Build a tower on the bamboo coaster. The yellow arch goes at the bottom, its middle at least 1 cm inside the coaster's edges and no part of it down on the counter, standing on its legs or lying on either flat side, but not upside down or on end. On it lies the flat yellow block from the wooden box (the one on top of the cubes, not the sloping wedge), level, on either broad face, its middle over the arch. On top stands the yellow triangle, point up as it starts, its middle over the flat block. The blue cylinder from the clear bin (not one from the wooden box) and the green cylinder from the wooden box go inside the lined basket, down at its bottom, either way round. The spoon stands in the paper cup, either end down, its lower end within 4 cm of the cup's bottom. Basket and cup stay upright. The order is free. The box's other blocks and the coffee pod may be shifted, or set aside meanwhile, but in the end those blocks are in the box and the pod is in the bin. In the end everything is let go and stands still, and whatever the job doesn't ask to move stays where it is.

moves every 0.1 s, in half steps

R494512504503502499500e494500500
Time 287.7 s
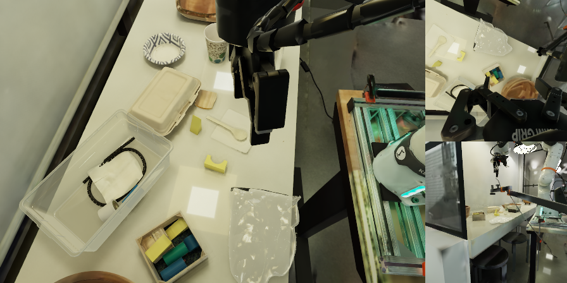C563 R513576296506595470515470406089e629509319

R476544516505510498500e479500498
R453594537512522496500e456500497
R430650562521534496500e430502498
R421700583528542494500e406506497
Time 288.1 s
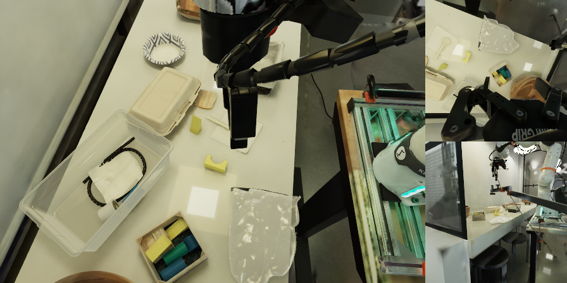C563 R507589301504597475505475403089e623509319

R424736592530546495500e389512498
R438754596532548496500e377520500
R459756591531546497500e376526502
R479744580528540500500e379532505
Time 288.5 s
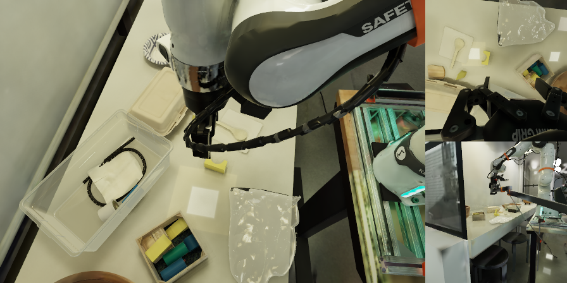C563 R499627315503599489482490402089e607512319

R497720566523534501500e392536506
R510686551518528503500e408536508
R514644536514522503500e428530508
R511594522509516506500e454522507
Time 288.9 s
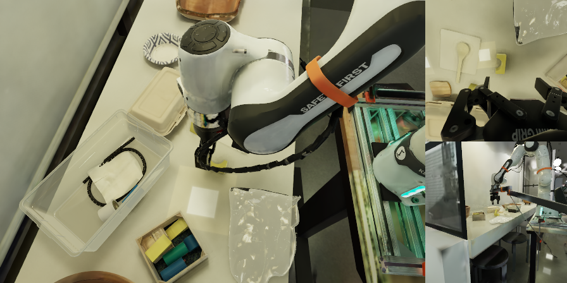C563 R501656322503600498469499405089e592517320

R503546510507510505500e479510504
R496512505504506506500
R495496502502504505500
R495492502
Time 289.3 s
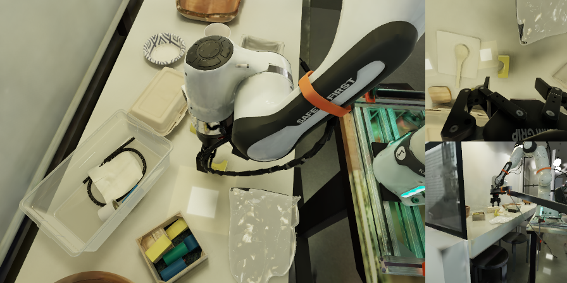C563 R501661323502600499466500406089e589518320

R497492503
R497492503
R499492502
R502494501
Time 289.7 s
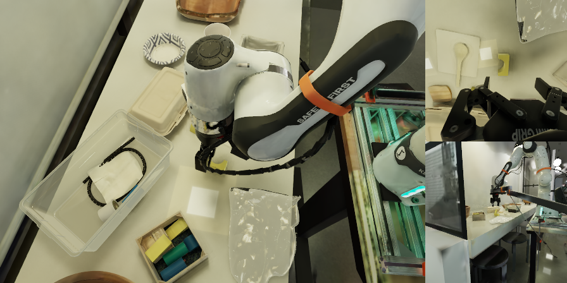C563 R500660323501600499465500406089e589518320

R504494501
R504496500
R503496499
R502498501
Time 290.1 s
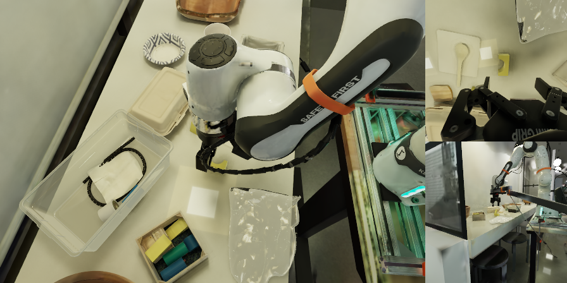C563 R501659323500600500465500406089e590518320

hold
hold
hold
hold
R500526500502500501471
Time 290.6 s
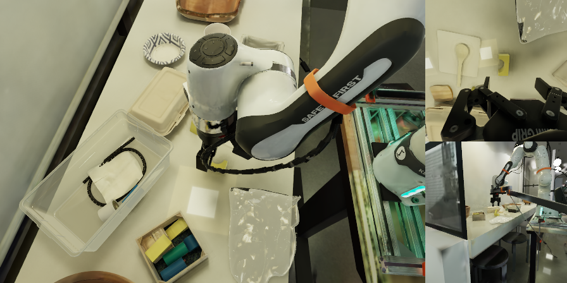C563 R501659323500600500465500406087e590518320

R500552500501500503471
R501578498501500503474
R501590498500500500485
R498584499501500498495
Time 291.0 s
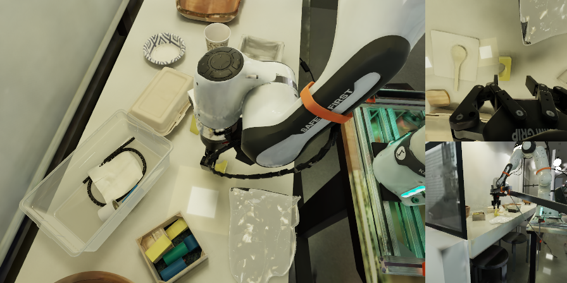C563 R502667323499600500465500406059e587520321

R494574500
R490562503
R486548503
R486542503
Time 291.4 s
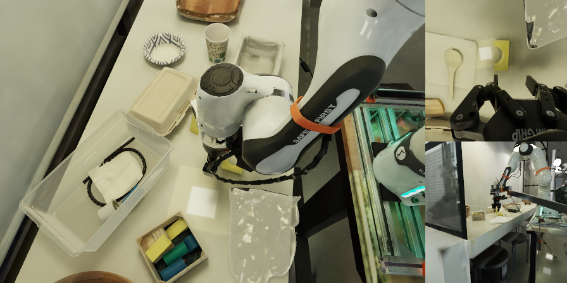C563 R503675323499600500466500406059e581523321

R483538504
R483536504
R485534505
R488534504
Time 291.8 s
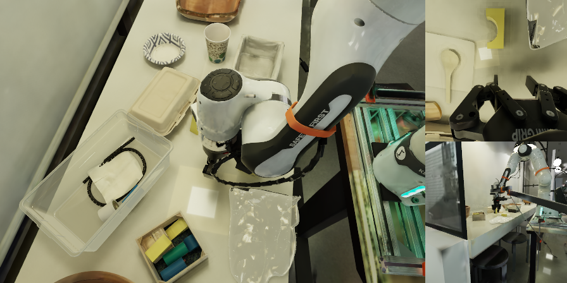C563 R503678323499600500466499406059e579525321

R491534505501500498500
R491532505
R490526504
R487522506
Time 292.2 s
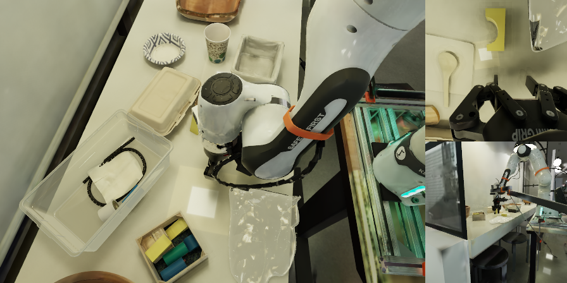C563 R504680323499600500466500406059e577526321

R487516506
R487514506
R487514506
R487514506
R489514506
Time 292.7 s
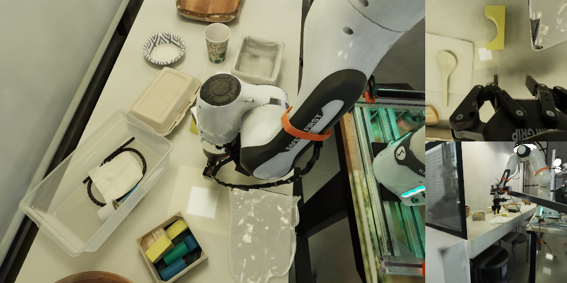C563 R503681323499600500466500406059e577526321

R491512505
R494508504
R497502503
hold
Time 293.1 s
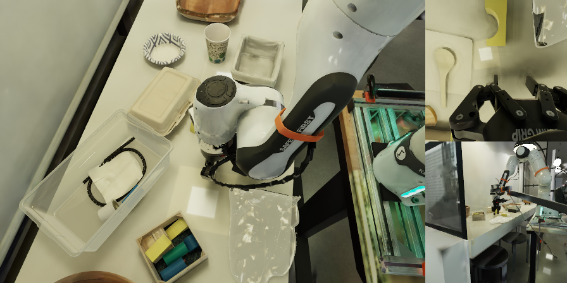C563 R502683323500600500465500406059e575528321

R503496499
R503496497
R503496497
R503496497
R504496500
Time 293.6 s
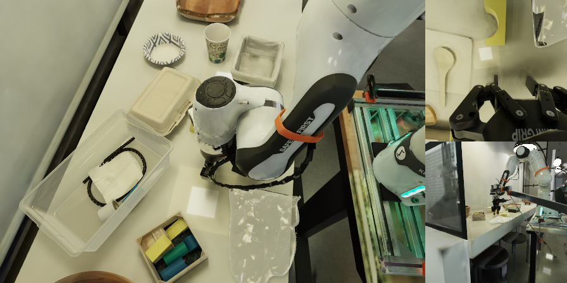C563 R502683323500600500466500406059e575528321

R504496501
R504496501
R504496501
R504496500
R503496499
R504466500
R505438498
R529424497
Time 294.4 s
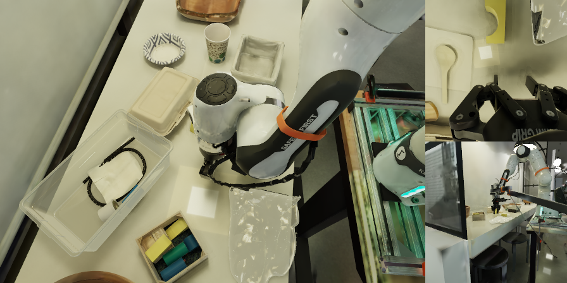C563 R501679324498600500465500406059e577526321

R559420493
R588440490498498499500
R608462488
R589480488
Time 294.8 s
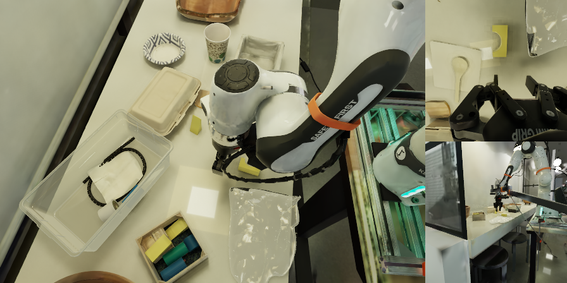C563 R511671323499600500465500406059e587519321

R587492488
R581500487499496502500
R569504489
R551518490
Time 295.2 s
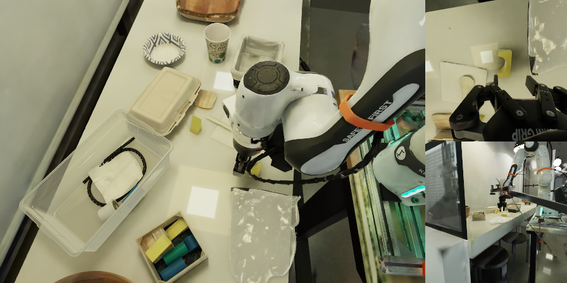C563 R522672322499600500466500406059e593516320

R528528494
R512532496
R503536499
R496540499
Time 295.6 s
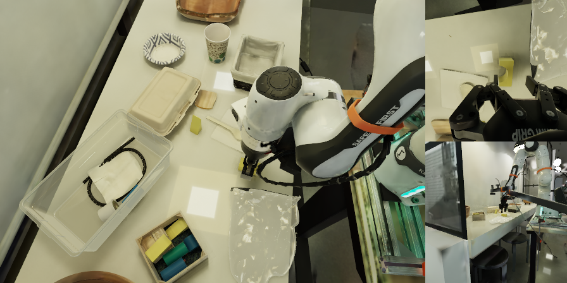C563 R526675321498600500467499406059e593516320

R494538500
R496536500
R497534501501500498500
R497532501
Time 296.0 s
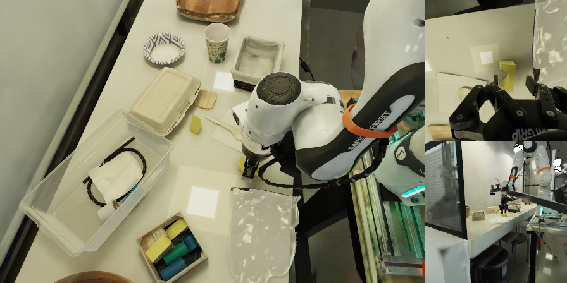C563 R526678321498600500467499406059e590518320

R497530501500500496500
R498528499
R494524500
R489520500
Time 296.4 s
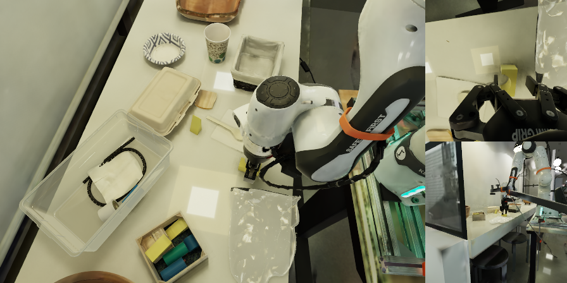C563 R528680321500600500467500405059e588519320

R487516501
R487514501
R487514501
R488512502
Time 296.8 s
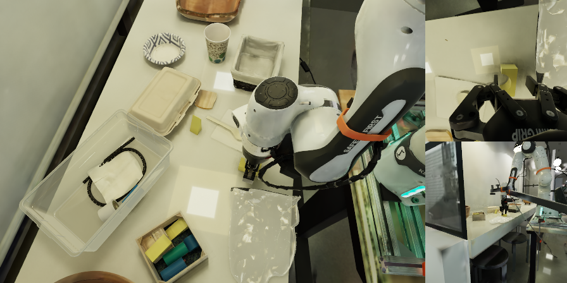C563 R527681321500600500468500405059e587520320

R491510501
R496506500
hold
hold
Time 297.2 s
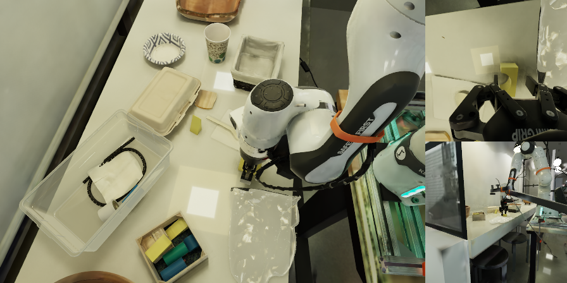C563 R526682321500600500467500405059e585521320

hold
R501496498
R501496498
R501496496
R501496498
R501496498
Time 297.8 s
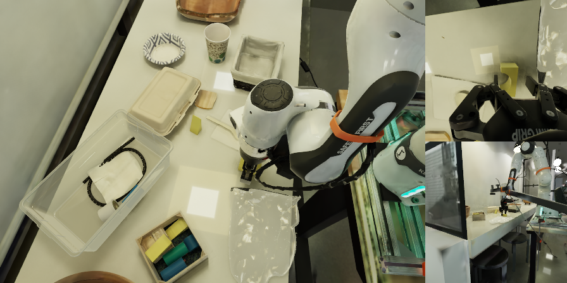C563 R526682321500600500467500405059e585521321

R502496501
R502496501
R502496501500500500460
R502496501500500500460
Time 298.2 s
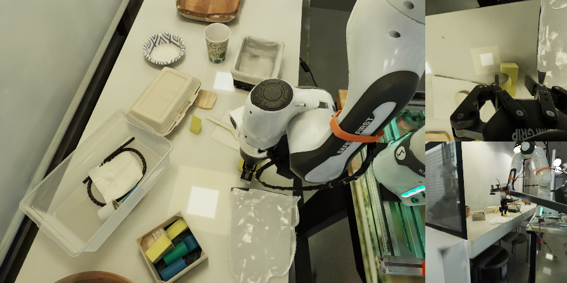C563 R526682321500600500467500406051e585521321

R503496499500500500460
R503496499500500500460
R503498499500500500466
R504498500501500498476
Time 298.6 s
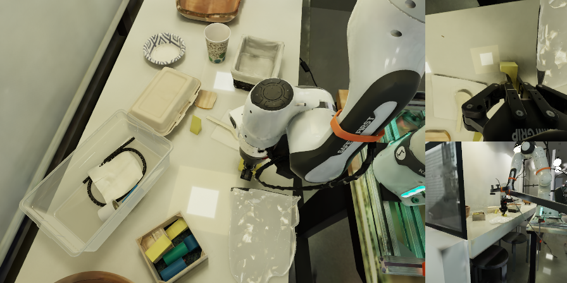C563 R526682321500600500467500406012e585521321

R504500500501500498487
R504500500501500498490
R504500500501500498490
R504500501501500498490
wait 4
R506464502
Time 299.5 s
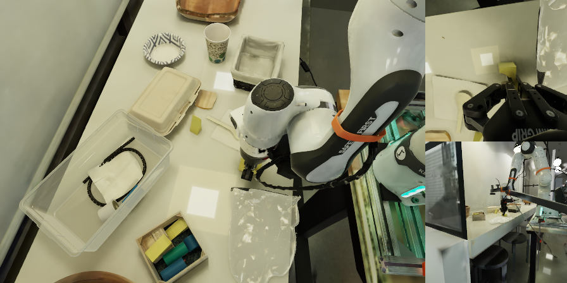C563 R527682321500600500467500406011e586520321

R510430502500500496490
R501400513499488497490
R495380524500476500490
R488384534497460501490
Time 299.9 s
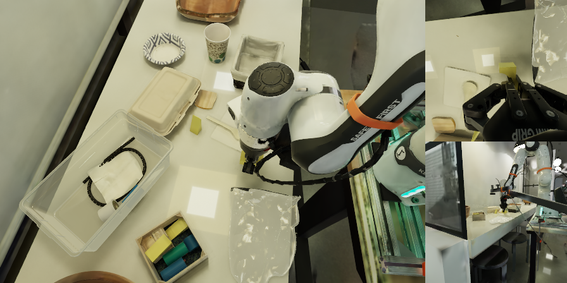C563 R526670323503600501473502404011e596515320

R487398542497452501490
R482422549495446502490
R475440552495444502490
R465456561495442502490
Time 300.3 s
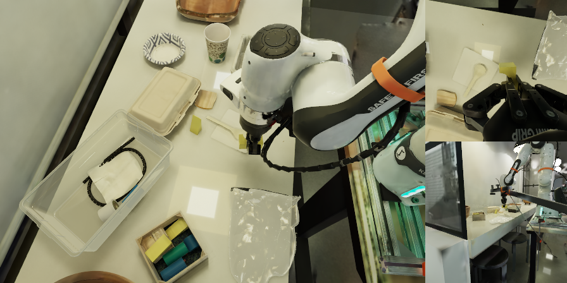C563 R525657330502600502498502400011e608511321

R457466569495442502490
R450474577495444502490
R447482584495446502490
R452490567496456500490
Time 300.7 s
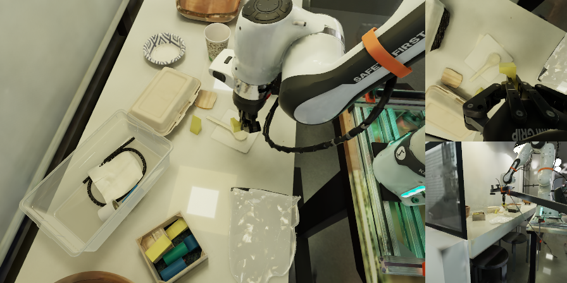C563 R520652341500600502525502403011e608511323

R448500570494460500490
R445508573494460500490
R443512576494462500490
R440516586494462500490
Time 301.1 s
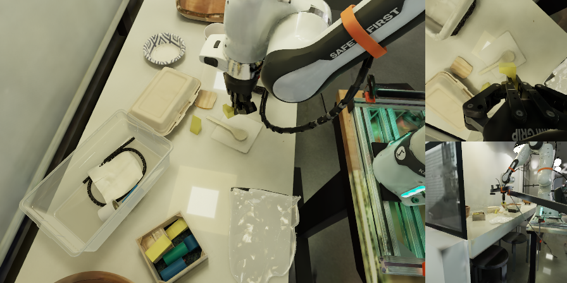C563 R516650351500600502542502409011e605512325

R438518589496460499490
R437520591496460500490
R435524592494456500490
R438526589494456500490
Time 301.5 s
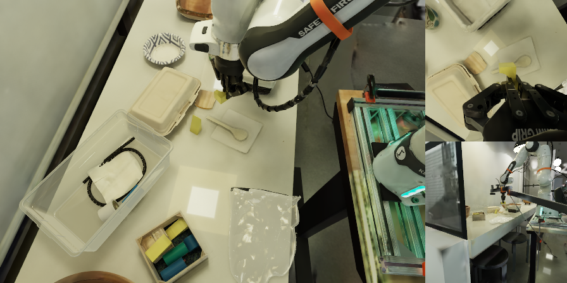C563 R510650364500600503559502419011e599515328

R443528576494460500490
R446530564494462500490
R451532551494464500490
R454530544496466500490
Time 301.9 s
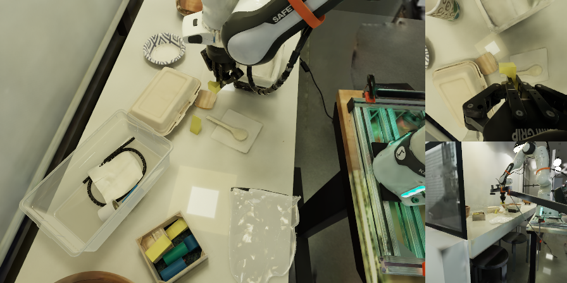C563 R506652374501600503572501431011e593518332

R457530537495470502490
R463530528493472501490
R467530523493474501490
R468528520493476501490
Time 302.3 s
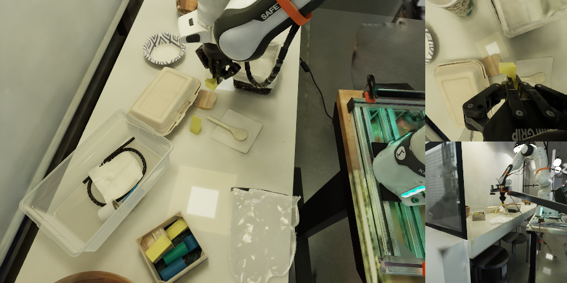C563 R504654378502600503580500440011e590520334

R468528515492476503490
R469528513492478503490
R470528511492480503490
R473526508492486503490
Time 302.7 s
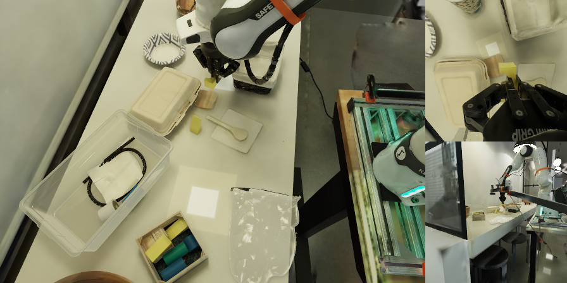C563 R503655380502600503585500447011e588521335

R474522505494490504490
R476520501494494504490
R474518500494494504490
R474516500494496504490
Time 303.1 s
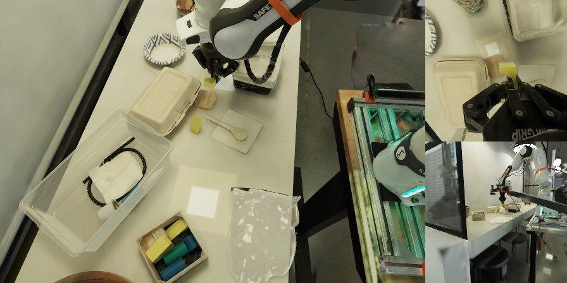C563 R503656381502600503587500450011e587521336

R476518501494496504490
R480516501494496504490
R486514503
R490508503
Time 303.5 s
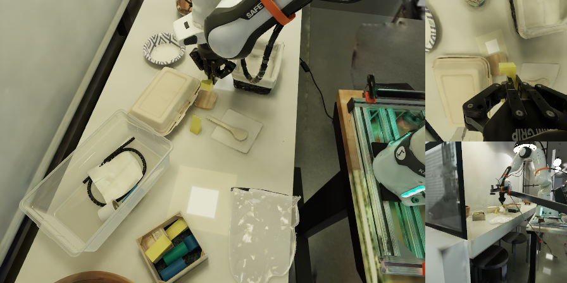C563 R501658381501600500587499451011e586523337

R493502501
R496498500
R498496499
hold
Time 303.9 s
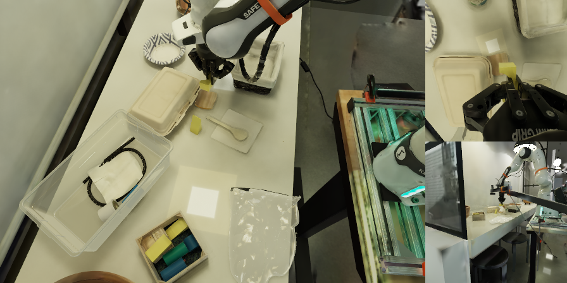C563 R500658381501600500588499452011e585523337

hold
R503498499
R505498498
R505498498
R505498498
R505498498
R500522500501502503490
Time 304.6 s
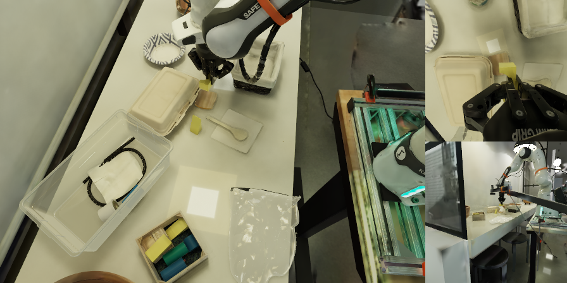C563 R500658381500600500588500452011e585523337

R494546504503502503490
R494572504
R492586503
R492580503
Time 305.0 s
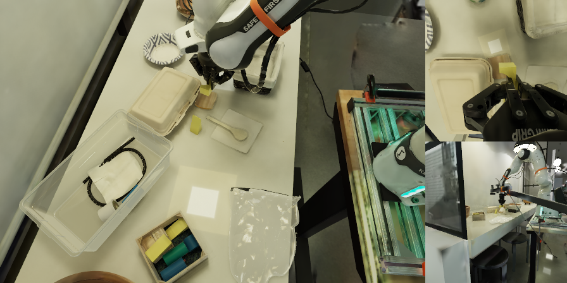C563 R500666381498600501587502451011e582526339

R490570503
R488558502
R486540503
R485536505
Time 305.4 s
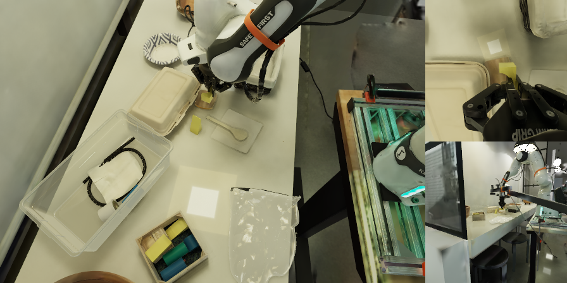C563 R501673381499600501587502451011e578529340

R485532505
R485530505
R488528504
R490528503498500499490
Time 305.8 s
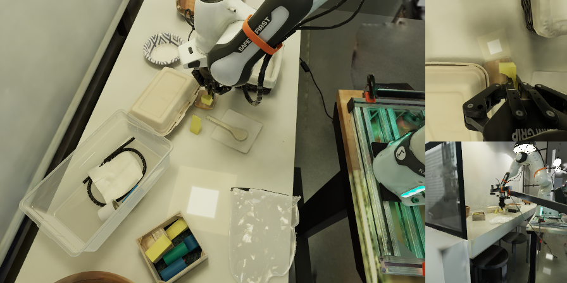C563 R501676381499600502587502451011e576531341

R493528501497500497490
R496528500
R493524501
R490518503
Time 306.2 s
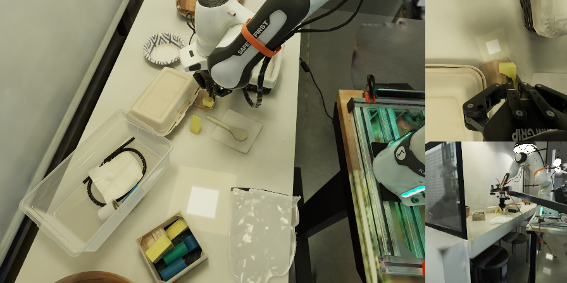C563 R502678381500600501587501451011e576532342

R488514504
R488512504
R488510504
R490510503
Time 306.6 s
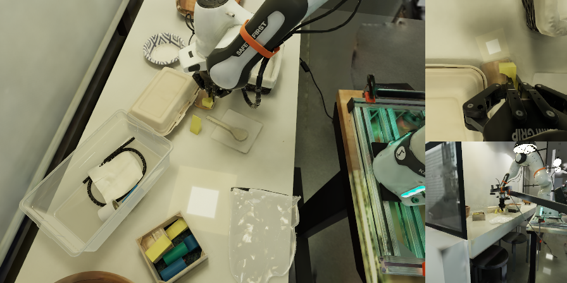C563 R501679381500600501587501451011e575532342

R492508503
R496504500
hold
R503502499
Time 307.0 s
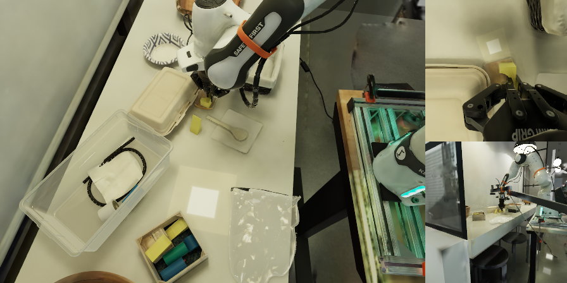C563 R500680381499600501587501451011e574534342

R505502498
R505502498
R505502498
R505502498
R505502498
R505502498
R505502498
R505502498499500497524
R505502498499500497524
R503502497499500497524
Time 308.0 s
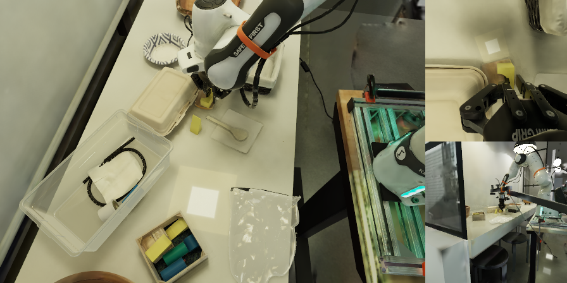C563 R501681381501600500587499451027e574534343

R497498501500500500513
R494492504
R492488503
R494490504
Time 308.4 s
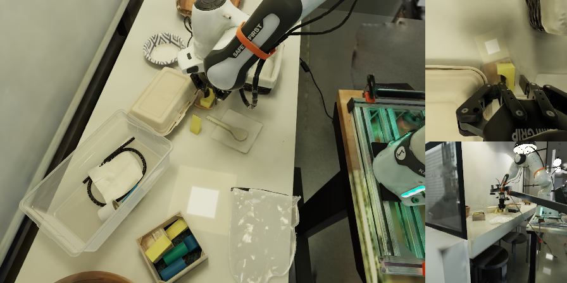C563 R500681381501600500587499451035e574534343

R497492501
R500494500
R503496499
R503496499
R503496499
R507460494
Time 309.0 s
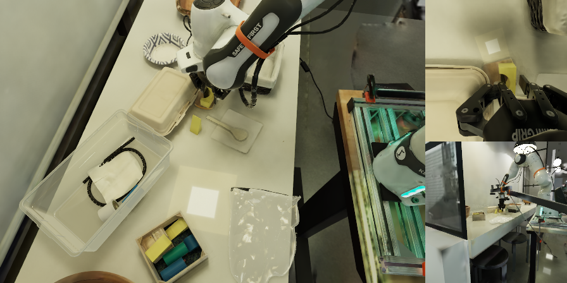C563 R500681381501600500587499451035e574533342

R512424492499500497500
R507384473496502500500
R502358453495504502500
R494360418491508507500
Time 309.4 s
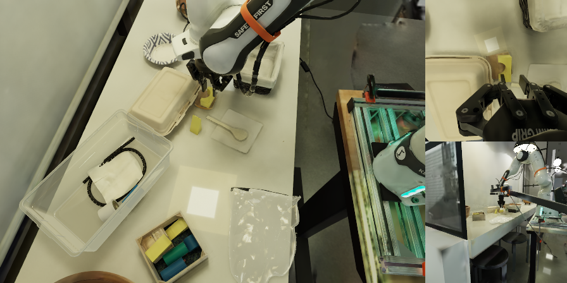C563 R498666378500600497587498451035e580527339

R490374390487512510500
R491414382487514510500
R492448387490514509500
R493472396493514506500
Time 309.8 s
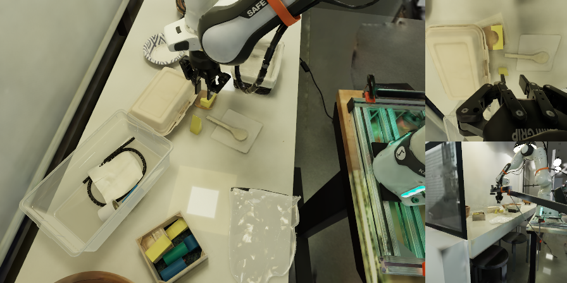C563 R495652364495599491586500449035e589520334

R497490423497512503500
R493496426497510503500
R488498424498510506500
R481498415497512507500
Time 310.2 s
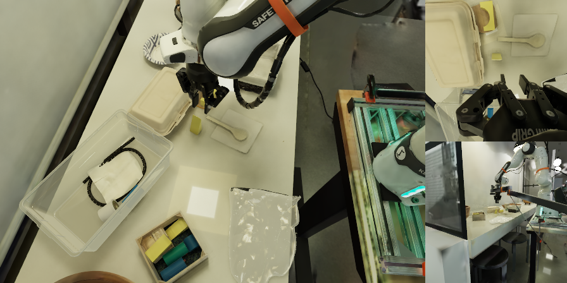C563 R493650350494599487585498447035e591519330

R483500430499510508500
R480500427499512508500
R480502427498512510500
R475502417498514510500
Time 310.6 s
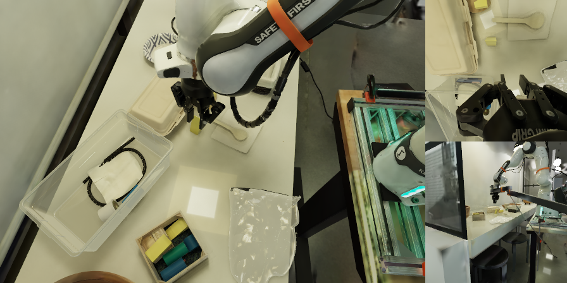C563 R490649338492598484583498445035e591518328

R479502433498512510500
R481502430498512510500
R480502427498512510500
R477504417498514510500
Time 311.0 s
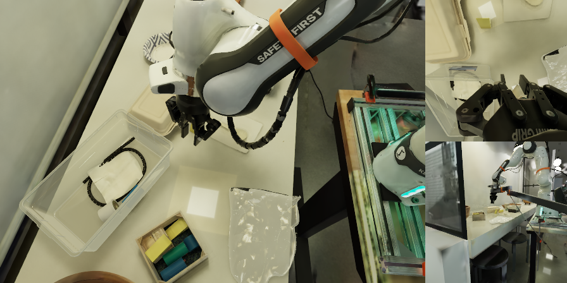C563 R487649327489598481582499443035e590518326

R480504432499512508500
R480504427498512510500
R478506426496512509500
R475506419496514509500
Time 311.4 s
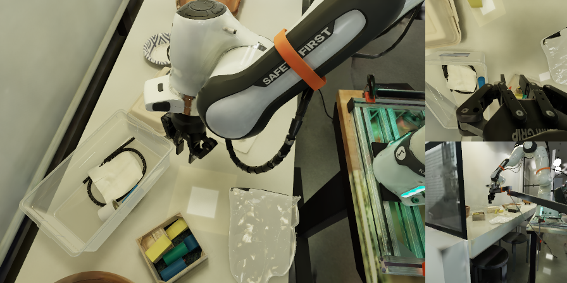C563 R484648315485597478581499441035e590518323

R478508433497512507500
R475512429497512507500
R472514424497512507500
R469516416496514509500
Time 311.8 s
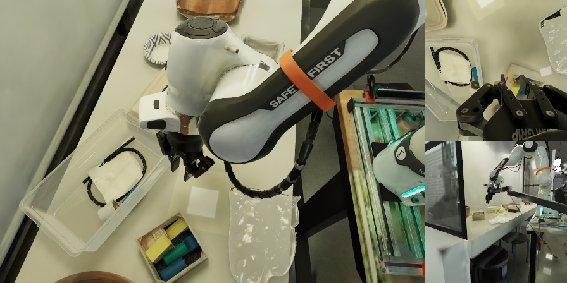C563 R482648303483596476579499439035e589518321

R470516430497512507500
R467518426497512507500
R464518423497512507500
R460518417494512509500
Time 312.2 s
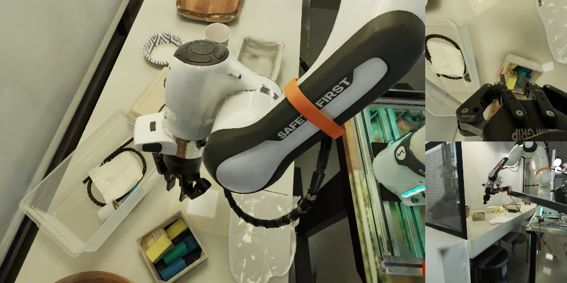C563 R480648292481595475578499437035e587519319

R463518427495510507500
R464522434494512509500
R466526445494512509500
R467528452494512509500
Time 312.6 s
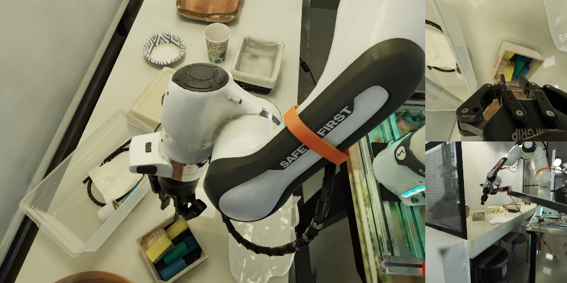C563 R478649282478594472576499436035e584521317

R470528458495512507500
R471524465497510507500
R473520470498510506500
R474518472498510506500
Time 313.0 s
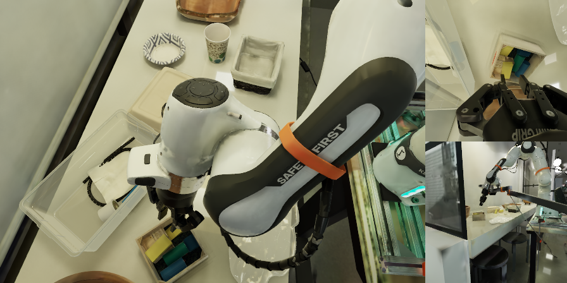C563 R477651278476593471576499434035e582522316

R476518475498510506500
R476518475497510507500
R477518476497510507500
R480516479498508506500
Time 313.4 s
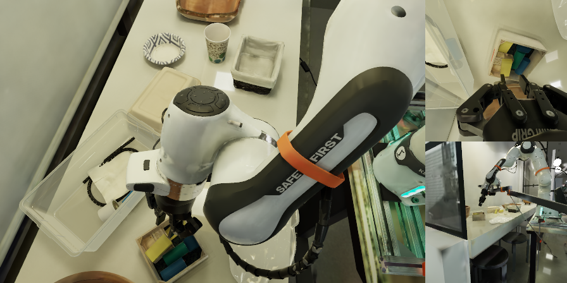C563 R476652275475592470575499433035e581523315

R482516486499508504500
R480512490499508504500
R481512493499508504500
R483512493500506504500
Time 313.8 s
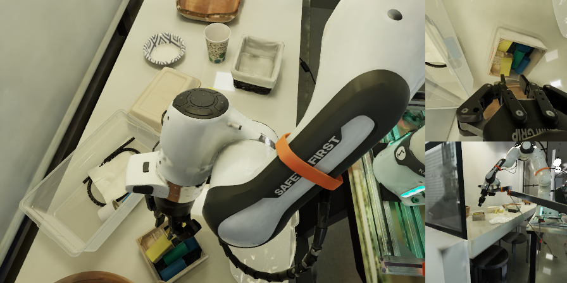C563 R475652274475592470574499433035e580524315

R483512493500506504500
R488512493500506504500
R491510496
R494506500
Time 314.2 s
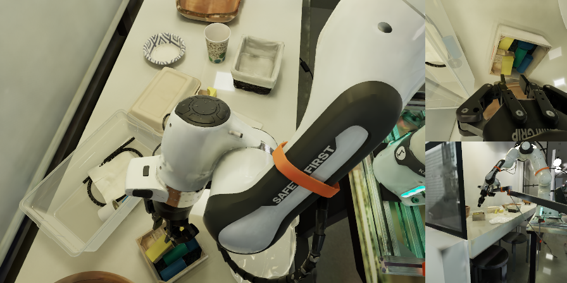C563 R474654273472591470572500431035e579525315

R497500503
R498496506
R500496506
R502498505
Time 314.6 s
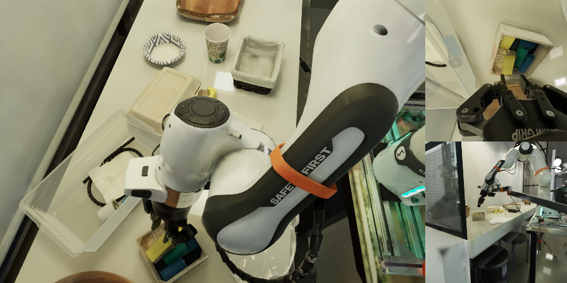C563 R473654273472591471572500430035e578525315

R503498503
R504498501
R504498501
R504498501
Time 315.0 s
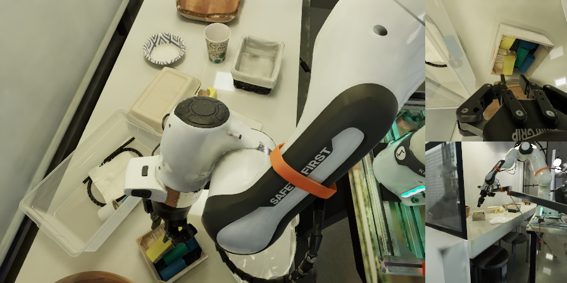C563 R473654273472591471572500430035e578525315

R504498501
R504498501
R495518496500500500508
R487538488501500503508
R481560482501500503506
R477572478
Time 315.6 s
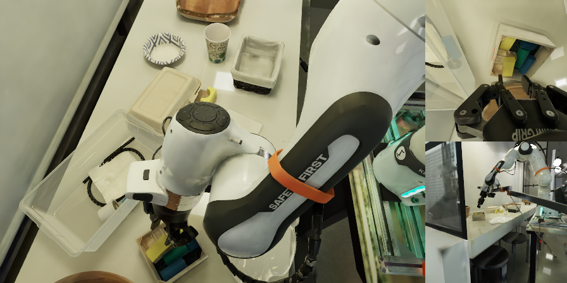C563 R473657272471591471572501431043e576527314

R475568477
R473562481
R472550484
R475536488
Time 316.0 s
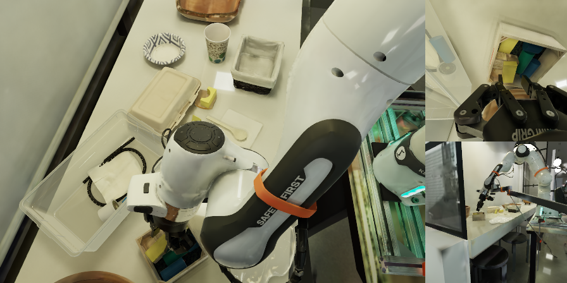C563 R471664269471591471572501431043e571531313

R478532489
R480528490
R482528491
R484528491
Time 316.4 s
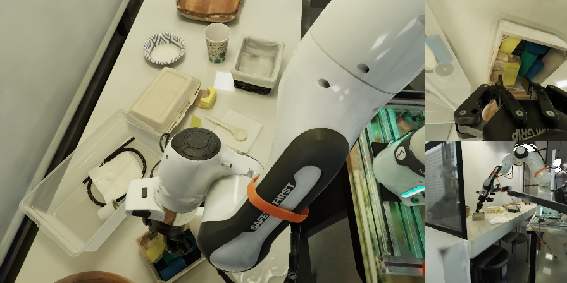C563 R470667268471591471572501431043e568534313

R487530490498502499500
R487530490
R489526491
R488520493
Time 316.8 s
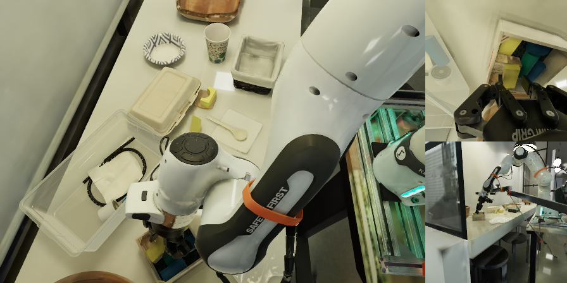C563 R470670267472592471572500431043e567536312

R489516496
R489512496
R489510496
R491510496
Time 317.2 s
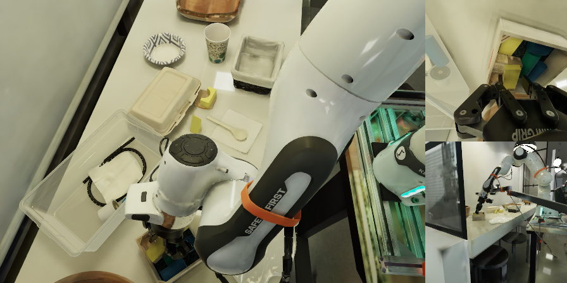C563 R469671267472591471572500431043e566536312

R493508497
R494508498
R496504499
hold
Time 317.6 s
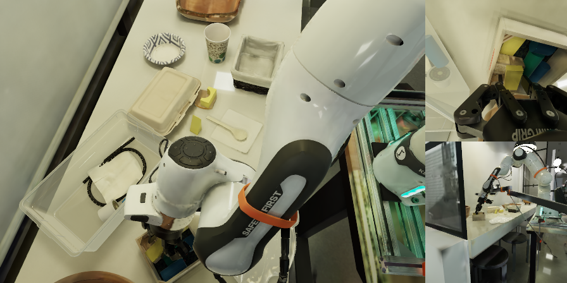C563 R468672267471591471572500430043e565538312

hold
hold
hold
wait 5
R503498499501500498460
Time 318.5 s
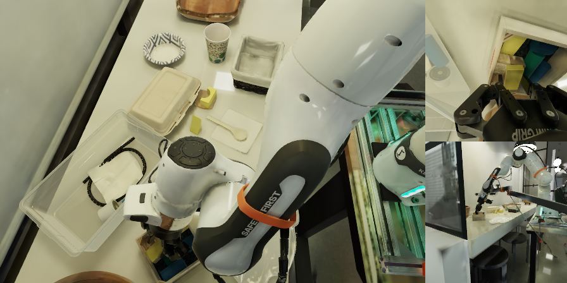C563 R468672267471591471572500430042e565538312

R503498499501500498460
R503498499501500498461
R502498501501498498471
R502498501501498498472
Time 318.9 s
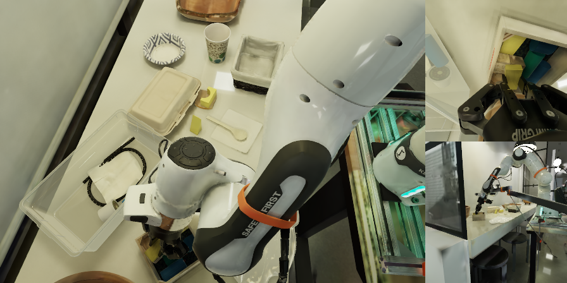C563 R468672267471591471572500430029e565538312

R502498501501498498472
hold
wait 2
R501498503
R521472517
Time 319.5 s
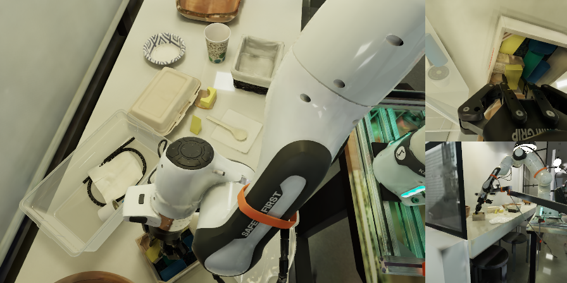C563 R468672267472591471572500431029e566537312

R539446531500500496490
R554412554500496496490
R563384573499494497490
R561398589498492499490
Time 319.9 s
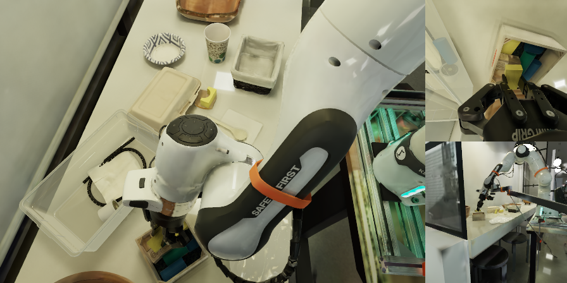C563 R471661273474592471573499432029e572530315

R562424596498490499490
R560454597498490499490
R546480568497492501490
R541492564497492501490
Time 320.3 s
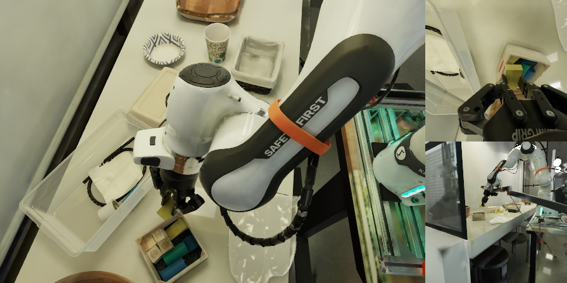C563 R477653286475592470575499434029e582523321

R537494564497492503490
R537494575497492503490
R529492561497494503490
R530492566499494504490
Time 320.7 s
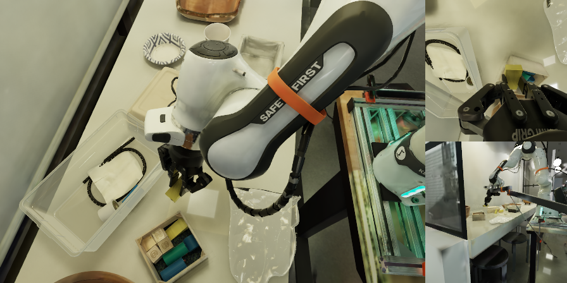C563 R481653297476592469576498436029e585521324

R531492568498494506490
R534492576498494506490
R529494561497494503490
R530494566497494503490
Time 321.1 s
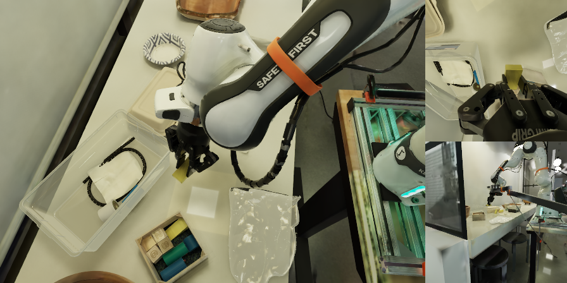C563 R484652310477592469578499437029e589519327

R529494568499494504490
R529494578498492506490
R525494562498494506490
R526496569498494506490
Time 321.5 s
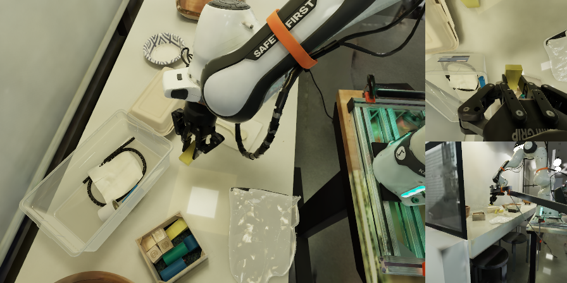C563 R487652321477592468579499439029e591518330

R527496571498494506490
R532496582499492504490
R525496566499494504490
R525496571499494504490
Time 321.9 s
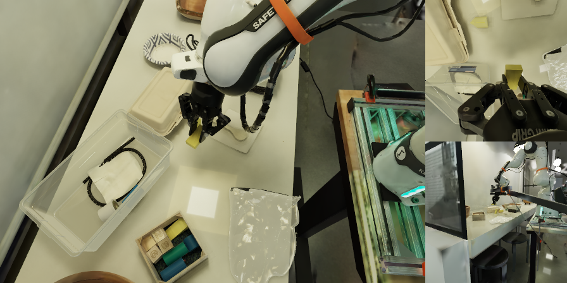C563 R491652332478592468581499441029e593518332

R525496572498492506490
R527496582498490506490
R521496567498492506490
R517496570498492506490
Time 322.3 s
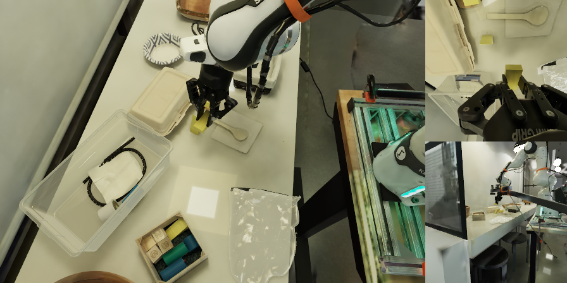C563 R495652342479592467582499443029e595517334

R516496573499492504490
R518496583499492504490
R513498570499492504490
R515500575499492504490
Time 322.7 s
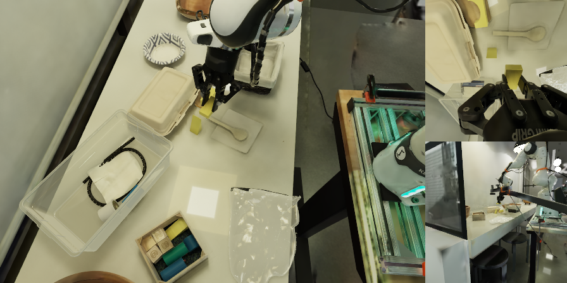C563 R499650354479592466583499445029e596517337

R516502578499490504490
R516506582499490504490
R510508571499490504490
R506510565499490504490
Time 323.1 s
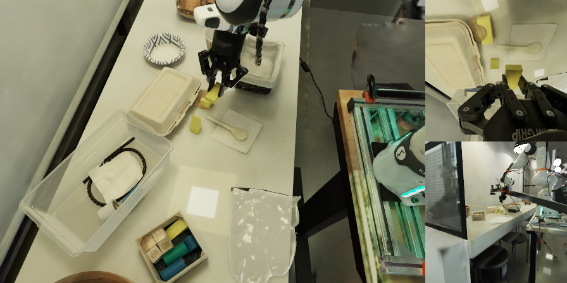C563 R503649365480592466585499447029e597518339

R504512555499490504490
R499514549499492504490
R499514545499492504490
R497514540499492504490
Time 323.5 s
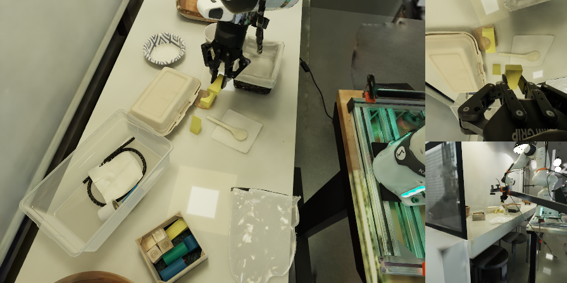C563 R505649371481592466586499448029e597518342

R497514533499494504490
R495514528499494504490
R496514526499494504490
R496514526499494504490
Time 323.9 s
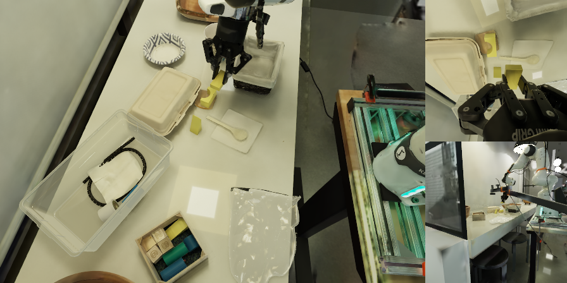C563 R506649375481592465586499449029e597519343

R496514526499494504490
R493514523499494504490
R493514517498494506490
R491514511498494506490
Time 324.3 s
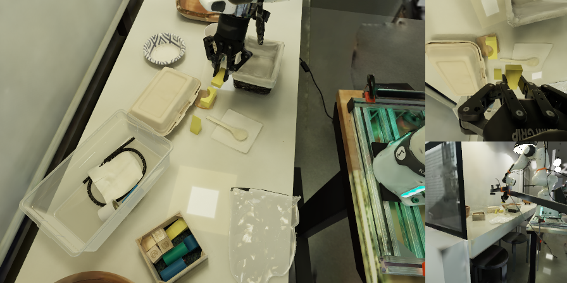C563 R506649377481592465586499449029e597519344

R490514509499494504490
R491512507497496503490
R489512506499496504490
R491512507
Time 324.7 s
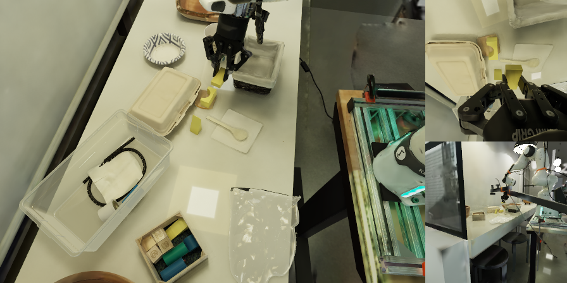C563 R506650378481592465587499451029e597520345

R491510505
R493504501
R494500498
R495496496
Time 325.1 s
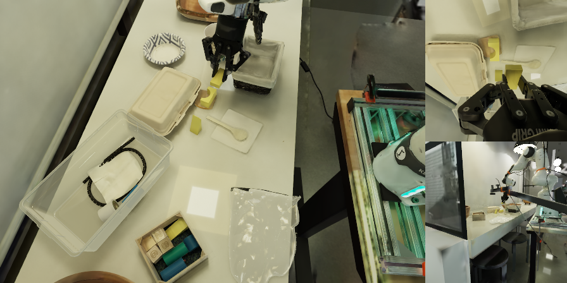C563 R505651378481591464588499452029e596521346

R497496497
hold
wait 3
R482516517501498503490
R462532530503494503490
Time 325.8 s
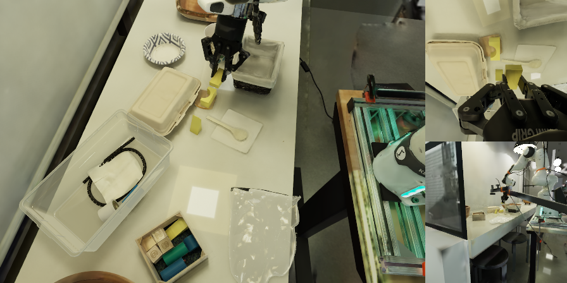C563 R504651378480591464588500452029e595521347

R459536533505494504490
R459564531504492501490
R466582525503492499490
R473580519503492499490
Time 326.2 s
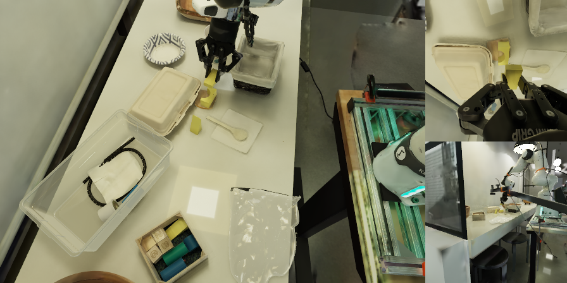C563 R500657382479591464588502453029e592525352

R478578513503492499490
R483568510503494499490
R486554507503494499490
R489546506505496498490
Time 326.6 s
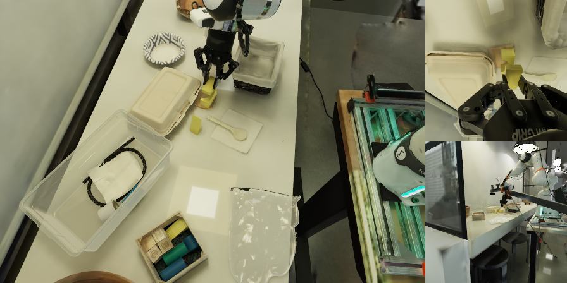C563 R499666383480591463589501454029e588530356

R491540505505496498490
R494536504505496498490
R496532500
R499530497501494496490
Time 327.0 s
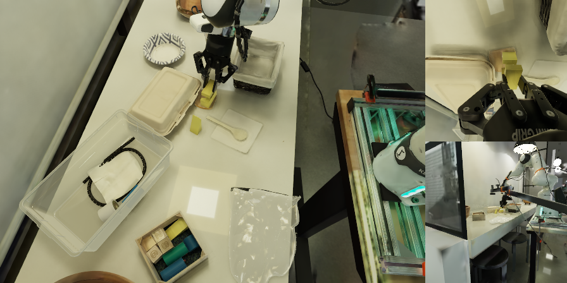C563 R498669383480591463589501454029e586532357

R500530496501494496490
R502530494500494496490
R501526496501494498490
R499520497501494498490
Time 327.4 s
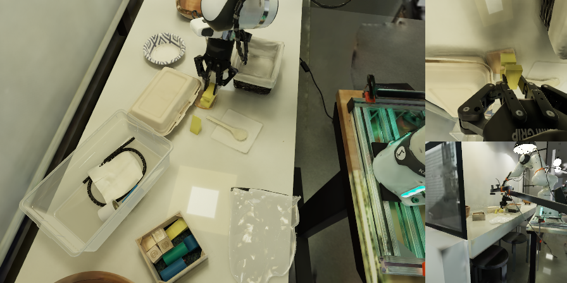C563 R499672382481591462589500455029e585533358

R497516501
R497512503
R497512501
R497512501
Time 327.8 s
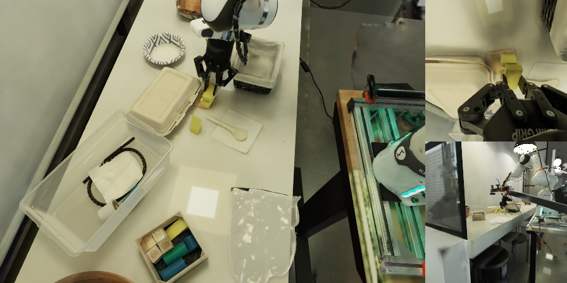C563 R499672382481591462590500456029e585534359

R497510501
R497508501
R499506502
R502502501
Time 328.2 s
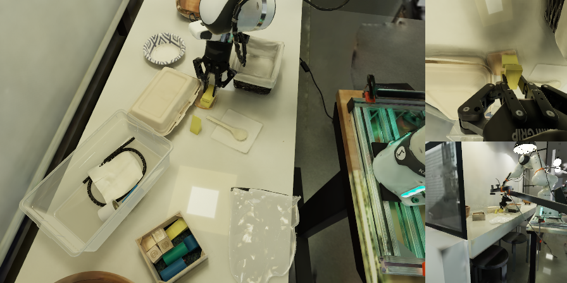C563 R498673381482591462590500457029e584535359

hold
hold
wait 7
R502498501501502498516
R502498501501502498516
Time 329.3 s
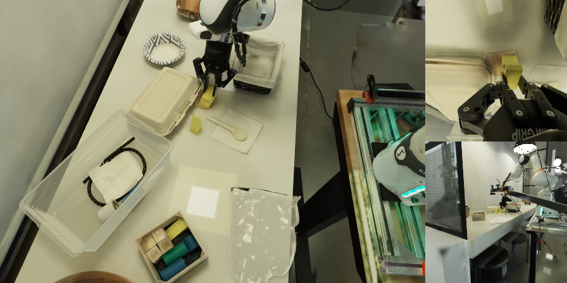C563 R498674382482591463590500457033e584535359

R503498499500502500516
R501498498500502500507
R500498496
R500498496
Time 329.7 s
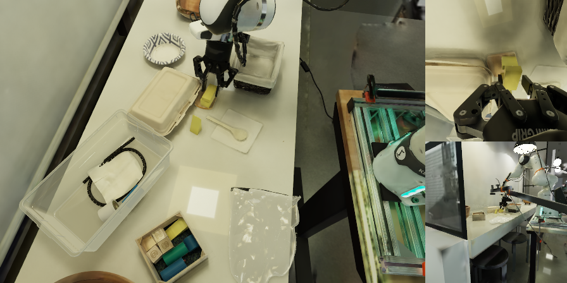C563 R499674382482591463590500457044e584535359

R500498496
R500498496
R500496496
R499496497
R499496497
R501460492498498499500
R503426486
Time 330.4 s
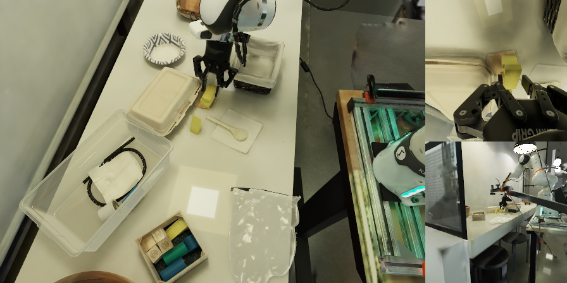C563 R498672382482591463590500456044e585533358

R503388467498502495500
R506362448497508490500
R507382425498510488500
R509414409499510487500
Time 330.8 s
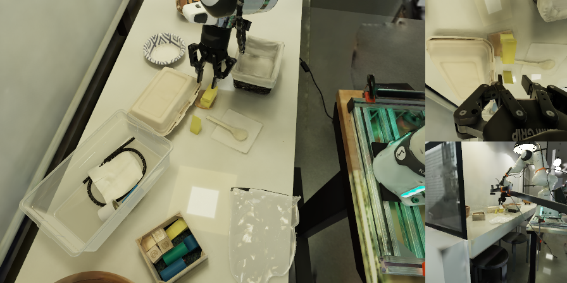C563 R496656376482592464588499452044e590526350

R511446399500510485500
R512474421499508487500
R508488426500506489500
R503494428501506492500
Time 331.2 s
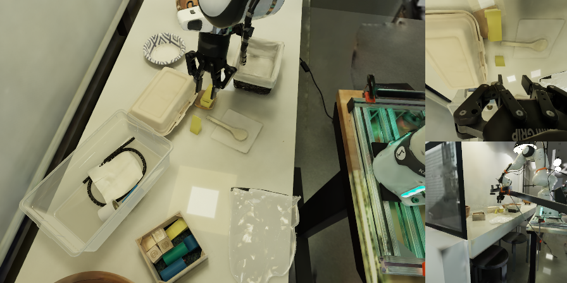C563 R496650362485592465585494448044e592521342

R497496421503508493500
R495496438504506495500
R493496432504506495500
R492496430504508495500
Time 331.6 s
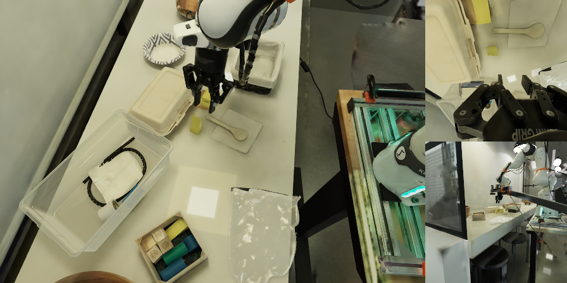C563 R495650350487593466583492445044e593519338

R489498420504510495500
R491498436504506495500
R490498433504506495500
R491498432504508495500
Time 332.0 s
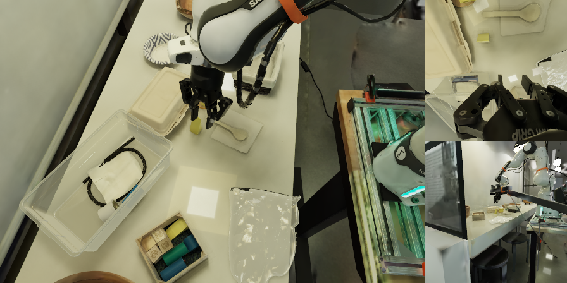C563 R493650339488594468581491442044e593518334

R488498422505510493500
R491500438504508495500
R488500433504508495500
R487500430502508494500
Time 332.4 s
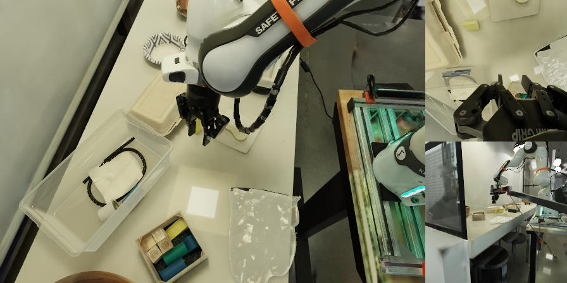C563 R492650327489595470577489438044e593518330

R486500421503510493500
R487500436502506494500
R486500432504508495500
R485500429504508495500
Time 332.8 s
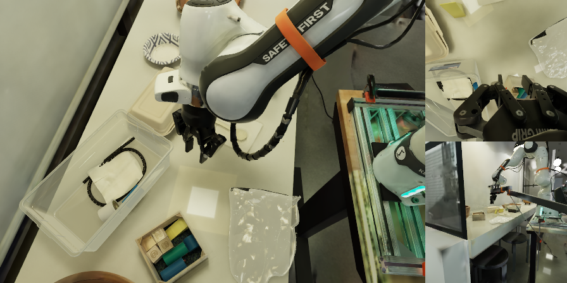C563 R491649316490595471574488434044e592517327

R485502419504510495500
R486502434502506494500
R485504429502506494500
R482508428502508494500
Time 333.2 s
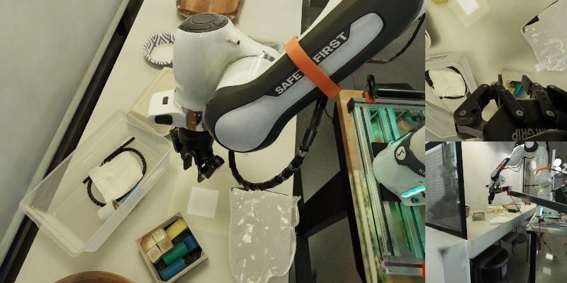C563 R490649304492596473571487431044e591517324

R477508417502508494500
R476510432500506496500
R473516427500506496500
R470522425500508494500
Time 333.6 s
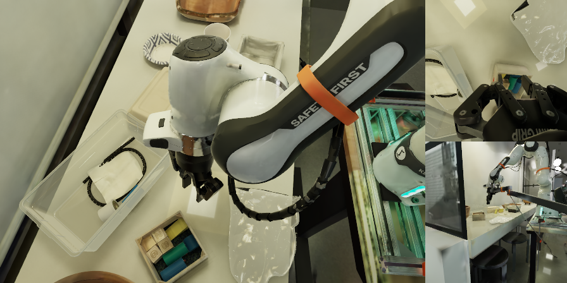C563 R490649293493596474568486428044e590518321

R466526419500508494500
R466526428500508494500
R467532437500508494500
R469536453500508494500
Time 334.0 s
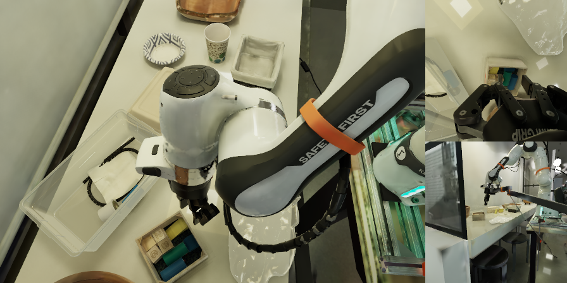C563 R489651281494597475565485425044e586520319

R470538462500508494500
R469536470500506494500
R471534475500506496500
R471530482
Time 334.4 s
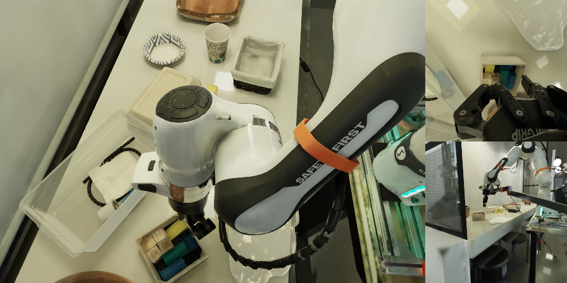C563 R488654276495597475562483423044e583522318

R474528485501504496500
R475526488
R476524486
R476524486501502496500
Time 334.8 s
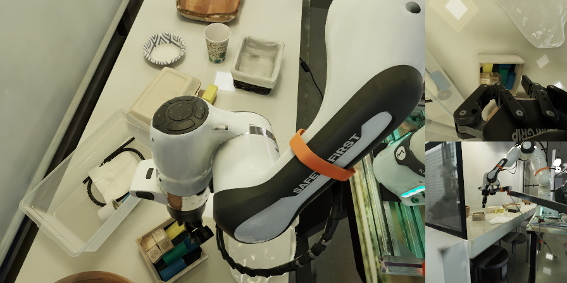C563 R487655274496597476561483422044e581523317

R476522490
R478520495
R478518502
R479516504
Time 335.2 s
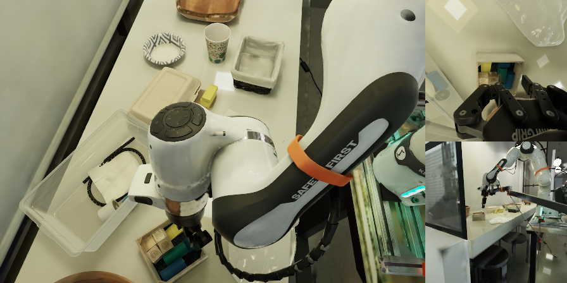C563 R487656272496597476560483422044e580524317

R479514504
R481514503
R484514502
R489512500
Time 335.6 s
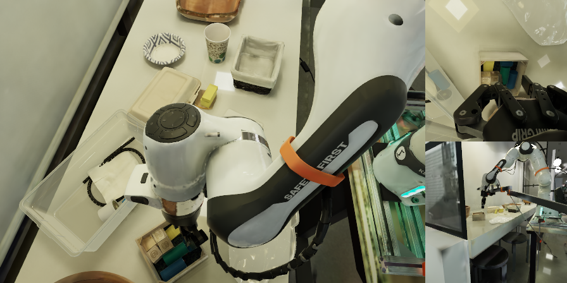C563 R485657273496597476560483422044e578525317

R496506500
hold
R504496500
R506494500
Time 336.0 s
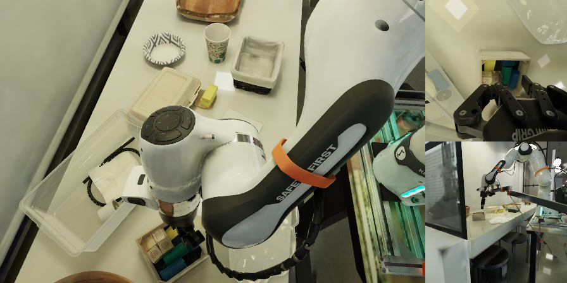C563 R484659272496597476560483422044e577526317

R506494500
R506494502
R506494502
R505496504
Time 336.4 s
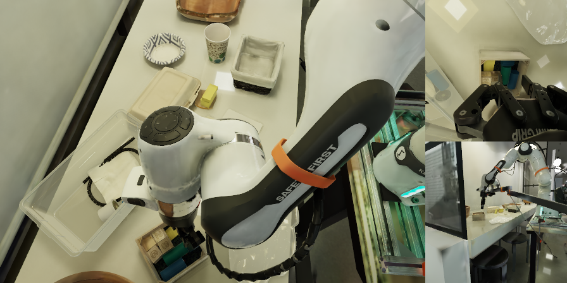C563 R484659272497597476560483422044e577526317

R505496504
R503496503
R500522496503500497500
R496548490507500494500
R492570482507500492500
R487584473506500490500
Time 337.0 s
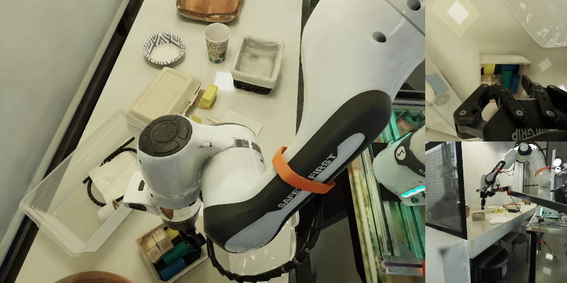C563 R485662272500598480560484421044e575528315

R484572474504500491500
R479566477
R476556480
R480542485
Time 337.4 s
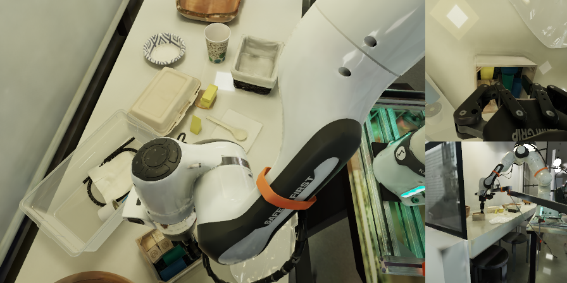C563 R484670269503598482559483421044e570533314

R481540484
R481538484
R481538484
R483534484
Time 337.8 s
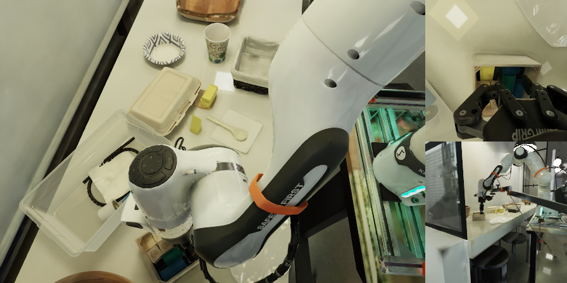C563 R483673269504598482559483421044e567535313

R483534484
R484534485
R484536485
R484536485
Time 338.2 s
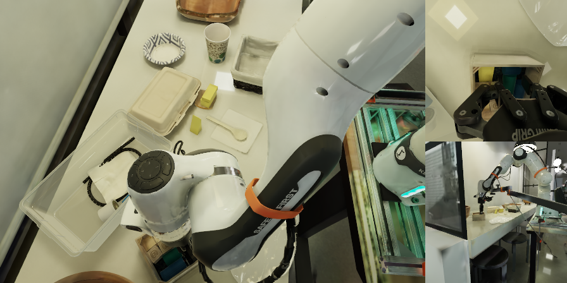C563 R483675268505598482559483421044e566537313

R484534485497500501500
R484530487
R485524490
R487520490
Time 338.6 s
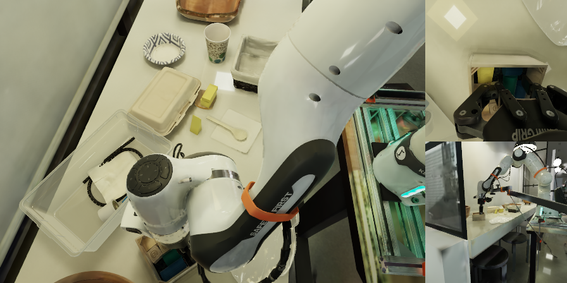C563 R483677267505598482559482421044e564538312

R487518490
R489518491
R489516491
R490514494
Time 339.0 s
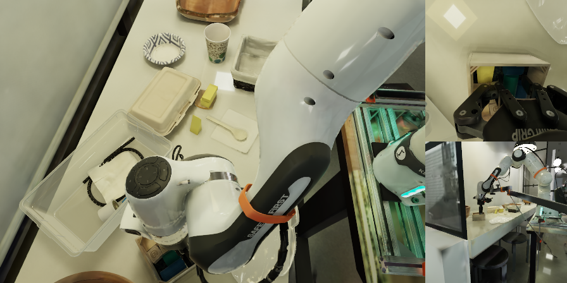C563 R482679266505598481559482421044e564540312

R493508497
R494502498
R496498499
R498496499
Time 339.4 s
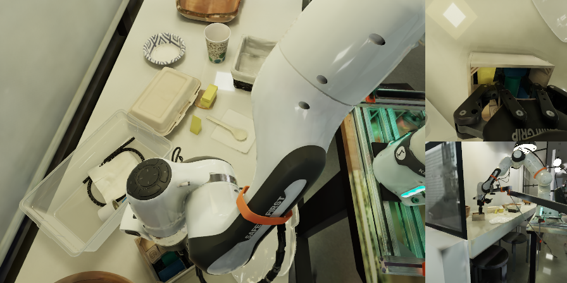C563 R481680266504598481559482421044e563541312

R500496500
R500496500
R502496501
R502496501
R502496501
R502496501
R502496501
R502496501
R502496501500500500460
R502496501500500500460
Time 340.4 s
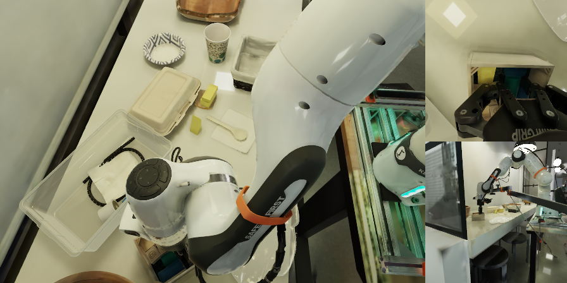C563 R481680266504598481559482421041e563541312

R502498501500500500460
R504498501500500500470
R504498501500500500472
R504498501500500500472
R504498501500500500472
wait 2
R504498501
hold
R507464509501500498490
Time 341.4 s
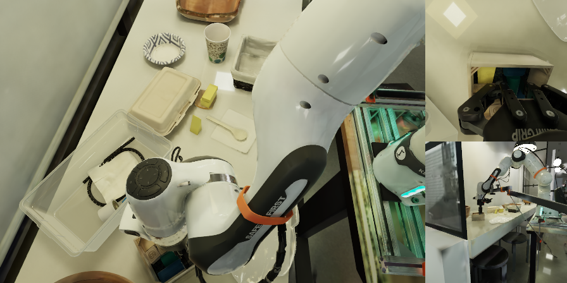C563 R481679266504598481559482421029e563540312

R510430517501500496490
R513388533501502496490
R518356546502506494490
R531348568502518494490
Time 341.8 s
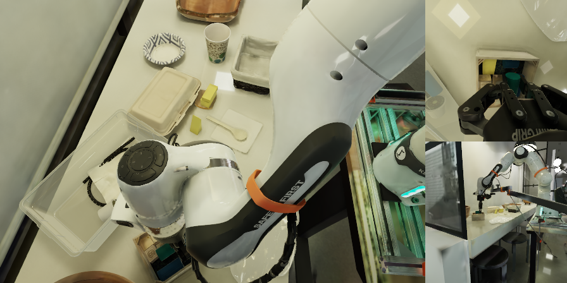C563 R480665270502598483559485421029e570533313

R544354583502528494490
R555392589503532493490
R561428589503530493490
R560456587502528494490
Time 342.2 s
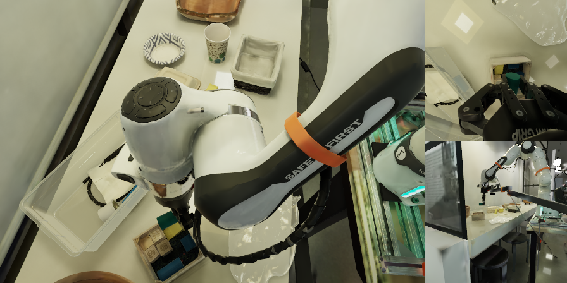C563 R484648283499599485549487414029e583522316

R547478564500522494490
R543488565499522493490
R538492567498520495490
R538492578499522497490
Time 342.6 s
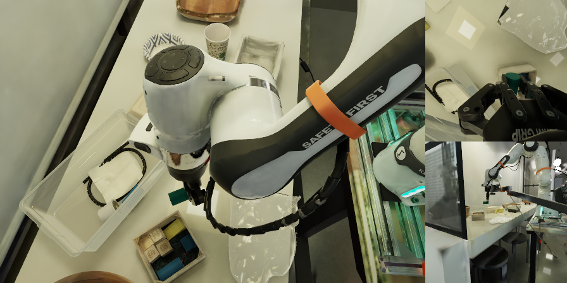C563 R490646295499599487541488410029e590518318

R530492564499518497490
R530492566498518499490
R529494568498518499490
R531498577497518501490
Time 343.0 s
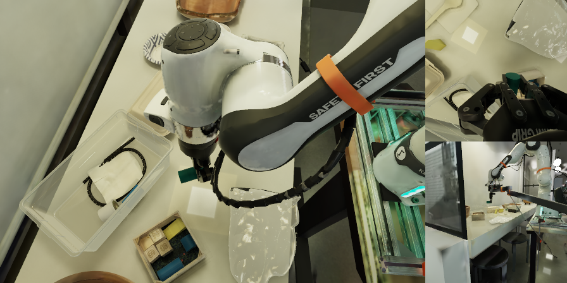C563 R494644306499599488533489406029e595515319

R524500564497516501490
R525500566499516502490
R526500569499516502490
R529498578499518502490
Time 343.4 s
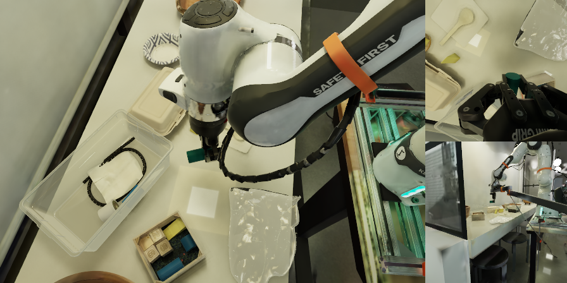C563 R498644317498599490526491404029e599514321

R521498565499514502490
R522498567499514502490
R524500570499516502490
R528500580499518502490
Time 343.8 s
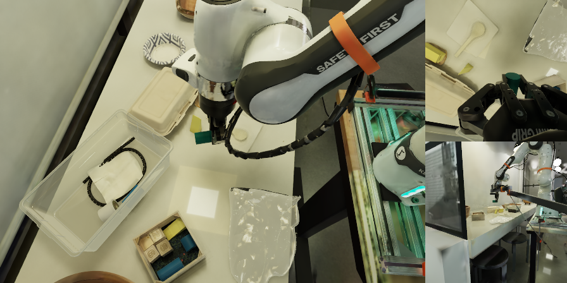C563 R503644328497600491518492402029e603513322

R522500567499514502490
R524500570499514502490
R523500572501514503490
R525500581501516503490
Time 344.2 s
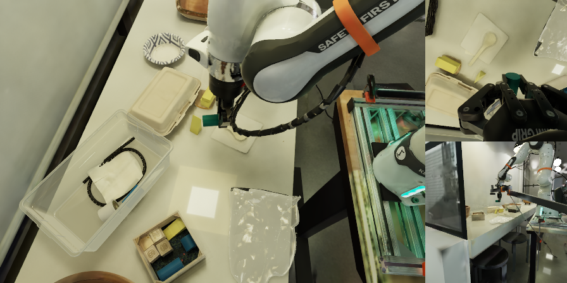C563 R507644340495600492510493401029e605512323

R520500568501514503490
R523500572501514503490
R523500576502514501490
R528502587502516501490
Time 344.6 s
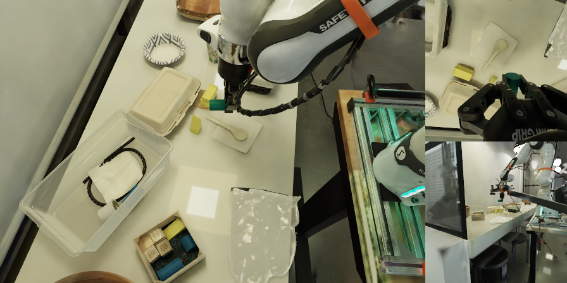C563 R511644350494600493502493400029e608511324

R522502574502512501490
R522502578504512501490
R524502581504512501490
R527500588504514500490
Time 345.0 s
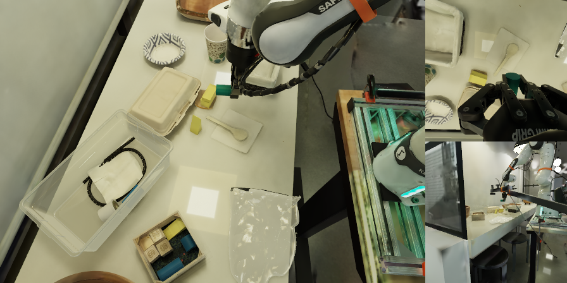C563 R515644362493600495494494400029e609511326

R521500575504512500490
R524500581504512500490
R523502583504512500490
R527502593504514500490
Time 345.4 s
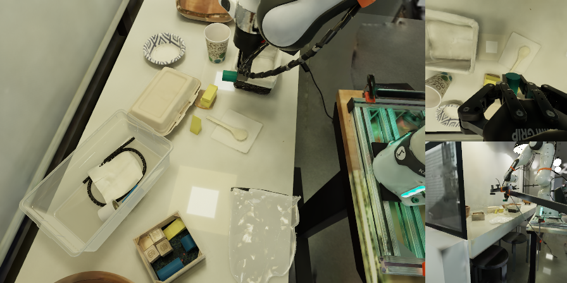C563 R520643372492600496486495401029e610511327

R520502579504512500490
R520502584504512500490
R519502587504512500490
R519502596505514498490
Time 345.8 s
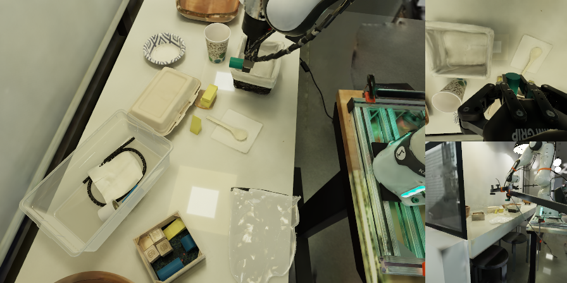C563 R524643383491600498478497402029e611511329

R515504586505512498490
R510506582505510498490
R506510571503508497490
R503512568503506497490
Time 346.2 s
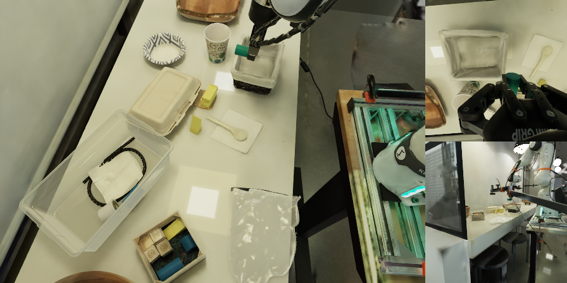C563 R528642392491600500472498404029e611511330

R501514563503506497490
R499514556503504497490
R497514550
R497514546503502497490
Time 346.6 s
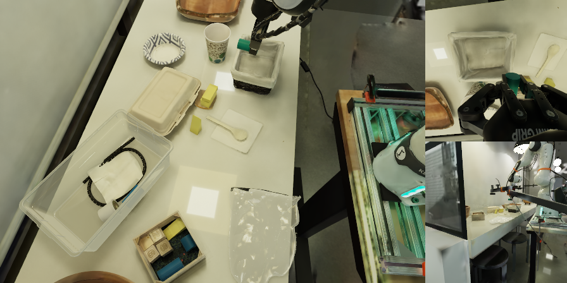C563 R530642397491600501469498405029e611512332

R495512543
R495512543501502496490
R495512543
R495514539501502496490
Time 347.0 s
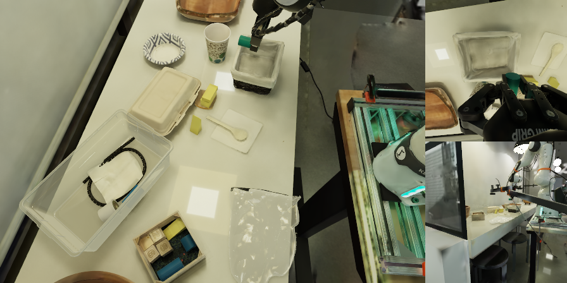C563 R531642400490600502467499405029e610512332

R493514534
R491514527
R490512524
R491512522
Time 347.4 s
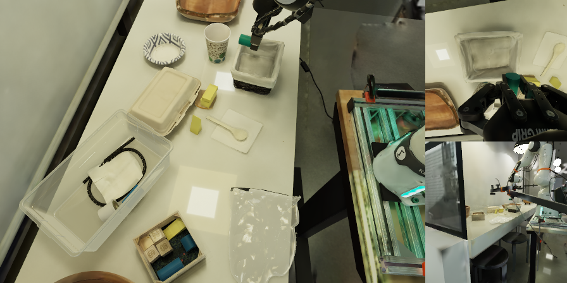C563 R531642401490600502467499406029e610512333

R491512522
R492512520
R494510515
R497506507
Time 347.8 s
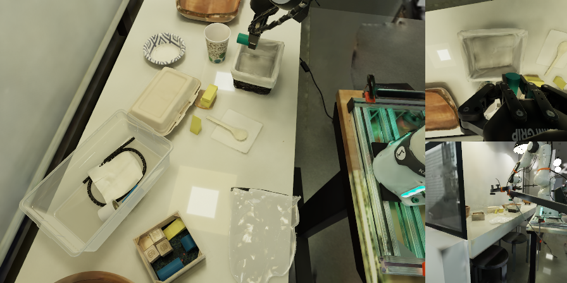C563 R530644404492600503467500406029e607513335

hold
R501498496
R502494494
R502494494
R502494494
R503494493
R503494493
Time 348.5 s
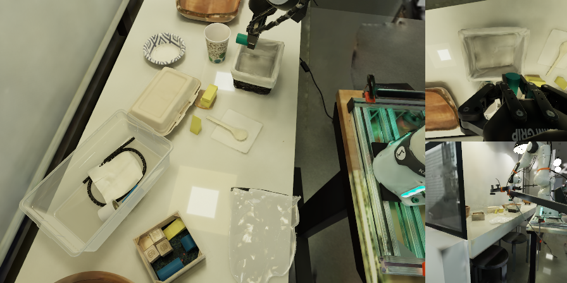C563 R529644405492600503467500406029e606513335

R504494495
R504496495
R504496495
R504498495
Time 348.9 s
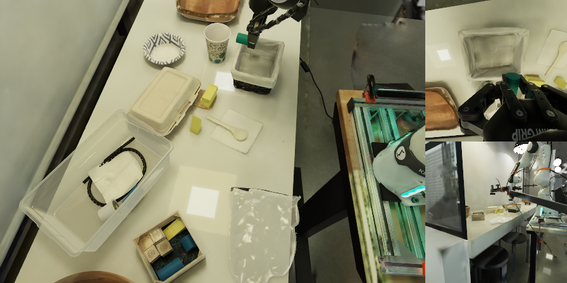C563 R529643404492600503467500406029e607513335

R503500497
R503502497
R503502497
hold
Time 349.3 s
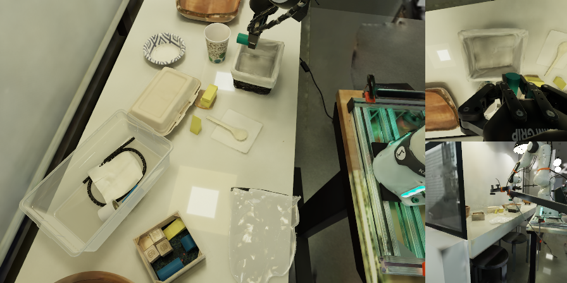C563 R530643404492600502467500406029e607513335

hold
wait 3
R504524517504498501490
R511548530503496503490
R518574540505494504490
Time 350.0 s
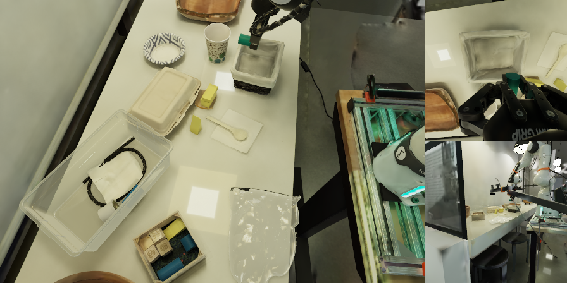C563 R532645405492600503469500405029e607513336

R522596548503496503490
R515594543
R508600538501498503490
R502602533
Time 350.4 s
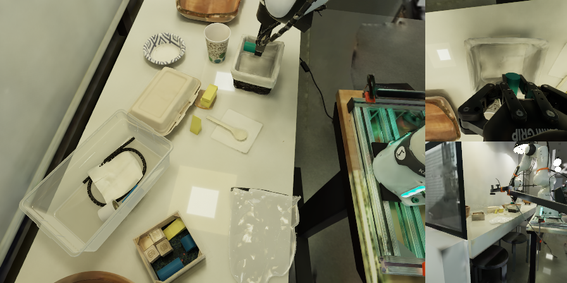C563 R536655409492600503471501404029e602516340

R496592526
R489590522
R485584520
R482576519
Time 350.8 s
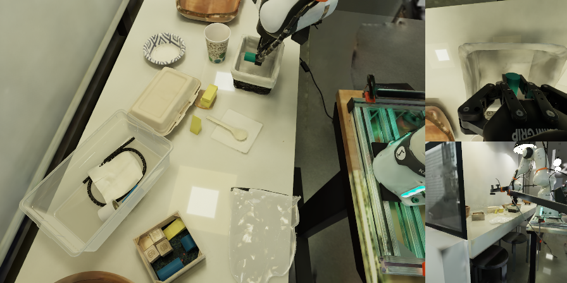C563 R538668410492600503472500404029e595521346

R482558519
R484552519
R484546519
R484542519
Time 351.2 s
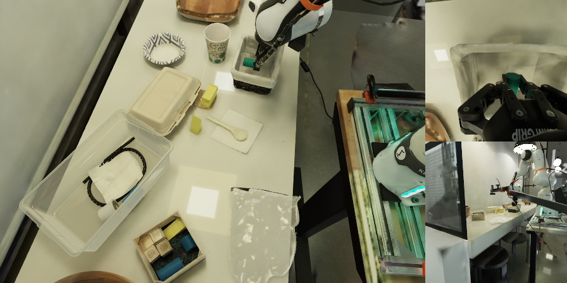C563 R538674410492600503472500404029e592524349

R485536520
R487534516
R488532514501502503490
R489534511
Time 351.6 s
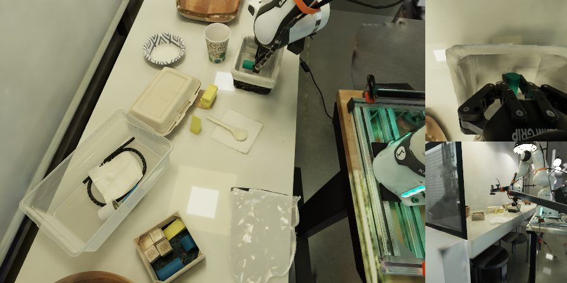C563 R538676410492600502472500404029e591525350

R489534511
R489534511499502502490
R488530513
R488524514
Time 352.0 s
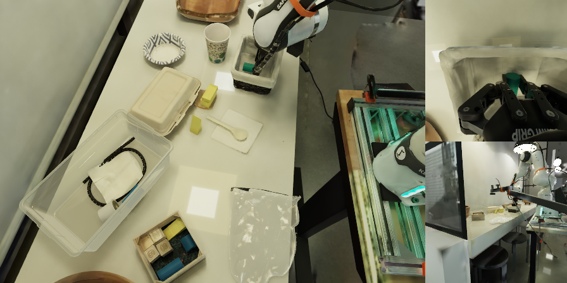C563 R538678409493600501473499404029e590526351

R488520514
R488518514
R488516514
R488516513
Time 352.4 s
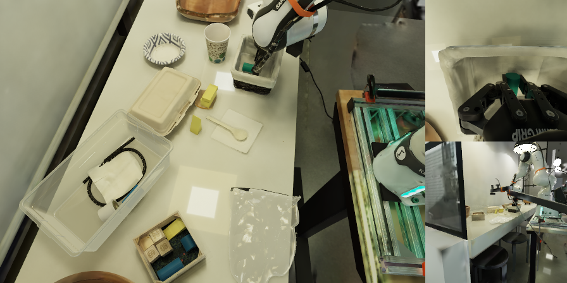C563 R538679410493600501472499404029e589527352

R488516513
R492514510
R495508507
R499502504
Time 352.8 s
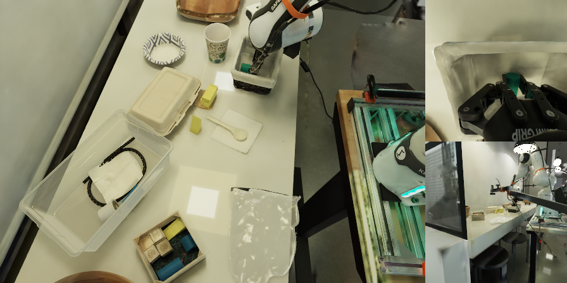C563 R536681411492600502471499404029e587529353

hold
R501494498
R501496498
R501496496
R501496496
R501496496
R501496496
R503496497
R503496497
R503496497500500500514
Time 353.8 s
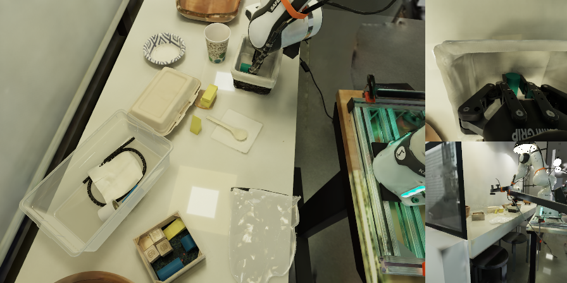C563 R536681412492600502471499404029e587529353

R503496497500500500510
R503496497500500500510
R503496497
R503496497
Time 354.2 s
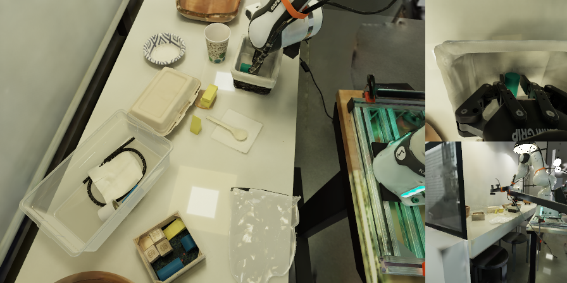C563 R536681411492600502471499404038e587529353

hold
hold
hold
hold
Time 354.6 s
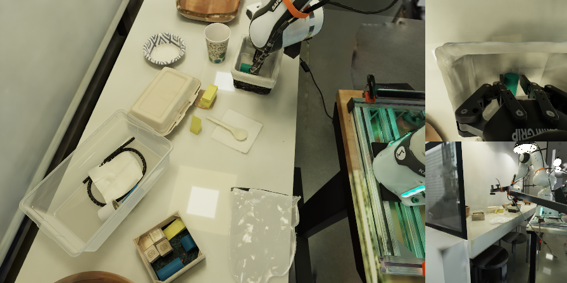C563 R536680411492600502471499404038e588528352

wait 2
R501470498
R503438493499500497500
R505396493
R509364489
R507346483493504495500
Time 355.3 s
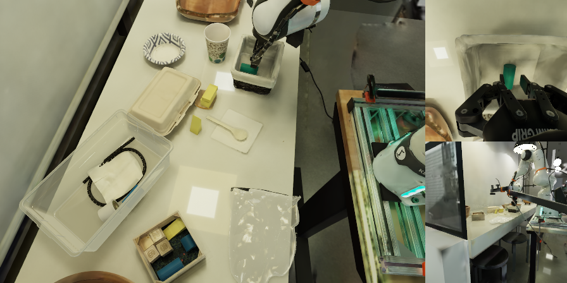C563 R535668412491600502472500404038e594522347

R503344475493506495500
R486386455491510494500
R469430438490514494500
R457470424488516493500
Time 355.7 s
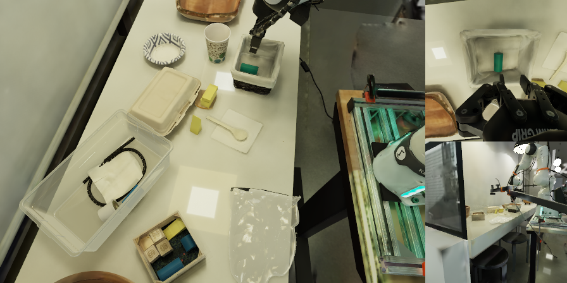C563 R532651408489599500470496405038e603515339

R449494423488514493500
R442504425490512492500
R437502427491512494500
R432502427491514494500
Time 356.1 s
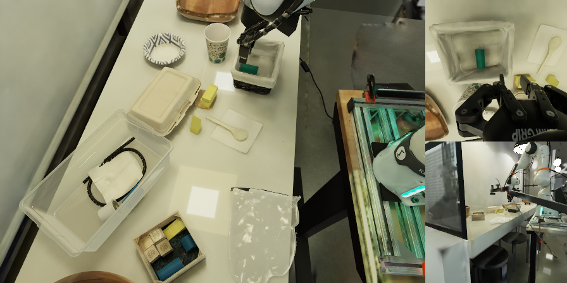C563 R523650395490599496465493407038e602515336

R430502428489514496500
R429502430489514496500
R426504431489514496500
R424508433489514496500
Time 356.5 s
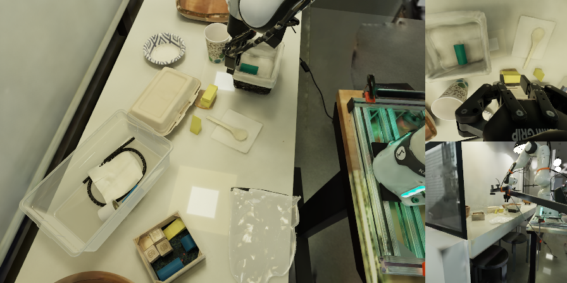C563 R515649385489599494462490408038e601515334

R422510432490514494500
R421516429488514493500
R421520429488514493500
R426522433487514495500
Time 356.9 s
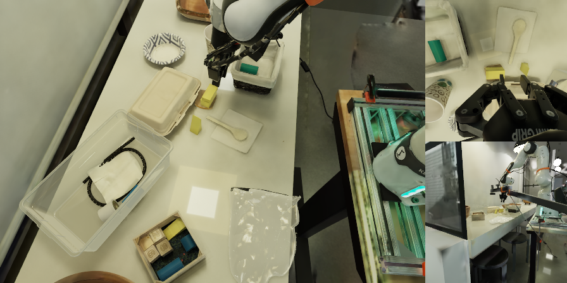C563 R503649373488599490457486411038e596516333

R441520453490512494500
R451526461490512494500
R458528470490512494500
R460528471490512494500
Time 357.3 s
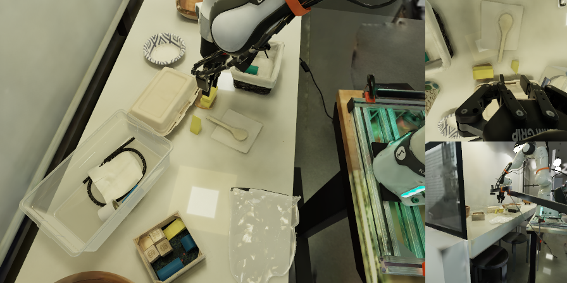C563 R498651367488598488454483413038e593518333

R463528474490512494500
R467526476491510494500
R470522479491510494500
R471520482491508494500
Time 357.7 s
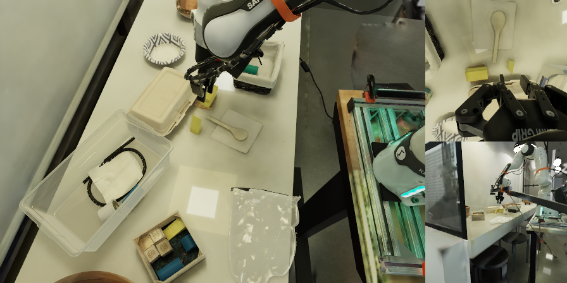C563 R495653364488598485452481414038e590520333

R473520482493508495500
R473520482493508495500
R474520483493508495500
R477518487494508493500
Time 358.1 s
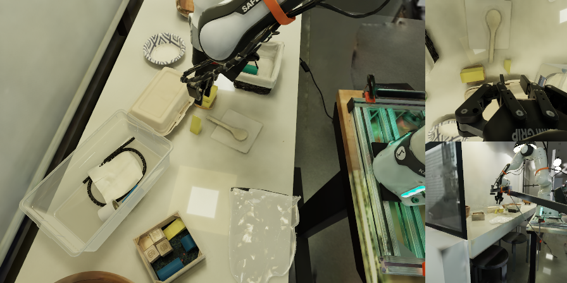C563 R493654362488598484451480415038e588520333

R480514490496506494500
R483512493496506494500
R487512495496506494500
R487512495496506494500
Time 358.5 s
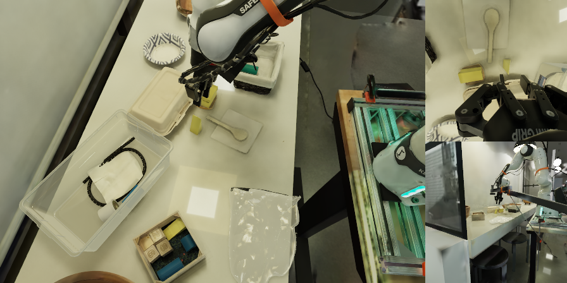C563 R492654362488598484450480416038e588521334

R489512496496504494500
R489510496497504497500
R492508499
R496504500
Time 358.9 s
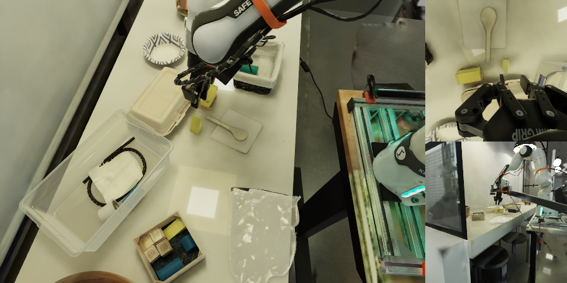C563 R490656361489598483448479417038e586522334

hold
R503498503
R504496501
R504496501
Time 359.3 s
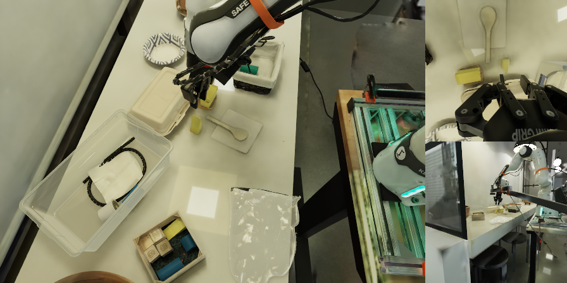C563 R490656361489598482447479418038e585522334

R504496500
R504496500
R504496500
R504496500
R504496500
R497522497
R491546494501500503500
R487572490
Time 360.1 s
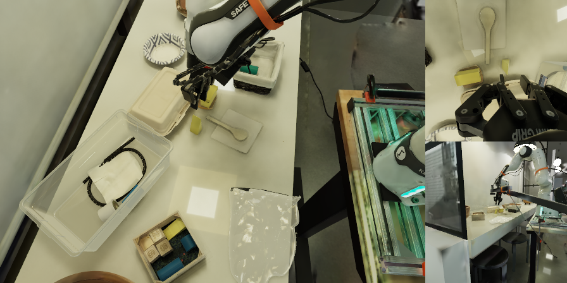C563 R490658360489598482447479418038e584523334

R484588491
R483584493
R481576494
R478564495504500506500
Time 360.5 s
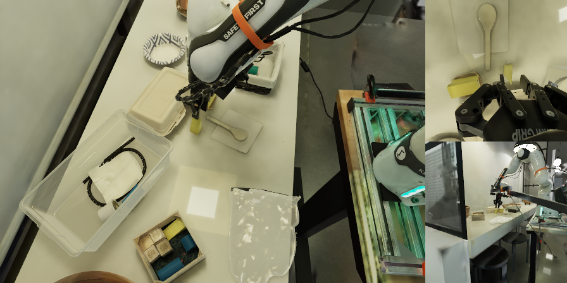C563 R491668359490598482446480418038e579527335

R477546497504500506500
R477540499504500506500
R477536499502498505500
R477534499
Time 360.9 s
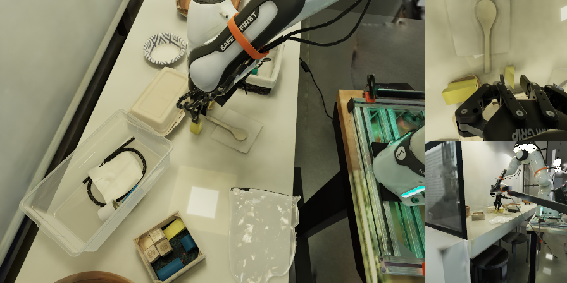C563 R490672358490598483446480418038e577529336

R479534498
R482534497
R484534496500498504500
R485532494
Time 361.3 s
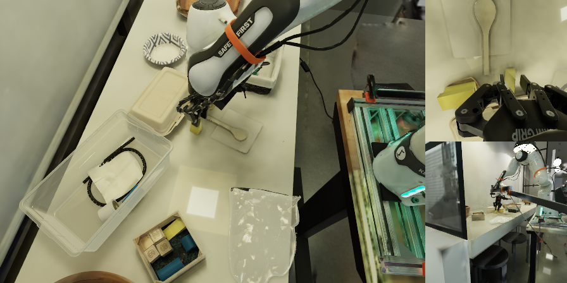C563 R490675357491598482446480418038e575530336

R484526498
R483520500
R482516501
R481514503
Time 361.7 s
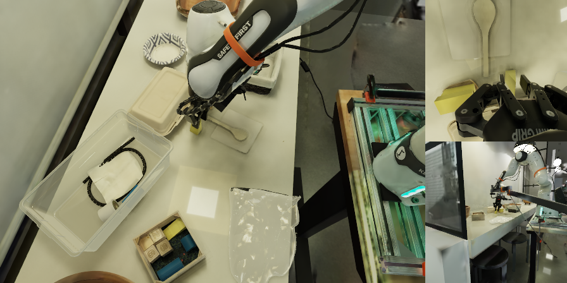C563 R490676357491598482446480419038e574531336

R481514503
R483514504
R486514503
R492512503
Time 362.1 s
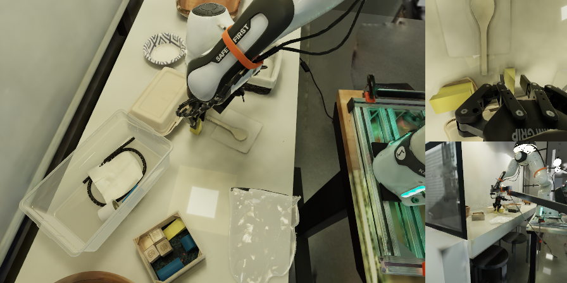C563 R489677357489598483447480418038e573532337

R497506503
hold
hold
R500494500
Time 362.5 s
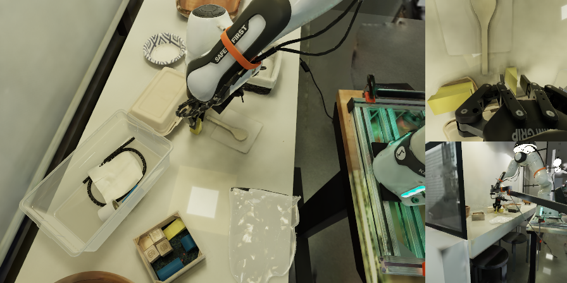C563 R488678357488598483447479418038e573533338

R501496498
R501496496
R503498497
R503498499
R503498499
R503498499
R503498499
R503498499499500497462
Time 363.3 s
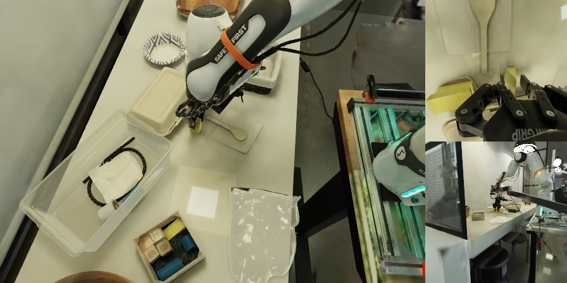C563 R488678357488598483447479418037e573533338

R503498499499500497462
R503498499499500497466
R503498499499500497476
R503498499499500497487
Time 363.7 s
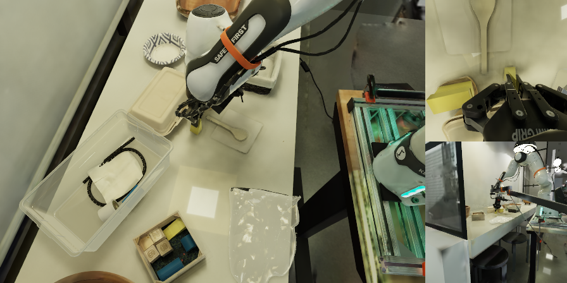C563 R488678357488598483447479418013e573533338

R504498500499500497488
R504498500501500498488
hold
hold
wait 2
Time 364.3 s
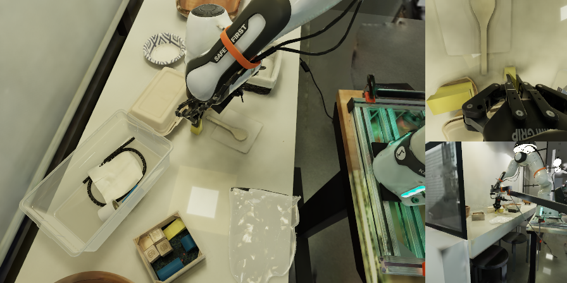C563 R488678357489598482447479418013e573533338

R509466504499500497490
R517434507
R522396526499496497490
R527370545501492498490
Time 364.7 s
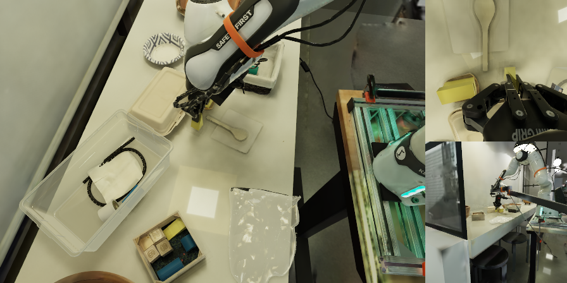C563 R489670359490598481447479418013e577529337

R534360565502486501490
R540364578502484501490
R537370590503480503490
R532376597505478504490
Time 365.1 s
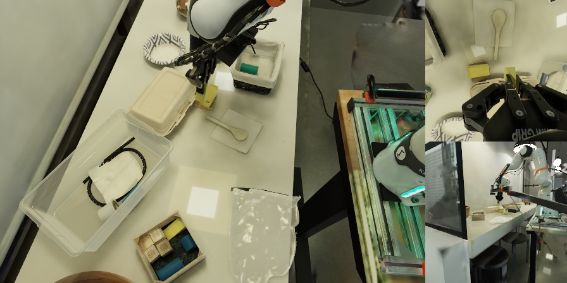C563 R493649370491598481452479415013e588521335

R519416570505482504490
R509456542503488503490
R502492516502490501490
R498510506502492501490
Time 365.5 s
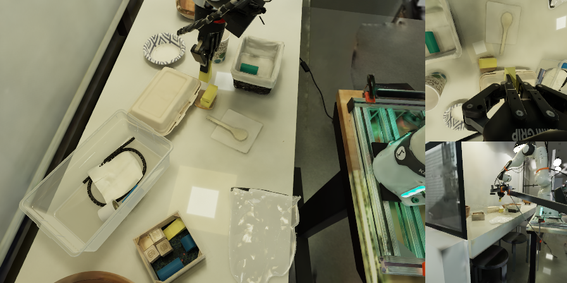C563 R496639376490598481455478413013e593518335

R496514505502492501490
R495514507502492501490
R495514507502494501490
R495510507
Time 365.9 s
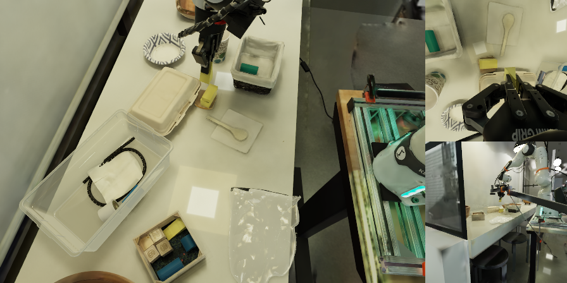C563 R496640376491598481458479412013e593518336

R493506508
R491502507
R491498507
R493498506
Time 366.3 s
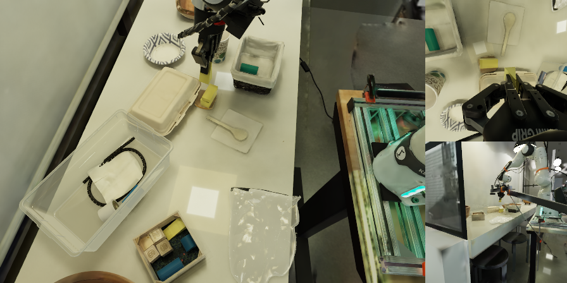C563 R496641377491598481459479411013e592519336

R495500502
hold
hold
hold
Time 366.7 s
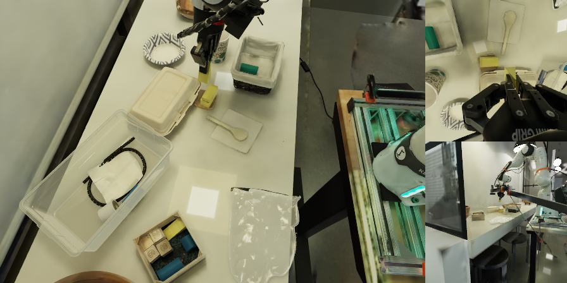C563 R495641377490598481459479411013e592519336

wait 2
R506518522502500501490
R510538545505500504490
R511538543
R517558539
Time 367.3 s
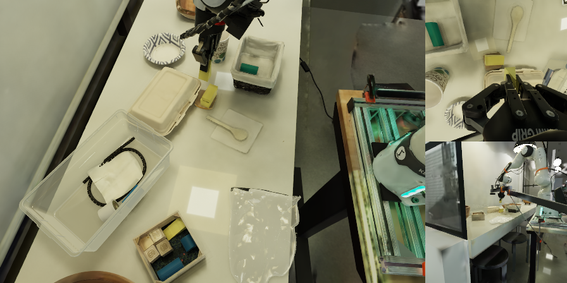C563 R495645382489598483459480411013e590520338

R517568528
R512564518
R508564507
R504556501
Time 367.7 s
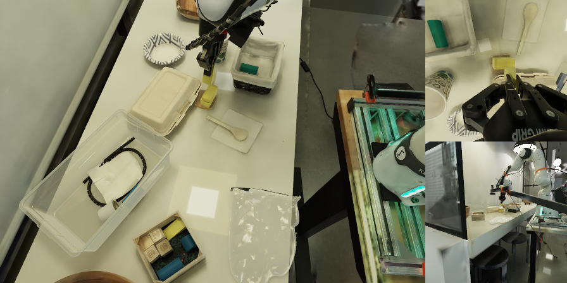C563 R497654386490598485459482410013e587524341

R501546496
R500538494
R499530493
R499524493
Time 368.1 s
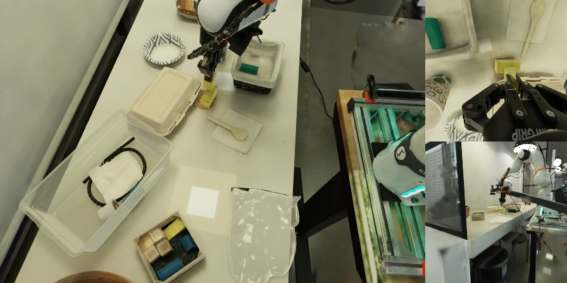C563 R498660386490598485460482410013e584526343

R500518489495502502490
R503516488
R503516486493500501490
R503516486493500501490
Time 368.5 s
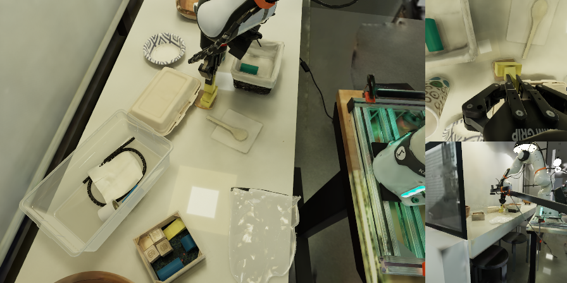C563 R498663385491598484460482410013e583527343

R503514486494502500490
R502508490
R499504491
R497500492
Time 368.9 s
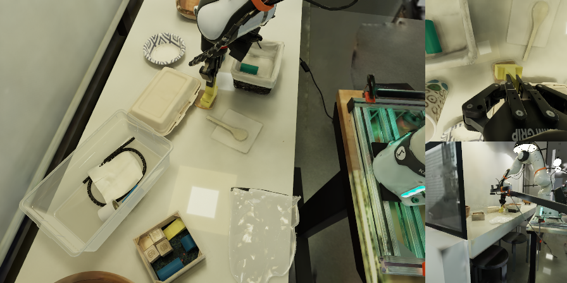C563 R499665385492598483460482410013e582528344

R497500492
R497500492
R497500492
R499500493
R499500493
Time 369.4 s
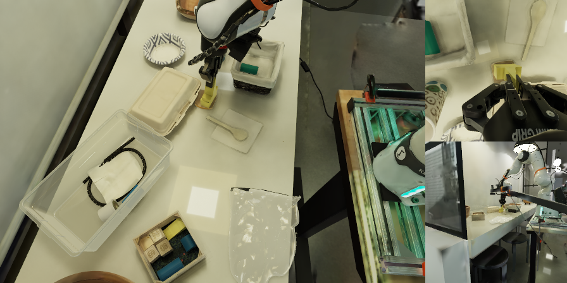C563 R499665384491598482459480411013e582528344

R500500496
R501498496
hold
hold
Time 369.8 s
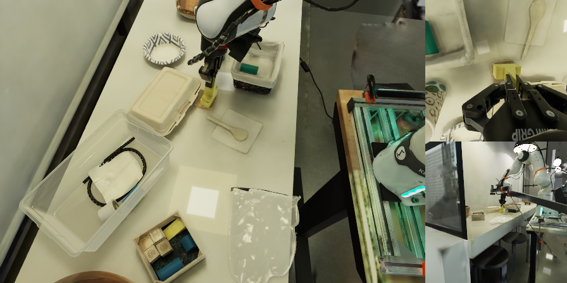C563 R498665384491598482459480411013e582528344

hold
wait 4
R501498498500498500524
R501498498500498500524
R500498500500500500524
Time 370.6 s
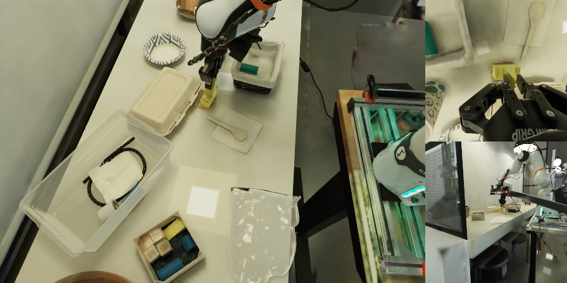C563 R499665383491598481459479411029e582528344

R500498500500500500513
hold
hold
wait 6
R505468498
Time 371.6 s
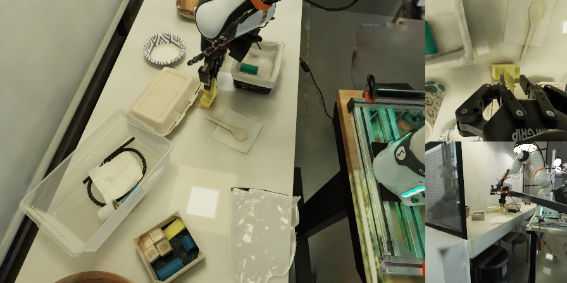C563 R498665383491598481460479411037e582527343

R509438495496500499500
R509398489
R510370487
R512404470503506486500
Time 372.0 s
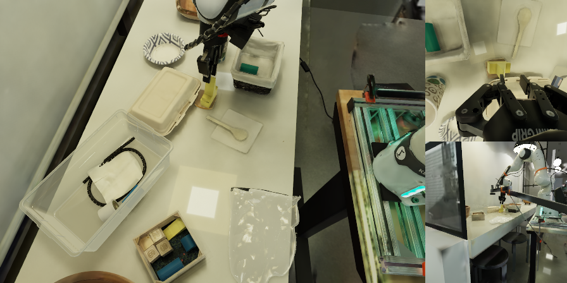C563 R498652382491597478460476411037e586524341

R517450457508512471500
R517514447511516461500
R511558446511516461500
R506578457512516464500
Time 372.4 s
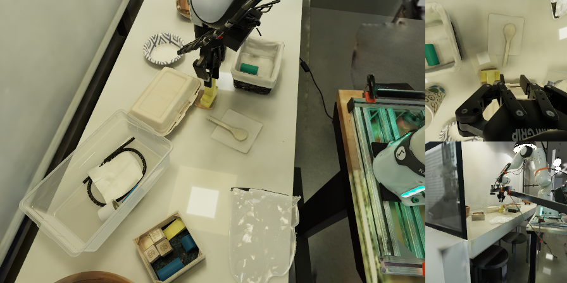C563 R500650372504598480453484413037e588522337

R503568482510512474500
R500560494511510478500
R500550500510510480500
R500542500509508482500
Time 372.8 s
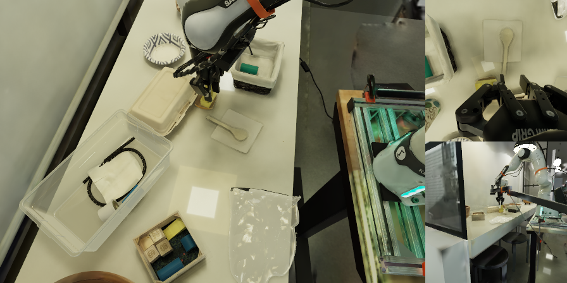C563 R500657367512597481448490415037e582525337

R498538499509508484500
R497534501510506485500
R499532504510506487500
R499530504510504487500
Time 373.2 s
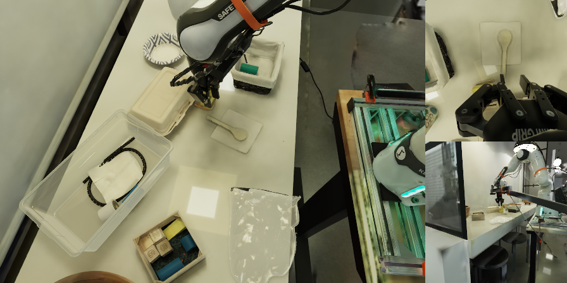C563 R500661364516597482445493417037e579527336

R499528504509504489500
R499528504509504489500
R500526506509504489500
R500522511508504490500
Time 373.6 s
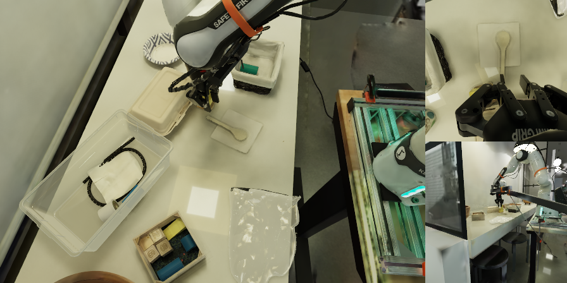C563 R500663363519596482444495417037e577529336

R499516513509502493500
R500514515509502495500
R500512515509502495500
R500510515509502495500
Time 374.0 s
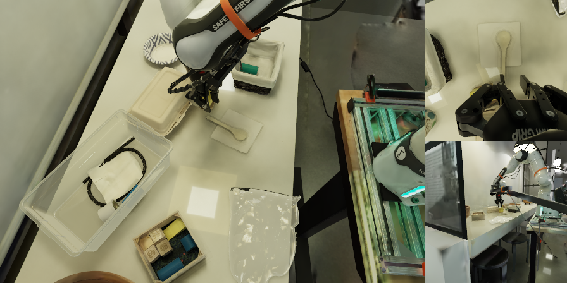C563 R500664363520596483443497418037e576529336

R499510513506500496500
R500508506
R500506504
hold
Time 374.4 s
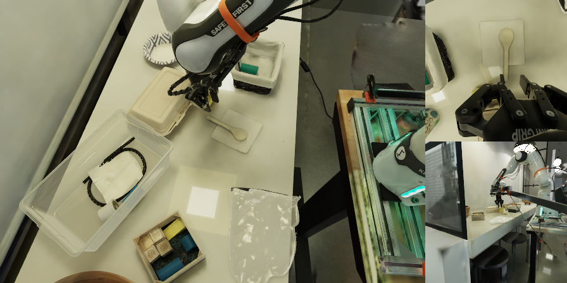C563 R500666365522596485443500418037e575530336

hold
hold
R501496498
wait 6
R502522494502498505492
R503544493507494509492
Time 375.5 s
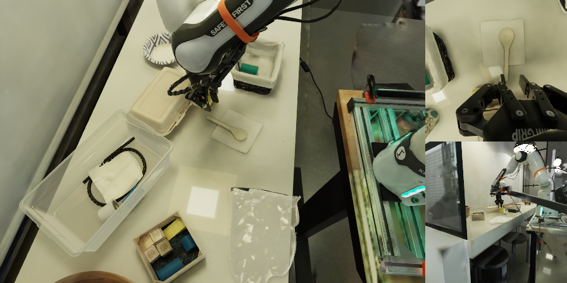C563 R500666365522596485443500418035e575531336

R506568491506494511495
R506580491506494511500
R507572494505494509500
R503564497503494508500
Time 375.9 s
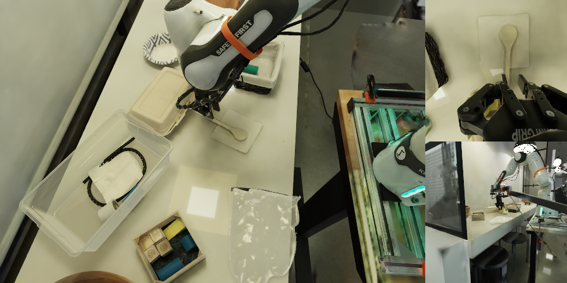C563 R501675363520597488445501417030e573532336

R500554500501496507500
R496540500501496507500
R496536500501496507500
R494532500501496507500
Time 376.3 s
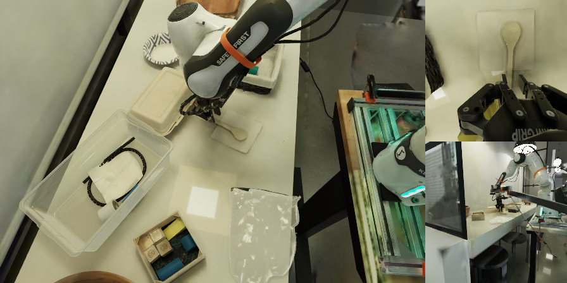C563 R502679363519597489445501417030e571534337

R494532500501496507500
R497532497500496506500
R500532496
R501532496499498504500
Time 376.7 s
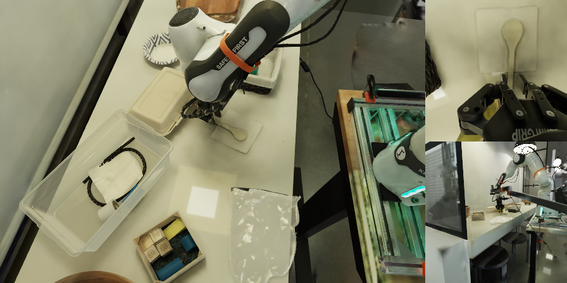C563 R503682363520597489445502416030e570536337

R500528496
R497522497
R494516498500498506500
R492514499500498506500
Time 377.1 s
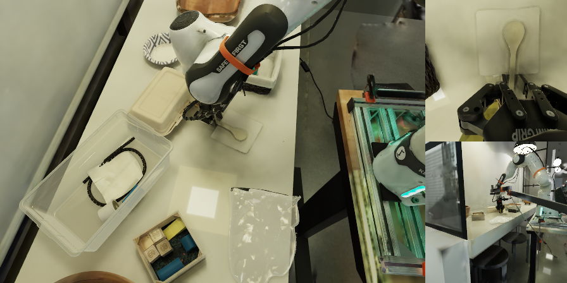C563 R503684363520597489445502416030e569536337

R490512498500498506500
R494512498500498506500
R496510499
R501506498
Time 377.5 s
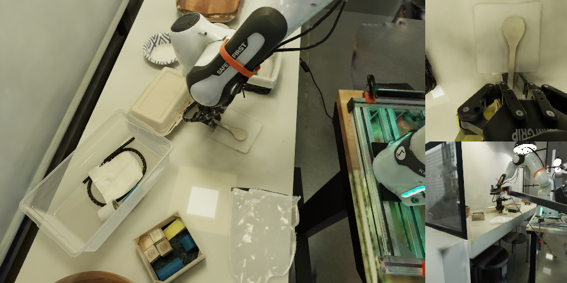C563 R502685363518598489446501416030e569537337

R503504499
R503504499
R503504499
R503504499
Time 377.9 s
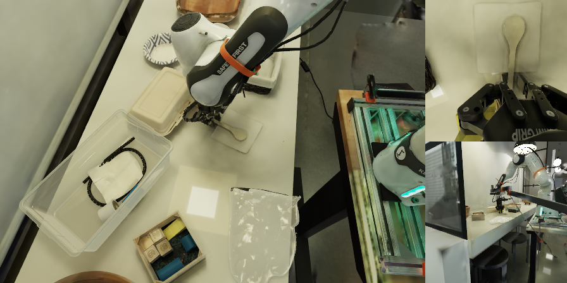C563 R502685363518598489447501416030e569537337

R503504499
R503504499
R503504499
R503504499
R503504499
R503504499498502499471
R503504499498502499471
R503504499498502499474
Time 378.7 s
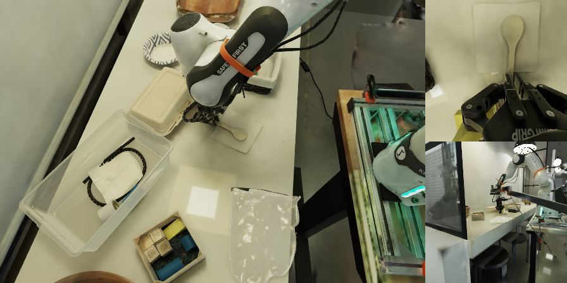C563 R502685362518598489447500415016e569537337

R506504502500502500485
R506504502500502500491
R506504502500502500491
R506504502500502500491
R506504502
R506504502
R506504502
R506504502
R515472495499502497491
R524438488
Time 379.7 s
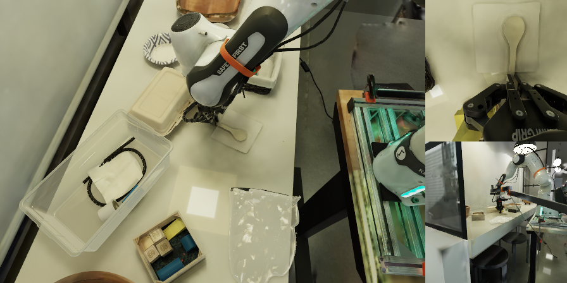C563 R502684362518598489447500415009e570536337

R529396486496500499491
R531356487497496501491
R526340493495486513491
R526342500495476524491
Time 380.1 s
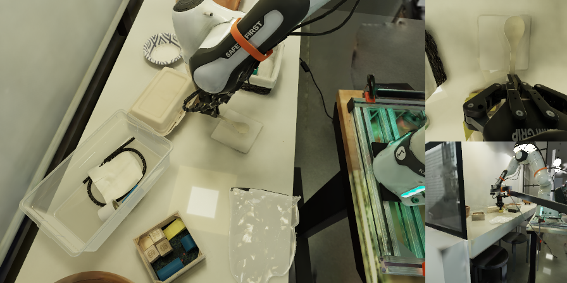C563 R502673362515598489448498415009e576530335

R527354509494470532491
R522366511491468537491
R514372514492468540491
R509376515494466543491
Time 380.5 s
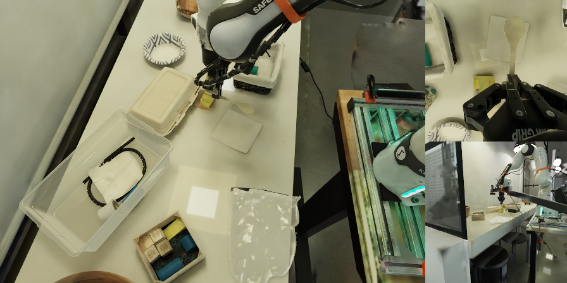C563 R503653366498599487465487407009e592519333

R506380517495466543491
R503382519495464545491
R503390525497464544491
R501398530497464544491
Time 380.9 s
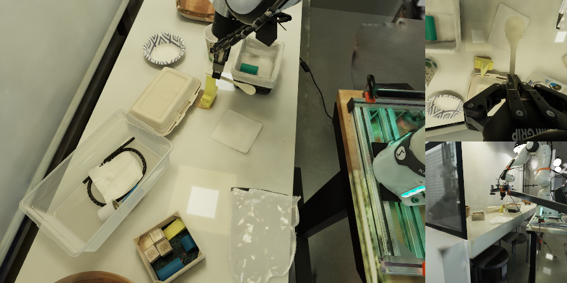C563 R503638371479596482485479403009e603514331

R500408537497464544491
R498416542495464543491
R499426549494464543491
R498432553492462542491
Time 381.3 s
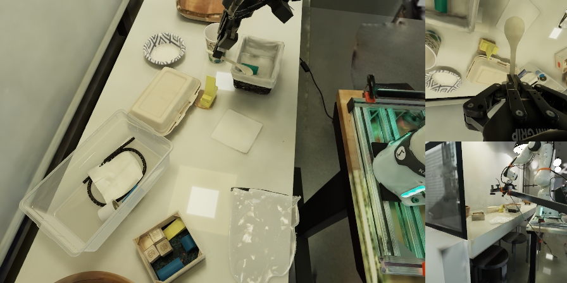C563 R503628380463590477505478403009e608512331

R491438559492460542491
R485440565491460544491
R478452575491460544491
R473464584491460544491
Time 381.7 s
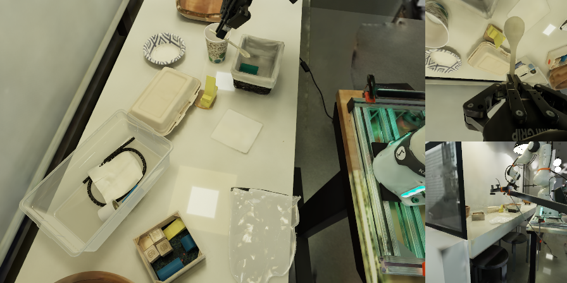C563 R504622389451582469523478405009e609512333

R473476562494468532491
R469484565493472527491
R466486568493472527491
R464482578492472529491
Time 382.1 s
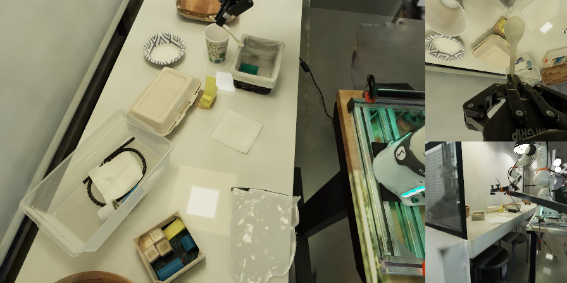C563 R503622401444573461540482410009e603517343

R469484593493470534491
R471488594493468534491
R473490582494470532491
R472492569494470532491
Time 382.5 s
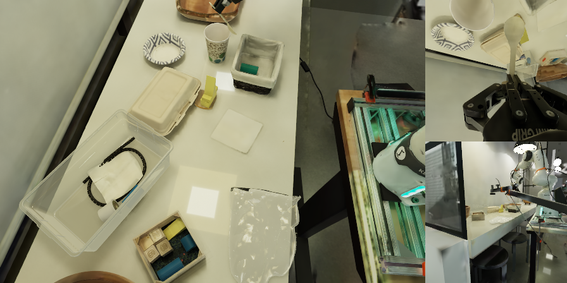C563 R503623414439564453552486416009e597524354

R471492555494472530491
R471488544495474528491
R473486534495476524491
R475482520496480520491
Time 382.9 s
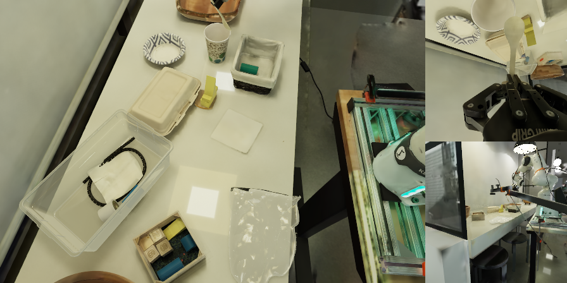C563 R502625421438557446560491421009e593532363

R477480514494482519491
R479480509494482519491
R481480510494480519491
R483482510495480522491
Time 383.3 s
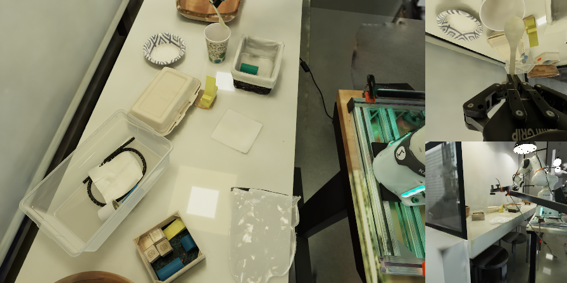C563 R501626424437553442565495424009e592537368

R484484513495480522491
R484484508494482519491
R485480505496486516491
R486476498496488511491
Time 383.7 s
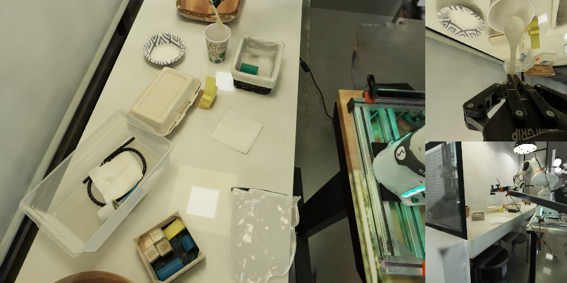C563 R501628426437549439569498428009e592541372

R485472494496490509491
R486468492497492507491
R489468491497492507491
R492474493498494506491
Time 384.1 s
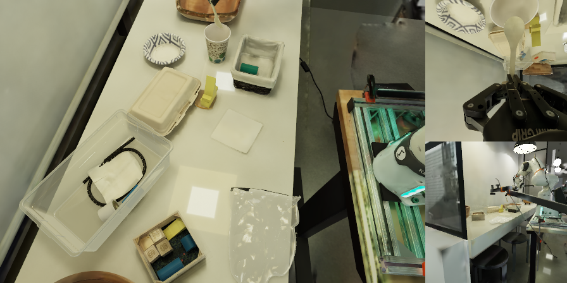C563 R499625426438547437571500429009e591542373

R495486496499496504491
R499496497
hold
hold
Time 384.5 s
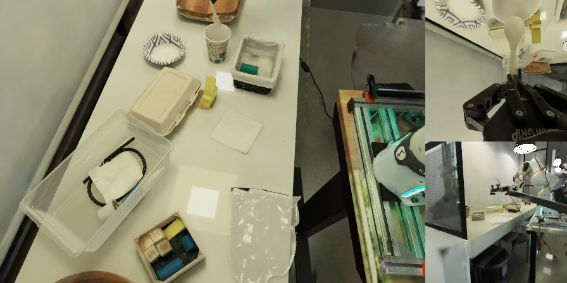C563 R499624425438546436572500430009e591543373

hold
hold
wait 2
R500524500
R500552500
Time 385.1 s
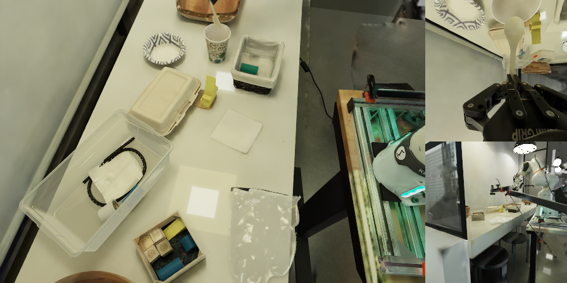C563 R499624425438546436572500430009e591543373

R499580502
R497602503
R495584507
R492582510
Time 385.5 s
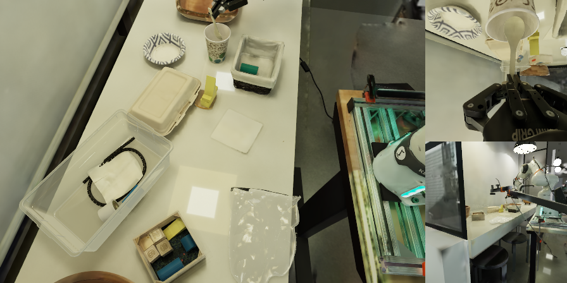C563 R500637424439544434573499431009e589548376

R491574511
R490564513
R491560511
R491554511
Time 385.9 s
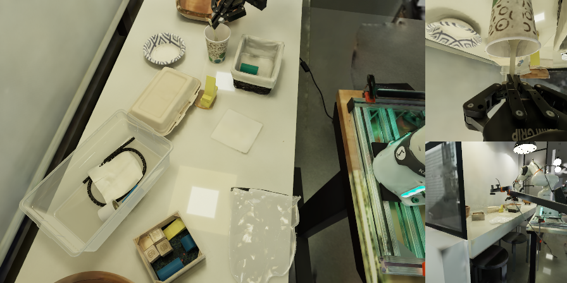C563 R500645424439544434573499431009e588553378

R491544511
R493540512
R493534512
R493532512
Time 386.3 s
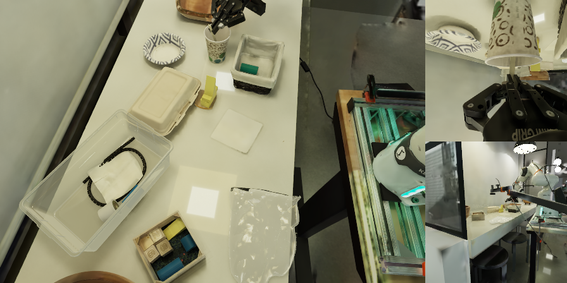C563 R500650424439544434573499431009e587556380

R493524512
R492524510
R492526510
R492528510
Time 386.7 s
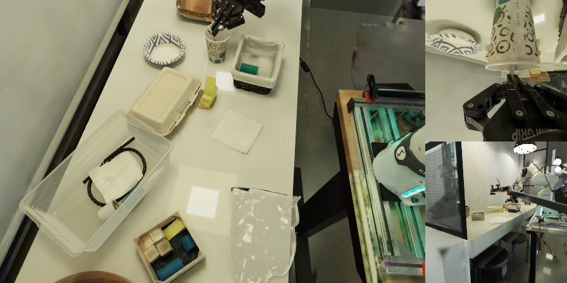C563 R500652424439544434573499431009e587557380

R494526510
R494520510
R494516510
R494512510
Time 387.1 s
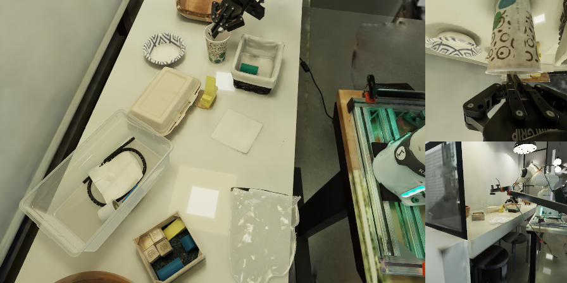C563 R500654424439544434573499431009e587558381

R494510510
R495508507
R497506503
R499504502
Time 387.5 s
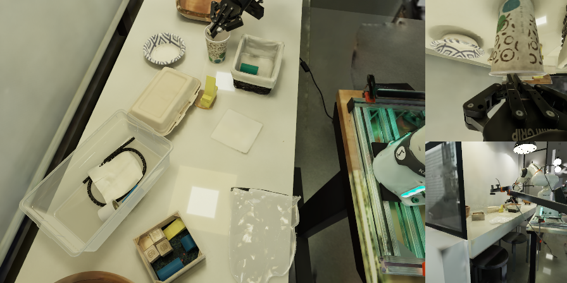C563 R499655426438545436572500430009e587558381

hold
hold
hold
hold
R501500498498500499517
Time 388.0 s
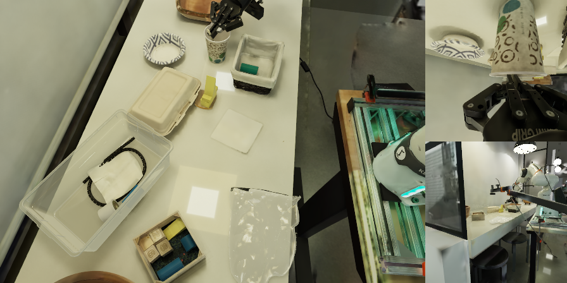C563 R499655426438546436572500430009e587558381

R501500498498500499517
R501500498498500499517
R501500498498500499507
hold
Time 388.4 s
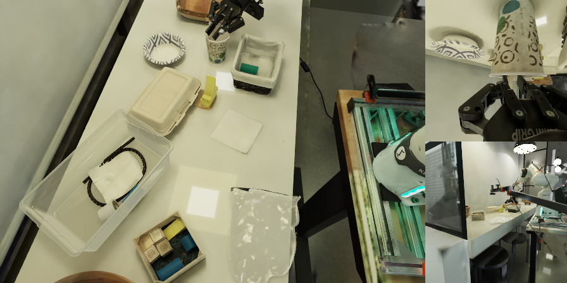C563 R499655426438546436572500430027e587558381

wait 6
R513468512
R526438526
R522418505500506494500
R515408478502514486500
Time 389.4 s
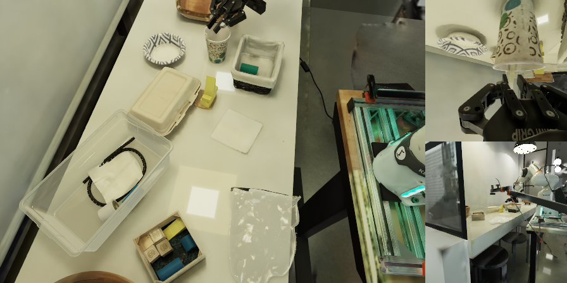C563 R500651429437545437570500429027e588557381

R499430439503518477500
R484456407505522472500
R476482389506526468500
R487494409505520476500
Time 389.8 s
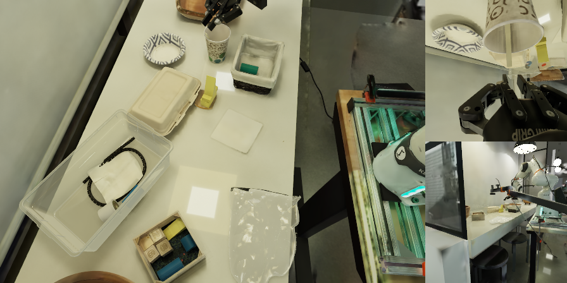C563 R495643420437552443563492423027e588544371

R491496410505522478500
R493496415505526478500
R488496411505530476500
R494494429506522481500
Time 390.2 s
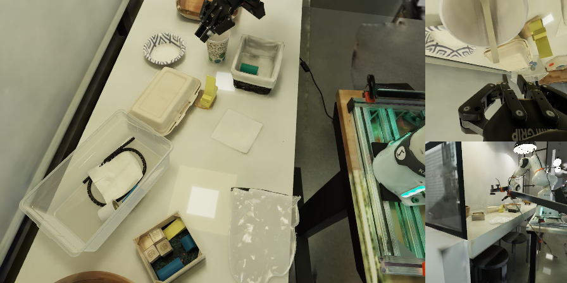C563 R490644409437559450554487417027e587535362

R491490421506522481500
R489490420506524479500
R484492412505528476500
R492492428506522481500
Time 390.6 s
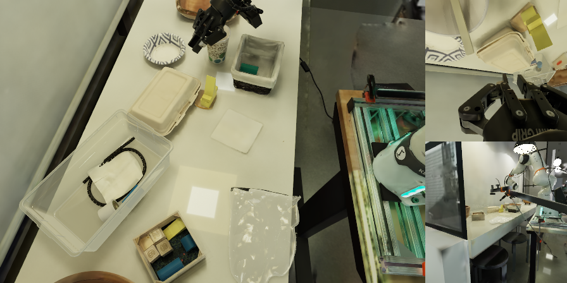C563 R485644399439566457543483412027e586530354

R491490425506522481500
R489490425506524479500
R486492417507526477500
R493492432507520483500
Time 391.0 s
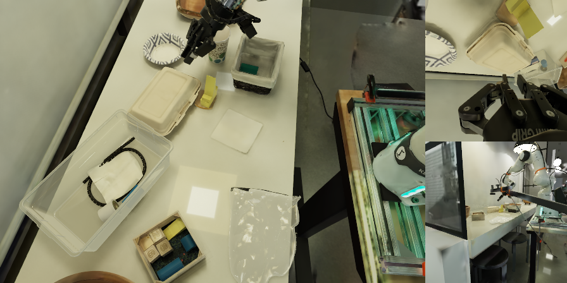C563 R480644388442573464532480407027e586526346

R492492428507520481500
R492492428506522479500
R488494422507526477500
R497494438507518481500
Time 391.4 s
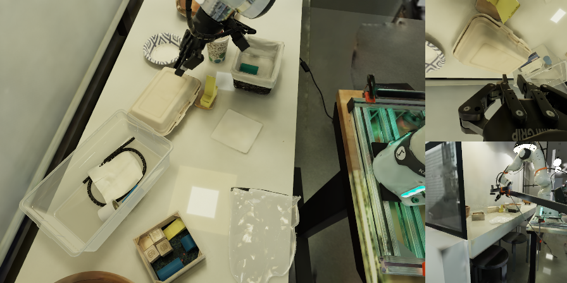C563 R475645377445578470520477405027e585524340

R495494433508518480500
R495494433507520477500
R491494427509522473500
R495492442509516482500
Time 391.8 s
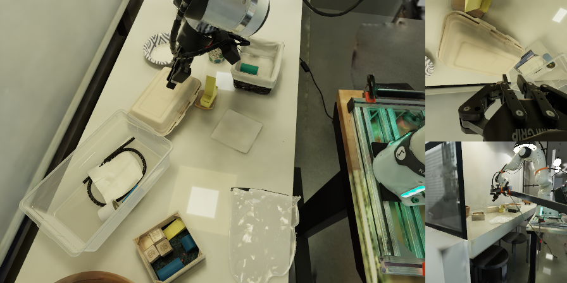C563 R471645367451583476508476403027e584523335

R492492439509518482500
R492494439508520480500
R489494431510524476500
R492492449509518482500
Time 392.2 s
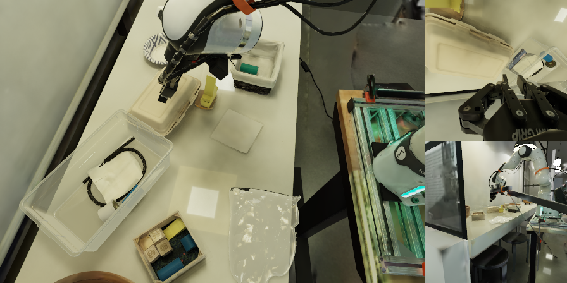C563 R467645356458589481496477403027e582523330

R486492445509518482500
R483494446509520482500
R475494440511524478500
R477496454509518484500
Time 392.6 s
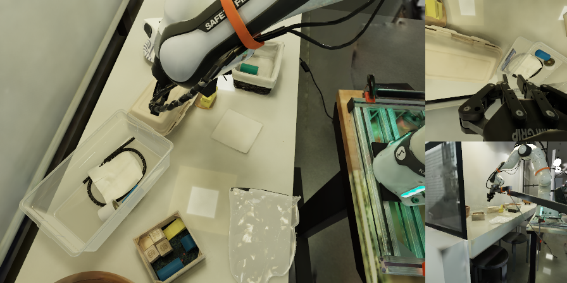C563 R464644346464592487484480403027e581523324

R474500446507518483500
R472504446506518479500
R467506437506520474500
R471504454507514481500
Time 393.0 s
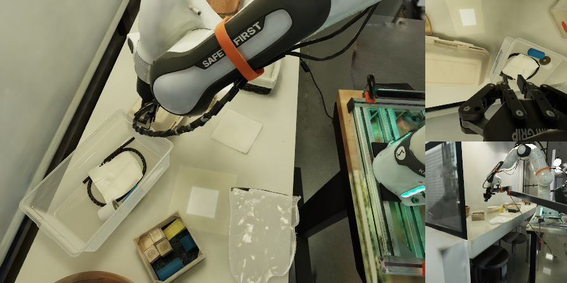C563 R460644335472595490473482405027e578525319

R468504451507514483500
R467508448507514481500
R465508438508516480500
R469504453509512484500
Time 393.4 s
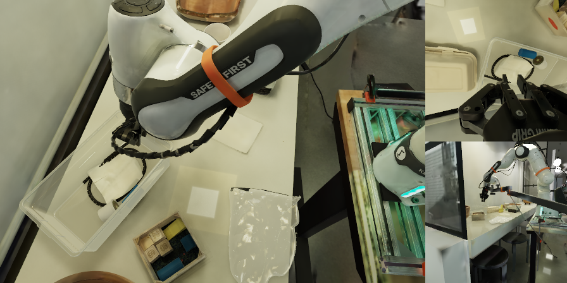C563 R455645325478597492465485408027e574529314

R468508451509514482500
R470512456508516480500
R469512459508518480500
R469510464509516482500
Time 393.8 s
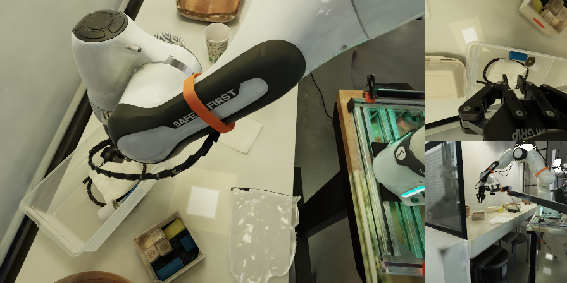C563 R451646316486599494456488411027e569533310

R476508480510510487500
R481510488512510487500
R485510494510510485500
R489510496510510485500
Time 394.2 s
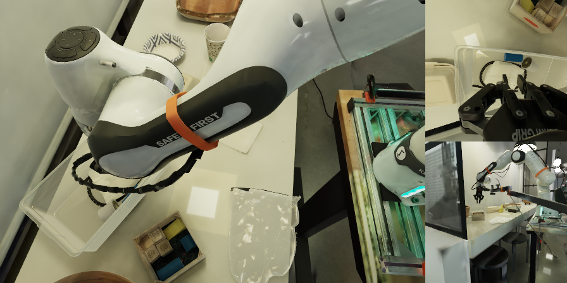C563 R449648311492600495450491414027e565538307

R489508496510510487500
R488508497511508489500
R490506498511508489500
R493506497511508489500
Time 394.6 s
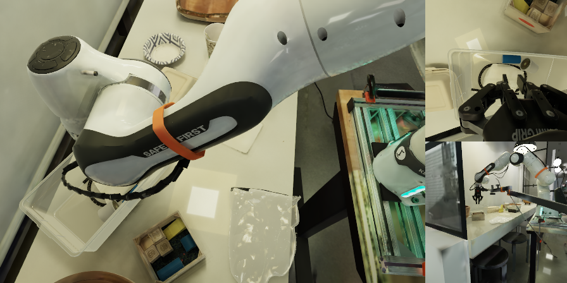C563 R447650309497600495446494416027e562542306

R494504500511506489500
R494502504510504491500
R496498509510502496500
R499496513510500497500
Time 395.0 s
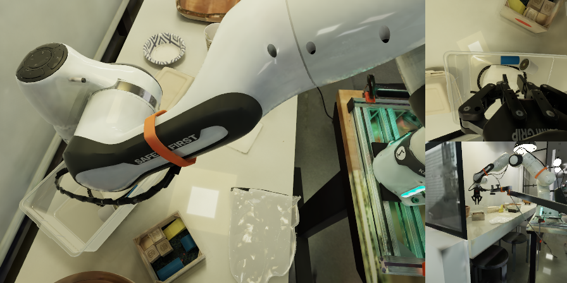C563 R446651307499600496443496418027e561545305

R501494513510498497500
R504492512510498497500
R504492512510498497500
R503494510508498497500
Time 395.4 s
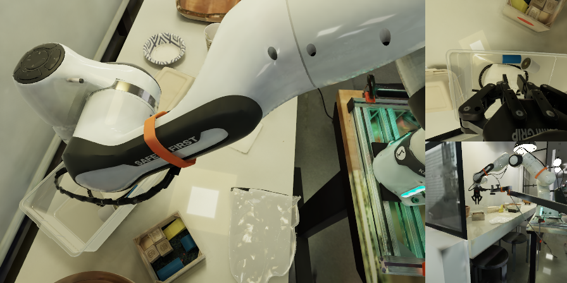C563 R446651308499600498444498418027e561545305

R502498505
hold
hold
hold
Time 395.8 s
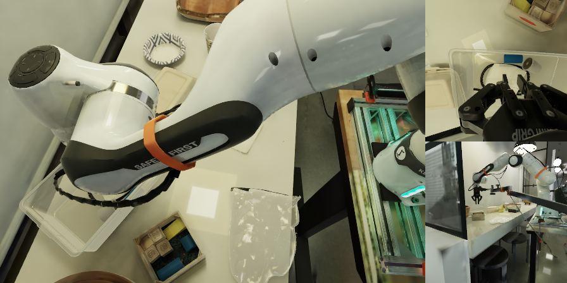C563 R447651309501600500444500417027e560545304

hold
hold
hold
hold
R493522495497500501540
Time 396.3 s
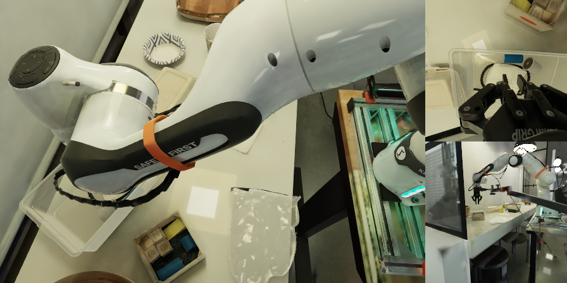C563 R446651309501600500444501417027e560545304

R485546490497500501540
R485574483494500500540
R481594477493502497532
R481596473490502498522
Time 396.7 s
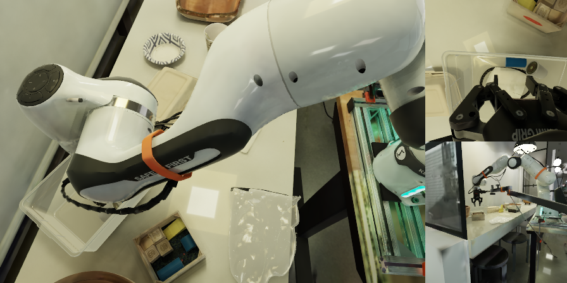C563 R447660308504600501445503417064e557550303

R476590473489502500512
R476572475488502502500
R475558477490502504500
R475548477489504506500
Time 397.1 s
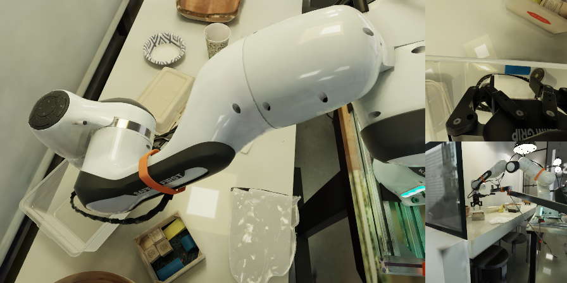C563 R447671306507600501445504417072e554558303

R475544477491504507500
R477542478491504507500
R479538478491504507500
R480532481490504509500
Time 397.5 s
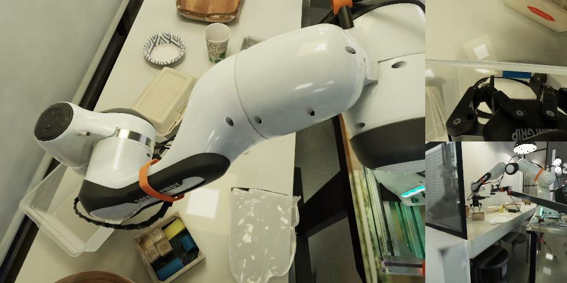C563 R446676305507600501445505417072e552562303

R483528482489504506500
R487524484490504504500
R490522483490504504500
R490522483490504504500
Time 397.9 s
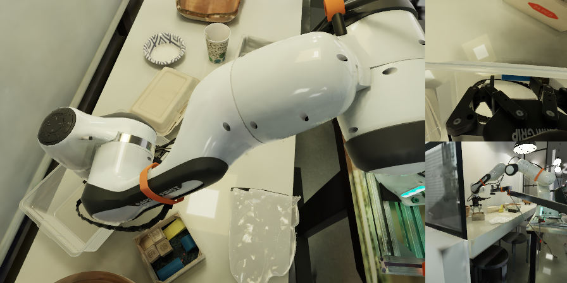C563 R446679304507600500445504417072e551564303

R495524481490502503500
R497526481490502503500
R496524483490502503500
R498524484490504503500
R497524486490504503500
R497524486490504503500
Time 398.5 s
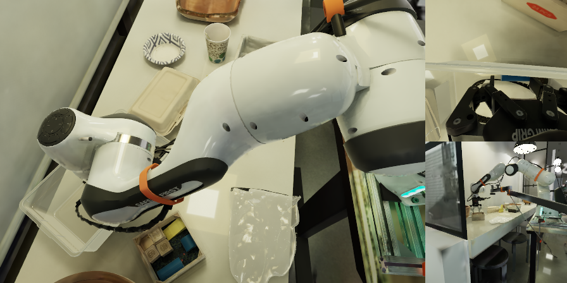C563 R446679304507600500445504417072e551564303

R497524486490504503500
R498524488493502501500
R499522493
R500522496
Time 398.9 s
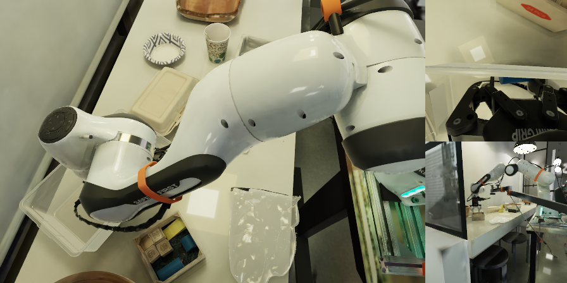C563 R445679302506600497444501417072e551564304

R501520498
R502520501
R504518501
R505518504
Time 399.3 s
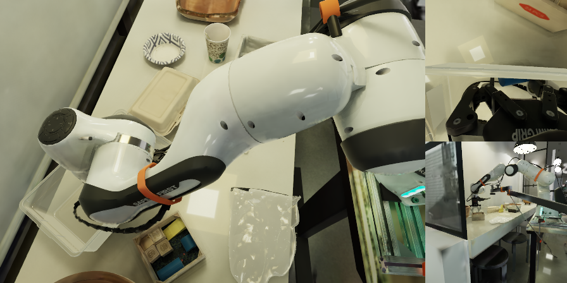C563 R445680302506600497444501417072e551565303

R505518504
R505518504
R505518504
R505518504
R505518504
R505516504
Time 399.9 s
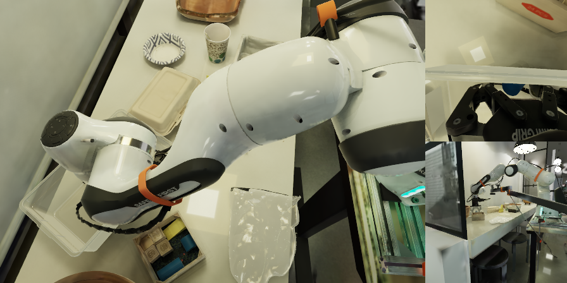C563 R446682302507600497444502417072e551566303

R499504502
R494488500
R493478497
R495478496
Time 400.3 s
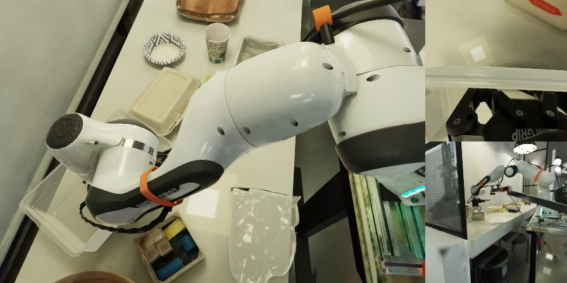C563 R446684303507600497443502418072e550567304

R500480496
R501486496
R505492498
R508498501
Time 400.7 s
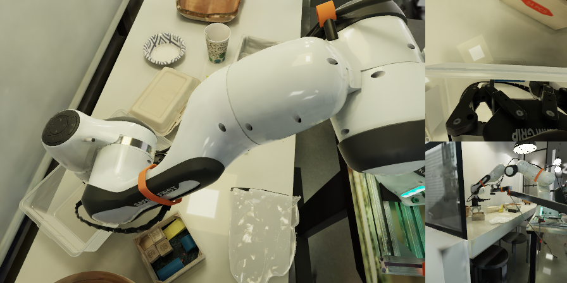C563 R444681302505600496443500418072e551566304

R510502502
R510504502
R508502501
R504500500
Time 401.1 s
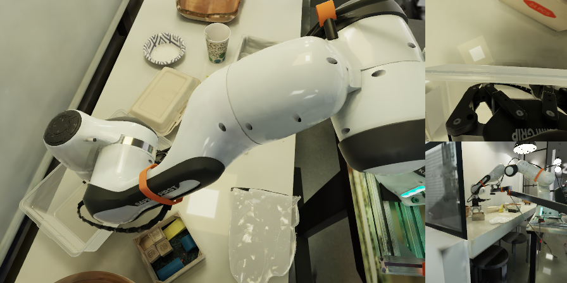C563 R445682302506600496444500417072e551566304

hold
hold
hold
hold
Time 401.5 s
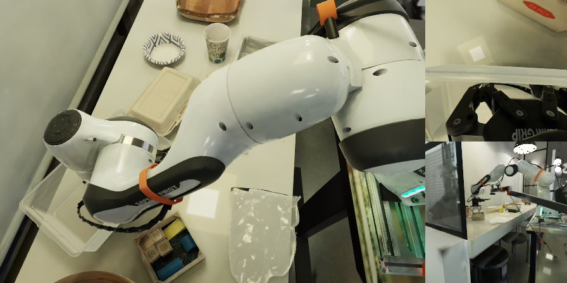C563 R445682302506600496444500417072e551565304

hold
hold
R500500500500500500460
R500500500500500500460
R500500500500500500460
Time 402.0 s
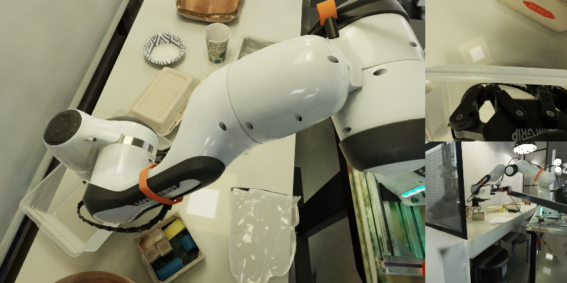C563 R445682302506600496444500417059e551565304

R500500500500500500460
R500500500500500500460
R500500500500500500460
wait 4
R500466500
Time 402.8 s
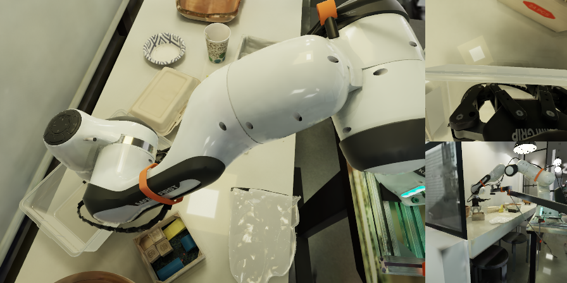C563 R445682302506600496444500417059e551565304

R500432500
R502388501
R507356505
R516340515
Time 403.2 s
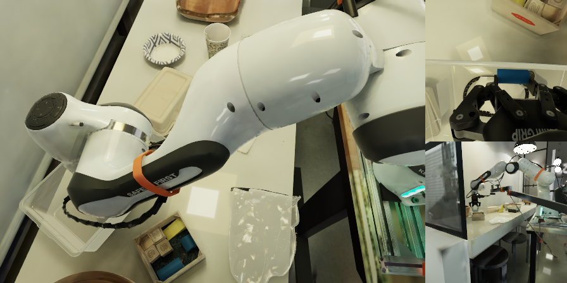C563 R444671301505600494444498417059e553560304

R526338528
R547378549507494499490
R562416566509492499490
R574450577509490499490
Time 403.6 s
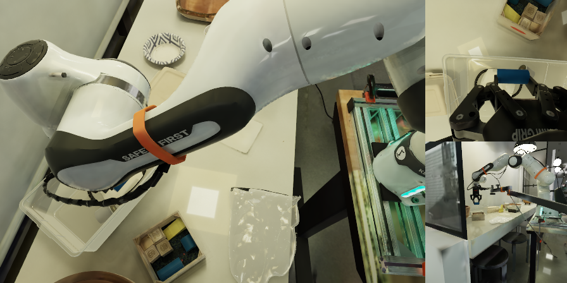C563 R448648305505600493445497416059e560546307

R580474584509492499490
R580486586508492501490
R575490586509492504490
R555494567509494506490
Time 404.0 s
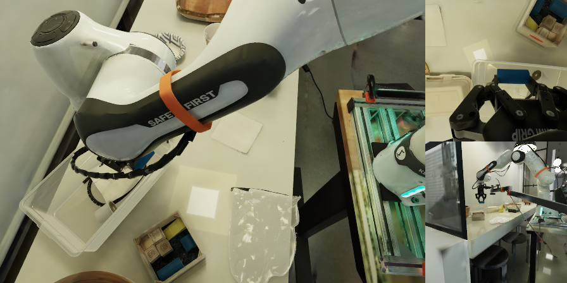C563 R459646315507599493448498414059e567536310

R553494567509494506490
R554494569509494506490
R560496580509494506490
R544494567509496506490
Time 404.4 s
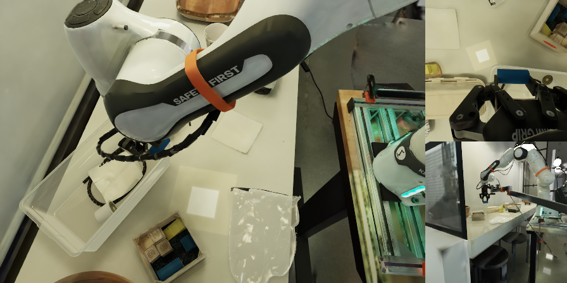C563 R468646323507600493450498413059e572530313

R547494571508496507490
R549492571510494508490
R557494579510492508490
R543494565509494506490
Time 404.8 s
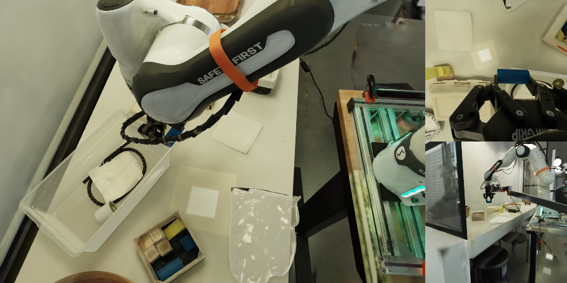C563 R476646332507600494452498412059e577526315

R544492567509494506490
R546492573509494506490
R551492581510494508490
R539492570508494507490
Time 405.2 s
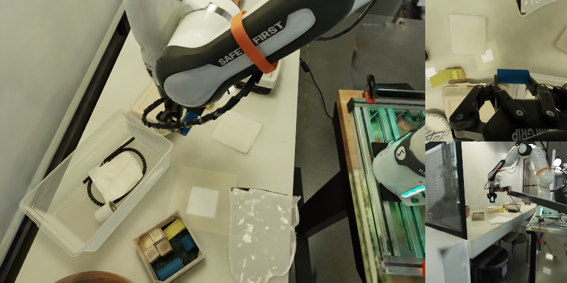C563 R484646340506600494454498411059e582522318

R542490571508494507490
R544490574508494507490
R551492583510492506490
R537492569510494506490
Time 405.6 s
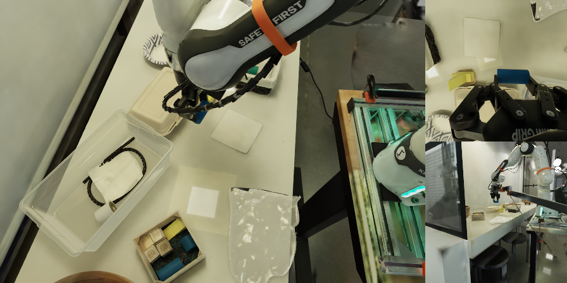C563 R493646348506600495456498410059e587519321

R541490570509494506490
R542490573508494507490
R549490582508492507490
R536490571509494506490
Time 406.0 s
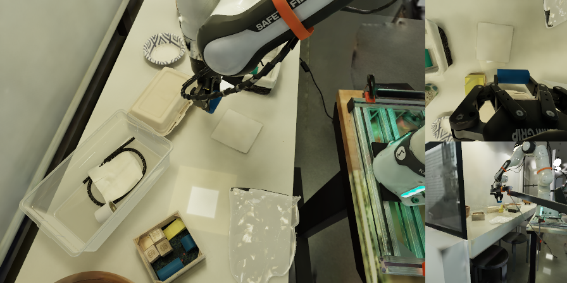C563 R501646356505600494458497409059e592517323

R539490574510494506490
R540490577510494506490
R548490584510492506490
R536490571509494506490
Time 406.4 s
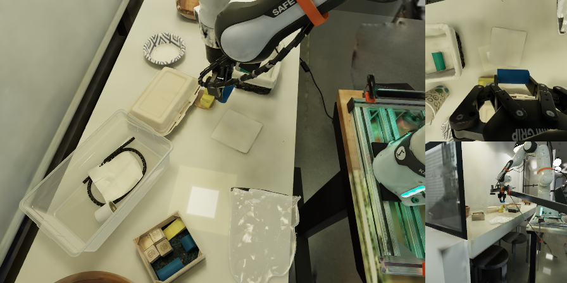C563 R509646364505600495460498408059e596515326

R539490574508494507490
R540488577510494508490
R547490586510492506490
R535490573510494506490
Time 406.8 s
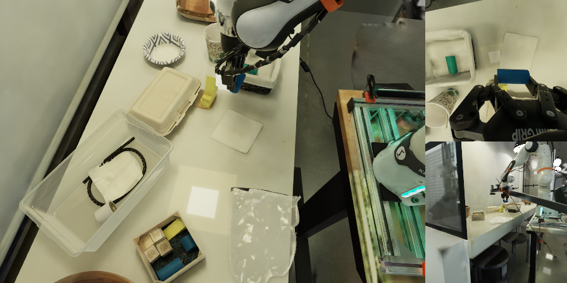C563 R517646372504600495463497407059e601514328

R538488576509494506490
R540488578509494506490
R548490589510494506490
R536490577511494504490
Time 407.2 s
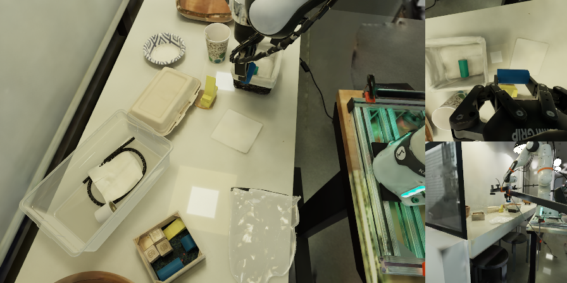C563 R525646380503600495465497407059e604513330

R540492578511494504490
R541494581509494504490
R545496587509494506490
R535494579511496504490
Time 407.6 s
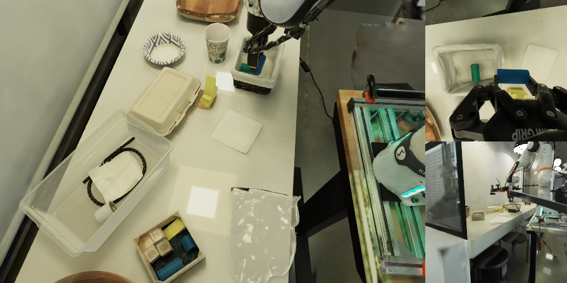C563 R532647388503600495467496406059e607513331

R531498573511496504490
R522502563511494504490
R518504557509494504490
R516504556509494504490
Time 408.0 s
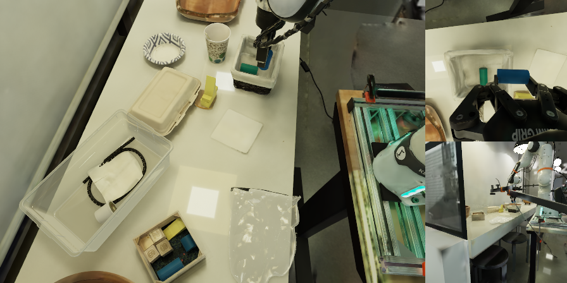C563 R538648393502600496469496405059e608512332

R511504554509496504490
R505504552509496504490
R502504548509498504490
R500504548509498504490
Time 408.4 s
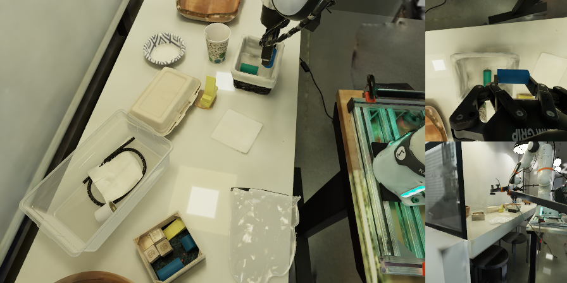C563 R541649396502600496471497404059e608512333

R500504548509500504490
R499504549509500504490
R495504545509500504490
R492502542509500504490
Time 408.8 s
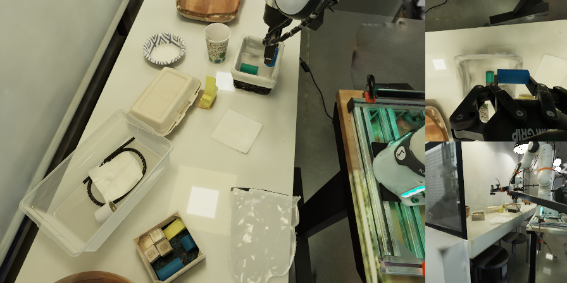C563 R542649398501600496472497404059e609512333

R489502539507500503490
R488502536507500503490
R488500536508502501490
R488500536508502501490
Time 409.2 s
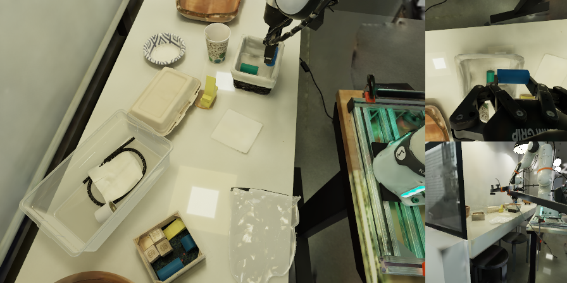C563 R542650398500600497472497404059e608513333

R489500532508502501490
R490500526
R491500516
R494500509
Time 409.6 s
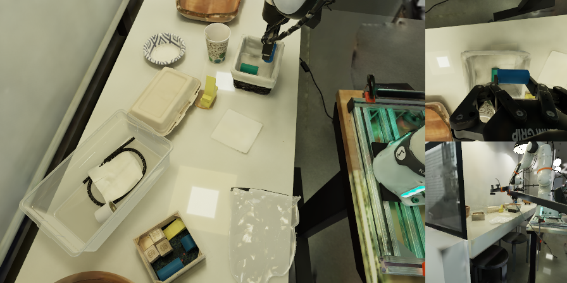C563 R541650402500600500471500404059e607513334

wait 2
R500498496
R500498494
R500498494
R501498496
R501498496
R503498497
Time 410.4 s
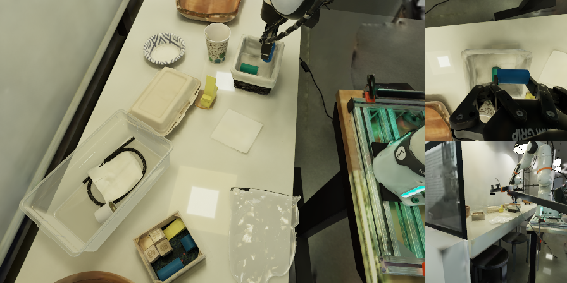C563 R541650403500600500471500404059e605514334

R503498497
R501498496
R505522515
R508544533501500503490
R507546535
R511568541
R511584541
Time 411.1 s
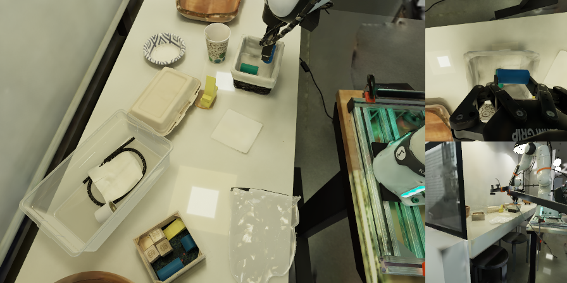C563 R542655406499600500470500405059e601515335

R507584537
R501590530
R495586522
R491580516
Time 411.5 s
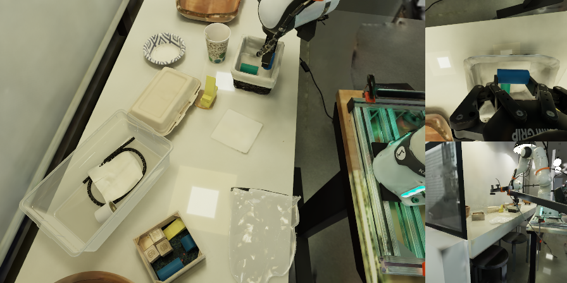C563 R544666409499600501470501405059e592520338

R490562513
R491552511
R491544511
R492540510
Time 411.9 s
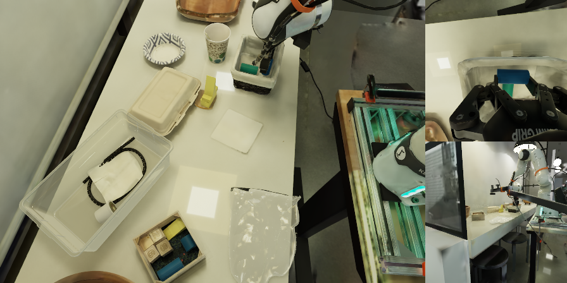C563 R544672409500600501470501404059e587523340

R493534508
R493532506
R494530504498498499490
R495532502
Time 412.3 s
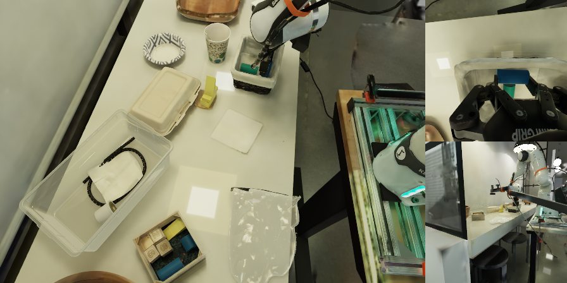C563 R544675409501600501471501404059e585525341

R495532502
R495530502
R495526502
R494520504
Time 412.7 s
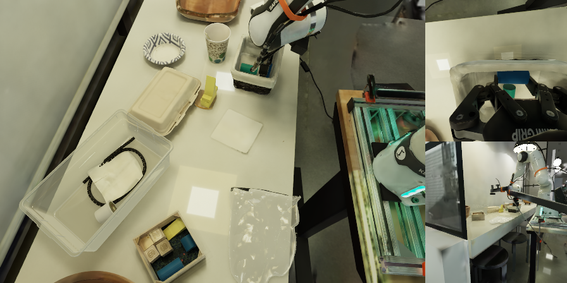C563 R544678409502600501471501404059e583526342

R492516503
R491514505
R491512505
R494512504
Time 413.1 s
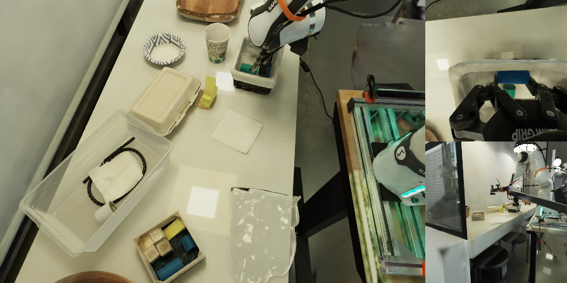C563 R544678409501600501471501404059e583527342

R496512505
R499510504
R497506501
hold
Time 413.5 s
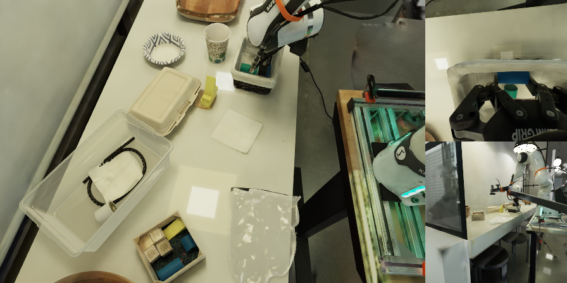C563 R544680409501600500471501404059e582528344

hold
hold
hold
hold
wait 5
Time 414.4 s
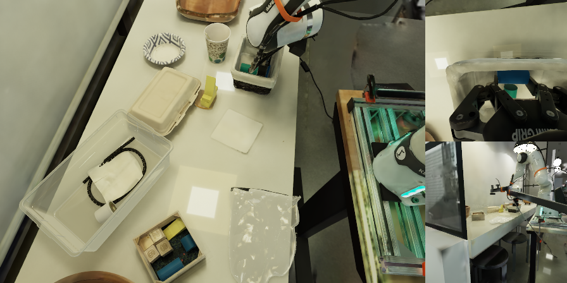C563 R543680409501600500471501404059e582528344

R501496498500500500514
R501496498500500500510
R501496498500500500510
R501496498
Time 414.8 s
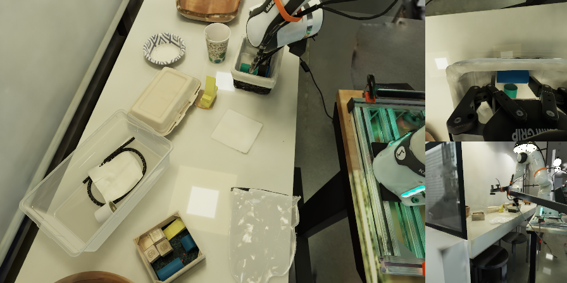C563 R543680409501600500471501404069e582528344

R501496498
R503498499
R503498499
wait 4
R505464493496500499500
R506428490
R505382487
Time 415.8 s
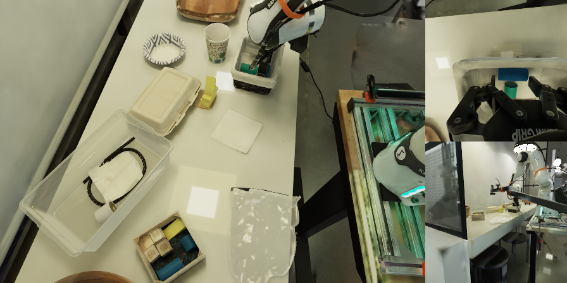C563 R543675410501600501472501404069e585525342

R506350485494500498500
R514330482494502498500
R523326479494502500500
R533326481497504501500
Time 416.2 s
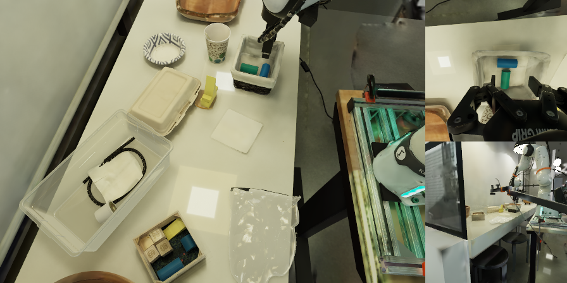C563 R543653410501600500473500404069e601516336

R542328482
R536378486
R526426489
R520470493
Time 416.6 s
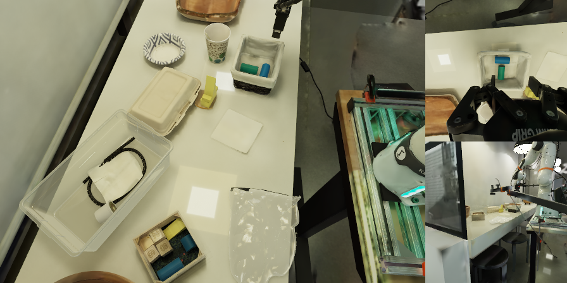C563 R546635408497600499472498404069e619511333

R515496500503502493500
R513504505504502491500
R508502507503502493500
R501498507
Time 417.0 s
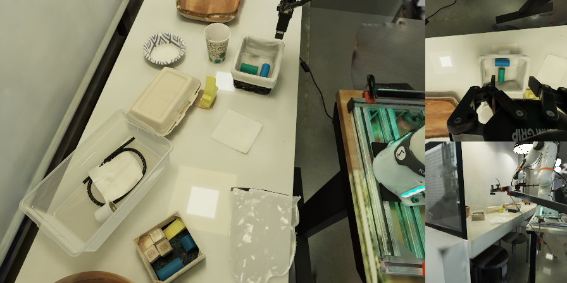C563 R548635407499600499472499404069e621510332

R500498506
R497498507
R495498507
R495498507
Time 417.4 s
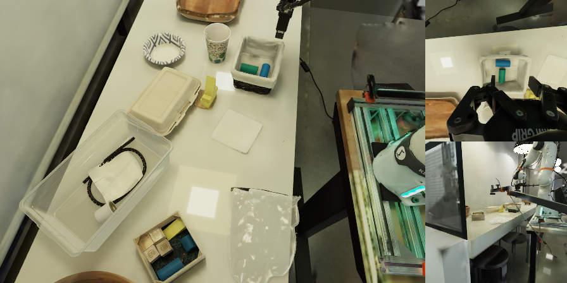C563 R548634408500600500471500404069e621510332

R496500505
hold
hold
hold
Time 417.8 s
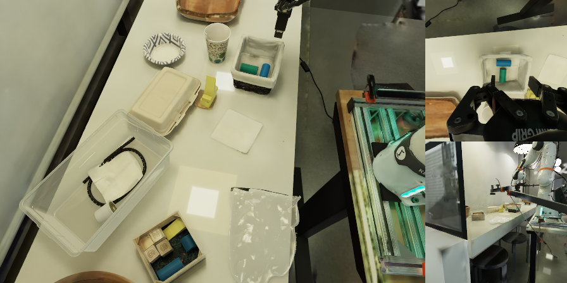C563 R548634408501600500471501404069e620510332

hold
hold
hold
hold
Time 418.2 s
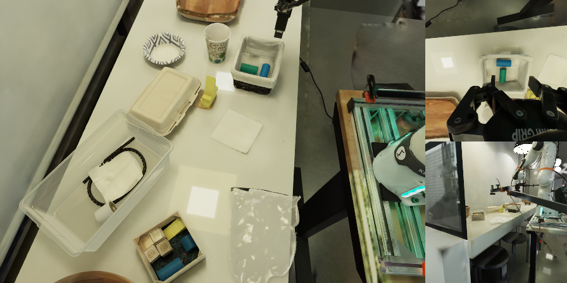C563 R548635408501600500471501404069e619511333

hold
hold
hold
hold
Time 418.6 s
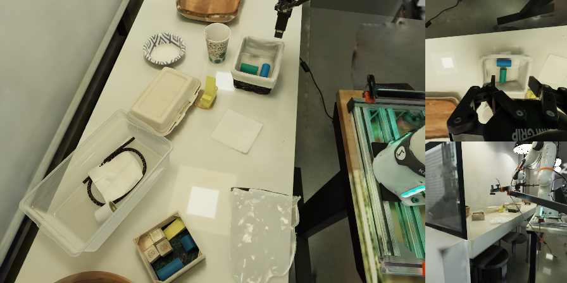C563 R548635408501600500471501404069e619511333

hold
hold
hold
hold
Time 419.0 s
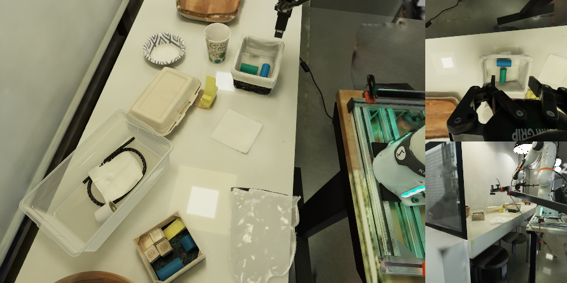C563 R548635408501600500471501404069e619511333

done
